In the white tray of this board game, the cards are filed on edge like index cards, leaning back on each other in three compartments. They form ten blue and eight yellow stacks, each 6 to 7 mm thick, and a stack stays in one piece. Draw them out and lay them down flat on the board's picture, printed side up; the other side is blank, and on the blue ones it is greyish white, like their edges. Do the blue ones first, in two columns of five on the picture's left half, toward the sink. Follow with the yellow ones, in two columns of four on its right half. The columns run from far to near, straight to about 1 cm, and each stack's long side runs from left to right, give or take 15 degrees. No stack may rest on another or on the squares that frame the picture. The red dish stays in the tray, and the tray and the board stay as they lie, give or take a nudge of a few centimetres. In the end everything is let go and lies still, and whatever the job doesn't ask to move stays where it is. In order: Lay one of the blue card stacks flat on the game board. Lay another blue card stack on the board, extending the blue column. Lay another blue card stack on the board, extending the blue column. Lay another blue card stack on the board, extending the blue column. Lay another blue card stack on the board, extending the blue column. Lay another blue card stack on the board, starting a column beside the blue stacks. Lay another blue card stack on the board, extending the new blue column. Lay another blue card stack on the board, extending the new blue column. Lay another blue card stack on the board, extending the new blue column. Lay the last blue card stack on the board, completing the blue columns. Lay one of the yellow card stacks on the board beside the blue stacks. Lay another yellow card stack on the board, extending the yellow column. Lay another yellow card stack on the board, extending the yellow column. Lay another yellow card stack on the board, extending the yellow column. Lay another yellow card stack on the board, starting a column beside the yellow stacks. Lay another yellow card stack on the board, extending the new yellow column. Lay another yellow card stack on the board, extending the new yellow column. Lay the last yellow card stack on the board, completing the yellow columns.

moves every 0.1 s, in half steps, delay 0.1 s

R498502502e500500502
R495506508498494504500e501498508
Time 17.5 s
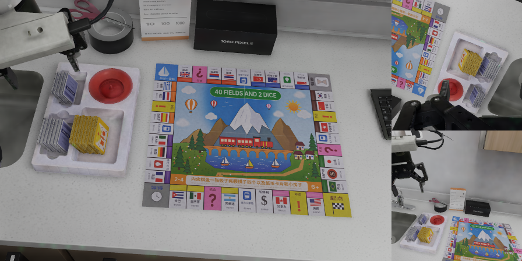C559 R452635350513599505405514471087e451563227

R489512515497488508500e504496520
R484518525495484510500e507492531
R479524528495478512500e507492539
R473528534495474516500e506492547
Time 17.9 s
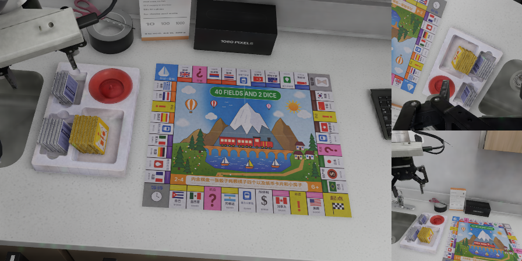C559 R449639354507600503409507459087e452562233

R474532540496472518500e507492553
R472536544496470518500e507492559
R470542547496468518500e504494567
R471546552496466520500e501498572
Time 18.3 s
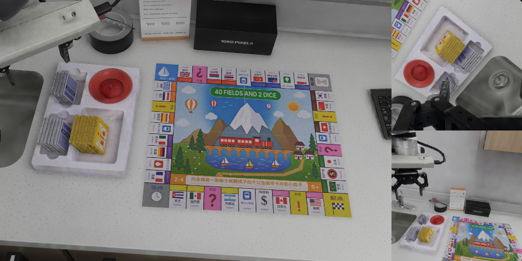C559 R444646361495600500419496442087e453561242

R473550554500466520500e499500574
R477554556502466518500e495504574
R477558554505466516500e491508574
R481560557505468516500e489512577
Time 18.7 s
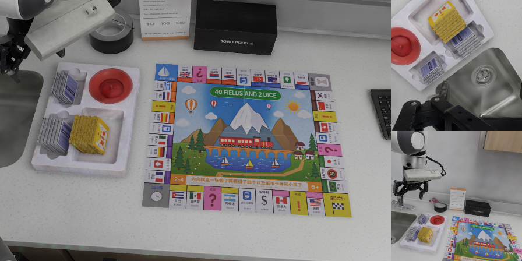C559 R438659373481598497441486421087e452561260

R487562557507468515500e487516577
R491562555509470513500e483518573
R491562551509472511500e482520569
R496562548509472507500e478524564
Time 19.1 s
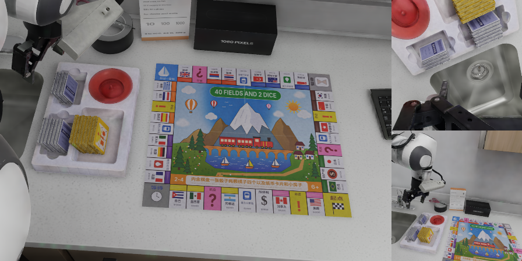C559 R436673384473596496462486408087e449565275

R500562546512472505500e474526562
R504560545512476503500e475526556
R507554539510478503500e478526548
R507548535510478501500e478526544
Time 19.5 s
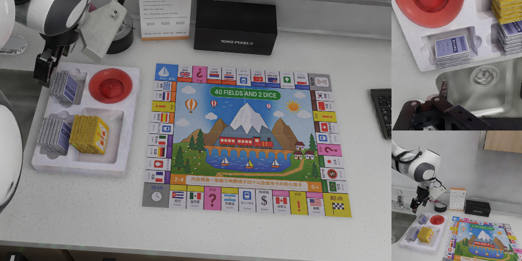C559 R437685392472596498479492403087e444569285

R507542531510482501500e479522536
R508536525508486499500e481520528
R506528521506488499500e486516523
R503518516506490499500e489512515
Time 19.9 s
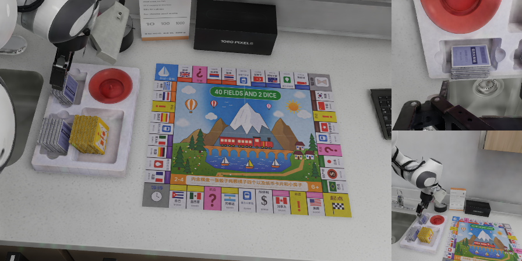C559 R439694397472596500492498400087e441574292

R501510510504496500500e493506507
R500502504e498502502
hold
hold
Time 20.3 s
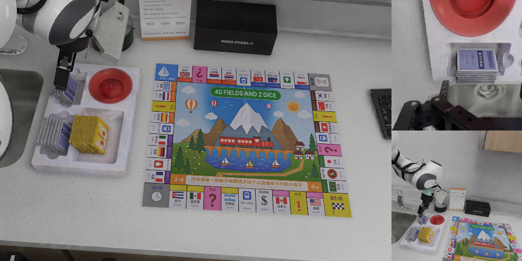C559 R439696399473596501495500400087e439575295

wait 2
R500514502500500500486
R502528502500500498486
R502544502500500496489
R500546502
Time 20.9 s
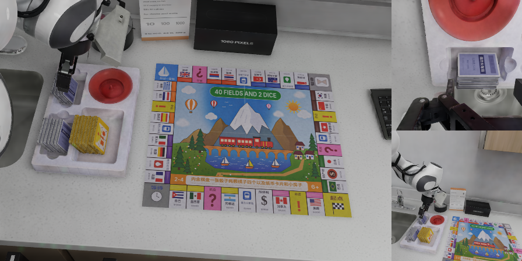C559 R440701399474597501495500400073e439577297

R500536502
R502528502
R500516502
R498512502
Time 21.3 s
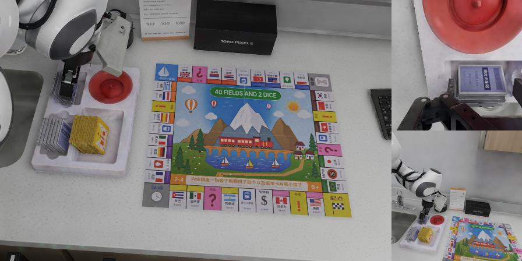C559 R440707399474597501495500400073e437579299

R498506502
hold
hold
hold
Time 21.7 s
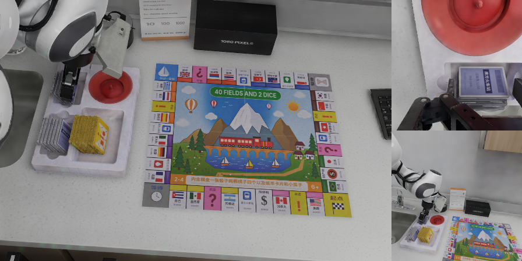C559 R440708399474597501495500400073e437580300

R500502500500500500481
R500502500500500500481
R500500500500500500484
R500500500500500500493
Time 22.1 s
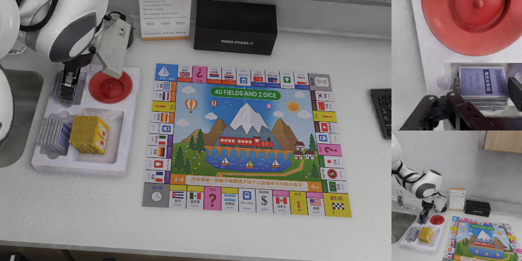C559 R440708399474597501495500400060e437580300

R500486500500500500495
R500474500500500500495
R500444498500500500495
R500426496
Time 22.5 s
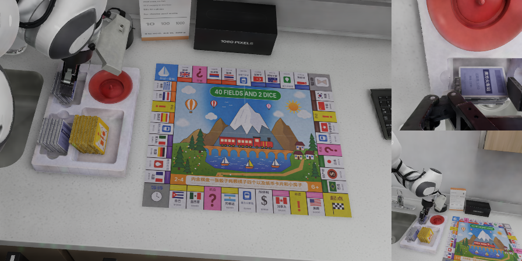C559 R439703400474596502495501400060e438578298

R501436494
R503458494
R502488496
R500496498
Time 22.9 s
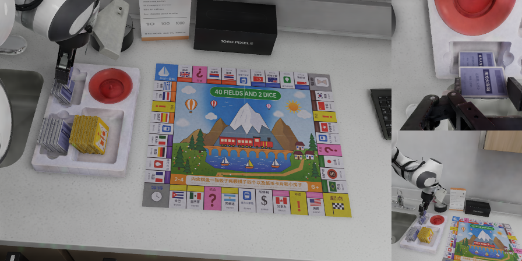C559 R439693399474596502495501400060e440575293

hold
hold
hold
hold
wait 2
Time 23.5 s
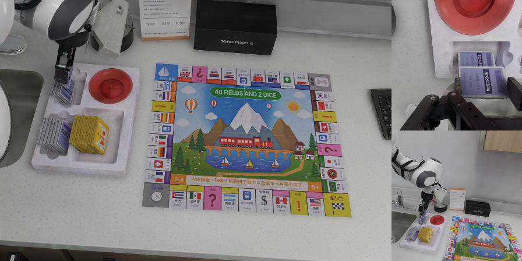C559 R440693399474597502495500400060e440574293

hold
R522502500500502498490
R542504502
R574508505497526488490
R590510508496550480490
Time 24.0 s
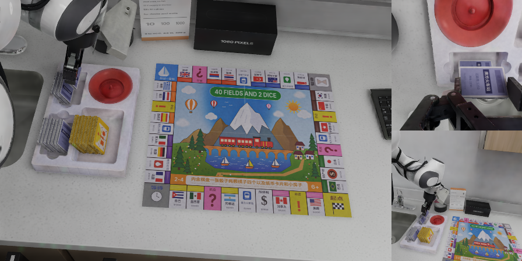C559 R449694399478597503485499401060e440575294

R592510508493558471490
R586512506491560471490
R588510508484560472490
R588510508482562476490
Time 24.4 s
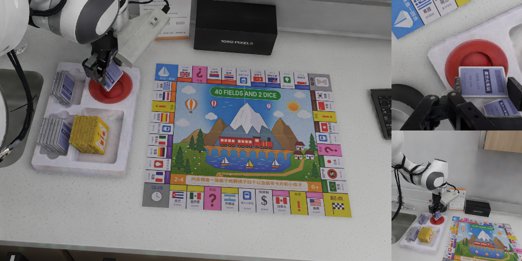C559 R466696400497600502448500415060e438577297

R590508506478562478490
R588508508478560480490
R586508508475560484490
R587508510473562488490
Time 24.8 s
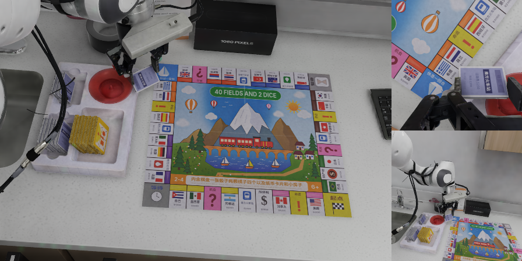C559 R487698400511598481411501454060e437591310

R581510509472558493490
R573512511474554496490
R563518512480546498490
R559524511482538500490
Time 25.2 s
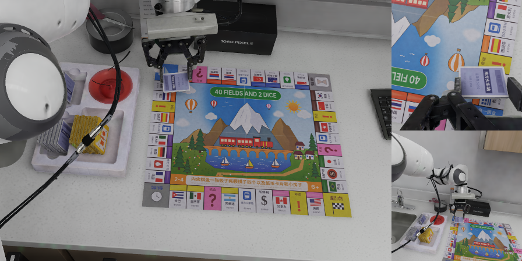C559 R502700401505592462401501490060e446608322

R543536510490520503490
R529544511496506504490
R507534507
R496524504
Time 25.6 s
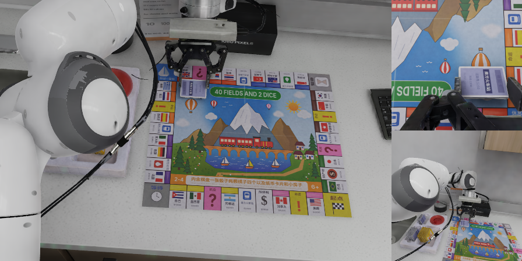C559 R511709402499589455400501503060e461624327

R498512502
R502506502
hold
hold
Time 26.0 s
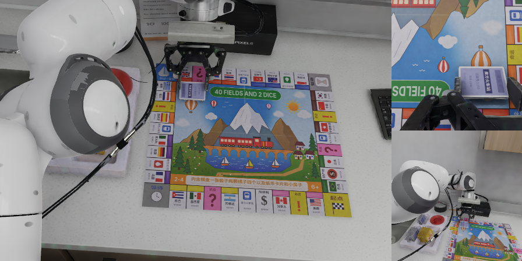C559 R511710402499589455400501503060e461625327

hold
R500504502
hold
hold
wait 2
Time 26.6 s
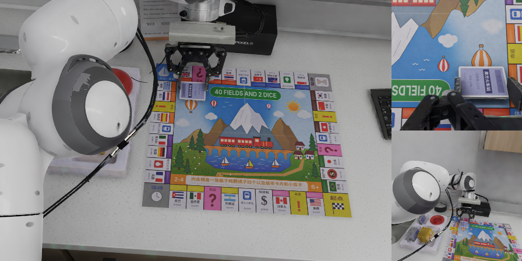C559 R511710402499590456400500503060e461625327

R500500500500500500514
R500500500500500500514
R498480500500500500514
R496460500500500500505
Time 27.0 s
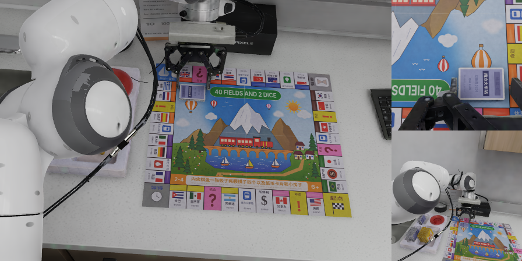C559 R511710402499590456400500503071e460624327

R468444497508484501500
R466464495508480499500
R439468486512472497500
R429482490520454502500
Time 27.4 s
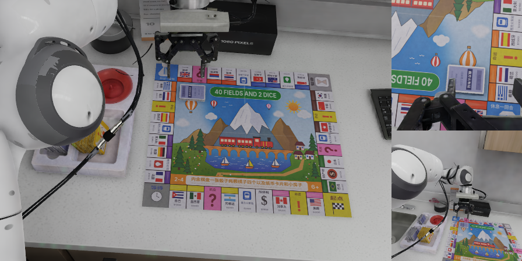C559 R505701403503592461400500492073e452612324

R417484486528444507500
R411496480527440508500
R419504483525440510500
R421502487523442514500
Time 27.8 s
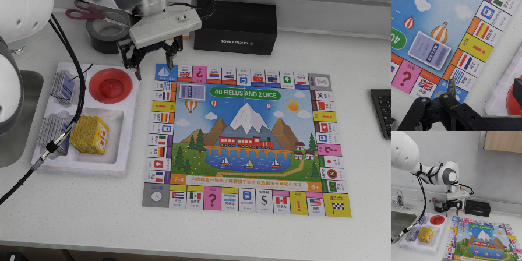C559 R484698403510598485416500446073e436590310

R415498488522442518500
R415498490520440522500
R413500488518440524500
R413502490514442525500
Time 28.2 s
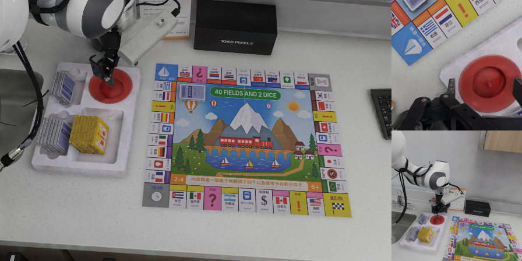C559 R466697401497600501449500414073e436579299

R412502492512442525500
R420502493508446525500
R424502493506452525500
R430504492503470516500
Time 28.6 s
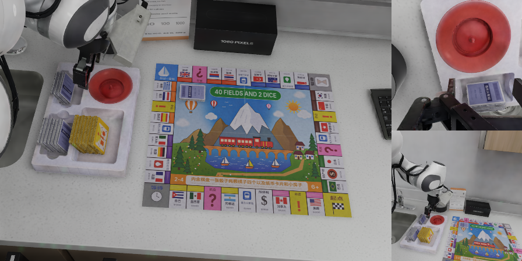C559 R450698400480598503484500401073e439576296

R434506494499486508500
R452512494500492502500
R472516495
R496512498
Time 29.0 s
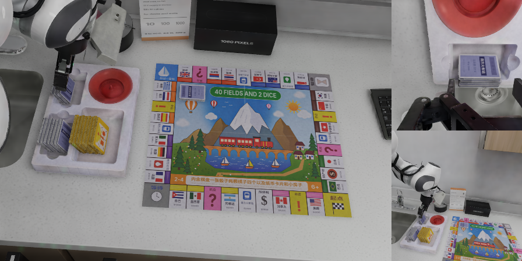C559 R438699399474597501495500400073e438577296

R496506498
hold
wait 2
R500514498
R500528498
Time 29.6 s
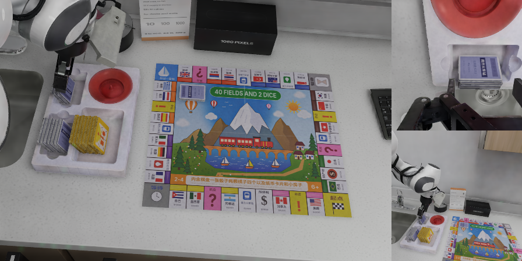C559 R438700399474597502495500400073e438577297

R502536502
R500532502
R498520502
R500512502
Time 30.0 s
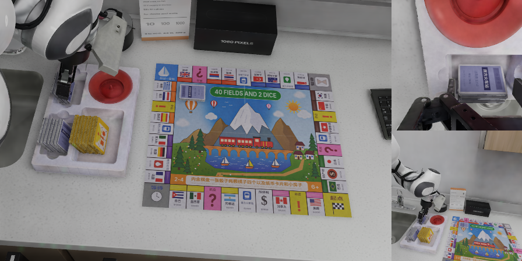C559 R438707399474597501495500400073e437579299

R500506502
hold
hold
hold
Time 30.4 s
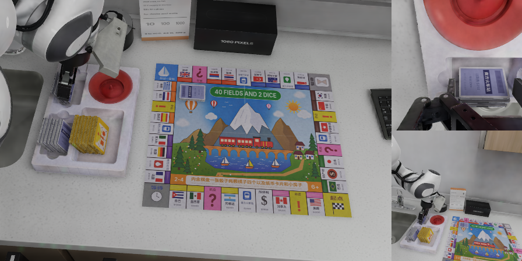C559 R438708399474597501495500400073e437580300

R500500500500500500481
R500500500500500500481
R500500500500500500484
R500500500500500500493
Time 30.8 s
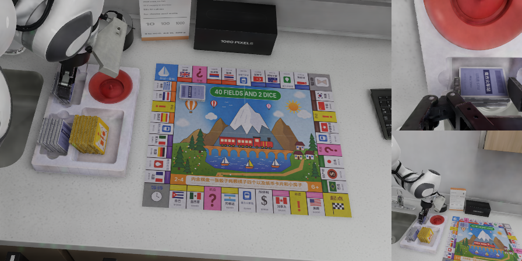C559 R438708400474597502495500400060e437580300

R500486500500500500495
R500474500500500500495
R500444498498500500495
R501426494
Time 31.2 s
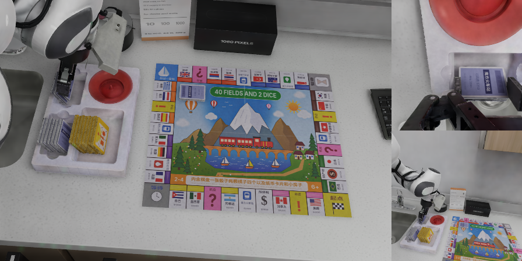C559 R438704400474597502495501400060e437579299

R500436496
R501458494
R502488496
R500494498
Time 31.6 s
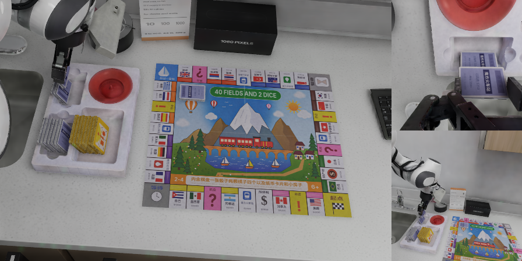C559 R438693400474597501495500400060e439575294

R502498496
R502498496
hold
hold
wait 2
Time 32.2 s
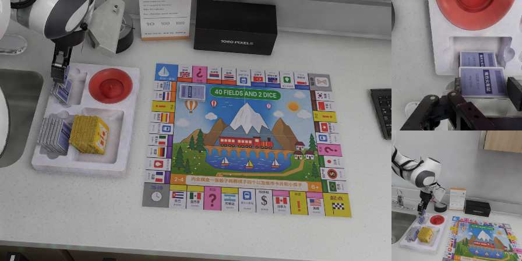C559 R438693400474597501495500400060e439575294

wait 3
R518502498
R539504495500502500490
R569508492499522488490
R583510491498540478490
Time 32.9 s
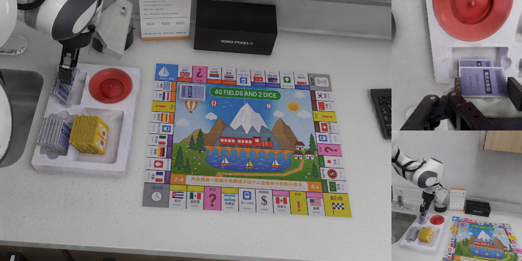C559 R446694399477597502487499401060e440574293

R581512489495550469490
R577512489491554471490
R583510491487554471490
R583510493484554472490
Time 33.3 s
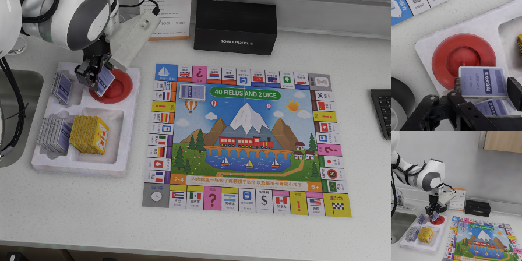C559 R464696396499600500449500414060e438576294

R581508493478554474490
R581508493476556476490
R581508493474556478490
R579510493474554482490
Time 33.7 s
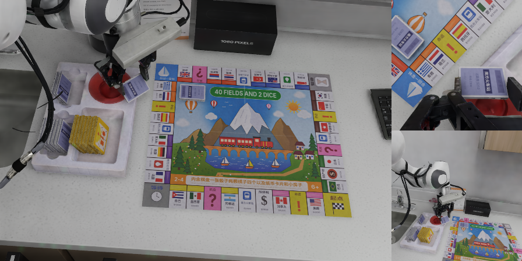C559 R482698393514597480417500444060e435585304

R579510495471554487490
R577510497471554491490
R570512498472550493490
R560514499474546496490
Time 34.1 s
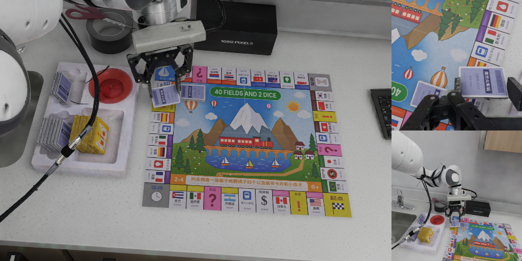C559 R499700390510589455402501481060e441602318

R552522501480538500490
R554530501484530503490
R540540502492516503490
R520542504
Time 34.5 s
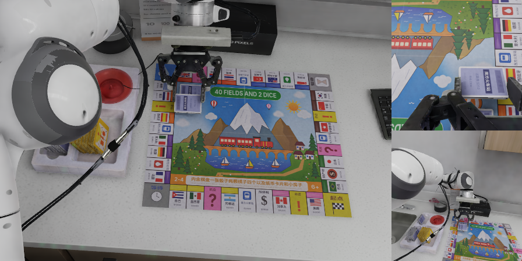C559 R510706389498583444400500504060e454617326

R500534504
R496524504
R500516502
R502508502
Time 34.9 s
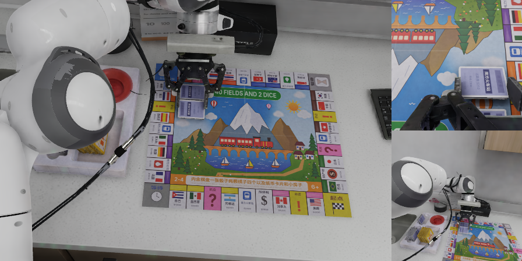C559 R510710389499583444400501503060e456621327

R500504502
R498504502
R498506502
R498506502
hold
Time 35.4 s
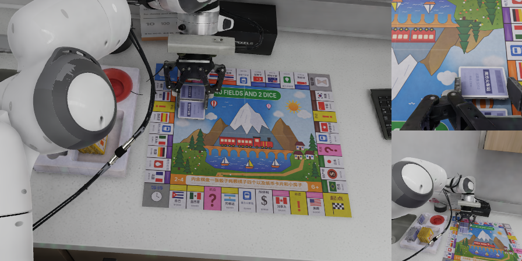C559 R510711389498583444400500503060e457622327

hold
hold
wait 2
R500500500500500500514
R500500500500500500514
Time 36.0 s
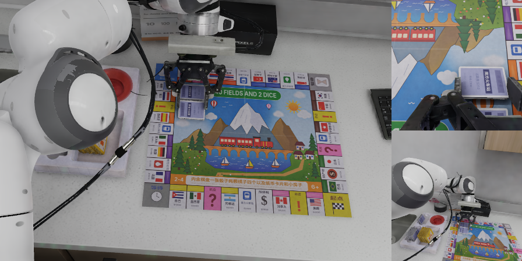C559 R510711389498583444400500503060e457622327

R498478500500500500514
R498456500500500500505
R464440503510480499500
R429442508520460500500
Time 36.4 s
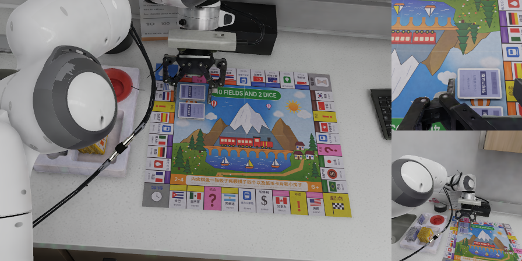C559 R510706390499584446400499501074e454617325

R400466501528448501500
R406486496530442505500
R428500496531442511500
R422498499531442515500
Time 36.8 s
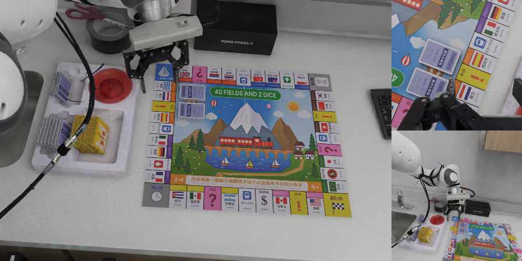C559 R490699394513593467408499461073e436595313

R413496502528442519500
R413500502526442520500
R417500505524440524500
R413500504522440526500
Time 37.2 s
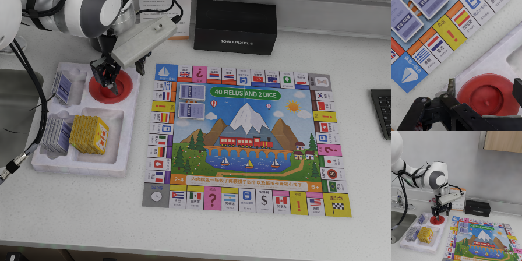C559 R472698396508599492435500424073e434580299

R411498506517442530500
R411500506513442531500
R419500507509448531500
R423500505505452529500
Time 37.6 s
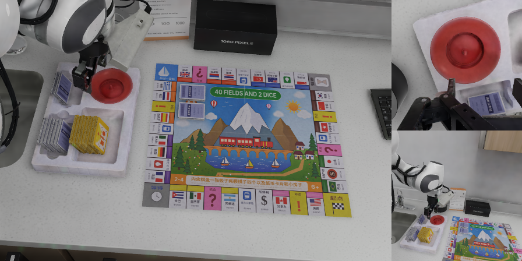C559 R451698398484599504478500402073e438575294

R425504505502468518500
R429508508499482510500
R449516503500492504500
R472514501
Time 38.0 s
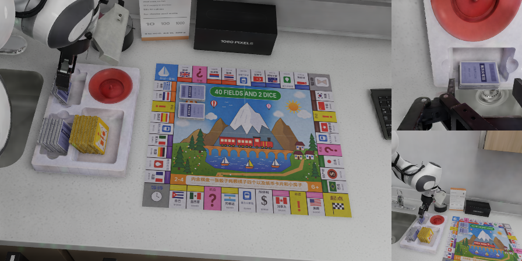C559 R436699400474597501495500400073e438576296

R496508498
R496502496
R498502496
R498502496
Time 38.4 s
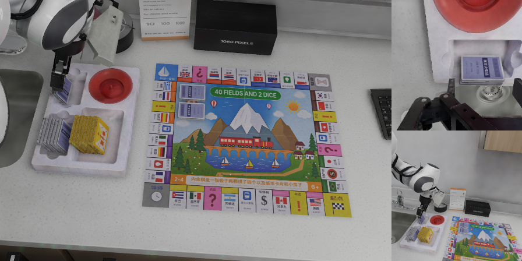C559 R436700400474597501494500400073e438577297

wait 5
R500512498
R500526498
R500536498
R500536500
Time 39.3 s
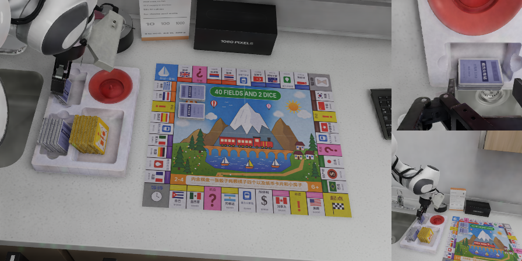C559 R436703399474597501495500400073e437578297

R500522500
R502512502
R500504502
hold
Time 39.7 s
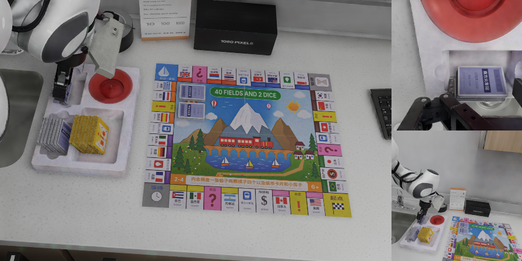C559 R436708399474597501495500400073e436580299

hold
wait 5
R500500500500500500481
R500502500500500500481
R500500500500500500484
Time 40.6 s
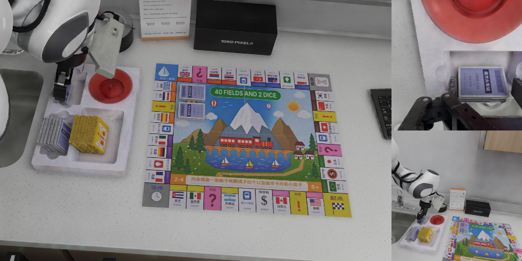C559 R436708399474597501495500400061e436580300

R500500500500500500493
R500486500500500500495
R500474500500500500495
R500444496498500498495
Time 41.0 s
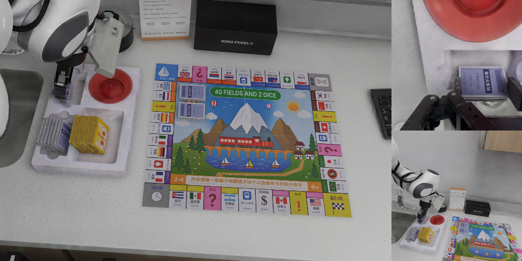C559 R436707399474596502495500400060e437579299

R503426494
R500436496
R502460496
R504488496
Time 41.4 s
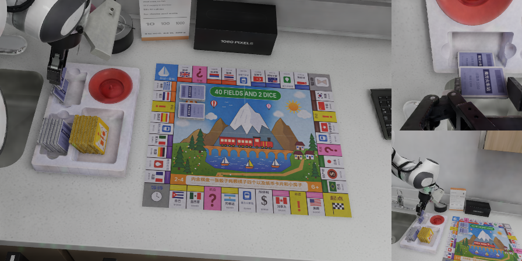C559 R436694399474597501495500400060e439575293

R500494498
hold
hold
hold
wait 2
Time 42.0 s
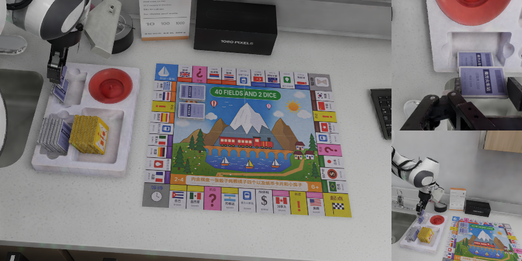C559 R436693399475597501495500400060e439574293

hold
R519502494
R537504489500502500490
R568508480499522488490
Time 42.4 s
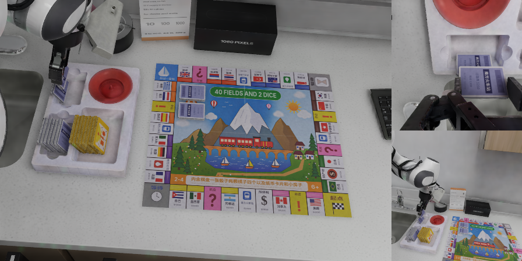C559 R440693398475597501494499400060e439574292

R584510477498540478490
R585512474495550467490
R581512475491554467490
R582510477485554469490
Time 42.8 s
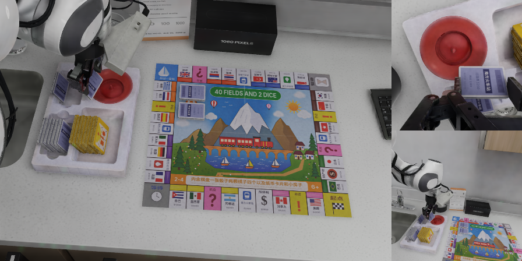C559 R456695393492600503463500407060e440573290

R582510477483554470490
R586508480478554472490
R582508479476554474490
R582508479472556477490
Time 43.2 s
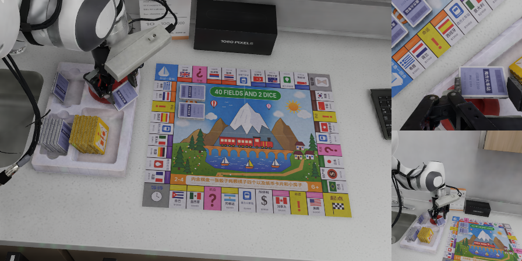C559 R476698387513598484424500435060e435578297

R582510481472556479490
R580510483469554485490
R578510483469554489490
R570510484470550493490
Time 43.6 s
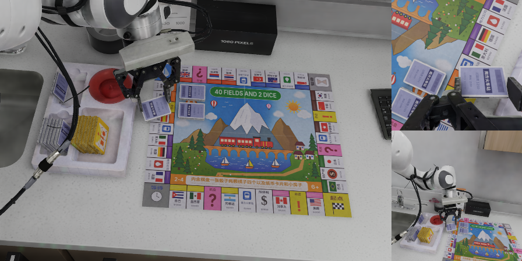C559 R494700381514589457404501472060e436592310

R563514488472546497490
R555522491478538500490
R555530493482530502490
R539540495490516501490
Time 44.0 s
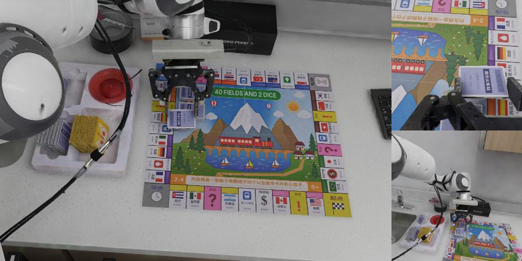C559 R507704377500580440400501501060e446607322

R520542500
R502536502
R498526502
R500514502
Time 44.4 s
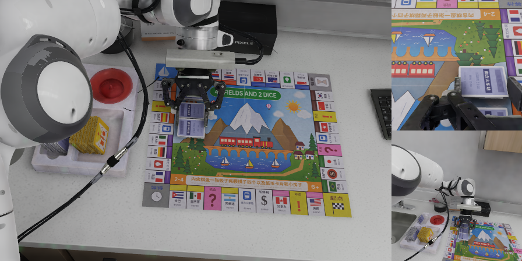C559 R510711376499579438400501503060e450614325

R500508502
R500506502
R500506502
R498506502
R498506502
R500504502
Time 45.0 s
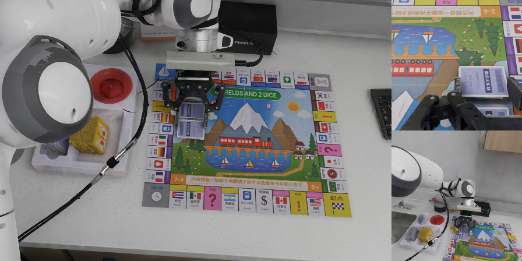C559 R510711376499579438400501503060e451614325

hold
hold
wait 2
R500500500500500500514
R500500500500500500514
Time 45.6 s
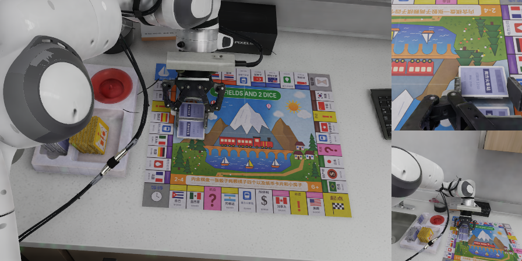C559 R510711377498579438400500503060e451614325

R498478500500500500514
R498456502500500500506
R461438511512480501500
R426440517522460502500
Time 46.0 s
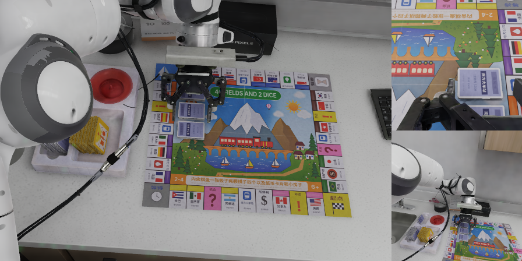C559 R508705379500581442400498498074e447608321

R400464515528448501500
R407486512532442505500
R425502513533442511500
R421498513533442515500
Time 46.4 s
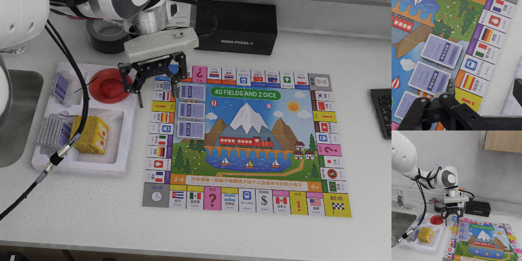C559 R488700385516593466410499456074e434589308

R412496518528442519500
R410498518526440520500
R414498518524440524500
R412498518522442528500
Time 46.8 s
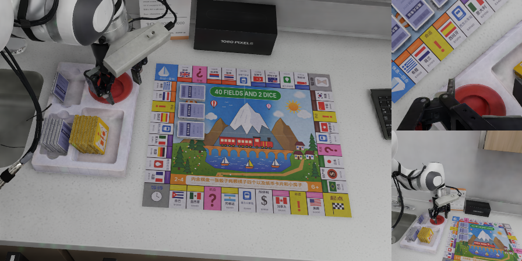C559 R470698390512599489435500424074e433578296

R410498520517442532500
R410500522515442533500
R414500520509446531500
R420500519505452529500
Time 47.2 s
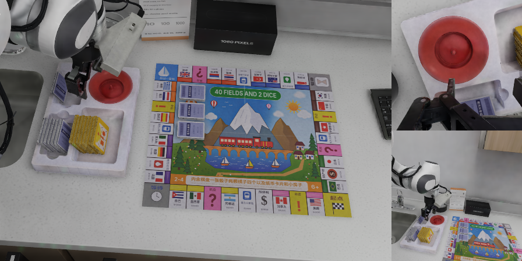C559 R451698395491600503474500404074e438574292

R426502519502468520500
R432508520501482512500
R451514510500492504500
R469516505
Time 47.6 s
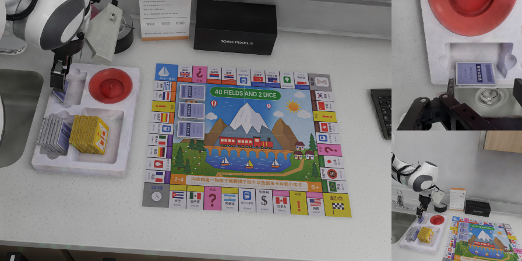C559 R436699399478597501494500400074e437576295

R494508499
hold
hold
hold
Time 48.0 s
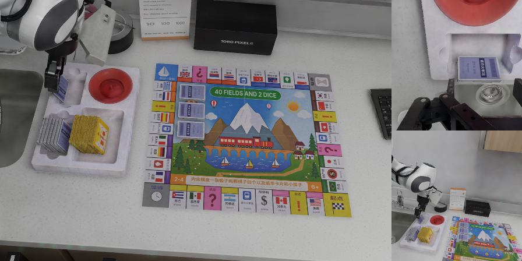C559 R434700399477597501494500400074e436577296

hold
R500514498
R500526500
R500536504
R500534504
R500522504
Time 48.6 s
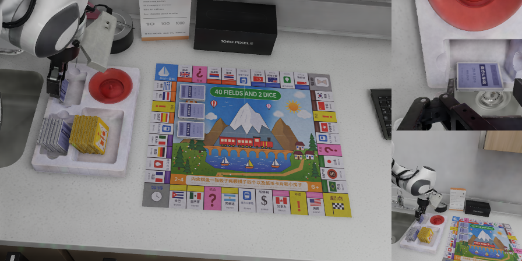C559 R434705399478597501495499400074e435579298

R500514504
R500506504
R500502504
R500500502
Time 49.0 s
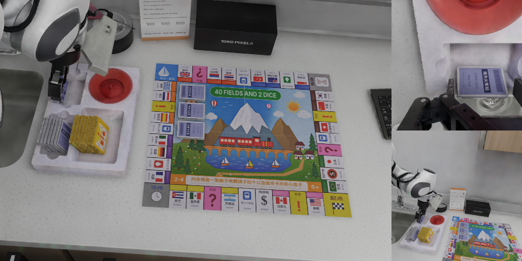C559 R434708399477597501495500400074e435580299

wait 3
R500502500500500500481
R500502500500500500481
R500502500500500500483
R500500502500500500493
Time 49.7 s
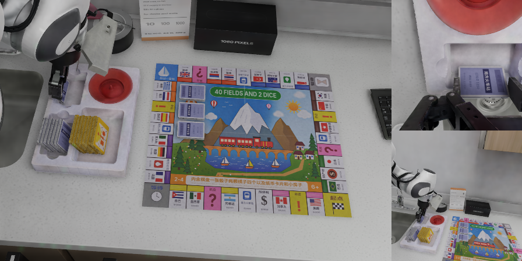C559 R434708399477597501495500400061e435580299

R500488500500500500495
R500474500500500500495
R500444498500500500495
R500426496
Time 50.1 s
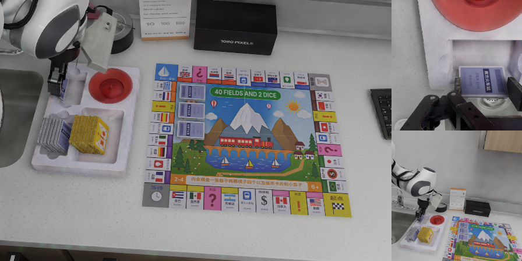C559 R434704400477597502495500400060e436579298

R500436496
R502458496
R502486498
R500494498
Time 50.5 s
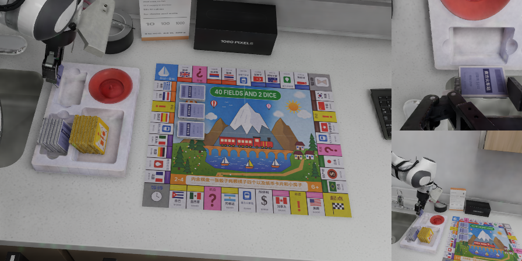C559 R434693400477597502495500400060e438575293

hold
hold
hold
hold
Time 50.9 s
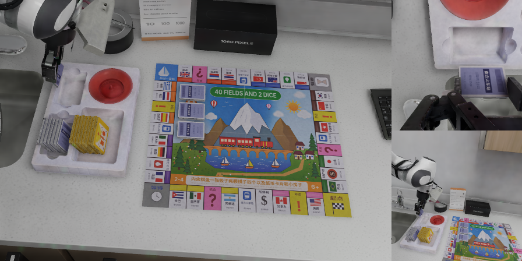C559 R434693400477597501495500400060e438575293

hold
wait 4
R519502492
R536504483500502498490
R569508470499520488490
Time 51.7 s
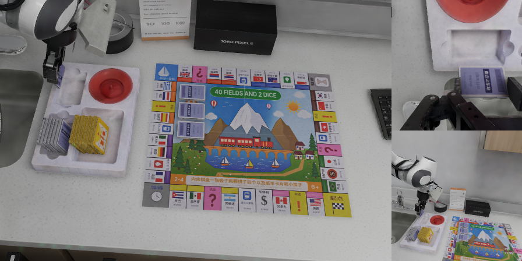C559 R438693398478598501494499400060e438574292

R586510464498538478490
R588512458495550469490
R582510459491554467490
R584510461485554469490
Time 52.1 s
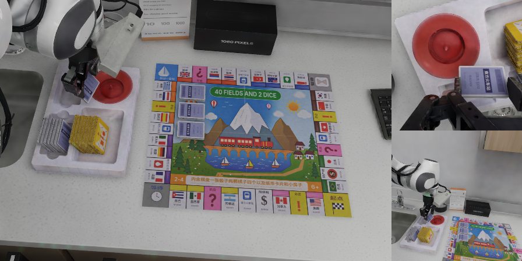C559 R456696389498600501459500409060e439572288

R586510464483556470490
R590510464478556472490
R583510465478554474490
R581508465474554478490
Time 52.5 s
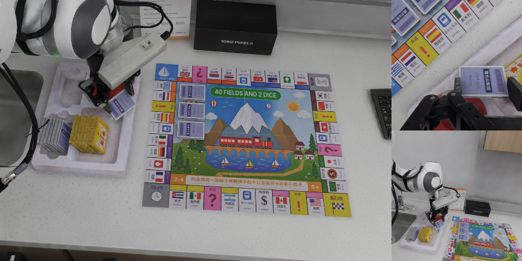C559 R475698380515597483424500435060e436575293

R586508464472556481490
R583508467469556485490
R581510469471554489490
R573512472470550493490
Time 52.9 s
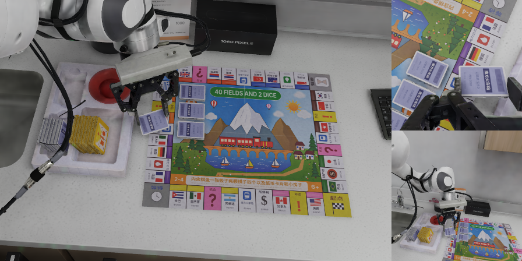C559 R491699372515590458406501467060e435584303

R567514474472546497490
R558524479478538500490
R554532481484530501490
R537540487492514501490
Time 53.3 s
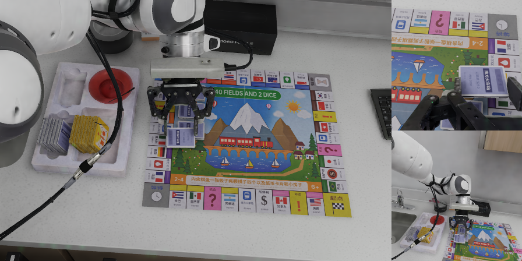C559 R507704364500579439400501502060e442599317

R522544496
R504536502
R498528502
R500514502
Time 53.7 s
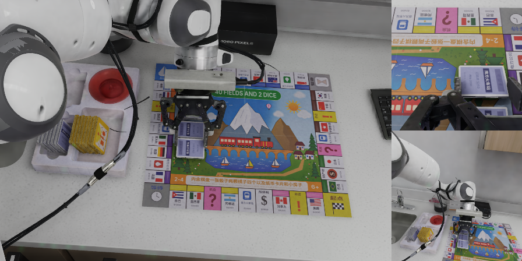C559 R509711364499578438400501503060e445604320

R500508502
R500504502
R500504502
hold
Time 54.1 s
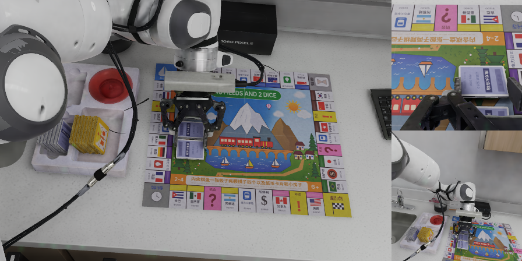C559 R510711364499578438400500503060e445605321

hold
hold
hold
hold
R500500500500502500514
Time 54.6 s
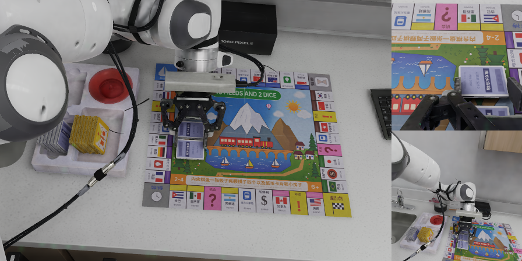C559 R510711364498578438400500503060e445605321

R500500500500502500514
R498480500500500500514
R496460500498500500506
R466440501508480501500
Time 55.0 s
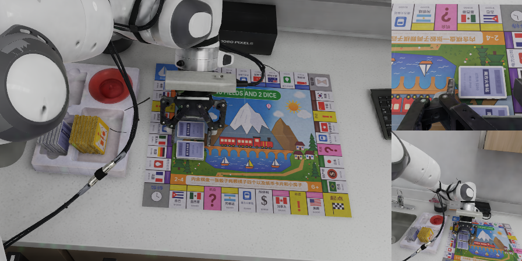C559 R509710364498578438400500503074e444602319

R438438500518462500500
R414458494526448500500
R417480488528442505500
R430496492529440509500
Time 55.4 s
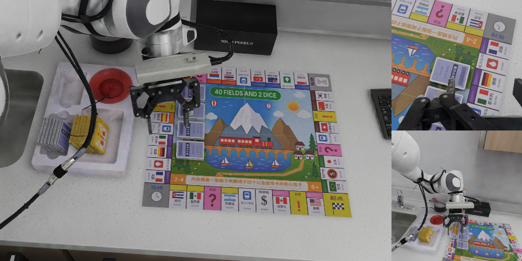C559 R494699366516588455406500467074e436584303

R426494493527440512500
R420492495525442516500
R422494495522442518500
R424496495520442520500
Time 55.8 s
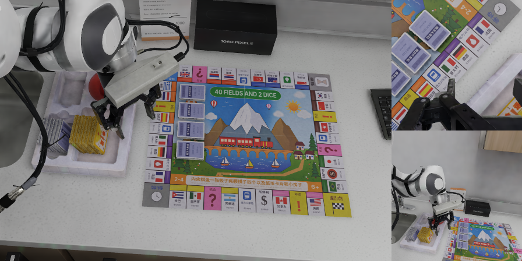C559 R477697367519596481431499428074e439569283

R422496497518440522500
R420496499516440526500
R418496499514442527500
R422496497508448527500
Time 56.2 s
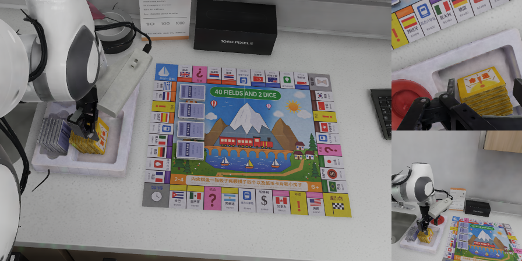C559 R462696367509600497465500406074e448564272

R428498498504454524500
R432502500503468516500
R432504500501482510500
R452512498500492504500
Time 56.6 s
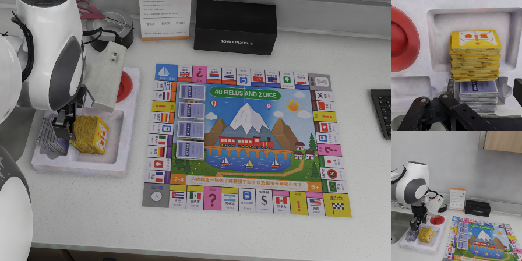C559 R445695367494600501495500400074e450563270

R474516500
R494510499
R494502499
hold
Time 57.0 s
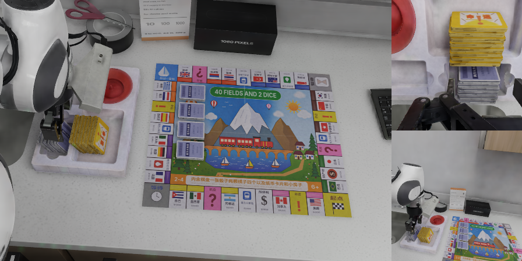C559 R442697367493600500495500400074e447563271

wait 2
R498518498
R498534498
R498546500
R496542502500502498500
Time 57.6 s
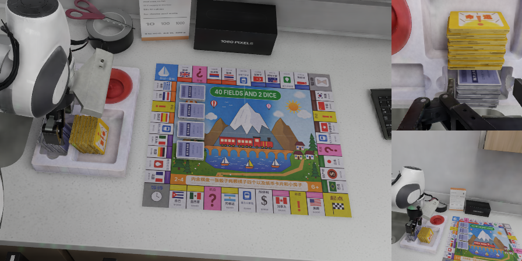C559 R442702367493600500495500400074e444564273

R498528502
R502516502
R500506502
hold
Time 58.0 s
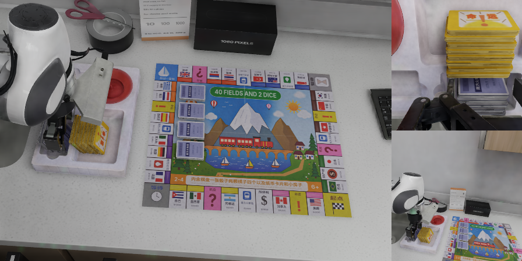C559 R442707367493600500494500400074e439566277

hold
hold
hold
R500502500500500500481
R500500500500500500481
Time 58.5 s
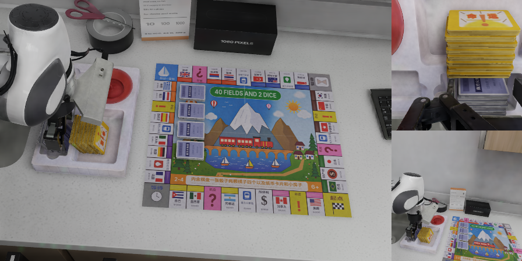C559 R442707367494600500494500400071e439566277

R500500500500500500483
R500500500500500500493
R500488498500500500495
R500474498500500500495
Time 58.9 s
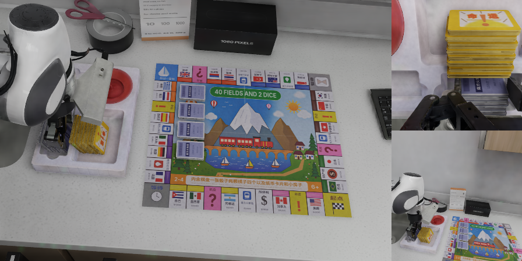C559 R442707367494600500495500400060e441566276

R500444498500500502495
R500426496
R502436496
R503458494
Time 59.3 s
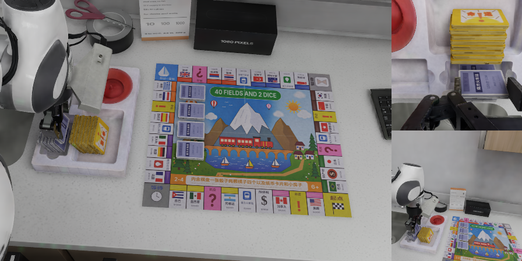C559 R442694367492600501495500400060e449563270

R500486498
R498494498
hold
hold
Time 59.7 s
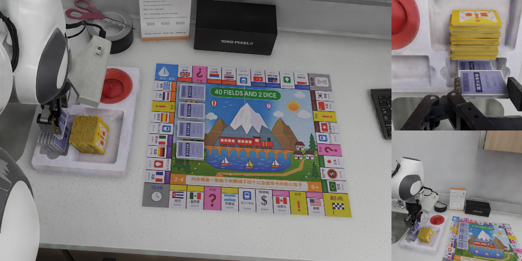C559 R442692367493600500495500400060e453562267

R519502494
R539502489500502498490
R568504484499522486490
R582506481496542476490
R582508479493550467490
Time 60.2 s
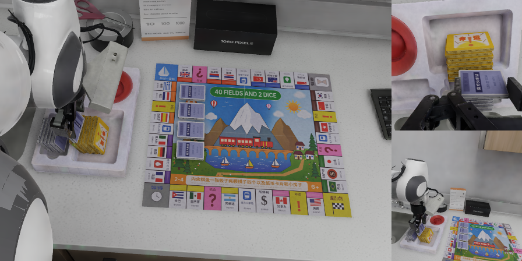C559 R455693364502600499478500403060e454562267

R578506481489554467490
R578504485485554467490
R578504485481554468490
R578504485478554472490
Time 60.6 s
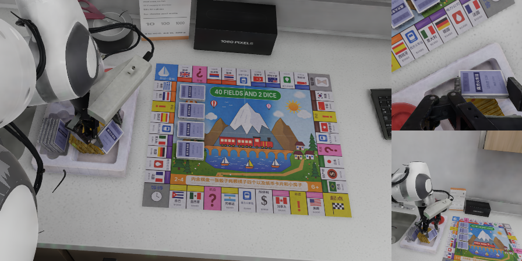C559 R469695360520597486444500417060e450564271

R576504485476554476490
R576502485474556480490
R575502487472556481490
R574504487469554485490
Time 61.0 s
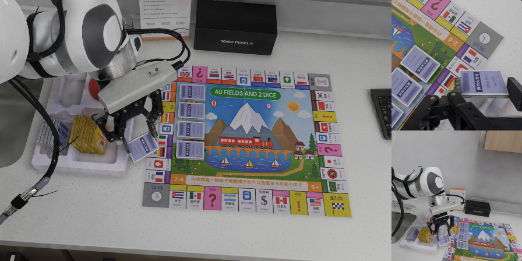C559 R486696356526587459415500448060e440572288

R572506486467554489490
R563512490468552493490
R557514495472546495490
R549524496478538498490
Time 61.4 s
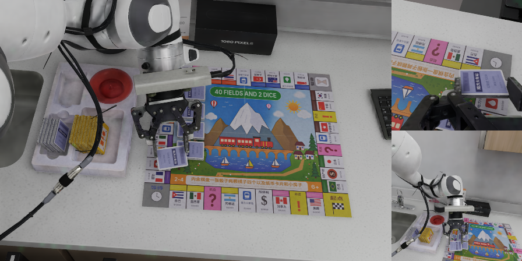C559 R501698352511573432401500485060e438589309

R545532496482532500490
R528542499490518501490
R516544503496504500490
R498528504
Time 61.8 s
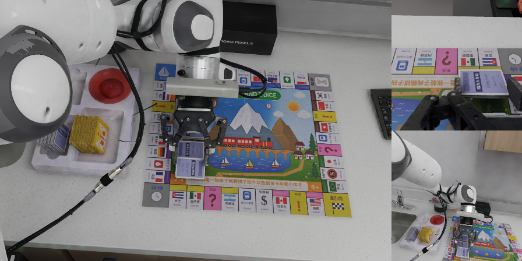C559 R509707350497565424400499504060e446604321

R498518502
R502508500
R504504500
hold
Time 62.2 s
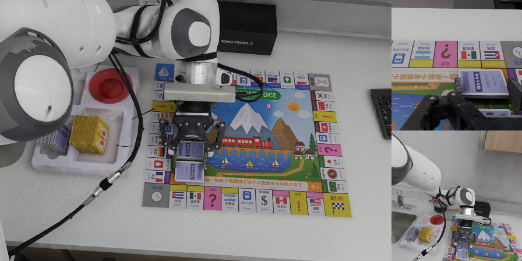C559 R509710350498565424400500503060e446606322

hold
hold
R500500502500500500514
R500498502500500500514
R498480502500500500514
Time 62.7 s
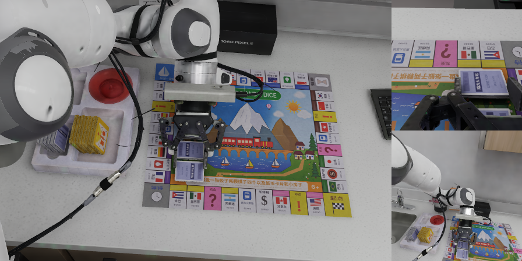C559 R509710350498565424400500503068e446605321

R498460500500502500505
R469442505512484501500
R443442511524466500500
R419462509534452501500
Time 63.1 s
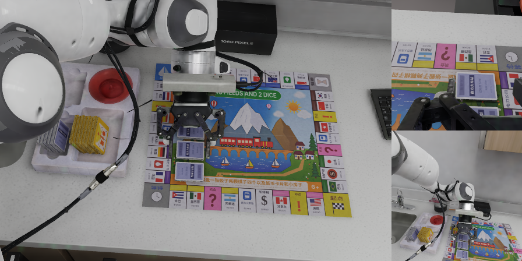C559 R504701354506572430400499491073e443596314

R423484503538448505500
R439500505537448511500
R435498506537448515500
R431498510535448517500
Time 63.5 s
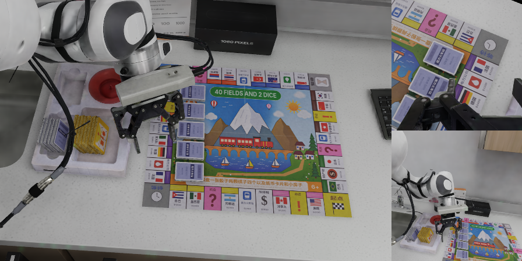C559 R490699357521587455410499457073e437576294

R429500508534448521500
R431500508530448525500
R431498510528448529500
R429498512523448530500
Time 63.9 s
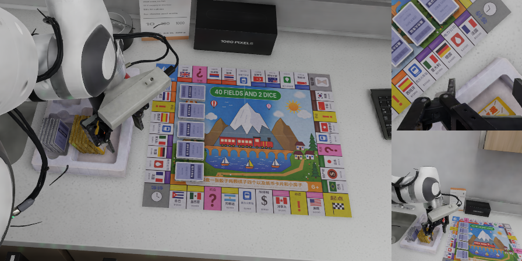C559 R474698360516598485434500425073e447565275

R426500513521448532500
R423502513517448536500
R423502513515448539500
R428500514509454537500
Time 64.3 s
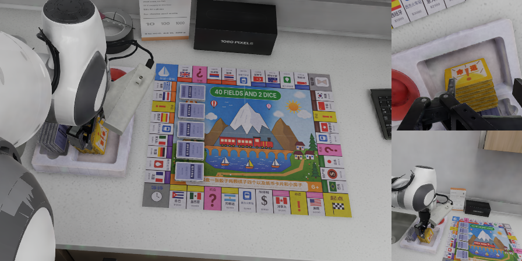C559 R456697364490599503473500404073e454563268

R434500514507458533500
R436504514502472520500
R436508514501486512500
R455514508500494504500
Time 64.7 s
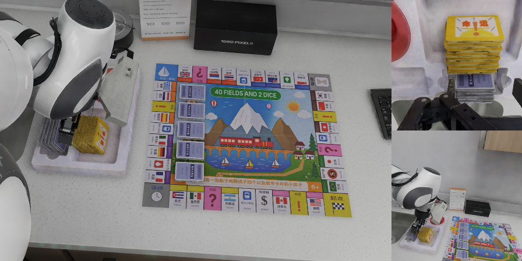C559 R443698367473596502494500400073e449564271

R476516504
R494510499
R496502500
hold
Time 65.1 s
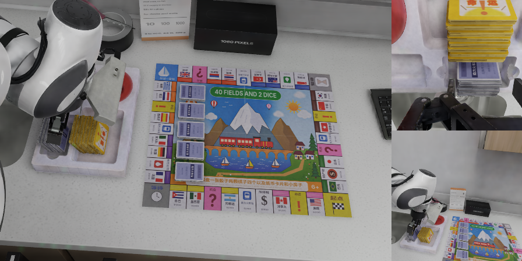C559 R439700367473596502495500400073e445564274

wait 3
R498512500
R498526500
R500536502
R500534504
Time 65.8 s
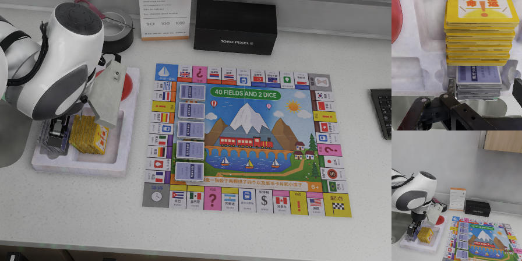C559 R439704367473596501495500400073e442565276

R500522504
R502514502
R500506504
hold
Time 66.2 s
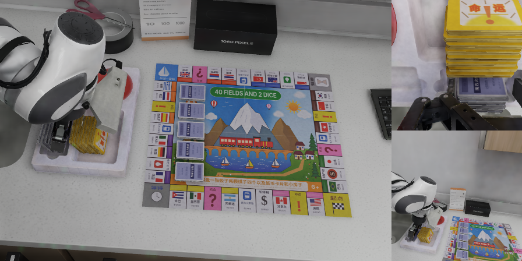C559 R440707367472596502495500400073e439567279

hold
hold
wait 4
R500500500500500500481
R500500500500500500481
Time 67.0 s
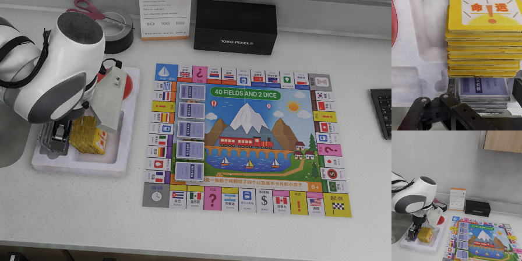C559 R439708368472596502495500400071e438567280

R500500500500500500484
R500500500500500500493
R500486498500500500495
R500474498500500500495
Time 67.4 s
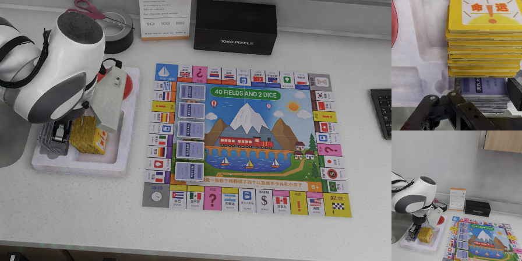C559 R439707368473596502495500400060e440566278

R500444498500500500495
R500428496
R501436494
R503458492
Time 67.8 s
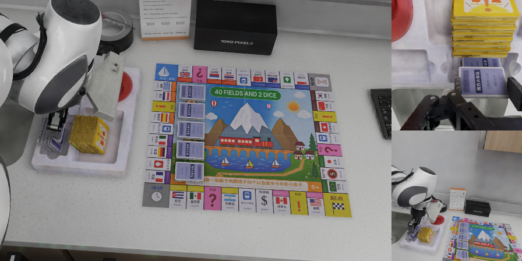C559 R439694368472596502495501400060e448564272

R501486494
R498496498
hold
hold
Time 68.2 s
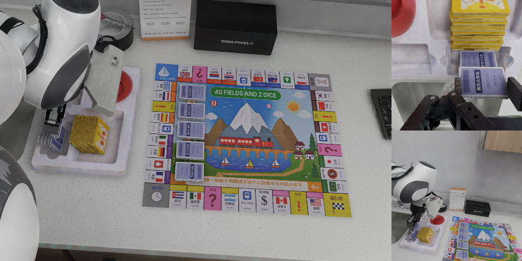C559 R439692368472596502495501400060e451563269

hold
R518502506
R535504513
R574506527499518494490
R595506537497536488490
R607506540496548482490
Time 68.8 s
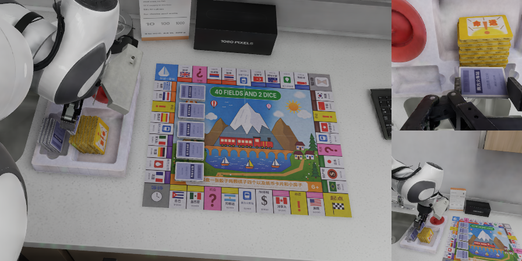C559 R454694372477597505481500402060e448564274

R607506542492556477490
R607508542490558477490
R607508540488558479490
R607508540486558483490
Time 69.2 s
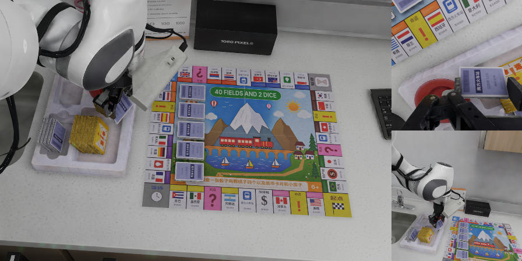C559 R477696381496600504440500420060e440570285

R607506542483558484490
R606506544481558486490
R607504542479558488490
R605504544479558492490
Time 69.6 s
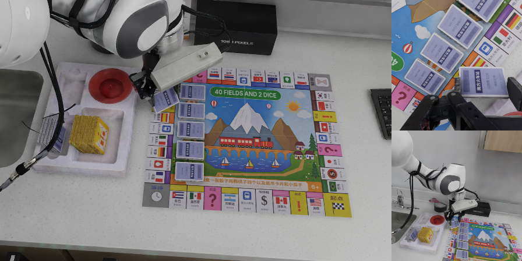C559 R500697388506599490411501454060e436585304

R605504544478556494490
R595506543480552496490
R585508540480548498490
R571516535486534501490
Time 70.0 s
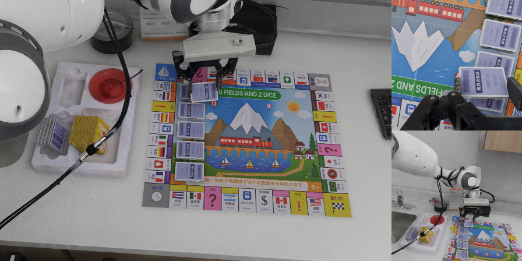C559 R519700395504597475401501489060e445603319

R567524532490522501490
R544532522496512500490
R523534516
R503526508
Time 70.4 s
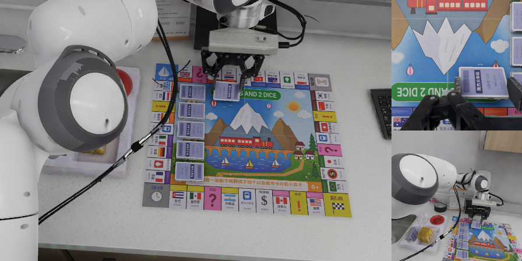C559 R531707400499595468400500503060e462619326

R499518506
R502506502
hold
hold
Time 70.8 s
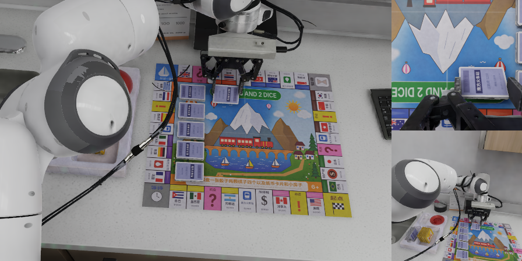C559 R531709400499595468400500503060e463621326

hold
R502500502502500500514
R502500502502500500514
R498478500500500500514
R496456498500500500505
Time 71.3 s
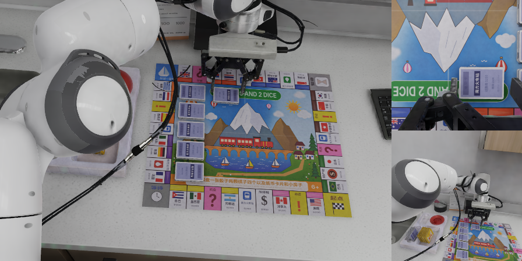C559 R531709401499595469400500504074e461619325

R461442484504486500500
R457466482504484500500
R428470469508478497500
R417482464516458501500
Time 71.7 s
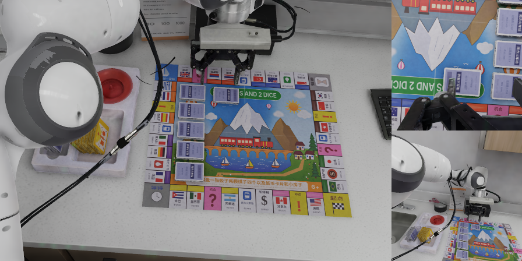C559 R522700399502596473400500491073e451607321

R435486466514468503500
R425498461516464501500
R415504464520444506500
R376500449523438510500
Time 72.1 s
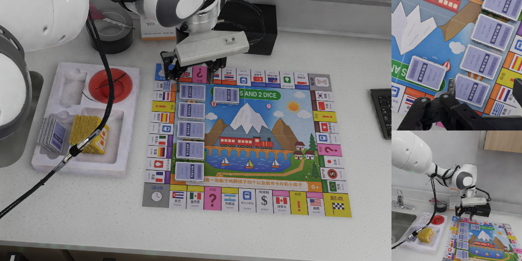C559 R508698393505599485407499463073e439592312

R376494445521438512500
R392496452521438514500
R392500452518438518500
R384498453516438520500
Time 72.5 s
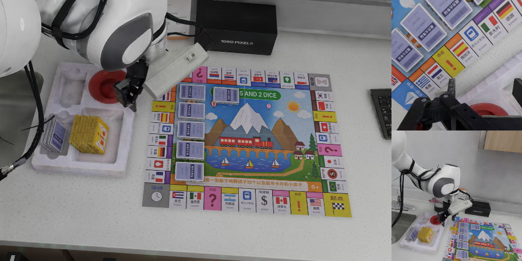C559 R481697384498600501435500424073e436574291

R386498456512440521500
R388498456510440521500
R395500460506446521500
R401502463504454518500
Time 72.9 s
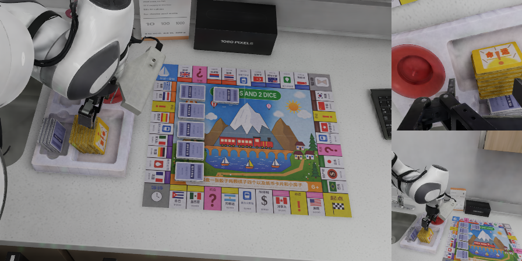C559 R456697374480598505476500403073e445566277

R420506471501472510500
R432508474501490506500
R459514482
R477516490
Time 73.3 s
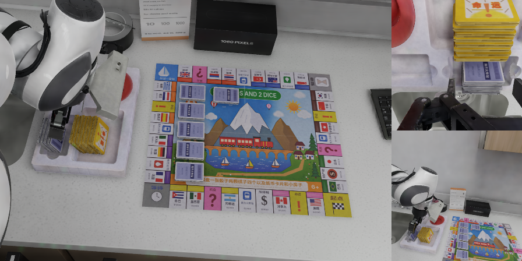C559 R439699368472596502494500400073e446564274

R492510497
R496504500
hold
hold
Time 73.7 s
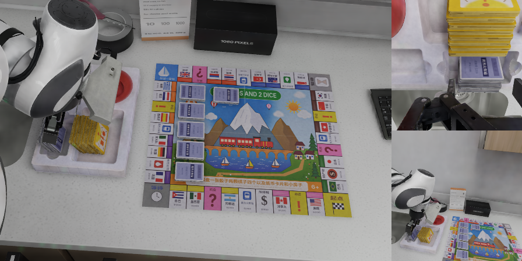C559 R438700367472596502494500400073e445565274

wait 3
R500512500
R500526498
R502536498
R500534500
R498522502
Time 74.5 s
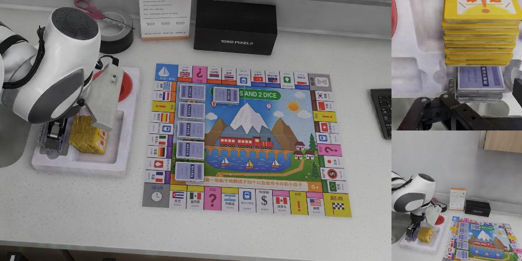C559 R438705367472596502494500400073e442566277

R500514502
R500506502
hold
hold
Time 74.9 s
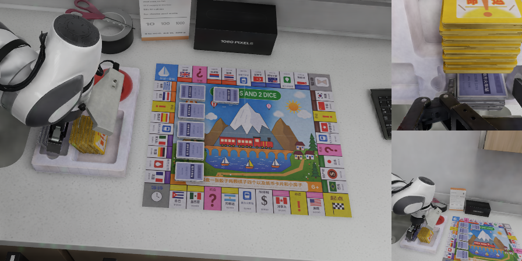C559 R438708367472596502494500400073e440567279

hold
hold
hold
R500500500500498500481
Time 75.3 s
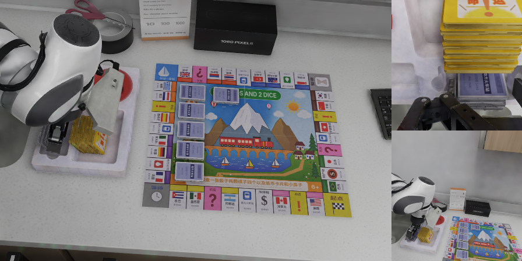C559 R438708367472596502494500400073e440567279

R500500500500498500481
R500500500498500500484
R500500500498500500493
R500486500500500498495
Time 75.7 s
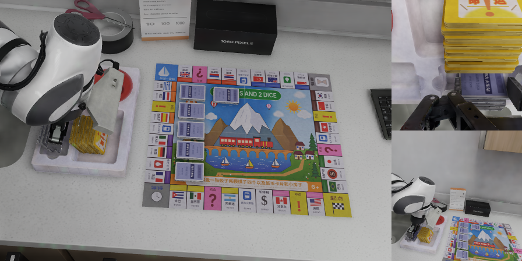C559 R438708367472596501494500400060e441566278

R500474500500500498495
R498444498500500500495
R500428496
R501436494
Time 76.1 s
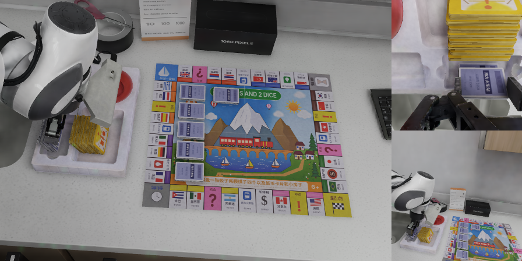C559 R438698368472596502495501400060e445565274

R503458494
R500488496
R498496498
hold
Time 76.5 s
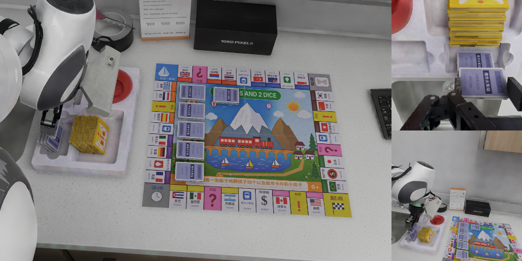C559 R438693367473596502495500400060e452563268

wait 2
R520500504
R539500510
R581504519499520490490
R602506527498538480490
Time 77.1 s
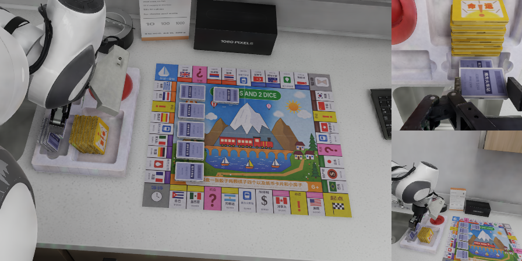C559 R444693369474597502491500400060e451563269

R612508526493548471490
R608504526489554471490
R612504528485556469490
R610504526483556470490
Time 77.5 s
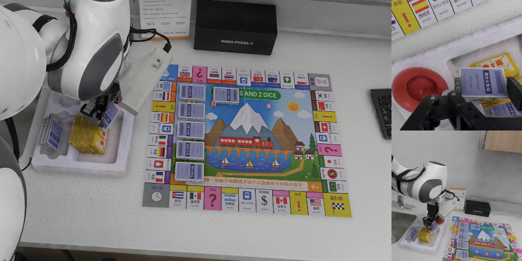C559 R468694374494600503454500411060e448565276

R610504528480556474490
R608504528478556476490
R608504528474556480490
R608502530471556483490
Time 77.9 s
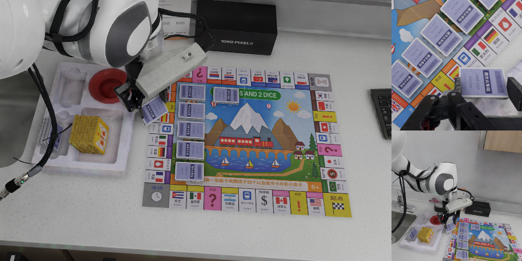C559 R491695378512598486421501439060e439575293

R606502532471556487490
R604502531471556491490
R594506531470552495490
R582508531474546498490
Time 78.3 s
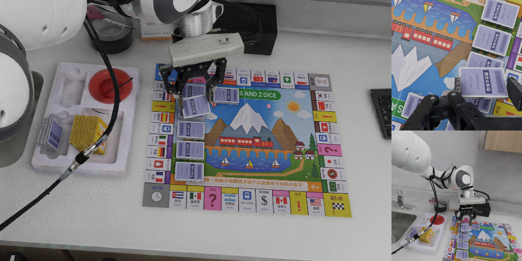C559 R517697383509590457402501482060e444599316

R546506522484528501490
R538518520490518501490
R543528518490520499490
R537528513492512501490
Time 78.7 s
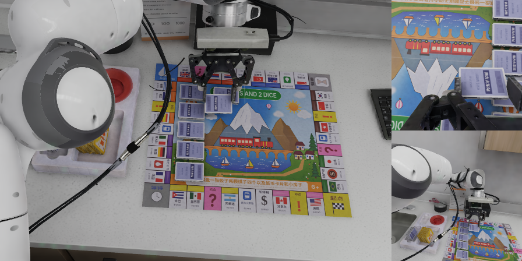C559 R527701387501585447400501501060e461617325

R525534508498504504490
R503530510
R495532506
R504532502
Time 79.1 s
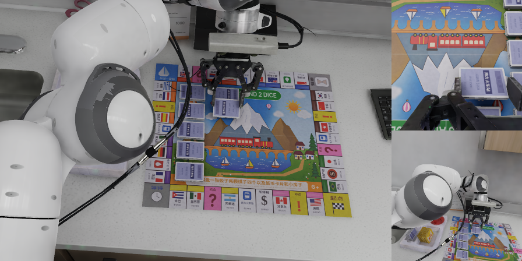C559 R530707388498584446400500503060e470627326

R504510502
hold
hold
hold
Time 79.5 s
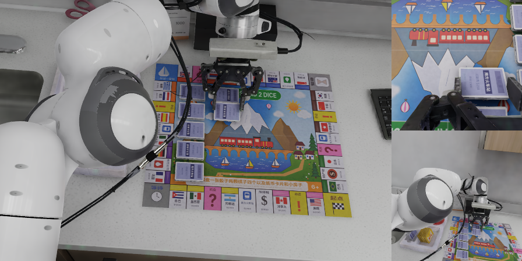C559 R531710388499584446400500503060e470629326

hold
R498500500500500500514
R500500500498500500514
R498482500498500500514e502496498
R500462500500500500506
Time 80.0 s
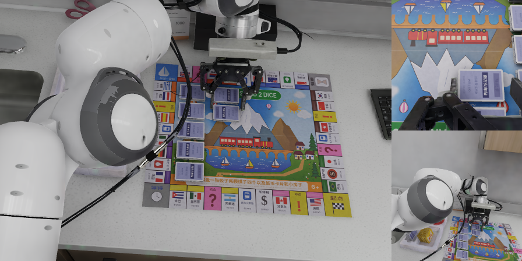C559 R531710388498584446400500503071e470628326

R476452496506492501500
R461466488506488501500
R432466478510478497500
R428478479516468499500
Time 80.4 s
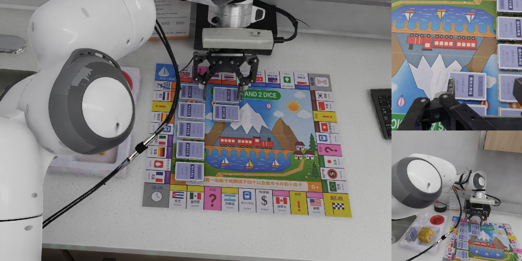C559 R523701388503586450400500494074e458614323

R440484476518470502500
R432496470520464502500
R462506480514474503500
R436502474520468506500
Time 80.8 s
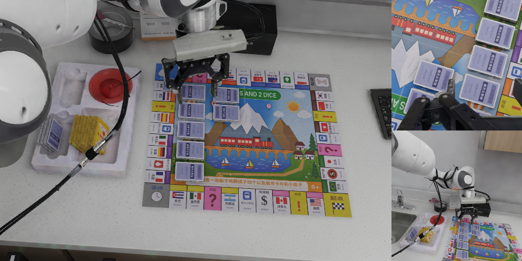C559 R509699384511593464404500471074e441594313

R420498477525452510500
R391498466529444513500
R387498462527444516500
R402500469524444520500
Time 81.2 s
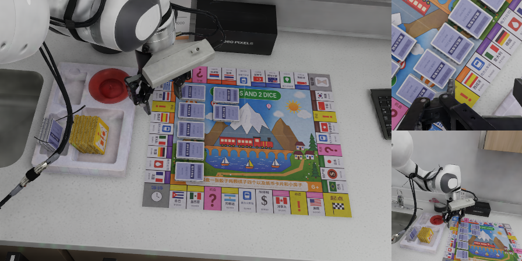C559 R491698381511598484420499441074e436579297

R405500467522444522500
R396500469520446524500
R392502470518446526500
R396502473513446529500
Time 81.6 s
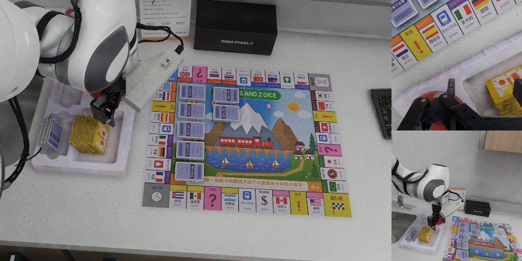C559 R469697375497600501451500413074e444567280

R396502475511446531500
R404502475508454527500
R410502476504462522500
R426506479501476514500
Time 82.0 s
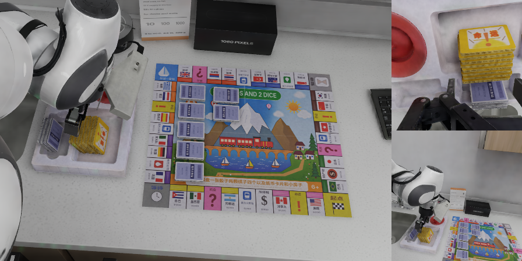C559 R446697370474597503490500400074e448564274

R437508484501490506500
R461514486
R475518490
R494512495
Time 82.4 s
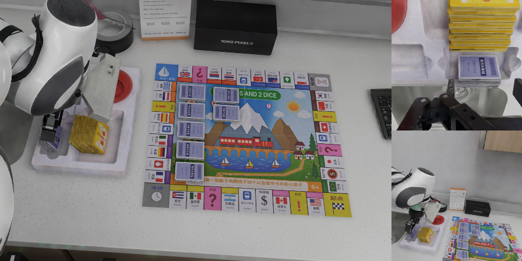C559 R436699367471596502494500400074e447564273

R498506500
hold
hold
hold
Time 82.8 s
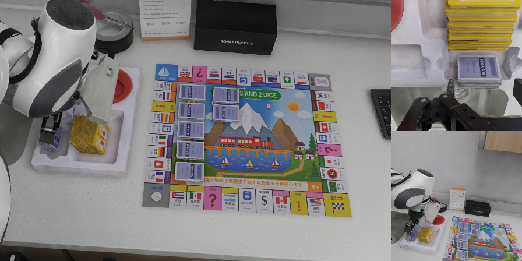C559 R436700367471596502494500400074e446564274

hold
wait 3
R500512500
R500526502
R500534504
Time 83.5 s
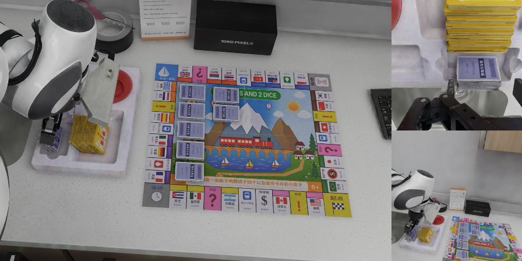C559 R436702367471596502495500400074e445565275

R499532506
R500518504
R502512502
hold
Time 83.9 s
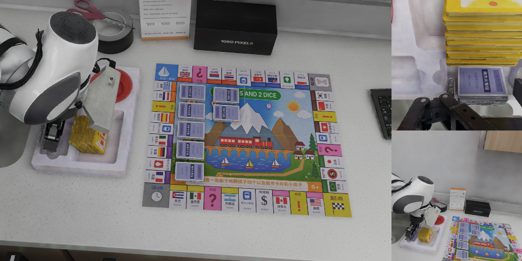C559 R436707367471596502495500400074e441567279

hold
hold
hold
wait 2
R500500500500498502481
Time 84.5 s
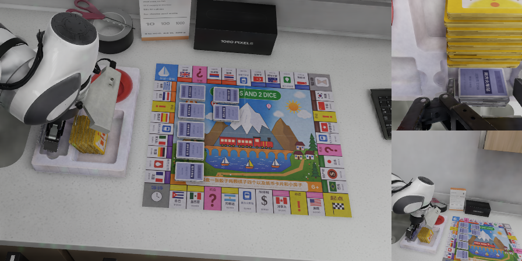C559 R436708368471596502495500400074e441567280

R500500500500498502481
R500500500498500500483
R498500500500500500493
R498488500500500500495
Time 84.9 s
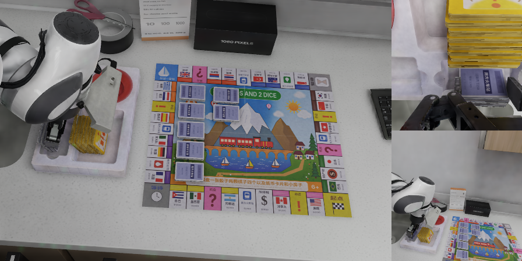C559 R436707368471596502495500400060e442567279

R500474500500500500495
R500444498500500500495
R501426494
R503436494
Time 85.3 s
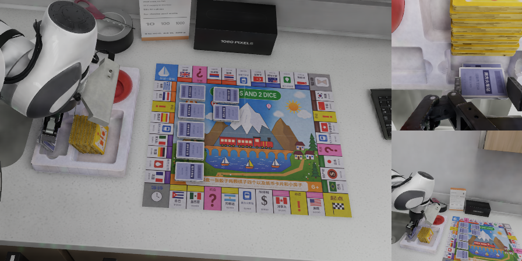C559 R436700368471596502495501400060e445565275

R503458494
R502486498
R500494500
hold
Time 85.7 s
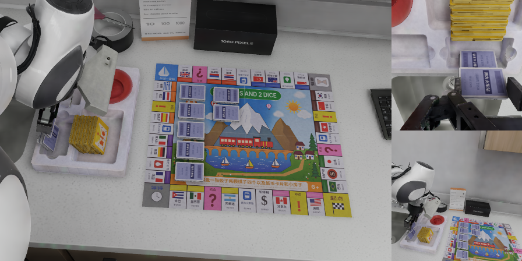C559 R436693368471596502495501400060e450563269

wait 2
R522502500
R544502504498502498490
R583504510497520486490
R605504514496536476490
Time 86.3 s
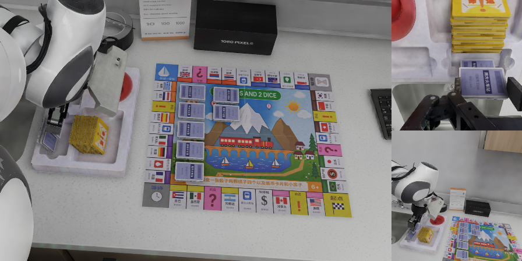C559 R445693369474597502488499401060e451563270

R612508510493548467490
R610508508489554465490
R609506512485556465490
R607504512481556466490
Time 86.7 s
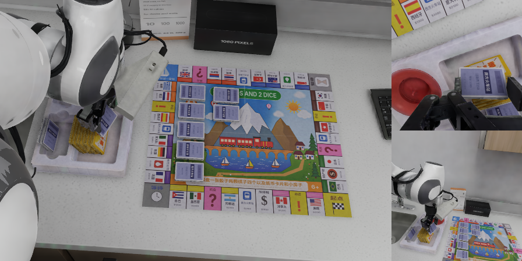C559 R469695371500600500450500414060e449565275

R609504512477554470490
R609504514474556472490
R607504514472556475490
R605504514468556479490
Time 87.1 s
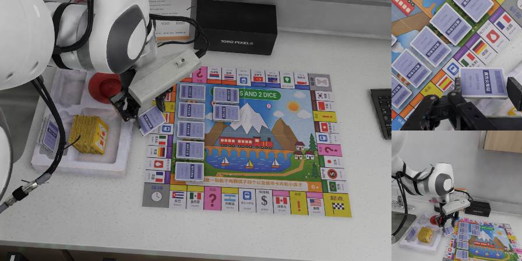C559 R490696372516597481421501438060e443572289

R605504516465556485490
R603504517465556489490
R595508517468552495490
R587510518470548497490
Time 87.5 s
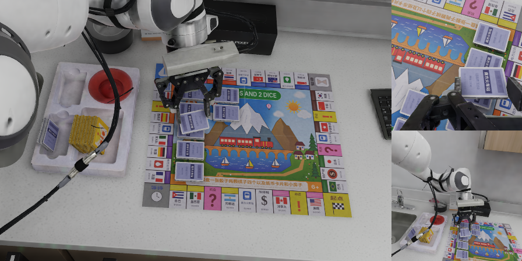C559 R513697373513586451403501477060e444593312

R575522517476538500490
R567536518480528500490
R543546514490516501490
R519546512
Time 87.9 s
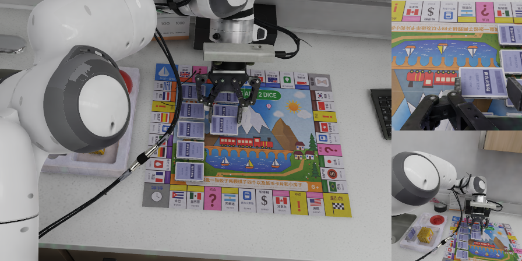C559 R530706375498576435400500503060e463618325

R499530508
R496524504
R500514502
R500506502
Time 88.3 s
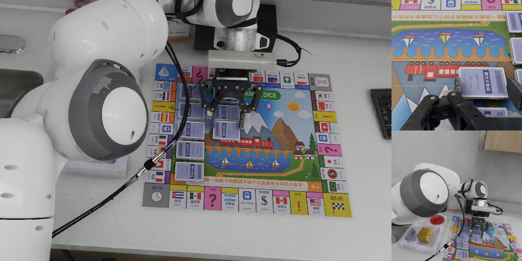C559 R530711375498576435400501503060e467625326

hold
hold
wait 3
R500500500500500500514
R500500500500500500514
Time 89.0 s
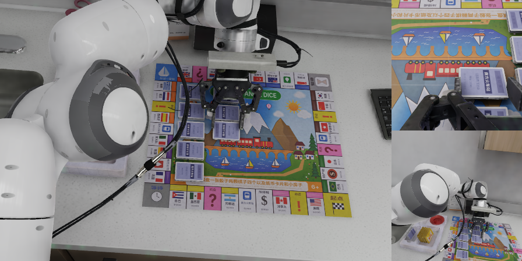C559 R530711376498577436400500503060e467624326

R500480500500500500514
R498460500500500500506
R468446497506488501500
R460466494508484501500
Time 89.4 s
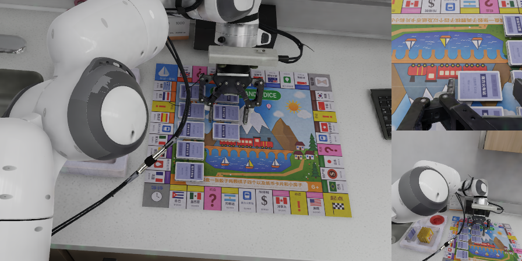C559 R529704377498578438400499501074e463618324

R433466486512478497500
R429480486520466502500
R445486485518472502500
R433496482522466502500
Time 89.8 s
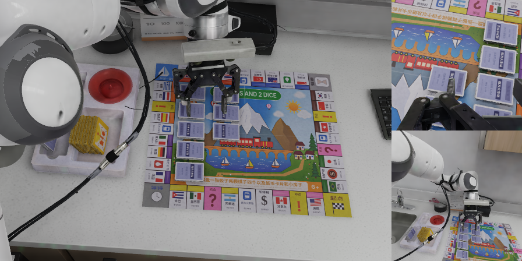C559 R513698375509585448402499481074e447598315

R425504489529450509500
R393498480535444511500
R390494476533446515500
R405500483530446519500
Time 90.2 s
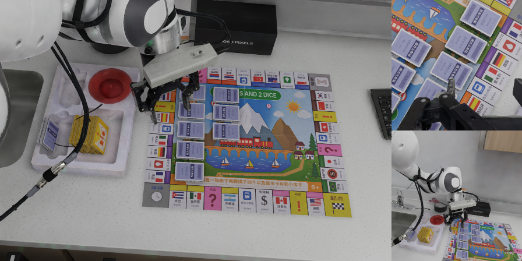C559 R493698374516595475417499444074e440578297

R407500486528446523500
R399498485526446524500
R399498487522446528500
R399500487519446530500
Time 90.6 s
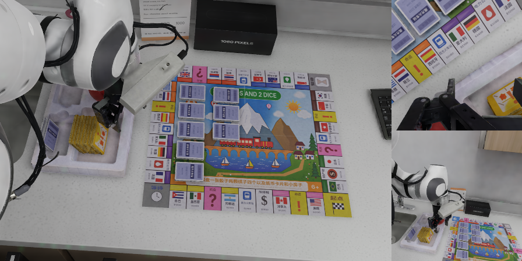C559 R471697372503600498447500415074e446566279

R398500491515448533500
R399500489513448533500
R404500491509454531500
R409502490506460527500
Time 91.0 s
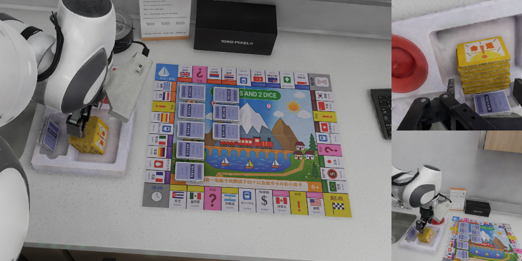C559 R452697370482598504479500402074e449564273

R424506491501476516500
R436508496499490508500
R460514498
R476516500
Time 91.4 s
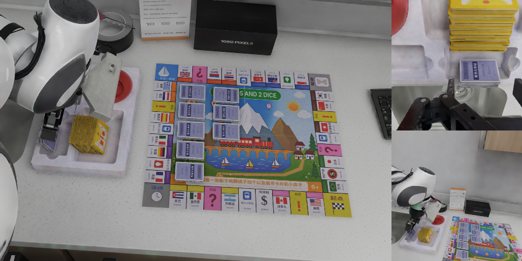C559 R436698368471596501495500400074e447564273

R498514500
R500504500
hold
hold
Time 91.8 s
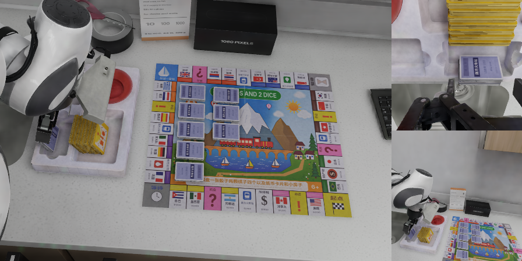C559 R434700368471596501495500400074e445565275

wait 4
R500514498
R500528498
R500536500
R498534502
R498522504
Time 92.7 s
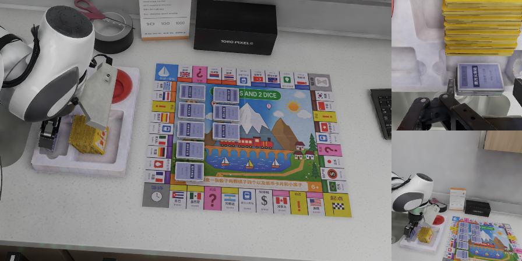C559 R434705367471596501495500400074e443566277

R500514504
R498506504
R498502502
hold
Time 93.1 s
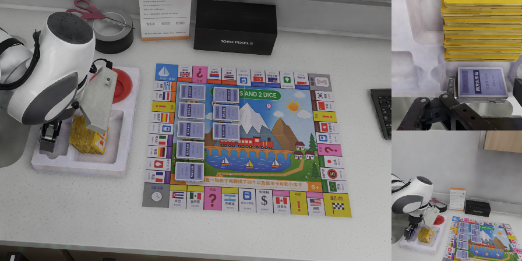C559 R434707367471596501495500400074e442567279

hold
hold
R500500502500500500481
R500500502500500500481
R500500500500500500483
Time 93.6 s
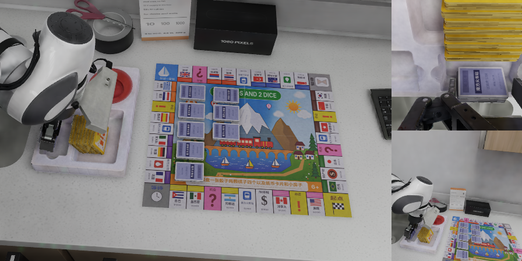C559 R434707367471596501495500400062e442567279

R500500500500500500493
R500488500500500500495
R500476500500500500495
R500444498500500500495
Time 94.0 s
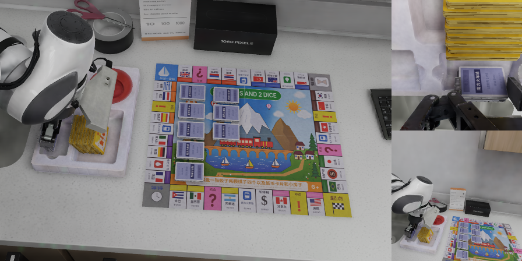C559 R434706368471596502495500400060e444566277

R502424496
R501434494
R501458494
R500488496
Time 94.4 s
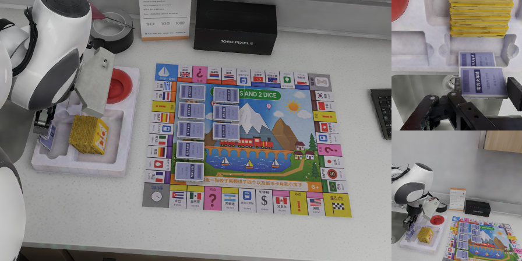C559 R434693368470595502495500400060e450563270

R500496498
hold
hold
R522500498
R544502498500502498490
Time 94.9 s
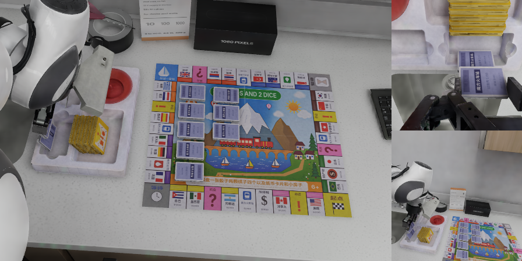C559 R435693368471596502495500400060e451563269

R585504496497520486490
R607506496496538476490
R613504494493548467490
R611504492489554465490
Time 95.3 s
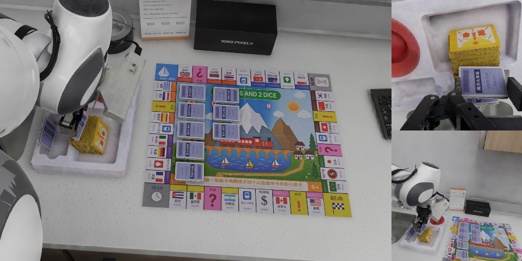C559 R453694367483598504475500403060e453563268

R611504496483556464490
R611504498481556466490
R613504498477554470490
R611502498474554472490
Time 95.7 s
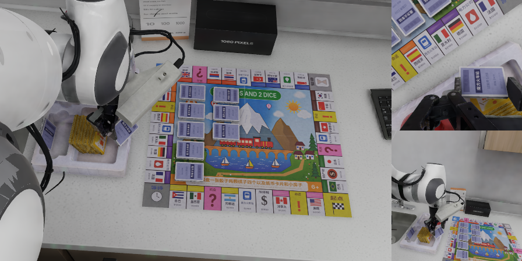C559 R480695365510599491433500426060e451566276

R611504498470556475490
R610502500468556477490
R606502500467556483490
R606500500465556487490
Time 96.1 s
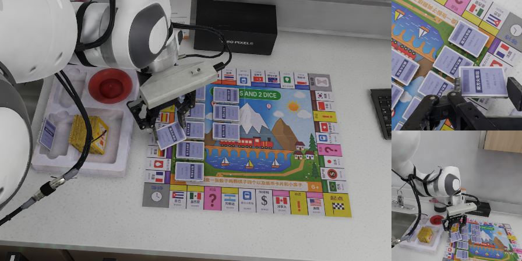C559 R501697364517593466410500457060e447574293

R600504501466552493490
R592510504468548495490
R576524505476538498490
R568532506480528500490
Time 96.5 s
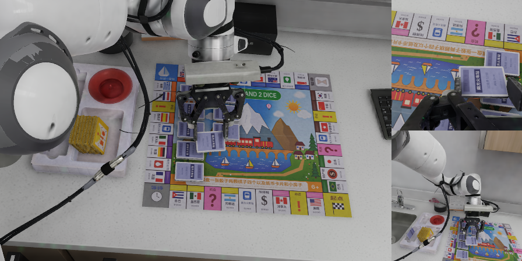C559 R524701362502579439400500496060e453597316

R541540508490516499490
R521542508496506500490
R501530506
R500520504
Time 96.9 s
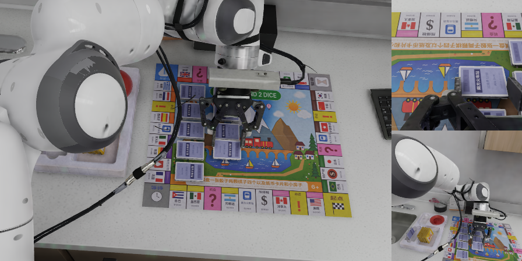C559 R530709363498576435400500503060e461609322

R502510502
hold
hold
R500496502
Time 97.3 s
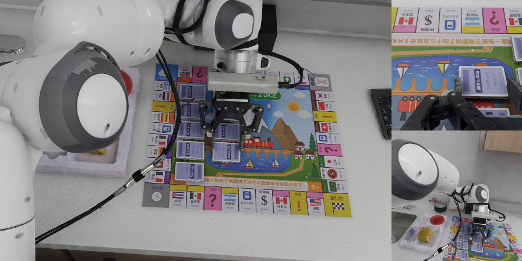C559 R530711363498576435400500503060e461611323

hold
hold
hold
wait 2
R500500500500500500514
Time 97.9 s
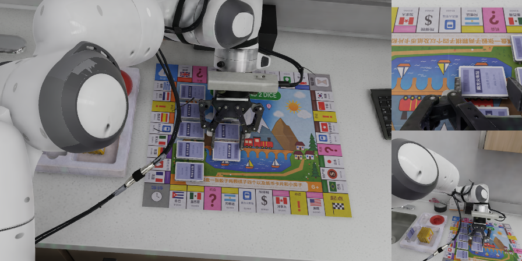C559 R530711363498576436400500503060e461610323

R500498500500500500514
R498480500500500500514
R498460500500500500505
R460444500508486501500
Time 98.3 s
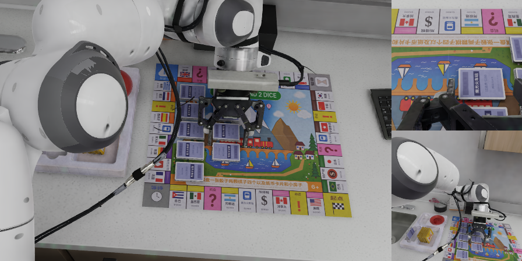C559 R529707363498577436400500504074e458605320

R422442501518472502500
R390464498528456501500
R392488496534446503500
R402506493534444507500
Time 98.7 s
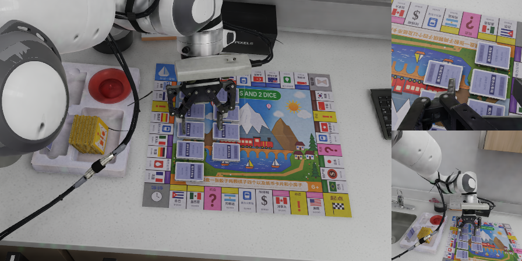C559 R509698365513587453404500473073e447586306

R402502495533446513500
R400496501533446517500
R400498501530446519500
R398500501528446523500
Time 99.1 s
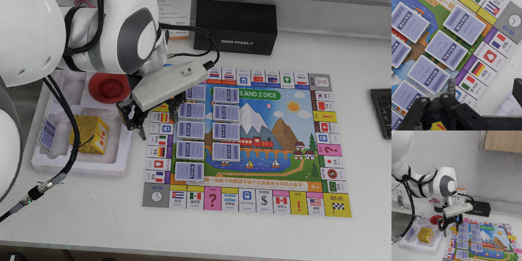C559 R487698366515597481423499436073e446569285

R395500503526446524500
R397498503522446528500
R395500503519446530500
R393498506515448533500
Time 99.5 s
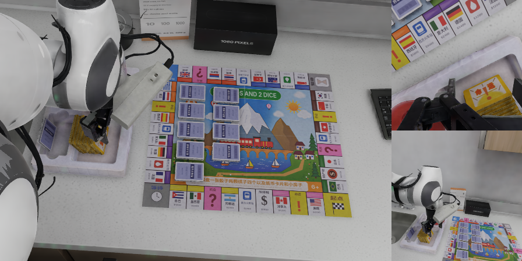C559 R464698366499600500457500410073e451564272

R393498504513448533500
R399498507507454531500
R407500506504460526500
R423504507503476516500
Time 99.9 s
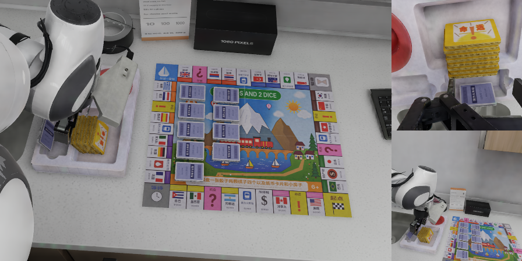C559 R444697366478598502487500401073e450563270

R435508508501492508500
R459514504
R477516506
R495510506
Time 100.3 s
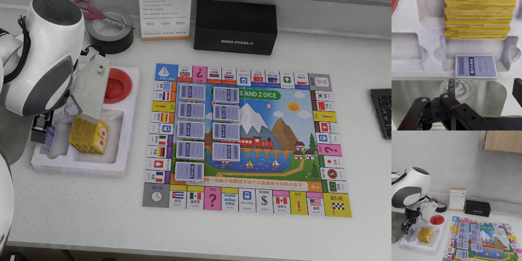C559 R432700367472596501495499400073e447564273

R498502504
R500498504
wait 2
R502512504500500498500
R502526504
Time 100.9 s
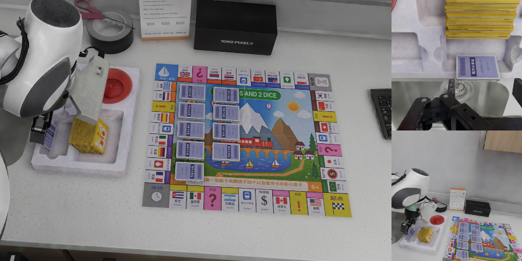C559 R432700367473596501495500400073e445565275

R502536504500500496500
R499534506
R499520506
R500514504
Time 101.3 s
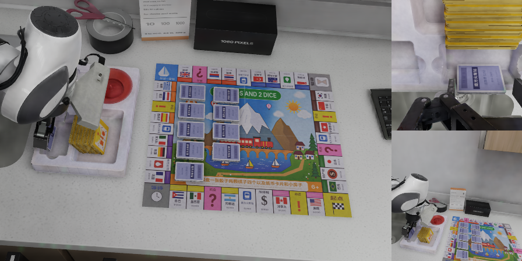C559 R432707368474597501495500400073e442566278

R500506504
hold
hold
hold
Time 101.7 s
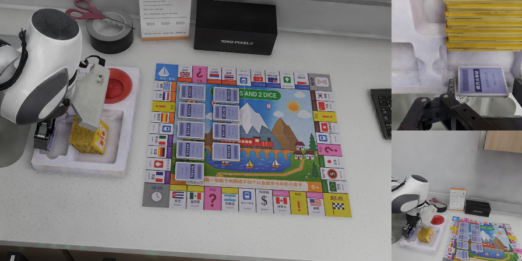C559 R432707368474597501495500400073e441567279

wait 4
R500500500500500500481
R500500500500500500481
R500500500500500500484
R500500500500500500493
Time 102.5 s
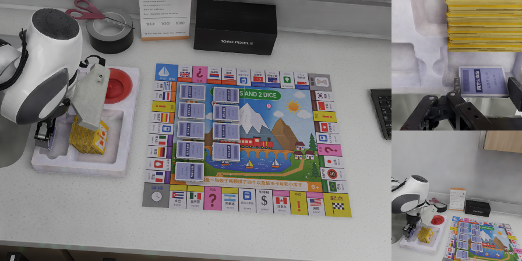C559 R432707368474597501495500400060e442567279

R500488498500500500495
R500474498500500500495
R500444498500500500495
R502426496
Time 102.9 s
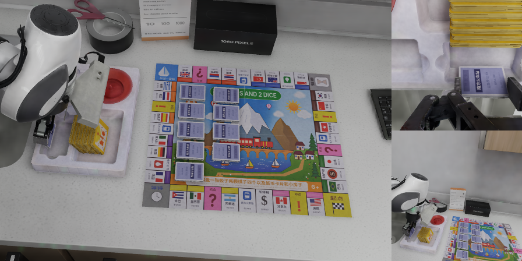C559 R432702369474597502495501400060e444565276

R503436494
R503458494
R500486496
R498496498
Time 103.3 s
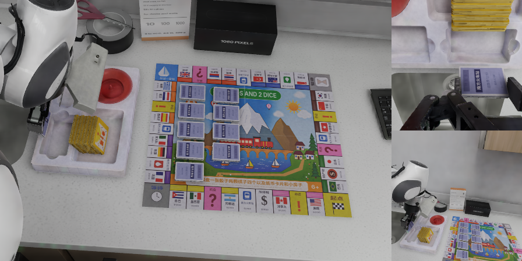C559 R432692369474597502495500400060e449563269

hold
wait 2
R523502494
R543502490500502498490
R586504484497520488490
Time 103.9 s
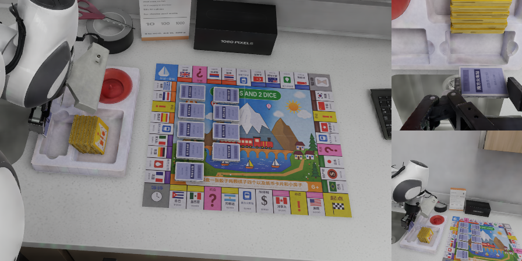C559 R435693368475597502494500400060e450563269

R608502480496538478490
R619504477493548467490
R612504478489554465490
R612506480485556463490
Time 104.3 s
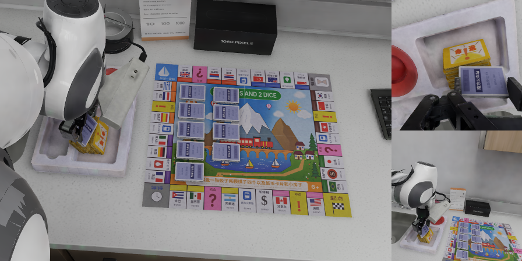C559 R460694363496600501459499409060e454562267

R614506480481554466490
R614504482477554470490
R614502482474556472490
R612504482470556473490
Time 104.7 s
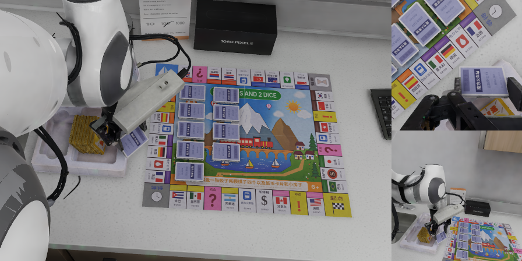C559 R482696359514598485428500430060e453564273

R612504482468556477490
R612504486465556485490
R610502486465556489490
R602506487466552493490
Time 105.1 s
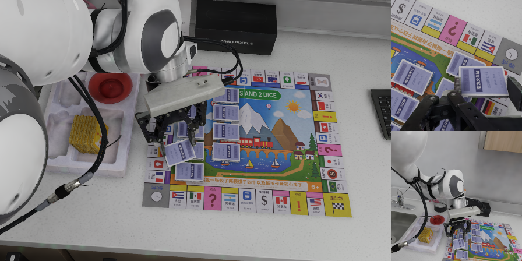C559 R509697353514586452404500472060e451576295

R591510490468548495490
R577524493476538498490
R571536494482528500490
R543544496490514501490
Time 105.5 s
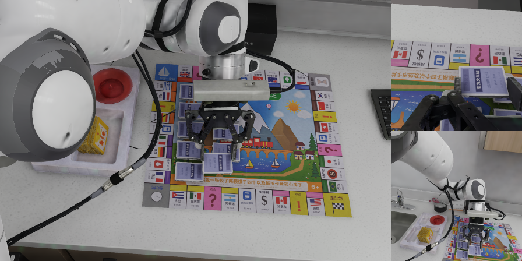C559 R527703350500575434400501501060e456594314

R522544502
R502532504
R500524502
R502510500
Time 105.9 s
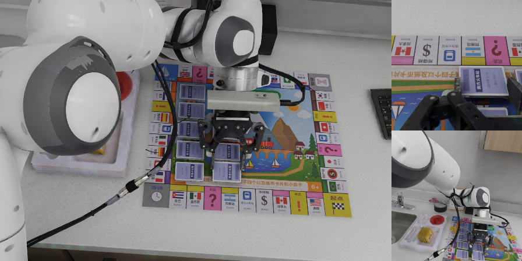C559 R529710350498574433400500503060e460601318

R502504500
hold
hold
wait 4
R500500500500500500523
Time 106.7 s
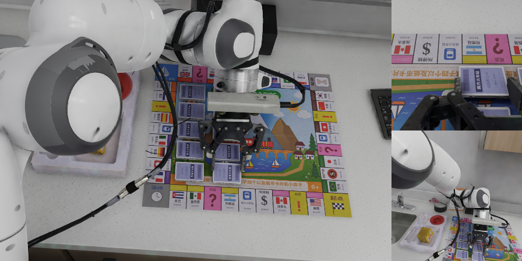C559 R529711350498574433400500503060e460602319

R500500500500500500523
R498480502500500500522
R498460502500500500513
R469442507512484501505
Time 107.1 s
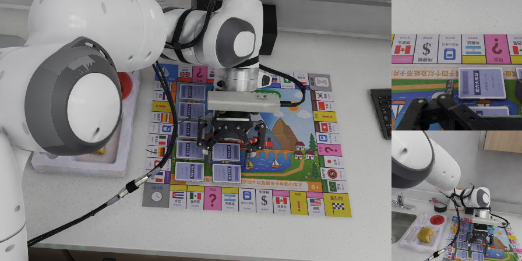C559 R529707350498574433400500503082e458597315

R443442513524466500500
R421462511534452501500
R425484507538448505500
R437500506539448512500
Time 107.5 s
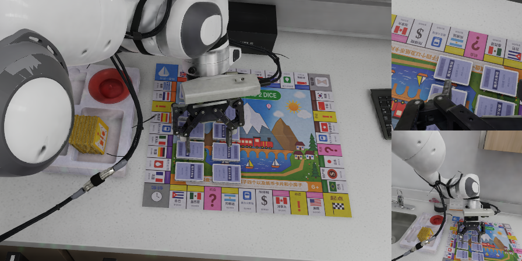C559 R517698355512586450403499476082e451581302

R435498508537448515500
R431496512534450519500
R428500514534448521500
R430500514532448525500
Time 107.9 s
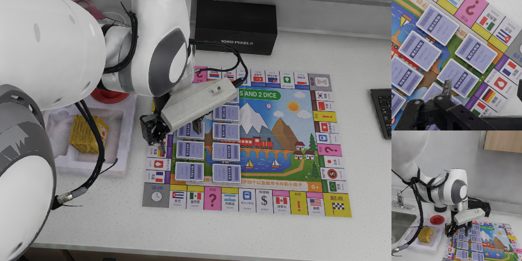C559 R500697359512598485423500436082e454567279

R426500513530450529500
R428498516523450532500
R426498517521448534500
R424496519517448538500
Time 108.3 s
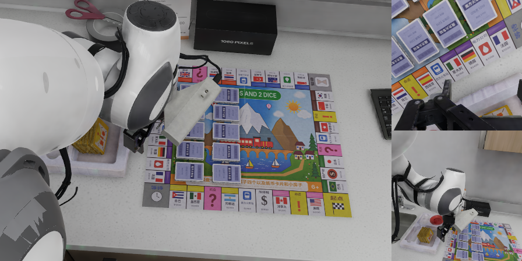C559 R484696363491599505455500411082e456563270

R426496517515450539500
R432498518509454537500
R438502517505458533500
R438504517502472520500
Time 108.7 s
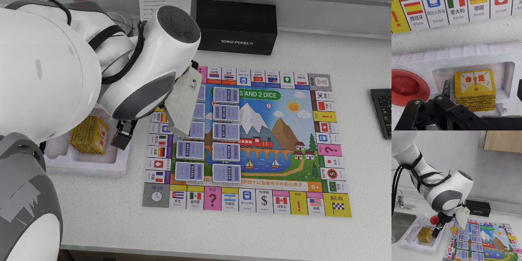C559 R471696365466594505485500401082e455564272

R440504519501486512500
R455510510502494504500
R475516506
R496512502
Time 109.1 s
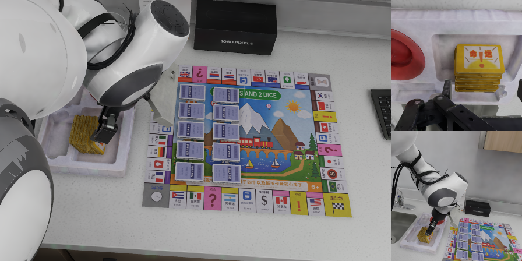C559 R460697368458591502495500400082e453566277

R498506500
hold
hold
R500518498
R500536498
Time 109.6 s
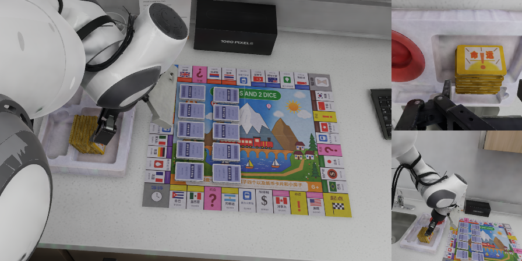C559 R459698368458591502495500400082e452566279

R502546498
R500542500
R500526502
R502516502
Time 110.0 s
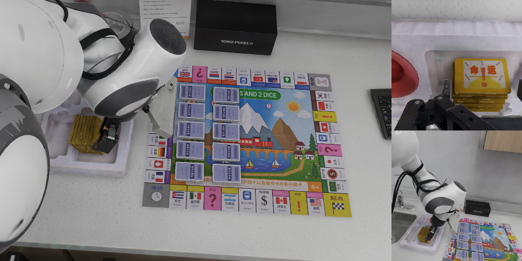C559 R460706368458591502495500400082e450568284

R502506502
hold
hold
hold
R500502500500502500481
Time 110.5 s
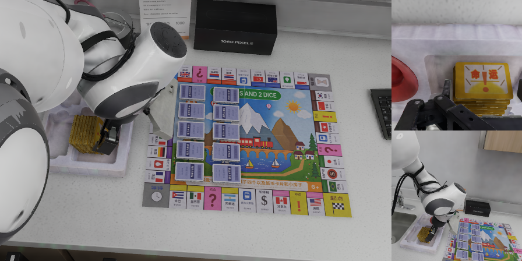C559 R460707368458591502495500400082e450569285

R500502500500502500481
R500502498498500500484
R500500500498500500493
R500488498498500500495
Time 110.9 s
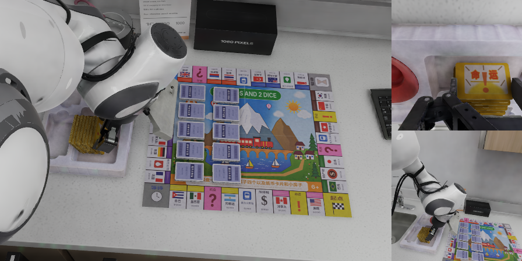C559 R460707368458591503495500400069e450569285

R500474498500500500495
R500444498500500500495
R500426496
R498436496
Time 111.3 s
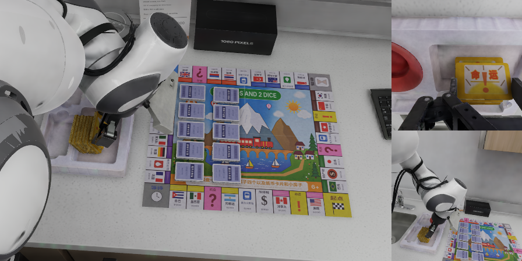C559 R460700368458591503495500400069e452567281

R498458496
R500486496
R500494498
hold
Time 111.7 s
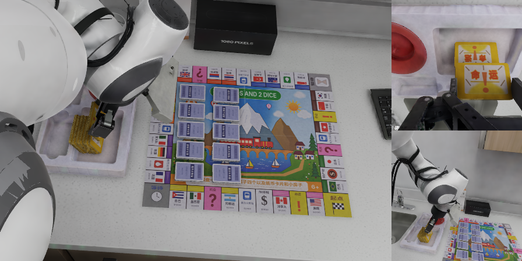C559 R460692368458591502495500400069e454564274

hold
hold
hold
hold
hold
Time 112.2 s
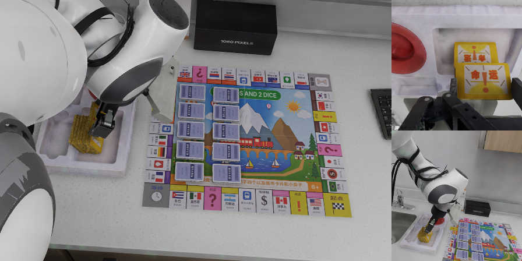C559 R460692368458591502495500400069e454565275

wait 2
R518502506
R537504511
R576508525499518494490
R597510535499536486490
R607510540496548480490
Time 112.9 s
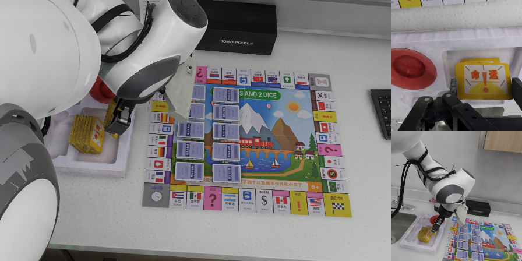C559 R471693371462592506484500401069e454566278

R603512537492556477490
R609514540488558475490
R607512536488558477490
R609510538484556478490
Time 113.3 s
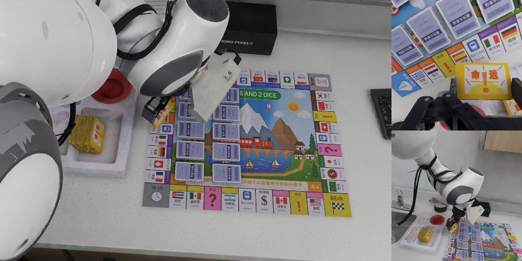C559 R495695379482598512445500417069e453569285

R609510538482556480490
R609512538479558484490
R607512538477558486490
R609510536475556490490
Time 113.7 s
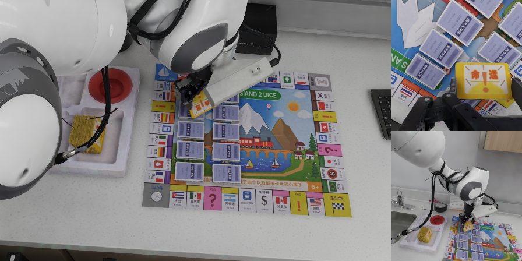C559 R518697386499600503414501449069e452580301

R607508538475556492490
R597512535478552496490
R589514534480548500490
R576524531486536501490
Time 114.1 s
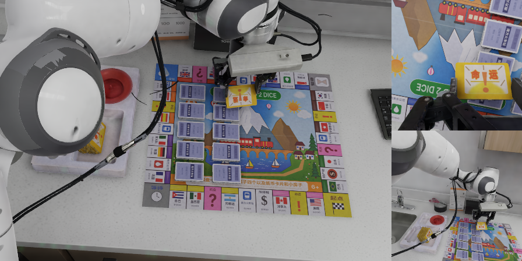C559 R539699392503599485401501488069e459600317

R570532530490524503490
R544540520496510502490
R525542514
R503534508
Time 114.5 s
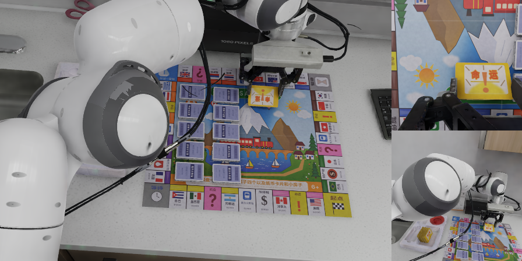C559 R552706397500597478400501503069e474618322

R499528506
R502516502
R502508502
R500504502
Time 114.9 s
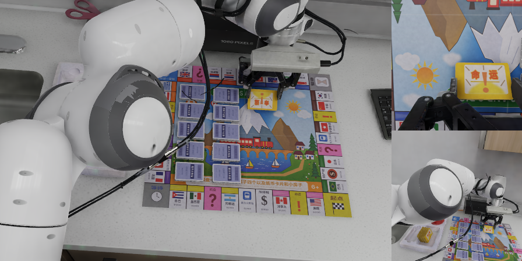C559 R552709397500597478400501503069e475621323

R500506502
R500506500
R500506500
R500504500
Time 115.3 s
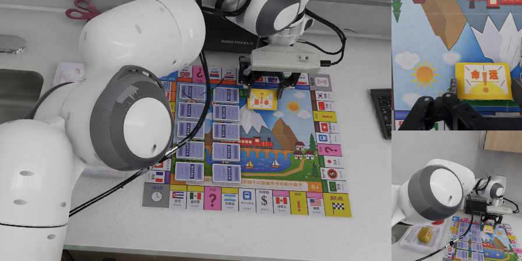C559 R552710397500598478400501503069e475621323

hold
hold
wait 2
R500500500500502500514
R500500500500502500514
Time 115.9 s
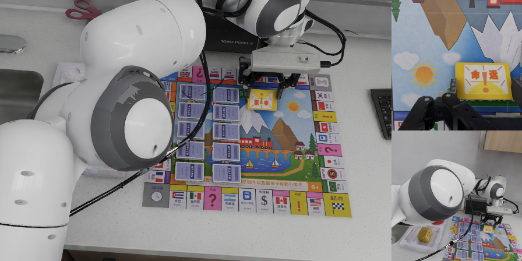C559 R552710398500598478400500503069e476620323

R498478500500500500514
R496458500500500500505
R465444487504488500500
R455464482504484500500
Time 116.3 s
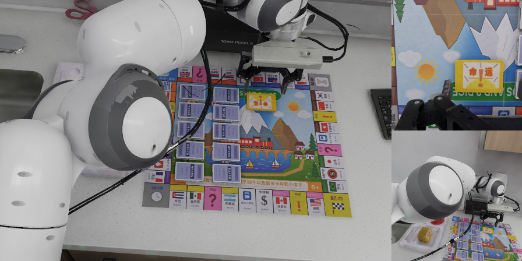C559 R551703398500598480400499499083e472615321

R424468469508476499500
R411482466516458501500
R431488468516470503500
R423498463518464504500
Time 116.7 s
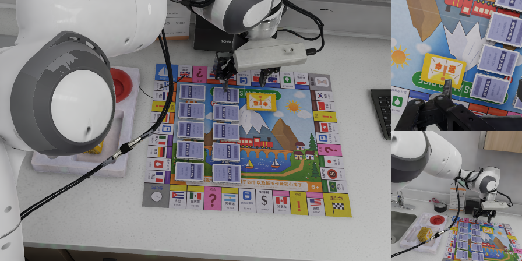C559 R536698394502599488402499479082e458598316

R411504466522444506500
R372500454525438510500
R372496452523438514500
R388498456520440518500
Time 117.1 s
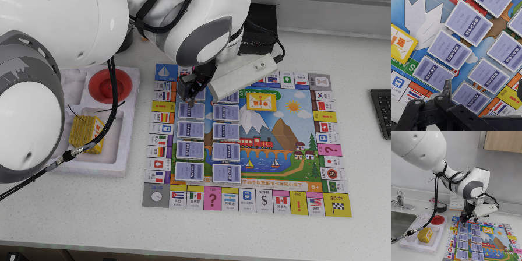C559 R514698387497600504419500441082e451580301

R385500458520440522500
R379500459518438522500
R381500459514438523500
R381500459510440525500
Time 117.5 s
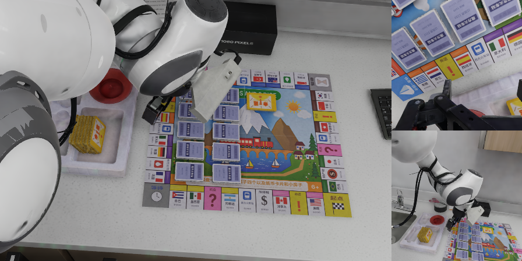C559 R489697378478597511455500411082e453569286

R391498462506446525500
R399498465504454522500
R416504470503472514500
R430508476501488506500
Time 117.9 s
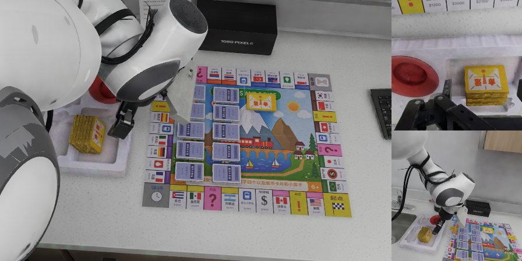C559 R467697371459591503491500400082e453567281

R453512482
R469514489
R490510495
R496504498
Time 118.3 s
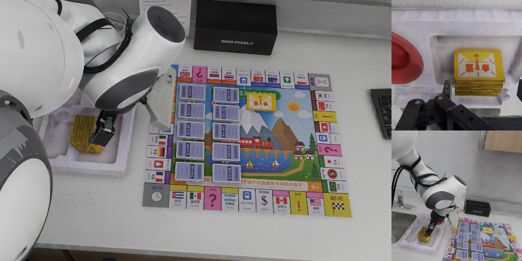C559 R458700368458591502495500400082e452566279

hold
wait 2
R498514500
R498528500
R498538502
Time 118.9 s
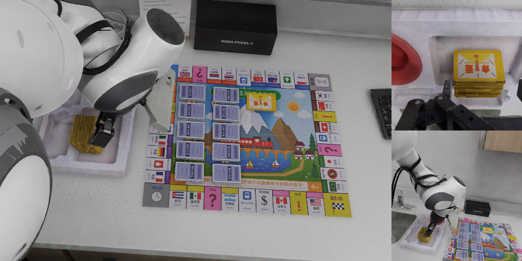C559 R458701368458591502495500400082e452567280

R497534506
R499520506
R500512502
R500504500
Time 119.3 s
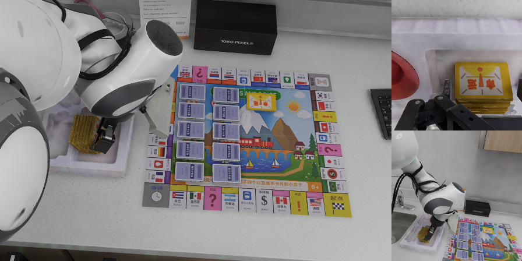C559 R458707368458591502495500400082e450569285

hold
hold
hold
R500502500500500500482
R500502500500500500482
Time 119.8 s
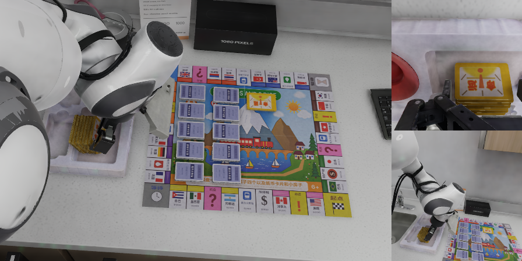C559 R458707368458591502495500400080e450569285

R500500500500500500484
R500498500500500500493
R498486500500500500495
R498474500500500500495
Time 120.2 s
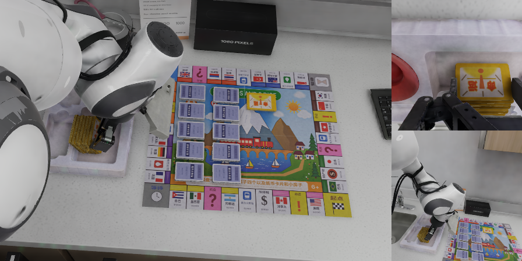C559 R458707369458591503495500400069e451568284

R498444498500500500495
R500426496
R501436494
R501458494
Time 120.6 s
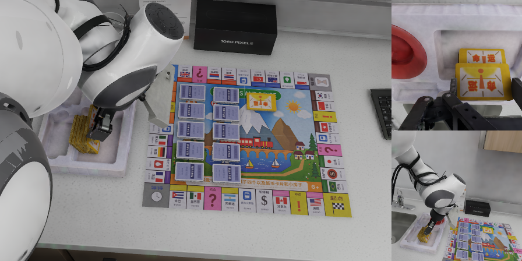C559 R458696369457590503495501400069e452566278

R500488496
R500496498
hold
hold
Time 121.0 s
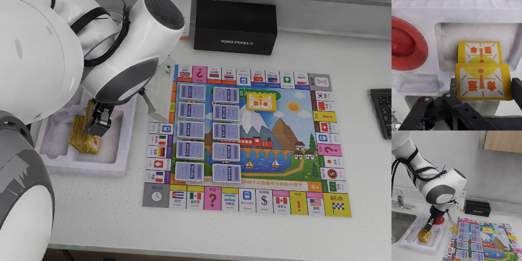C559 R458692369458591503495501400069e454565274

hold
hold
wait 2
R520500504
R541502508498502498490
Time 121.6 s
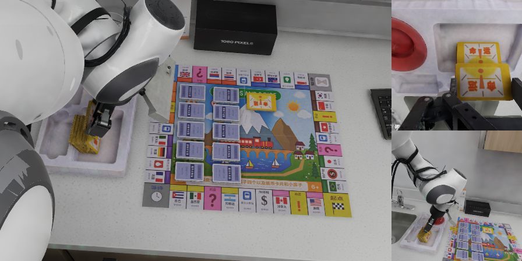C559 R459692369458591503494500400069e454565275

R581508513497520488490
R603512517496536478490
R609514518495548469490
R603514517489554469490
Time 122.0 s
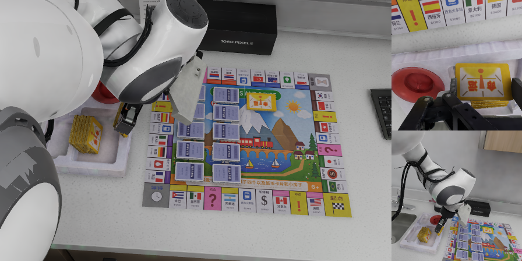C559 R477694372470595508475500403069e454566278

R605514518485556467490
R607512520483556468490
R607510518478556472490
R605512518474556474490
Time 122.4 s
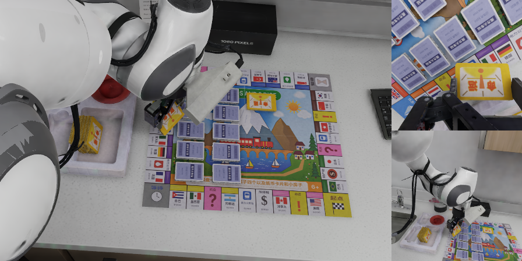C559 R502697375498600502432500427069e452571288

R605510519472556477490
R605510519470556479490
R607508518467556485490
R607508520467556489490
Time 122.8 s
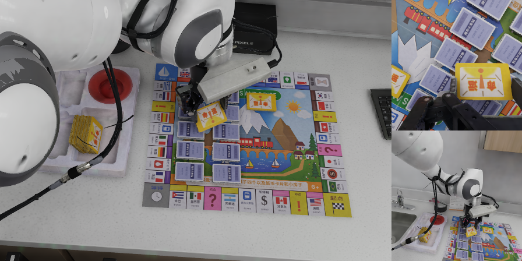C559 R525699378510597478407501462069e452586306

R596510523468552495490
R585512520472544497490
R549508516484526501490
R545516516490520501490
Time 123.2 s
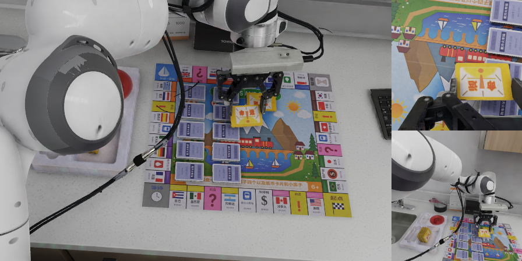C559 R543702381504590457400500493069e465610321

R547520514490522501490
R543524510490514503490
R534534507496506504490
R515532511
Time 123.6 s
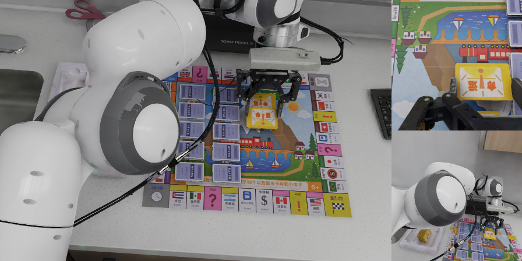C559 R551706382499588452400500503069e478625323

R505532509
R506532501
R502512500
R498502504
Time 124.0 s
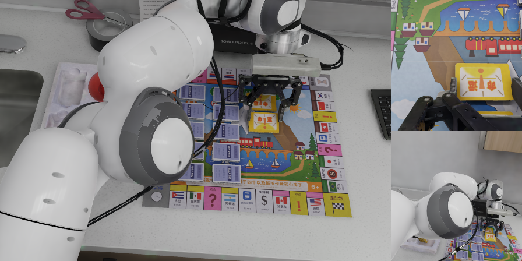C559 R552712383499587451400501503069e482631322

hold
hold
hold
R500502500502502502514
R500500500502502500514
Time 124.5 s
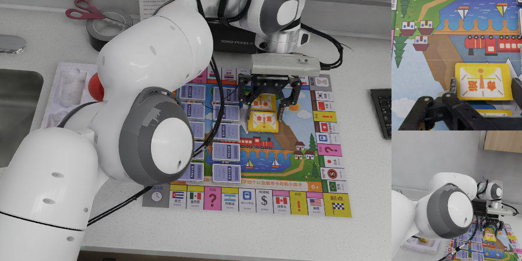C559 R552712383499588452400500503069e482630322

R500480500502500500514
R496462500500500500505
R478454498504492500500
R463468491506486501500
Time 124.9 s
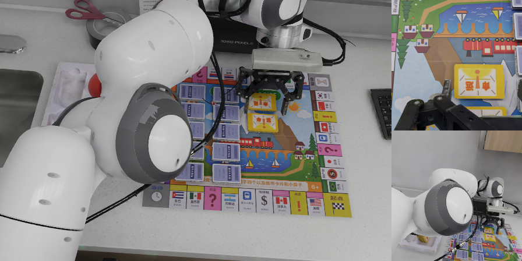C559 R551707383498588453400500503083e479626322

R437466482510480499500
R453476484508484499500
R451486484516476501500
R467502487516476501500
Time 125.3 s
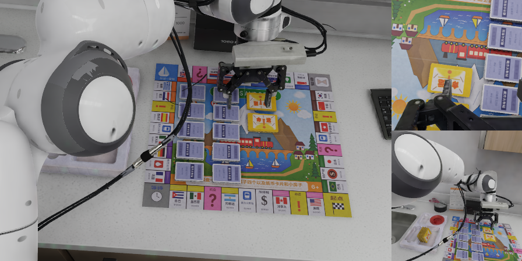C559 R540700382504591460401499489082e463606320

R435500482522466502500
R453494488514474501500
R436496480520468506500
R423500481527452510500
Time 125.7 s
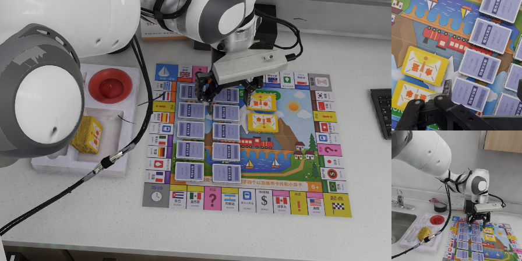C559 R528700380509596475407499463082e452588308

R390498478533446517500
R390496474530446519500
R405498481526446520500
R399500479524446524500
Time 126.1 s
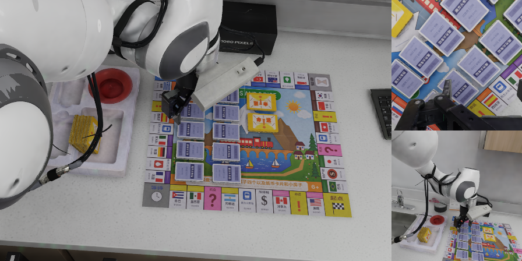C559 R505699377500600499431500428082e450573292

R395498481522446528500
R399496483519446530500
R401498483515448531500
R397496483511448531500
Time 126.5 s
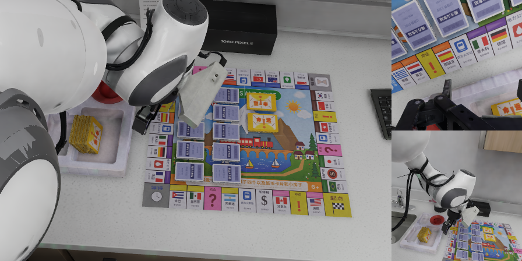C559 R482698373477597508466499406082e453567281

R405496485507456529500
R413498484506462525500
R427504487503476514500
R439506490501492506500
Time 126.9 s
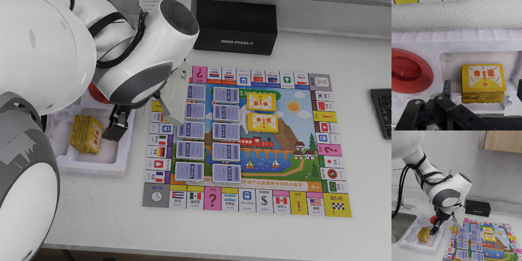C559 R464697370460591503493500400082e453566279

R461512492
R476514496
R496510498
hold
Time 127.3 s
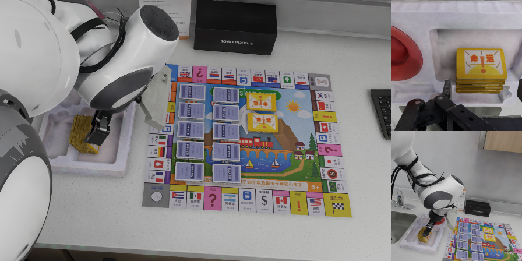C559 R456699368458591502495500400082e452566279

hold
hold
R502514500
R502526498
R502536498
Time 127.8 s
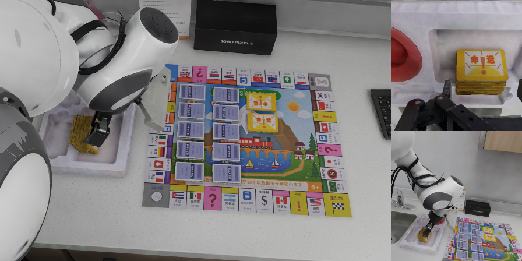C559 R456702368458591502495500400082e451567280

R500534500
R500522502
R502514502
R500504502
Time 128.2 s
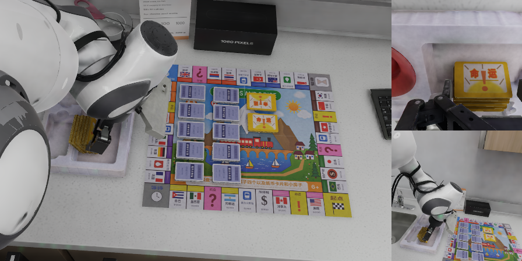C559 R456707368458591502495500400082e450568284

hold
hold
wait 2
R502502500500500500482
R502502500500500500482
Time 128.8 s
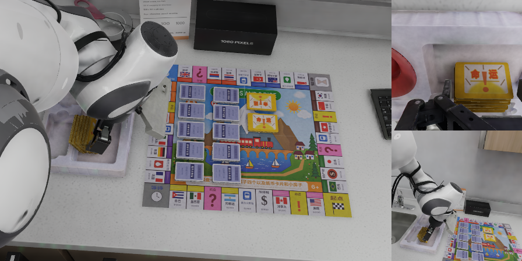C559 R456707368458591502495500400080e450569284

R500500500500500500484
R500500502500500500493
R500488500500500500495
R500474500500500500495
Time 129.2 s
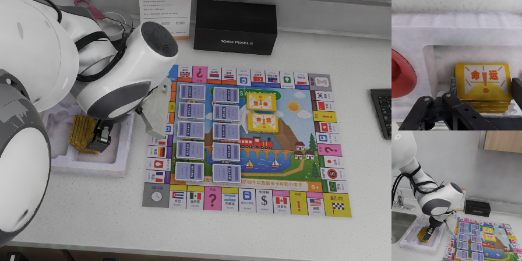C559 R456707368458591502495500400069e451568284

R500444498500500500495
R501426494
R501436494
R501458494
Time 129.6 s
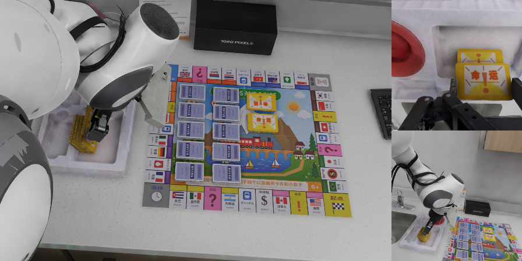C559 R456696369458591503495501400069e453565277

R500488496
R500494498
R500498496
hold
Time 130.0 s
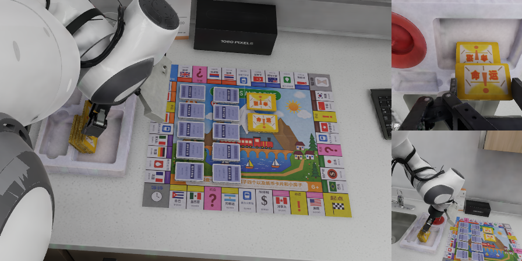C559 R456692368458591503495501400069e454564273

hold
hold
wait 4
R522502500
R542504500498502500490
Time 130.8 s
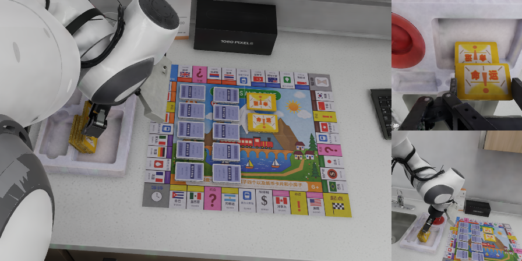C559 R457692368458591503495501400069e454564273

R582510501497520490490
R606512506496538478490
R610514502493548467490
R604512499489554467490
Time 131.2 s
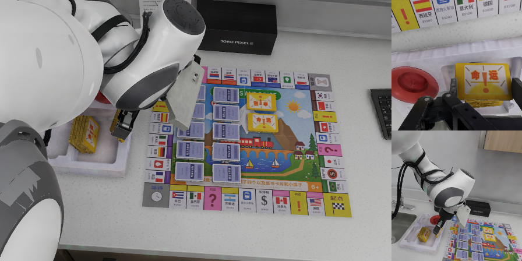C559 R475694368469595507474499403069e455565274

R606512502485556467490
R608512500483554468490
R608512502477554470490
R608512504474556472490
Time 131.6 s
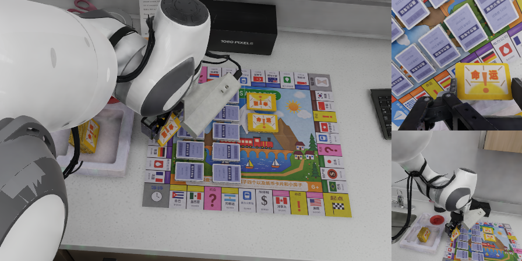C559 R501697368498600502432500427069e455568281

R608512504470556475490
R608510504470556479490
R608508504467556485490
R608510504467556487490
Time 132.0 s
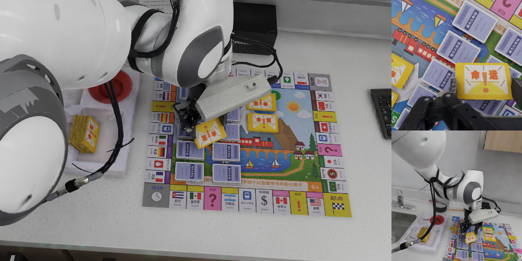C559 R524699367510597477407501462069e455579298

R598512505468552493490
R588514508470546497490
R579522509476536502490
R576530509482528502490
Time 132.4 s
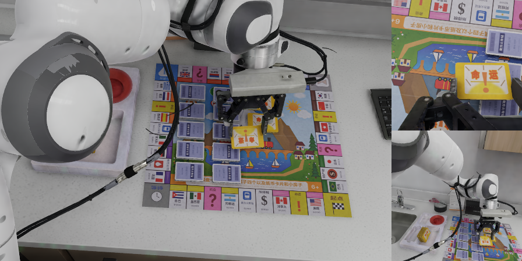C559 R544702367502589454400501496069e462598315

R550542506492516501490
R527544508
R505536507
R500530504
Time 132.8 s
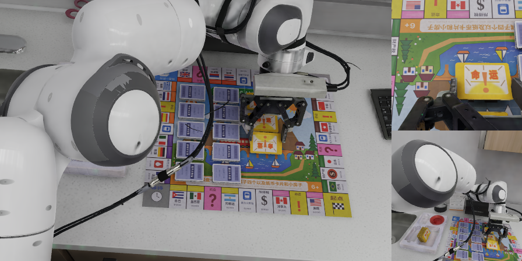C559 R551710367499587450400501503069e472611321

R500518502
R500508502
R500504502
R498506502
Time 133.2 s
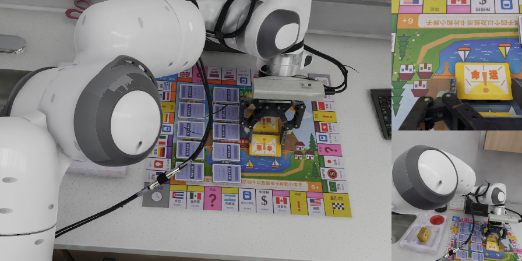C559 R551711367499587451400501503069e472612321

R498506502
R500504500
hold
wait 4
R500500500498500500514
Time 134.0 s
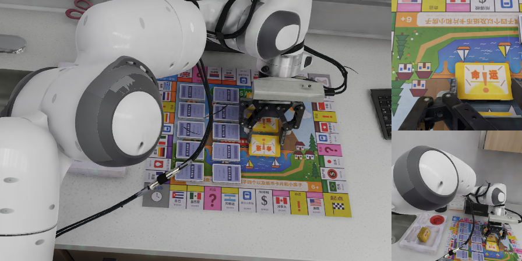C559 R551712367499587451400500503069e472612321

R500500500498500500514
R500480500500500500514
R498460500500500500505
R458440498508486501500
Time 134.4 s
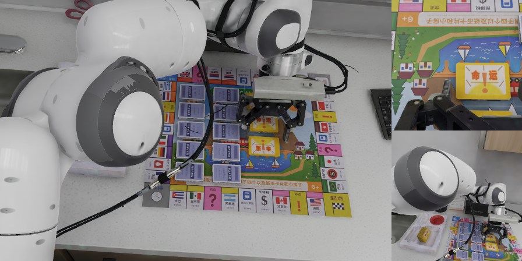C559 R552710368499587451400500503083e471610320

R420440499514472501500
R388464494526458500500
R390486490532448503500
R397504485533444509500
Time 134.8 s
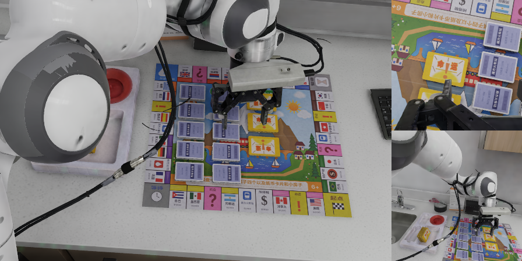C559 R532700370508594468404500474082e457588308

R395500488533446513500
R396496495531446515500
R396498495529446517500
R392498494526446522500
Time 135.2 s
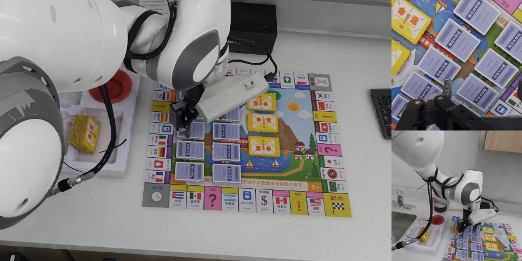C559 R510699369505600494423500436082e453571289

R392498498526446526500
R394498498522446528500
R392500498519446530500
R392498500515446531500
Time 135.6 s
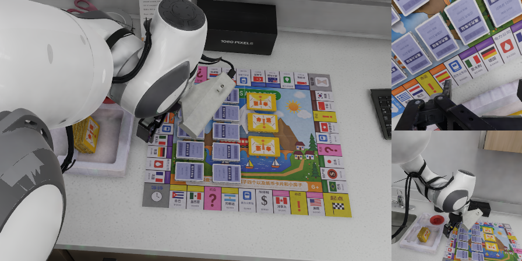C559 R487698369484598508456500410082e455566277

R394496498511446533500
R400496497507454529500
R406498500504462526500
R424506499503476516500
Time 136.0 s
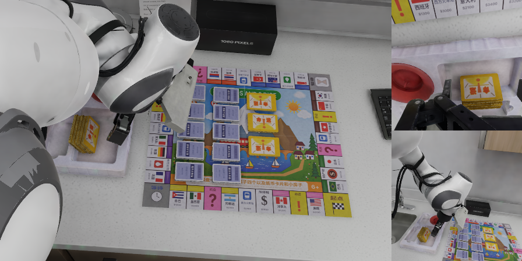C559 R465697368461592504490500400082e454565277

R436508502501490508500
R456512498
R472514497
R492508497
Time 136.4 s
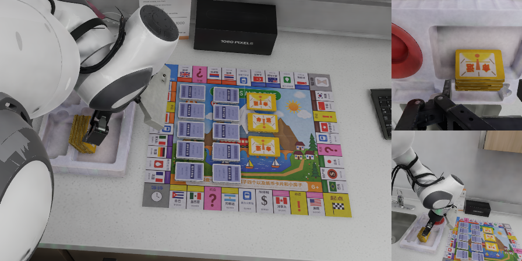C559 R455699368458591503494500400082e452566278

R496504500
hold
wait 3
R498514500
R498528500
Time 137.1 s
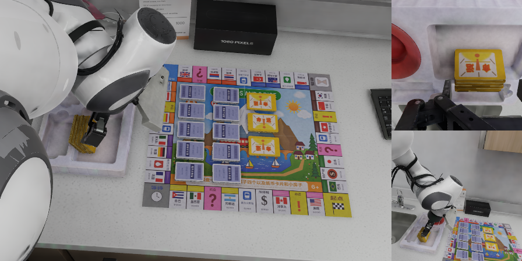C559 R455700368457590503494500400082e452566280

R500536502
R500532502
R500520504
R500512502
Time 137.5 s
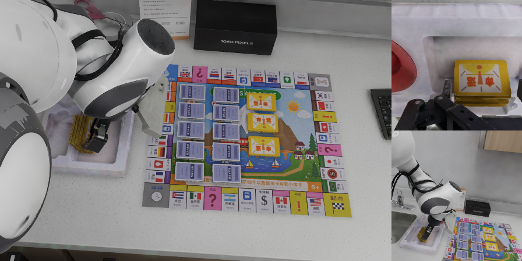C559 R455707368458591503494500400082e451568283

R500504502
hold
hold
hold
R500500500500498500482
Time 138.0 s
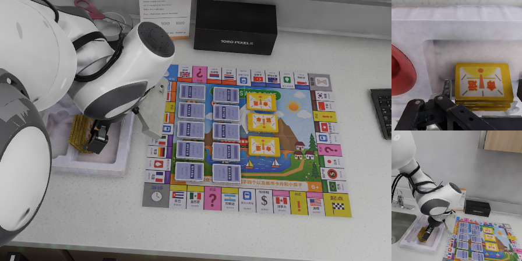C559 R455707369458591503494500400082e450569284

R500500500500498500482
R500500500498500500484
R500500498498500500493
R500488498498500500495
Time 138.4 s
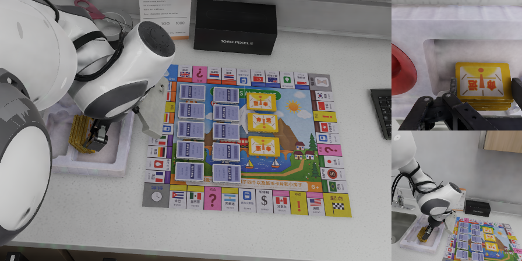C559 R455707369457590502495500400069e451568284

R500474498500500500495
R500444500500500500495
R500426498
R500436496
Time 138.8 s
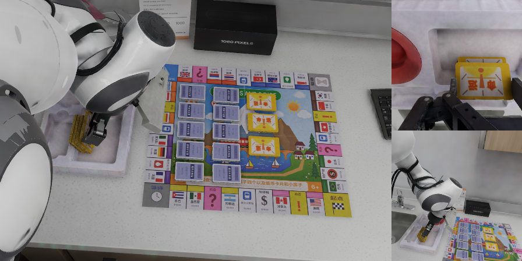C559 R455700369457590502495500400069e452567280

R500458496
R500486496
R498496498
hold
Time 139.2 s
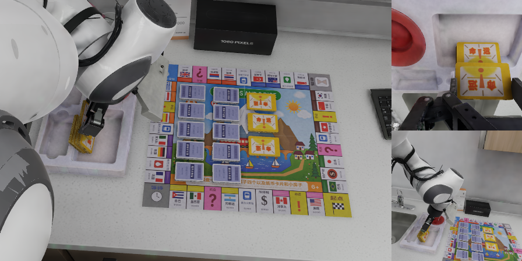C559 R455693369458591502495500400069e453564274

hold
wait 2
R520500496
R541502494500502498490
R581508487499520488490
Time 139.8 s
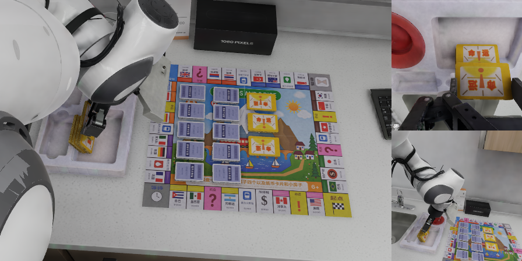C559 R459693368458591503494500400069e454564273

R604512485496536478490
R612512480493548469490
R606508481491554467490
R608510482487556467490
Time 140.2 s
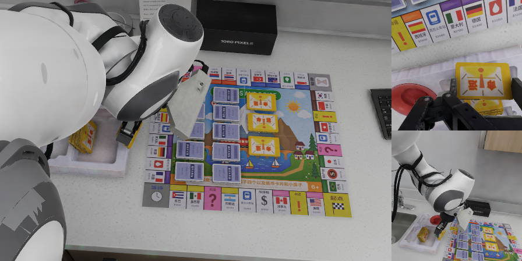C559 R480695365476597508464499407069e456564271

R606512479483556468490
R612510480476556472490
R612510484474556474490
R612510484472556477490
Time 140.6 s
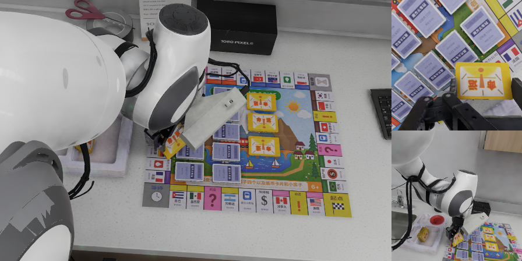C559 R503697360500600500428500431069e457565275

R610510484470556479490
R610508484467554483490
R608508486465556487490
R599510489468552493490
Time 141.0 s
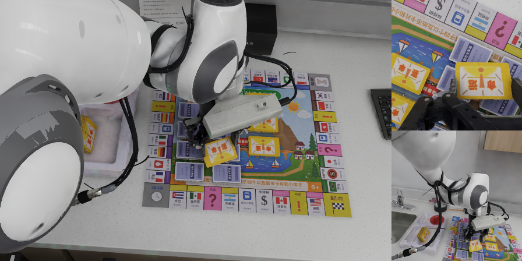C559 R526700356509596474405500467069e458574292

R591512492470548495490
R581520493478538498490
R573526493482528502490
R551538497492514503490
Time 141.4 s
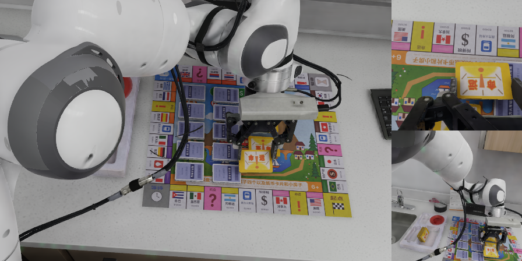C559 R547704352500588453400501502069e465591311

R532542501
R506534505
R500526502
R500514502
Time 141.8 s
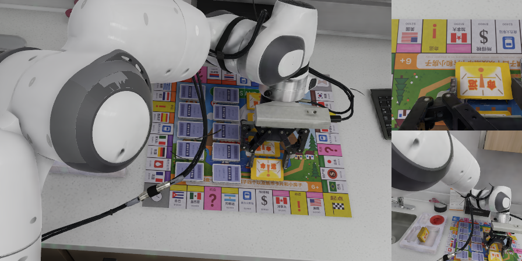C559 R551711352499587452400500503069e469599315

R500508502
hold
hold
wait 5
R500500500500500500514
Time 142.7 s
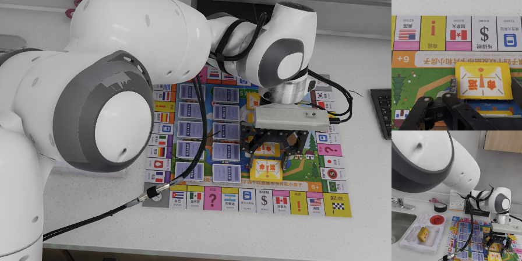C559 R551712352498588452400500503069e469599315

R500498500500500500514
R500480500500500500514
R498460500500500500505
R459442504506488501500
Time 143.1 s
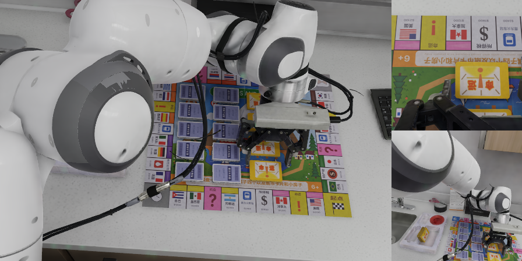C559 R551708353498588453400500503083e467595312

R421440509514474499500
R391462510524458500500
R391484506532448503500
R399500505534446507500
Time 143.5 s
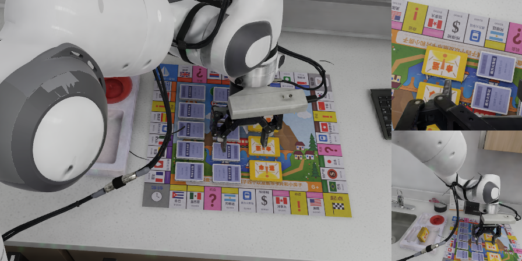C559 R531699357508595469404499474082e459579299

R397500507531444511500
R394498513529446515500
R394500513528446519500
R392498512526446522500
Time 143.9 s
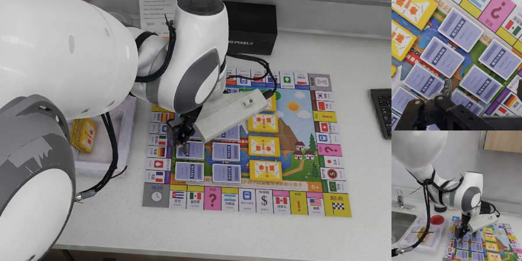C559 R511699360506599492420500440082e456568282

R390498514524446524500
R390498516522446528500
R392500514519446530500
R394498515513446533500
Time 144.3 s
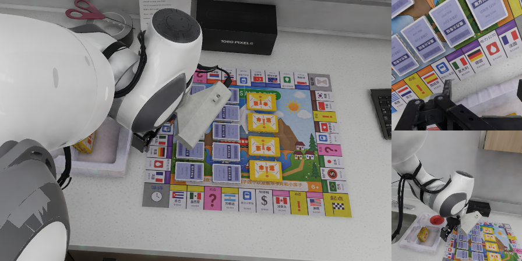C559 R485698364484598509457501410082e456564272

R392496514509448533500
R400498517507454529500
R408502516504460524500
R423506511501478514500
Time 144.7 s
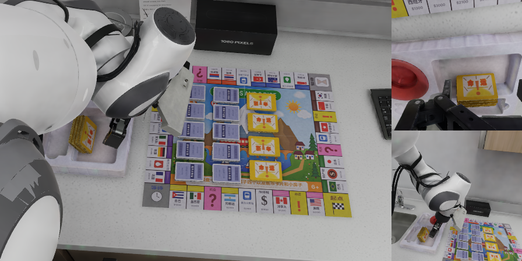C559 R465697367463593505488500401082e455565274

R437506512499492508500
R457514504
R476518502
R494512501
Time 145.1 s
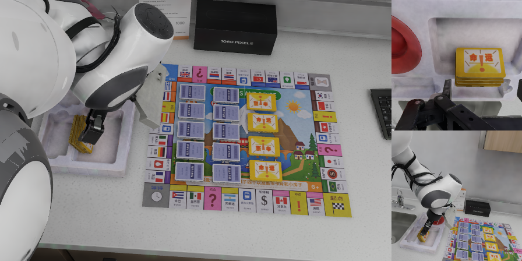C559 R453699369458591502495500400082e452566278

R498504500
hold
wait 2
R500514498
R498528496
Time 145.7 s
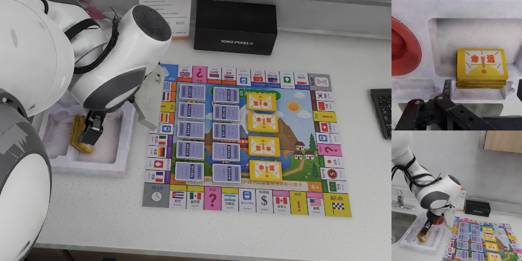C559 R453700369457590502495500400082e452566279

R500538498
R498536500
R498522502
R500514502
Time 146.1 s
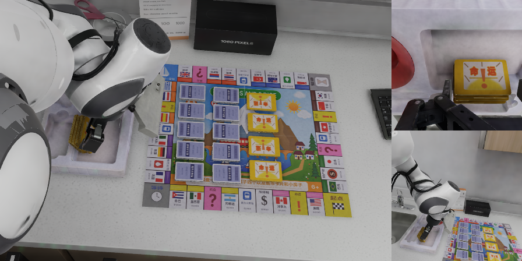C559 R453706368458590502495500400082e451568283

R502506502
hold
hold
hold
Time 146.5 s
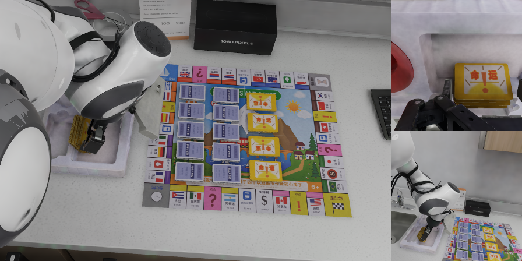C559 R453707368457590502495500400082e450568284

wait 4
R500500500500500500482
R500500500500500500482
R500500500500500500484
R500500500500500500493
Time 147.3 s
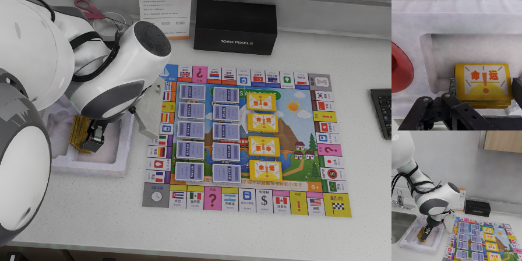C559 R453707368457590502495500400070e450568284

R498486498500500500495
R498474500500500500495
R498444498500500500495
R501426494
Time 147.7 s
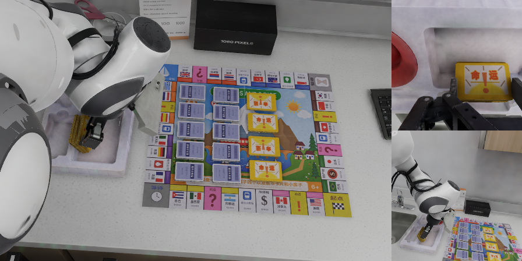C559 R453704369457590503495500400069e451567282

R501436494
R501458494
R500488496
R500494498
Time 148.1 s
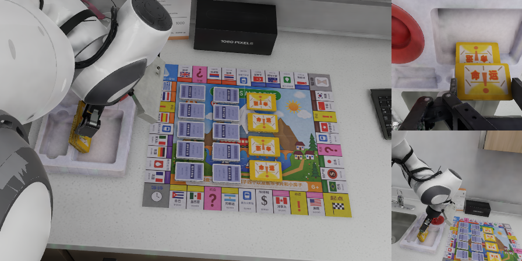C559 R453693369457590503495500400069e453564274

R500496496
R500498496
hold
hold
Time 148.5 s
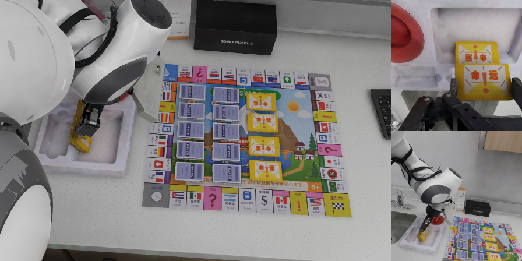C559 R453692368457590502495500400069e453564273

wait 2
R520500504
R539502510500502498490
R578504521498514496490
R604508527499524492490
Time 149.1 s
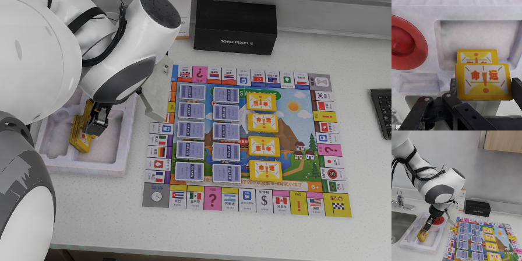C559 R459692370459591504492500400069e454565275

R624510531497538486490
R626510531496550482490
R624510533494552481490
R626510533491552483490
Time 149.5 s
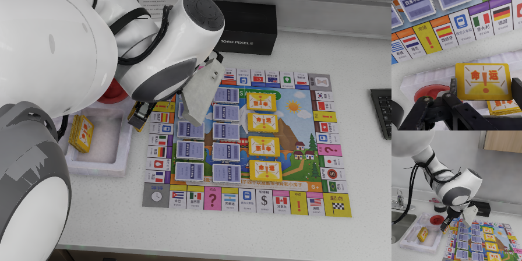C559 R488694376473595514456500410069e456568282

R629510534487552483490
R627510534487552485490
R625510535485552487490
R629510534485552489490
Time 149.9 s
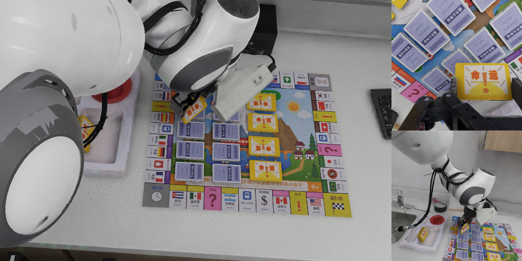C559 R513696382488598513427500432069e457574292

R627508534483552490490
R627508534481552490490
R627508534480550494490
R626510533480550496490
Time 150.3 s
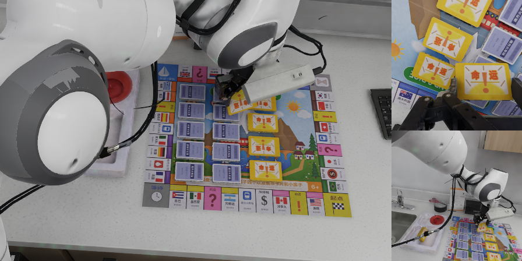C559 R540697388500600503406501466069e462588307

R616512531482546498490
R606512532484540501490
R584522530490528501490
R574530525494518503490
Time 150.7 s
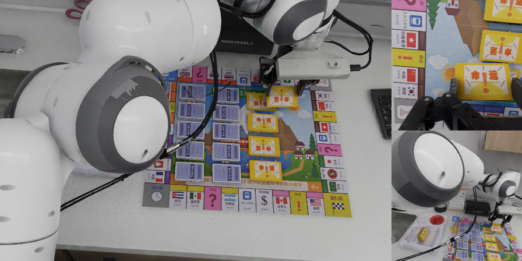C559 R565700394501599489400501500069e479612318

R549540516498508502490
R529542513
R507534509
R499526506
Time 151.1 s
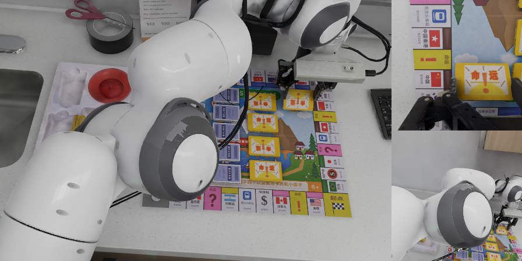C559 R573708396501599488400501504069e490627318

R498514500
R500508500
R500506500
R498504502
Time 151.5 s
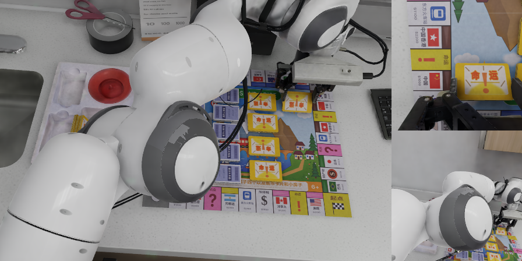C559 R573709396501599488400501504069e491628318

R498504502
hold
hold
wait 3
R500500500500500500514
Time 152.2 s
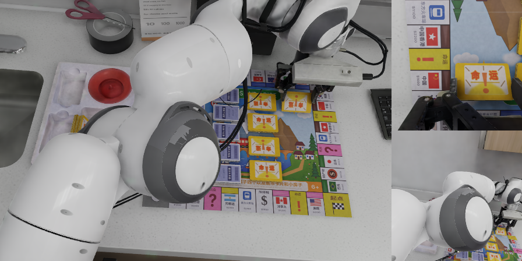C559 R573710396500599488400500504069e491628318

R500500500500500500514
R498478500500500500514
R498456500500500500505
R470446493502492500500
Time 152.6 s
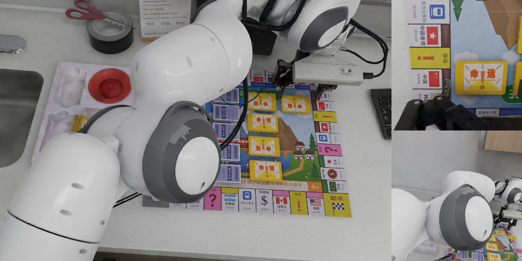C559 R573707397500599489400500504083e489626318

R451466484502488500500
R418472477504484498500
R443480481504488498500
R434486476508476501500
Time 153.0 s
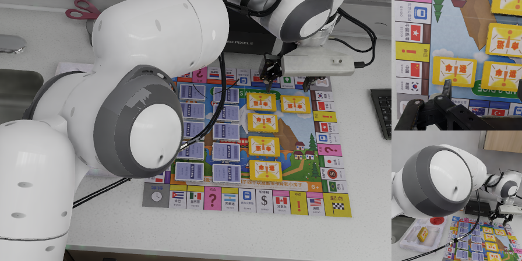C559 R559698395501600493400500494082e476608318

R454502478508476503500
R408504472514466501500
R378496471518450504500
R351496458519444508500
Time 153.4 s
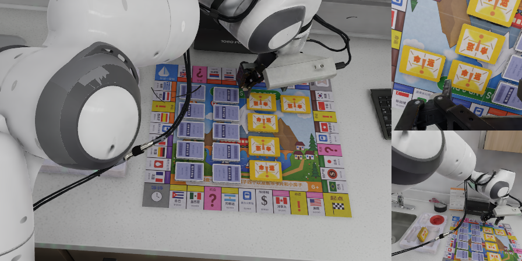C559 R546698392500600500405500470082e465595312

R359498459519444510500
R371500462517444510500
R367500464517446514500
R361498465515446515500
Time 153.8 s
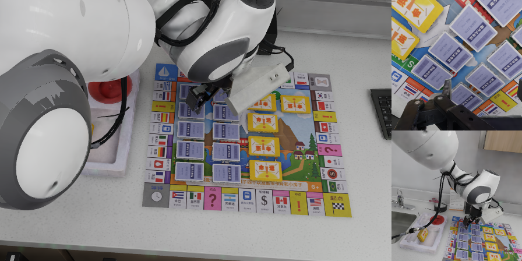C559 R516698384489599511426500432082e457576296

R365498464513446515500
R367498464511446517500
R363498465510446519500
R365498466508444521500
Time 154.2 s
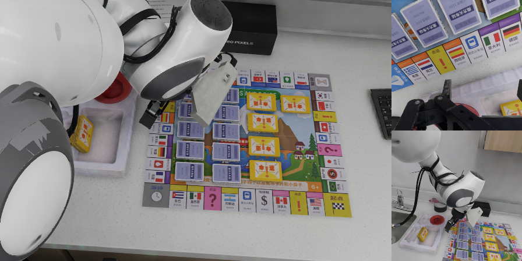C559 R482697376469595511466500406082e455568283

R378500469505454516500
R388500472501464514500
R412502478501480508500
R429506482502492504500
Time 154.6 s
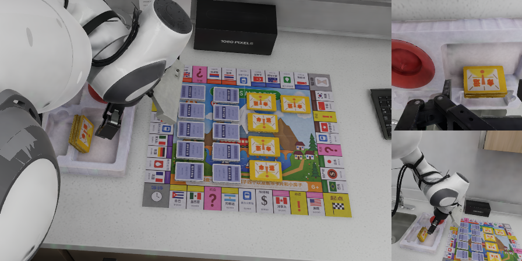C559 R458697370458591502494500400082e453566279

R457512486
R471516491
R490508497
hold
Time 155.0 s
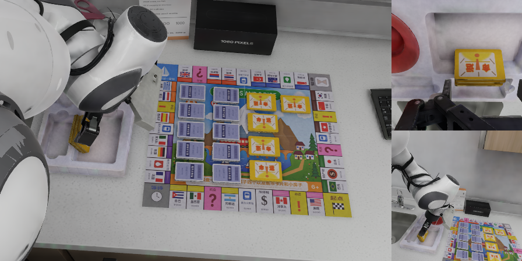C559 R451700368458591503494500400082e452566278

hold
hold
R500514500
R500526502
R500536502
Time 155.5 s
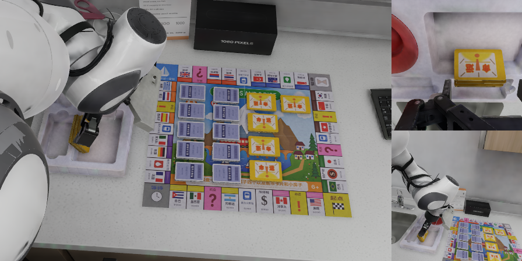C559 R451701368458591503494500400082e451566279

R500534504
R500522504
R502516502
R500506502
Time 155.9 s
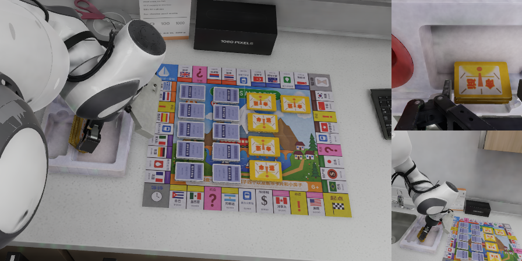C559 R451707369458591503494500400082e450568283

hold
hold
hold
R500500500500500500482
R500502500500500500481
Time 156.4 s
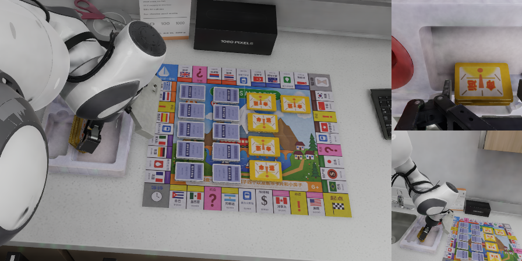C559 R451707369458591503494500400080e450568284

R500500500500500500484
R500500500500500500493
R500488500498500500495
R500474500498500500495
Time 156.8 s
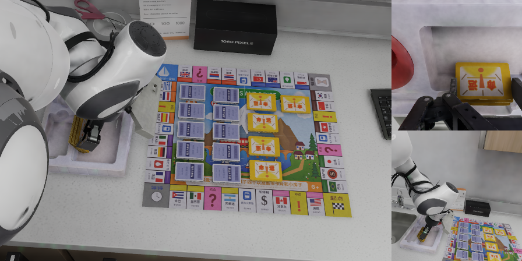C559 R451707369458591503494500400069e450568282

R500444500500500500495
R500424496
R501436492
R499458492
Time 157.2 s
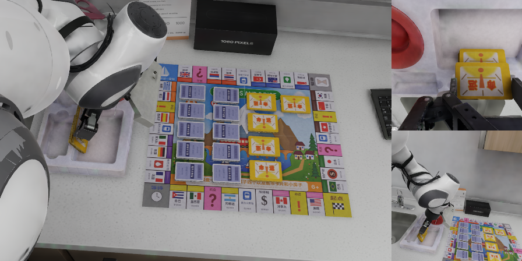C559 R451696369457590503494501400069e452565277

R500488496
R498494498
hold
hold
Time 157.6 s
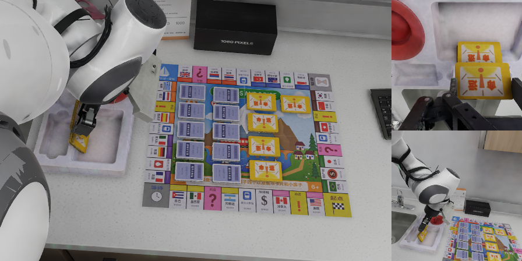C559 R451693369458591503494501400069e453564273

hold
hold
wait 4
R524502502
R546504504
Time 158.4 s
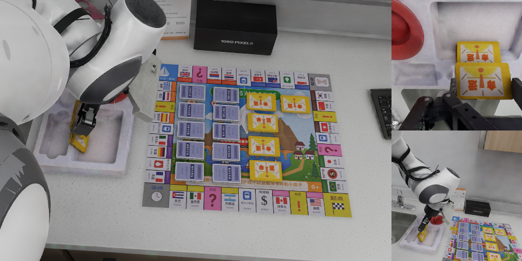C559 R452692369458591503494500400069e453564274

R593506512499516492490
R621510517497532486490
R637510516494546477490
R639512519492556475490
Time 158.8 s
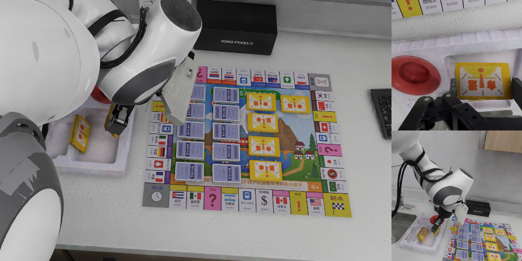C559 R477694371468594509471499404069e455566277

R639512521488556473490
R639514519486556475490
R643512519482556476490
R641510519480558478490
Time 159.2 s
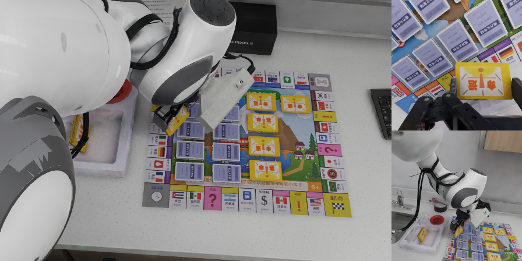C559 R503696374488599510437500422069e456569284

R641510517478558482490
R641510519475556486490
R641510519475556490490
R641510521473558492490
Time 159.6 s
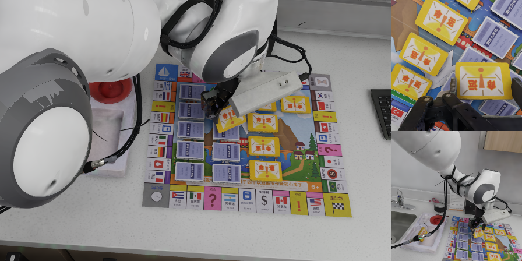C559 R533698377503600495409500458069e459581301

R631512520474554496490
R619510521476546498490
R569506516486526501490
R555514515492516501490
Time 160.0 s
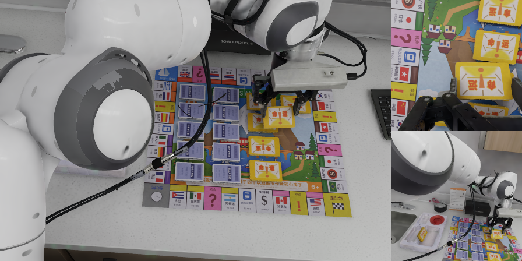C559 R560700380502597476400501493069e472604317

R563524514494520501490
R565544510496512502490
R547554508
R511536509
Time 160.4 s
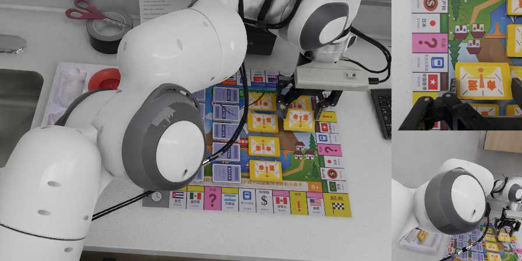C559 R573707381500596472400501503069e486621318

R495526510
R498516502
R502510500
R500504500
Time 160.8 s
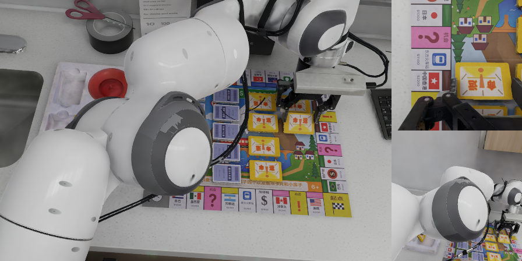C559 R572710382500596472400501503069e488624318

R500504500
R500506500e506510499
R500506500e506510499
R500504500
hold
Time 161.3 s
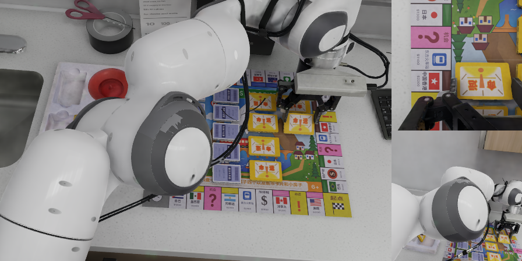C559 R572710382500596472400500503069e488624318

Re506508499
Re508508499
Re508508499
R502500500500502502514e506508499
R500500500500500502514e506508499
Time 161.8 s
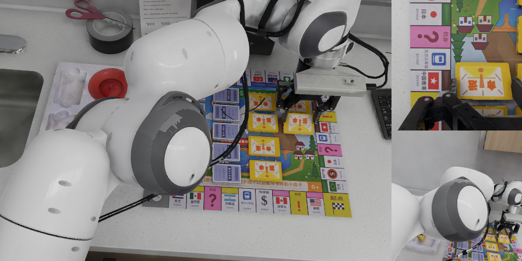C559 R572710382499596472400500503069e488624318

R498478500498500500514
R496456500498500500505
R464446497502492500500
R455466492506490501500
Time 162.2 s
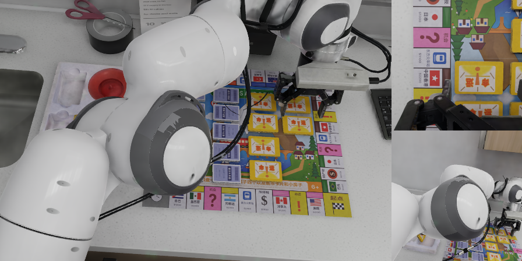C559 R571703382499596473400499501082e484619318

R417468484508484499500
R401478485514468501500
R419488485512472501500
R410500478516466501500
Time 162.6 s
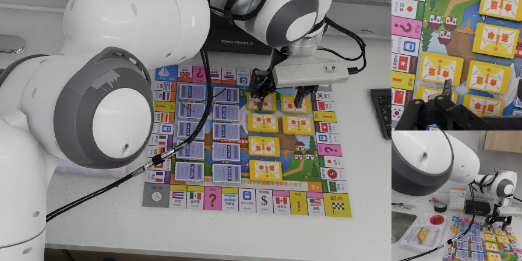C559 R552698381503598481401500483082e467598314

R391504482522450506500
R351496481529444511500
R352494477527444512500
R369498478523444514500
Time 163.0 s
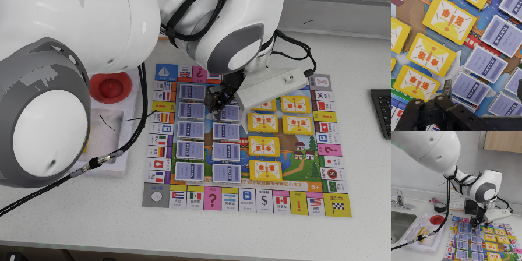C559 R525698378500600500417500445082e456579299

R369498480521446516500
R363496486520446520500
R361498483516444522500
R365498486514444523500
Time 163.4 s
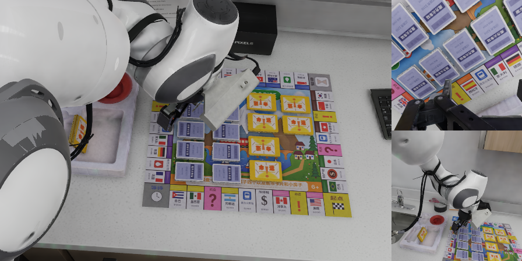C559 R496698374484598510448500415082e455569284

R363496486512446525500
R365494486510446527500
R379496485506454523500
R388498490504464518500
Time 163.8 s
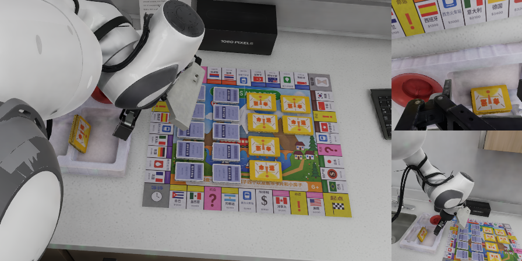C559 R470697371465593506481500402082e454566279

R410502492501480510500
R426504493499494506500
R456508496
R474512498
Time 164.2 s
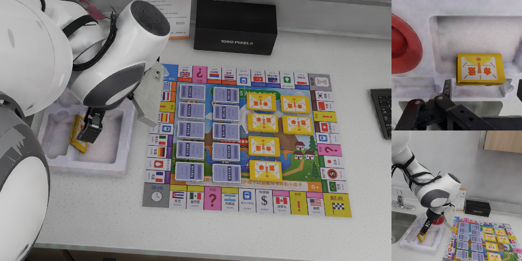C559 R452698369458591502495499400082e452566278

R492508501
R498502504
R500498504
R502498504
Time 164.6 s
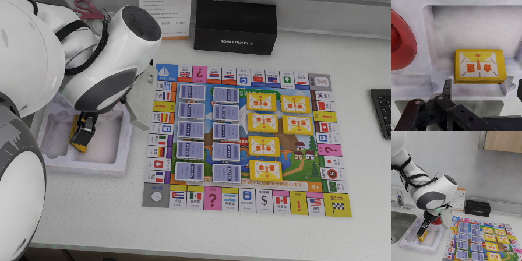C559 R450700369458591502495500400082e451566278

hold
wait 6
R500514500
R500528498
R500536498
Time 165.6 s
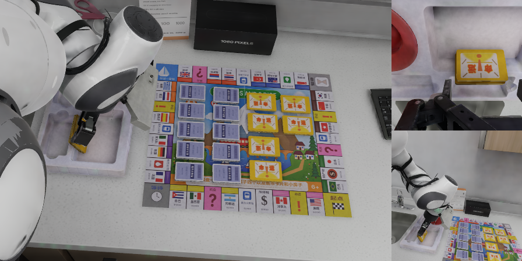C559 R450702368457590502495499400082e451567280

R498532500
R498520502
R500514500
R500504502
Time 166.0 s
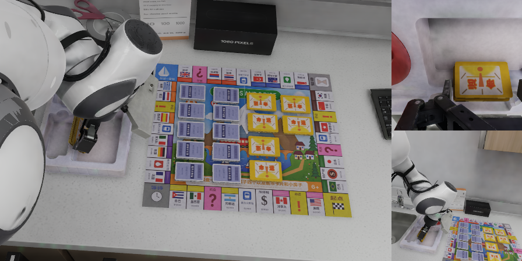C559 R450707368457590502495499400082e449568283

hold
hold
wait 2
R500502500500500498482
R500502498500500500482
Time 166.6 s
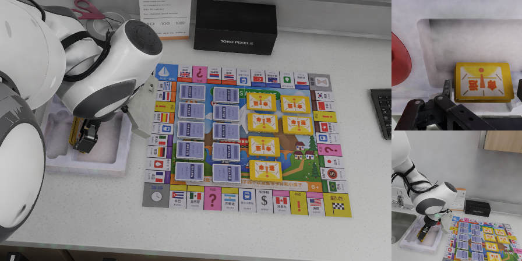C559 R450707369458591502495500400081e449568284

R500500498500500500484
R500498500500500500493
R500486500500500500495
R500474500500500500495
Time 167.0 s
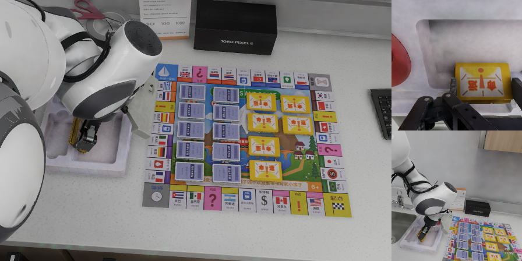C559 R450707369458591502494500400069e450568282

R500446498500500500495
R500428496
R500436496
R501458494
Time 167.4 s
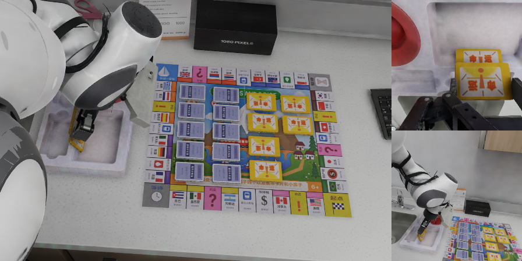C559 R450696369458591503494500400069e452565276

R500488496
hold
hold
hold
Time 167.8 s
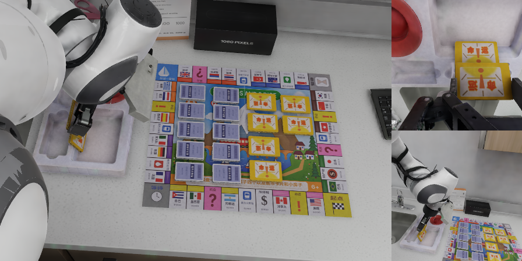C559 R450692369458591502494500400069e453564273

hold
R524502498
R546504500
R594508500499516490490
R622510503498532480490
R639512498495546471490
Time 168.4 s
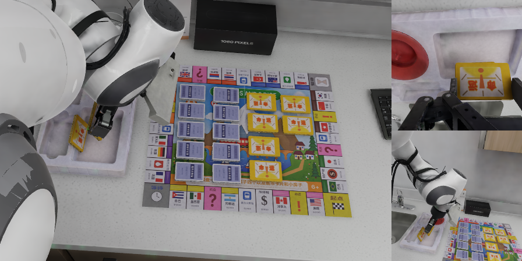C559 R464694369463593505485500401069e454564274

R637512498491556469490
R641512499485558467490
R641514499481556466490
R644512503477556470490
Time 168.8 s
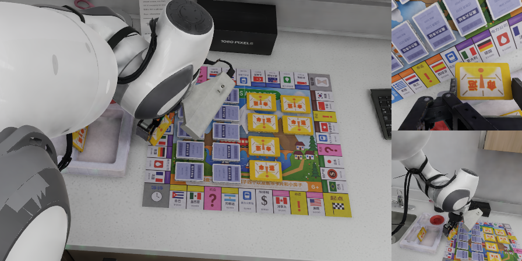C559 R498696368492599506441500419069e456567279

R644512503474558474490
R643510501472558477490
R643510501470556479490
R643510501467556485490
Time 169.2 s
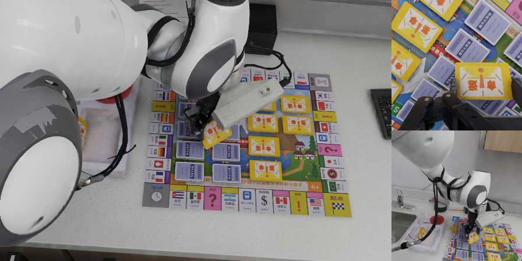C559 R529699367508599486412501453069e458578296

R642510503465558487490
R634510506466554493490e565636606
R614508510472544497490
R570506508482528500490
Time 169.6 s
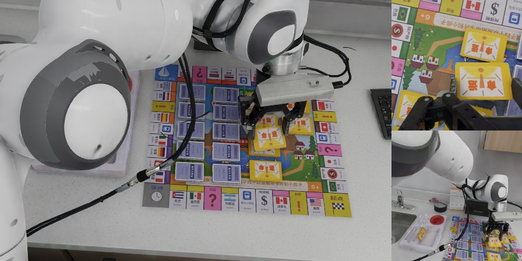C559 R556701366505591460400501490069e468600315

R562514506488520503490
R566522506490520501490
R564540506494512503490
R544550504
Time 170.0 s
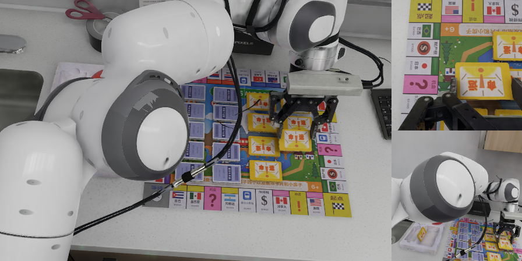C559 R571707366499588452400500503069e482618319

R511534507
R495524508
R498516502
R502508500
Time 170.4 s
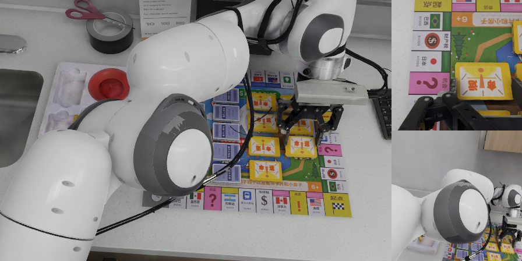C559 R572712367499588452400500503069e488626318

hold
hold
hold
hold
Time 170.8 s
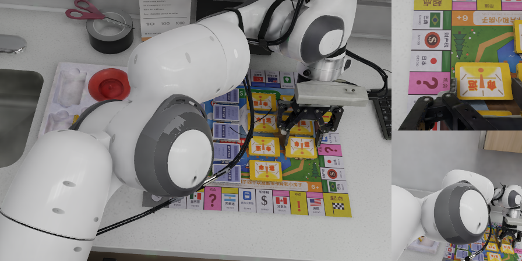C559 R572712367498588453400500503069e488626318

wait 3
R500500502500500500514
R500500502500500500514
R498478500500500500514
R496456498500500500505
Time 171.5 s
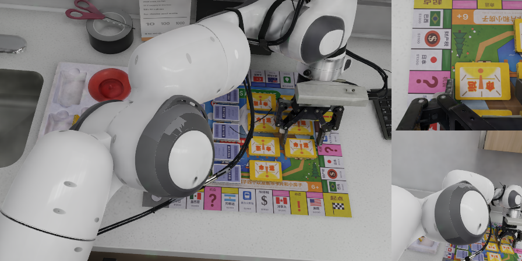C559 R572712367498588453400500503083e487623318

R466444499504492498500
R450464497504490498500
R414466494508482499500
R408476496516470501500
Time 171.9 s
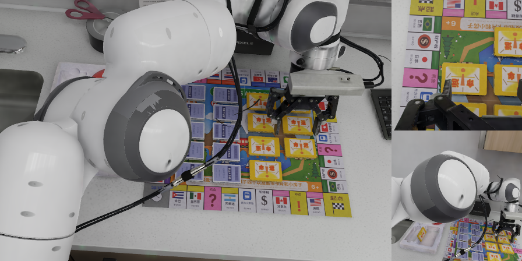C559 R562703368502590457400500495082e476609317

R423484489518472502500
R409498486520466502500
R442506493514474501500
R408498494522466506500
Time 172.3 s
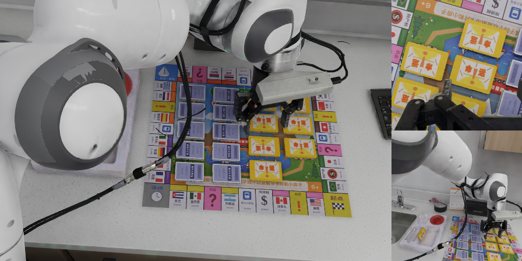C559 R547700368508595470403499474082e462591310

R386494496527450510500
R350496492533444515500
R352496491529444517500
R366498496526444522500
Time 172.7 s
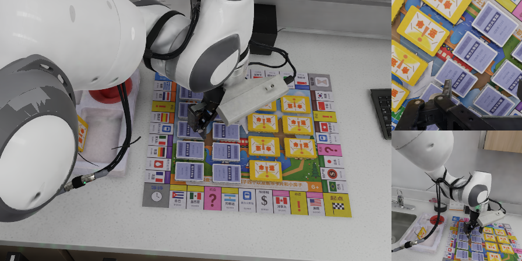C559 R517699369504600495423500436082e455573291

R364498496524444526500
R358496497522446528500
R360498497519446530500
R359498499515444531500
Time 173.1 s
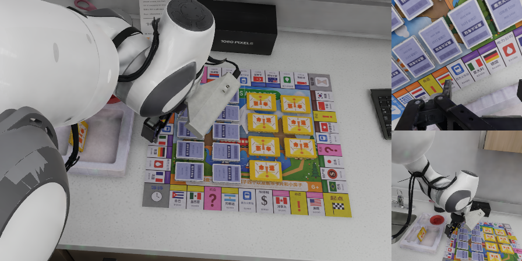C559 R491698369486599507452500412082e455566278

R359498499511444533500
R371496500507454529500
R386496500504464524500
R410504498501480514500
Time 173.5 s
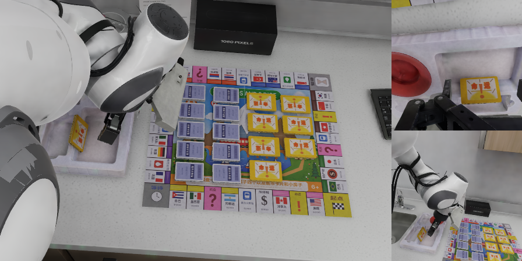C559 R462697369462593505488500401082e454565276

R426508501499492506500
R454514498
R470516497
R490510497
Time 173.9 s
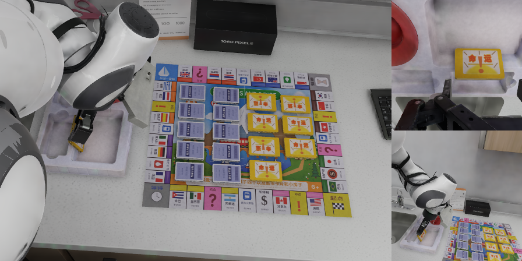C559 R448699369458591502495500400082e451566277

R496504500
hold
hold
hold
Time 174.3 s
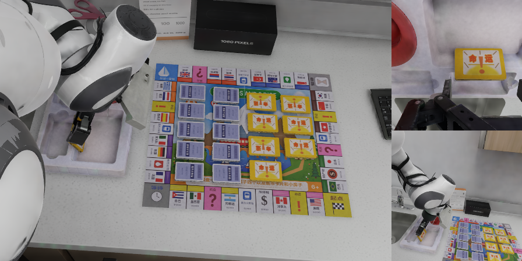C559 R448700369458591502494500400082e451566279

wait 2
R500514498
R500526500
R502536502
R499534506
R499522506
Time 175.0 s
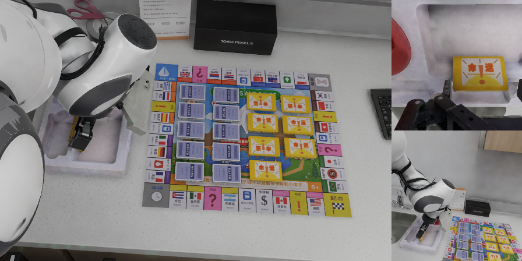C559 R448706369458591502495499400082e450567282

R500514504
R500504502
hold
hold
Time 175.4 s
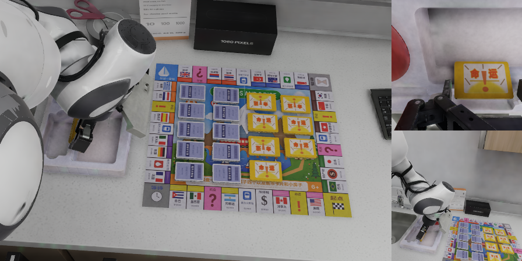C559 R447707369458591502495500400082e449568284

hold
R502502502500500500482
R502502500500500500482
R500500500500500500484
R500498500500500500493
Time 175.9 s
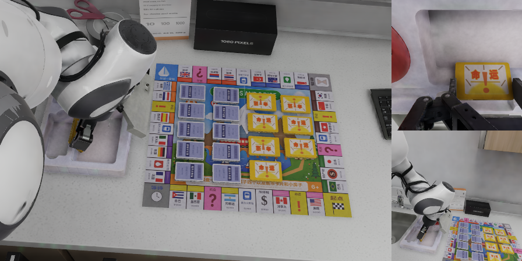C559 R448708369458591502494500400070e449568284

R500486500500500500495
R500474500500500500495
R500446498500500500495
R502428496
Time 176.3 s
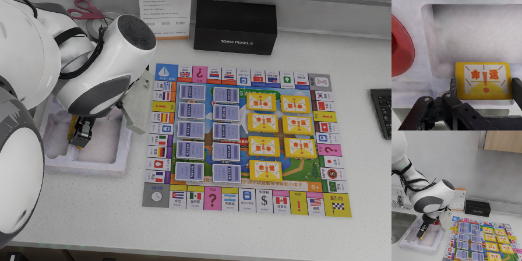C559 R447702370458591503494500400069e450567280

R501436494
R501458494
R501488494
R500496498
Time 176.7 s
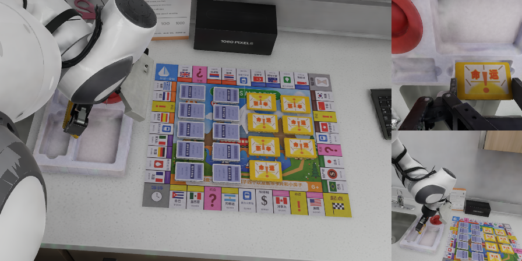C559 R447693369458591503494500400069e452564273

hold
hold
hold
hold
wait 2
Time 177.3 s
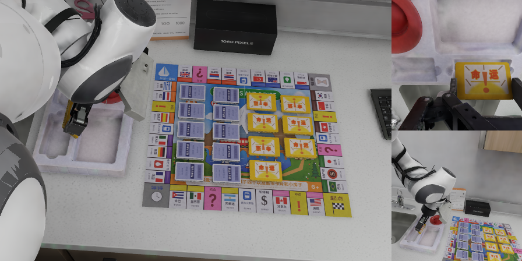C559 R447693369458591502494500400069e452564273

R520502496
R541502494
R583506489499514492490
R610510488499526486490
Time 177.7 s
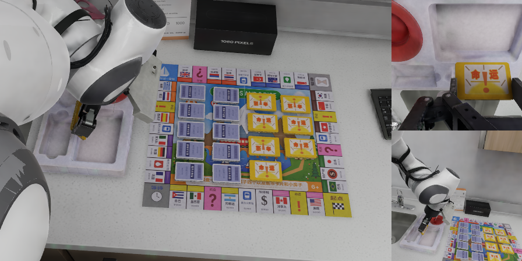C559 R457693368460592504490499401069e454564272

R626512481496538476490
R628512479493548471490
R628510481487552467490
R628512481485552469490
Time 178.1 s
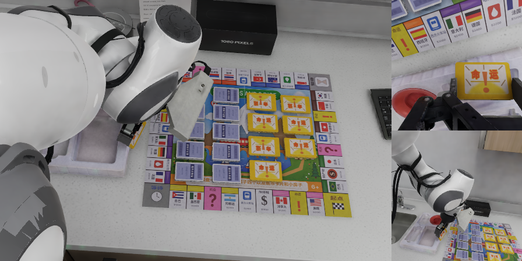C559 R485695364481598509456499410069e457564272

R632512482483552470490
R634514482480552474490
R632512484476552476490
R632510484474552478490
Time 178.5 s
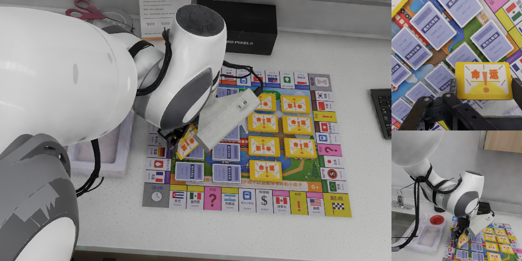C559 R510698360500600500427500431069e458566277

R632510486472552481490
R632510484469552485490
R630510486469552489490
R625510489469550491490
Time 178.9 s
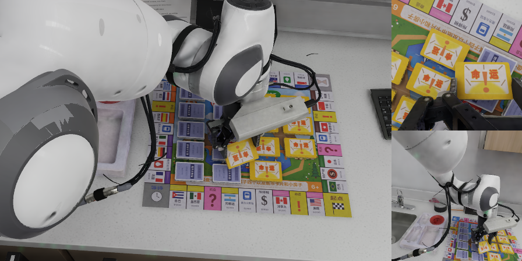C559 R538700356509597476406501466069e461577296

R618512489472546495490
R609514492474542500490
R589522494484528503490
R574530499490516503490
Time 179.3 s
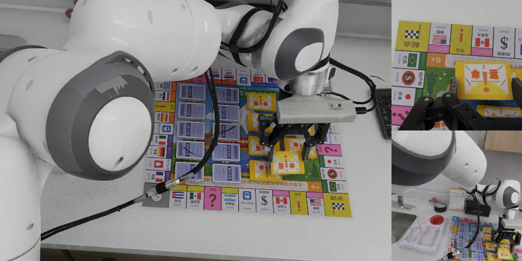C559 R565703352501589453400501500069e473599313

R544540500498508502490
R526544502
R508536503
R502528502
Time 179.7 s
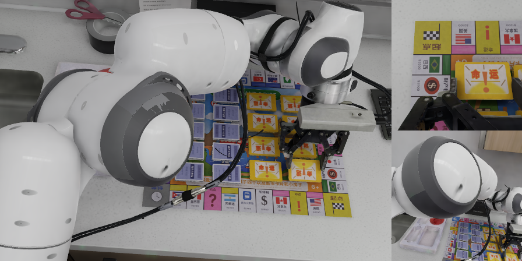C559 R571710351499588452400501504069e481609316

R500514504
R500508502
R500506502
R500506500
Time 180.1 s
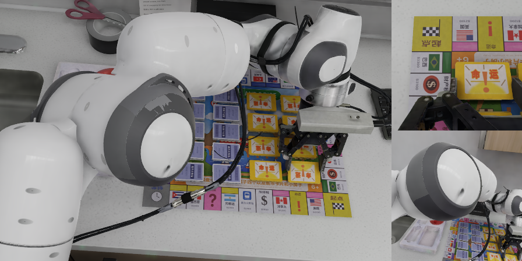C559 R571712351499588452400501504069e482611317

R500506500
R500506500
R500504502
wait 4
R500500500500500500514
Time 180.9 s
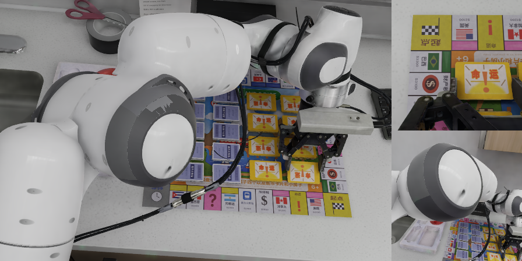C559 R571712352499588453400500504069e482611317

R500500500500500500514
R500478500500500500514
R500456500498500500505
R479414514518500500500
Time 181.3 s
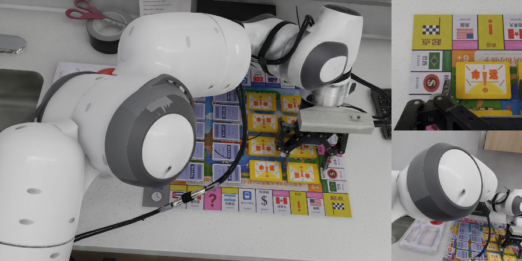C559 R572709352498588453400500504083e480605314

R457392530538500499500
R422392545558500499500
R405412556566500498500
R406438558563498496500
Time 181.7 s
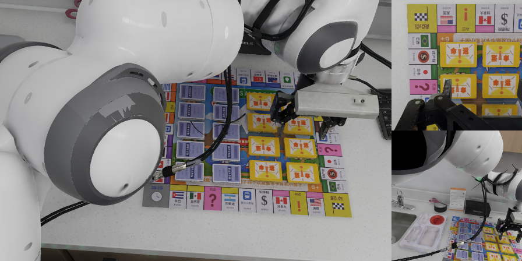C559 R562688362499599484400500504082e472587303

R413444550556498497500
R434456542544500498500
R445466533534500499500
R462480523516500499500
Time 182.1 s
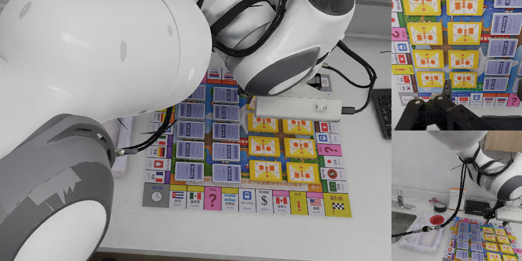C559 R546676373501597522400501503082e464570284

R472486516506500501500
R488494505
R494500499
R496502496
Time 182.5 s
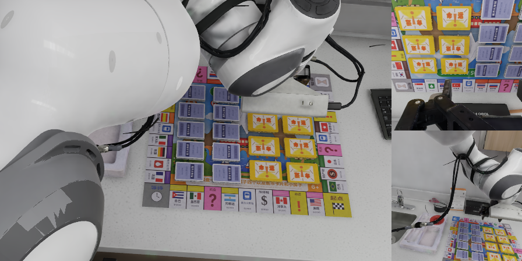C559 R542674376501596528400500504082e463568280

R498500496
R498500496
R496500496
R496500498
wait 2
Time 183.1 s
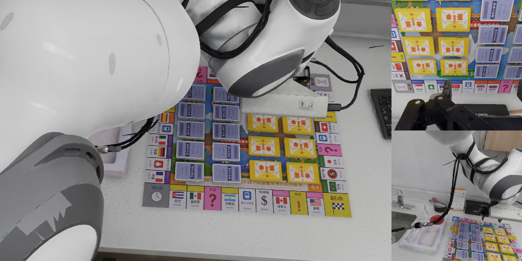C559 R541674376501596527400500504082e463567279

hold
hold
hold
hold
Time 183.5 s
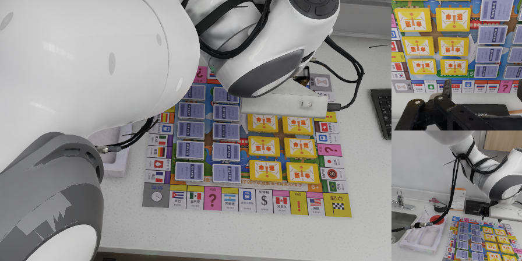C559 R541674376501596527400500504082e463567279

hold
hold
hold
hold
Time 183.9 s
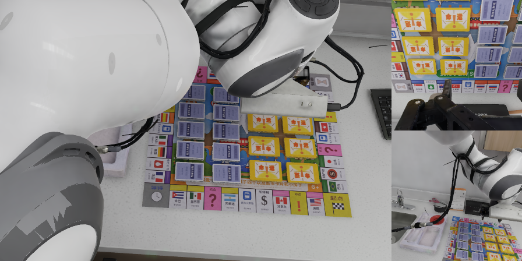C559 R541674376501596527400500504082e463567279

hold
hold
hold
hold
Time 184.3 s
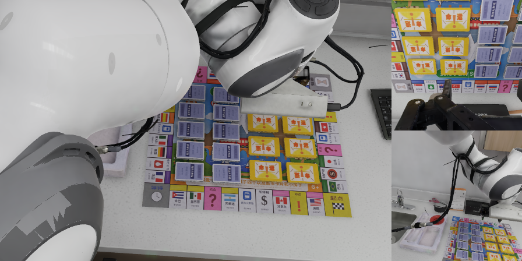C559 R541674376501596527400500504082e463567279

done
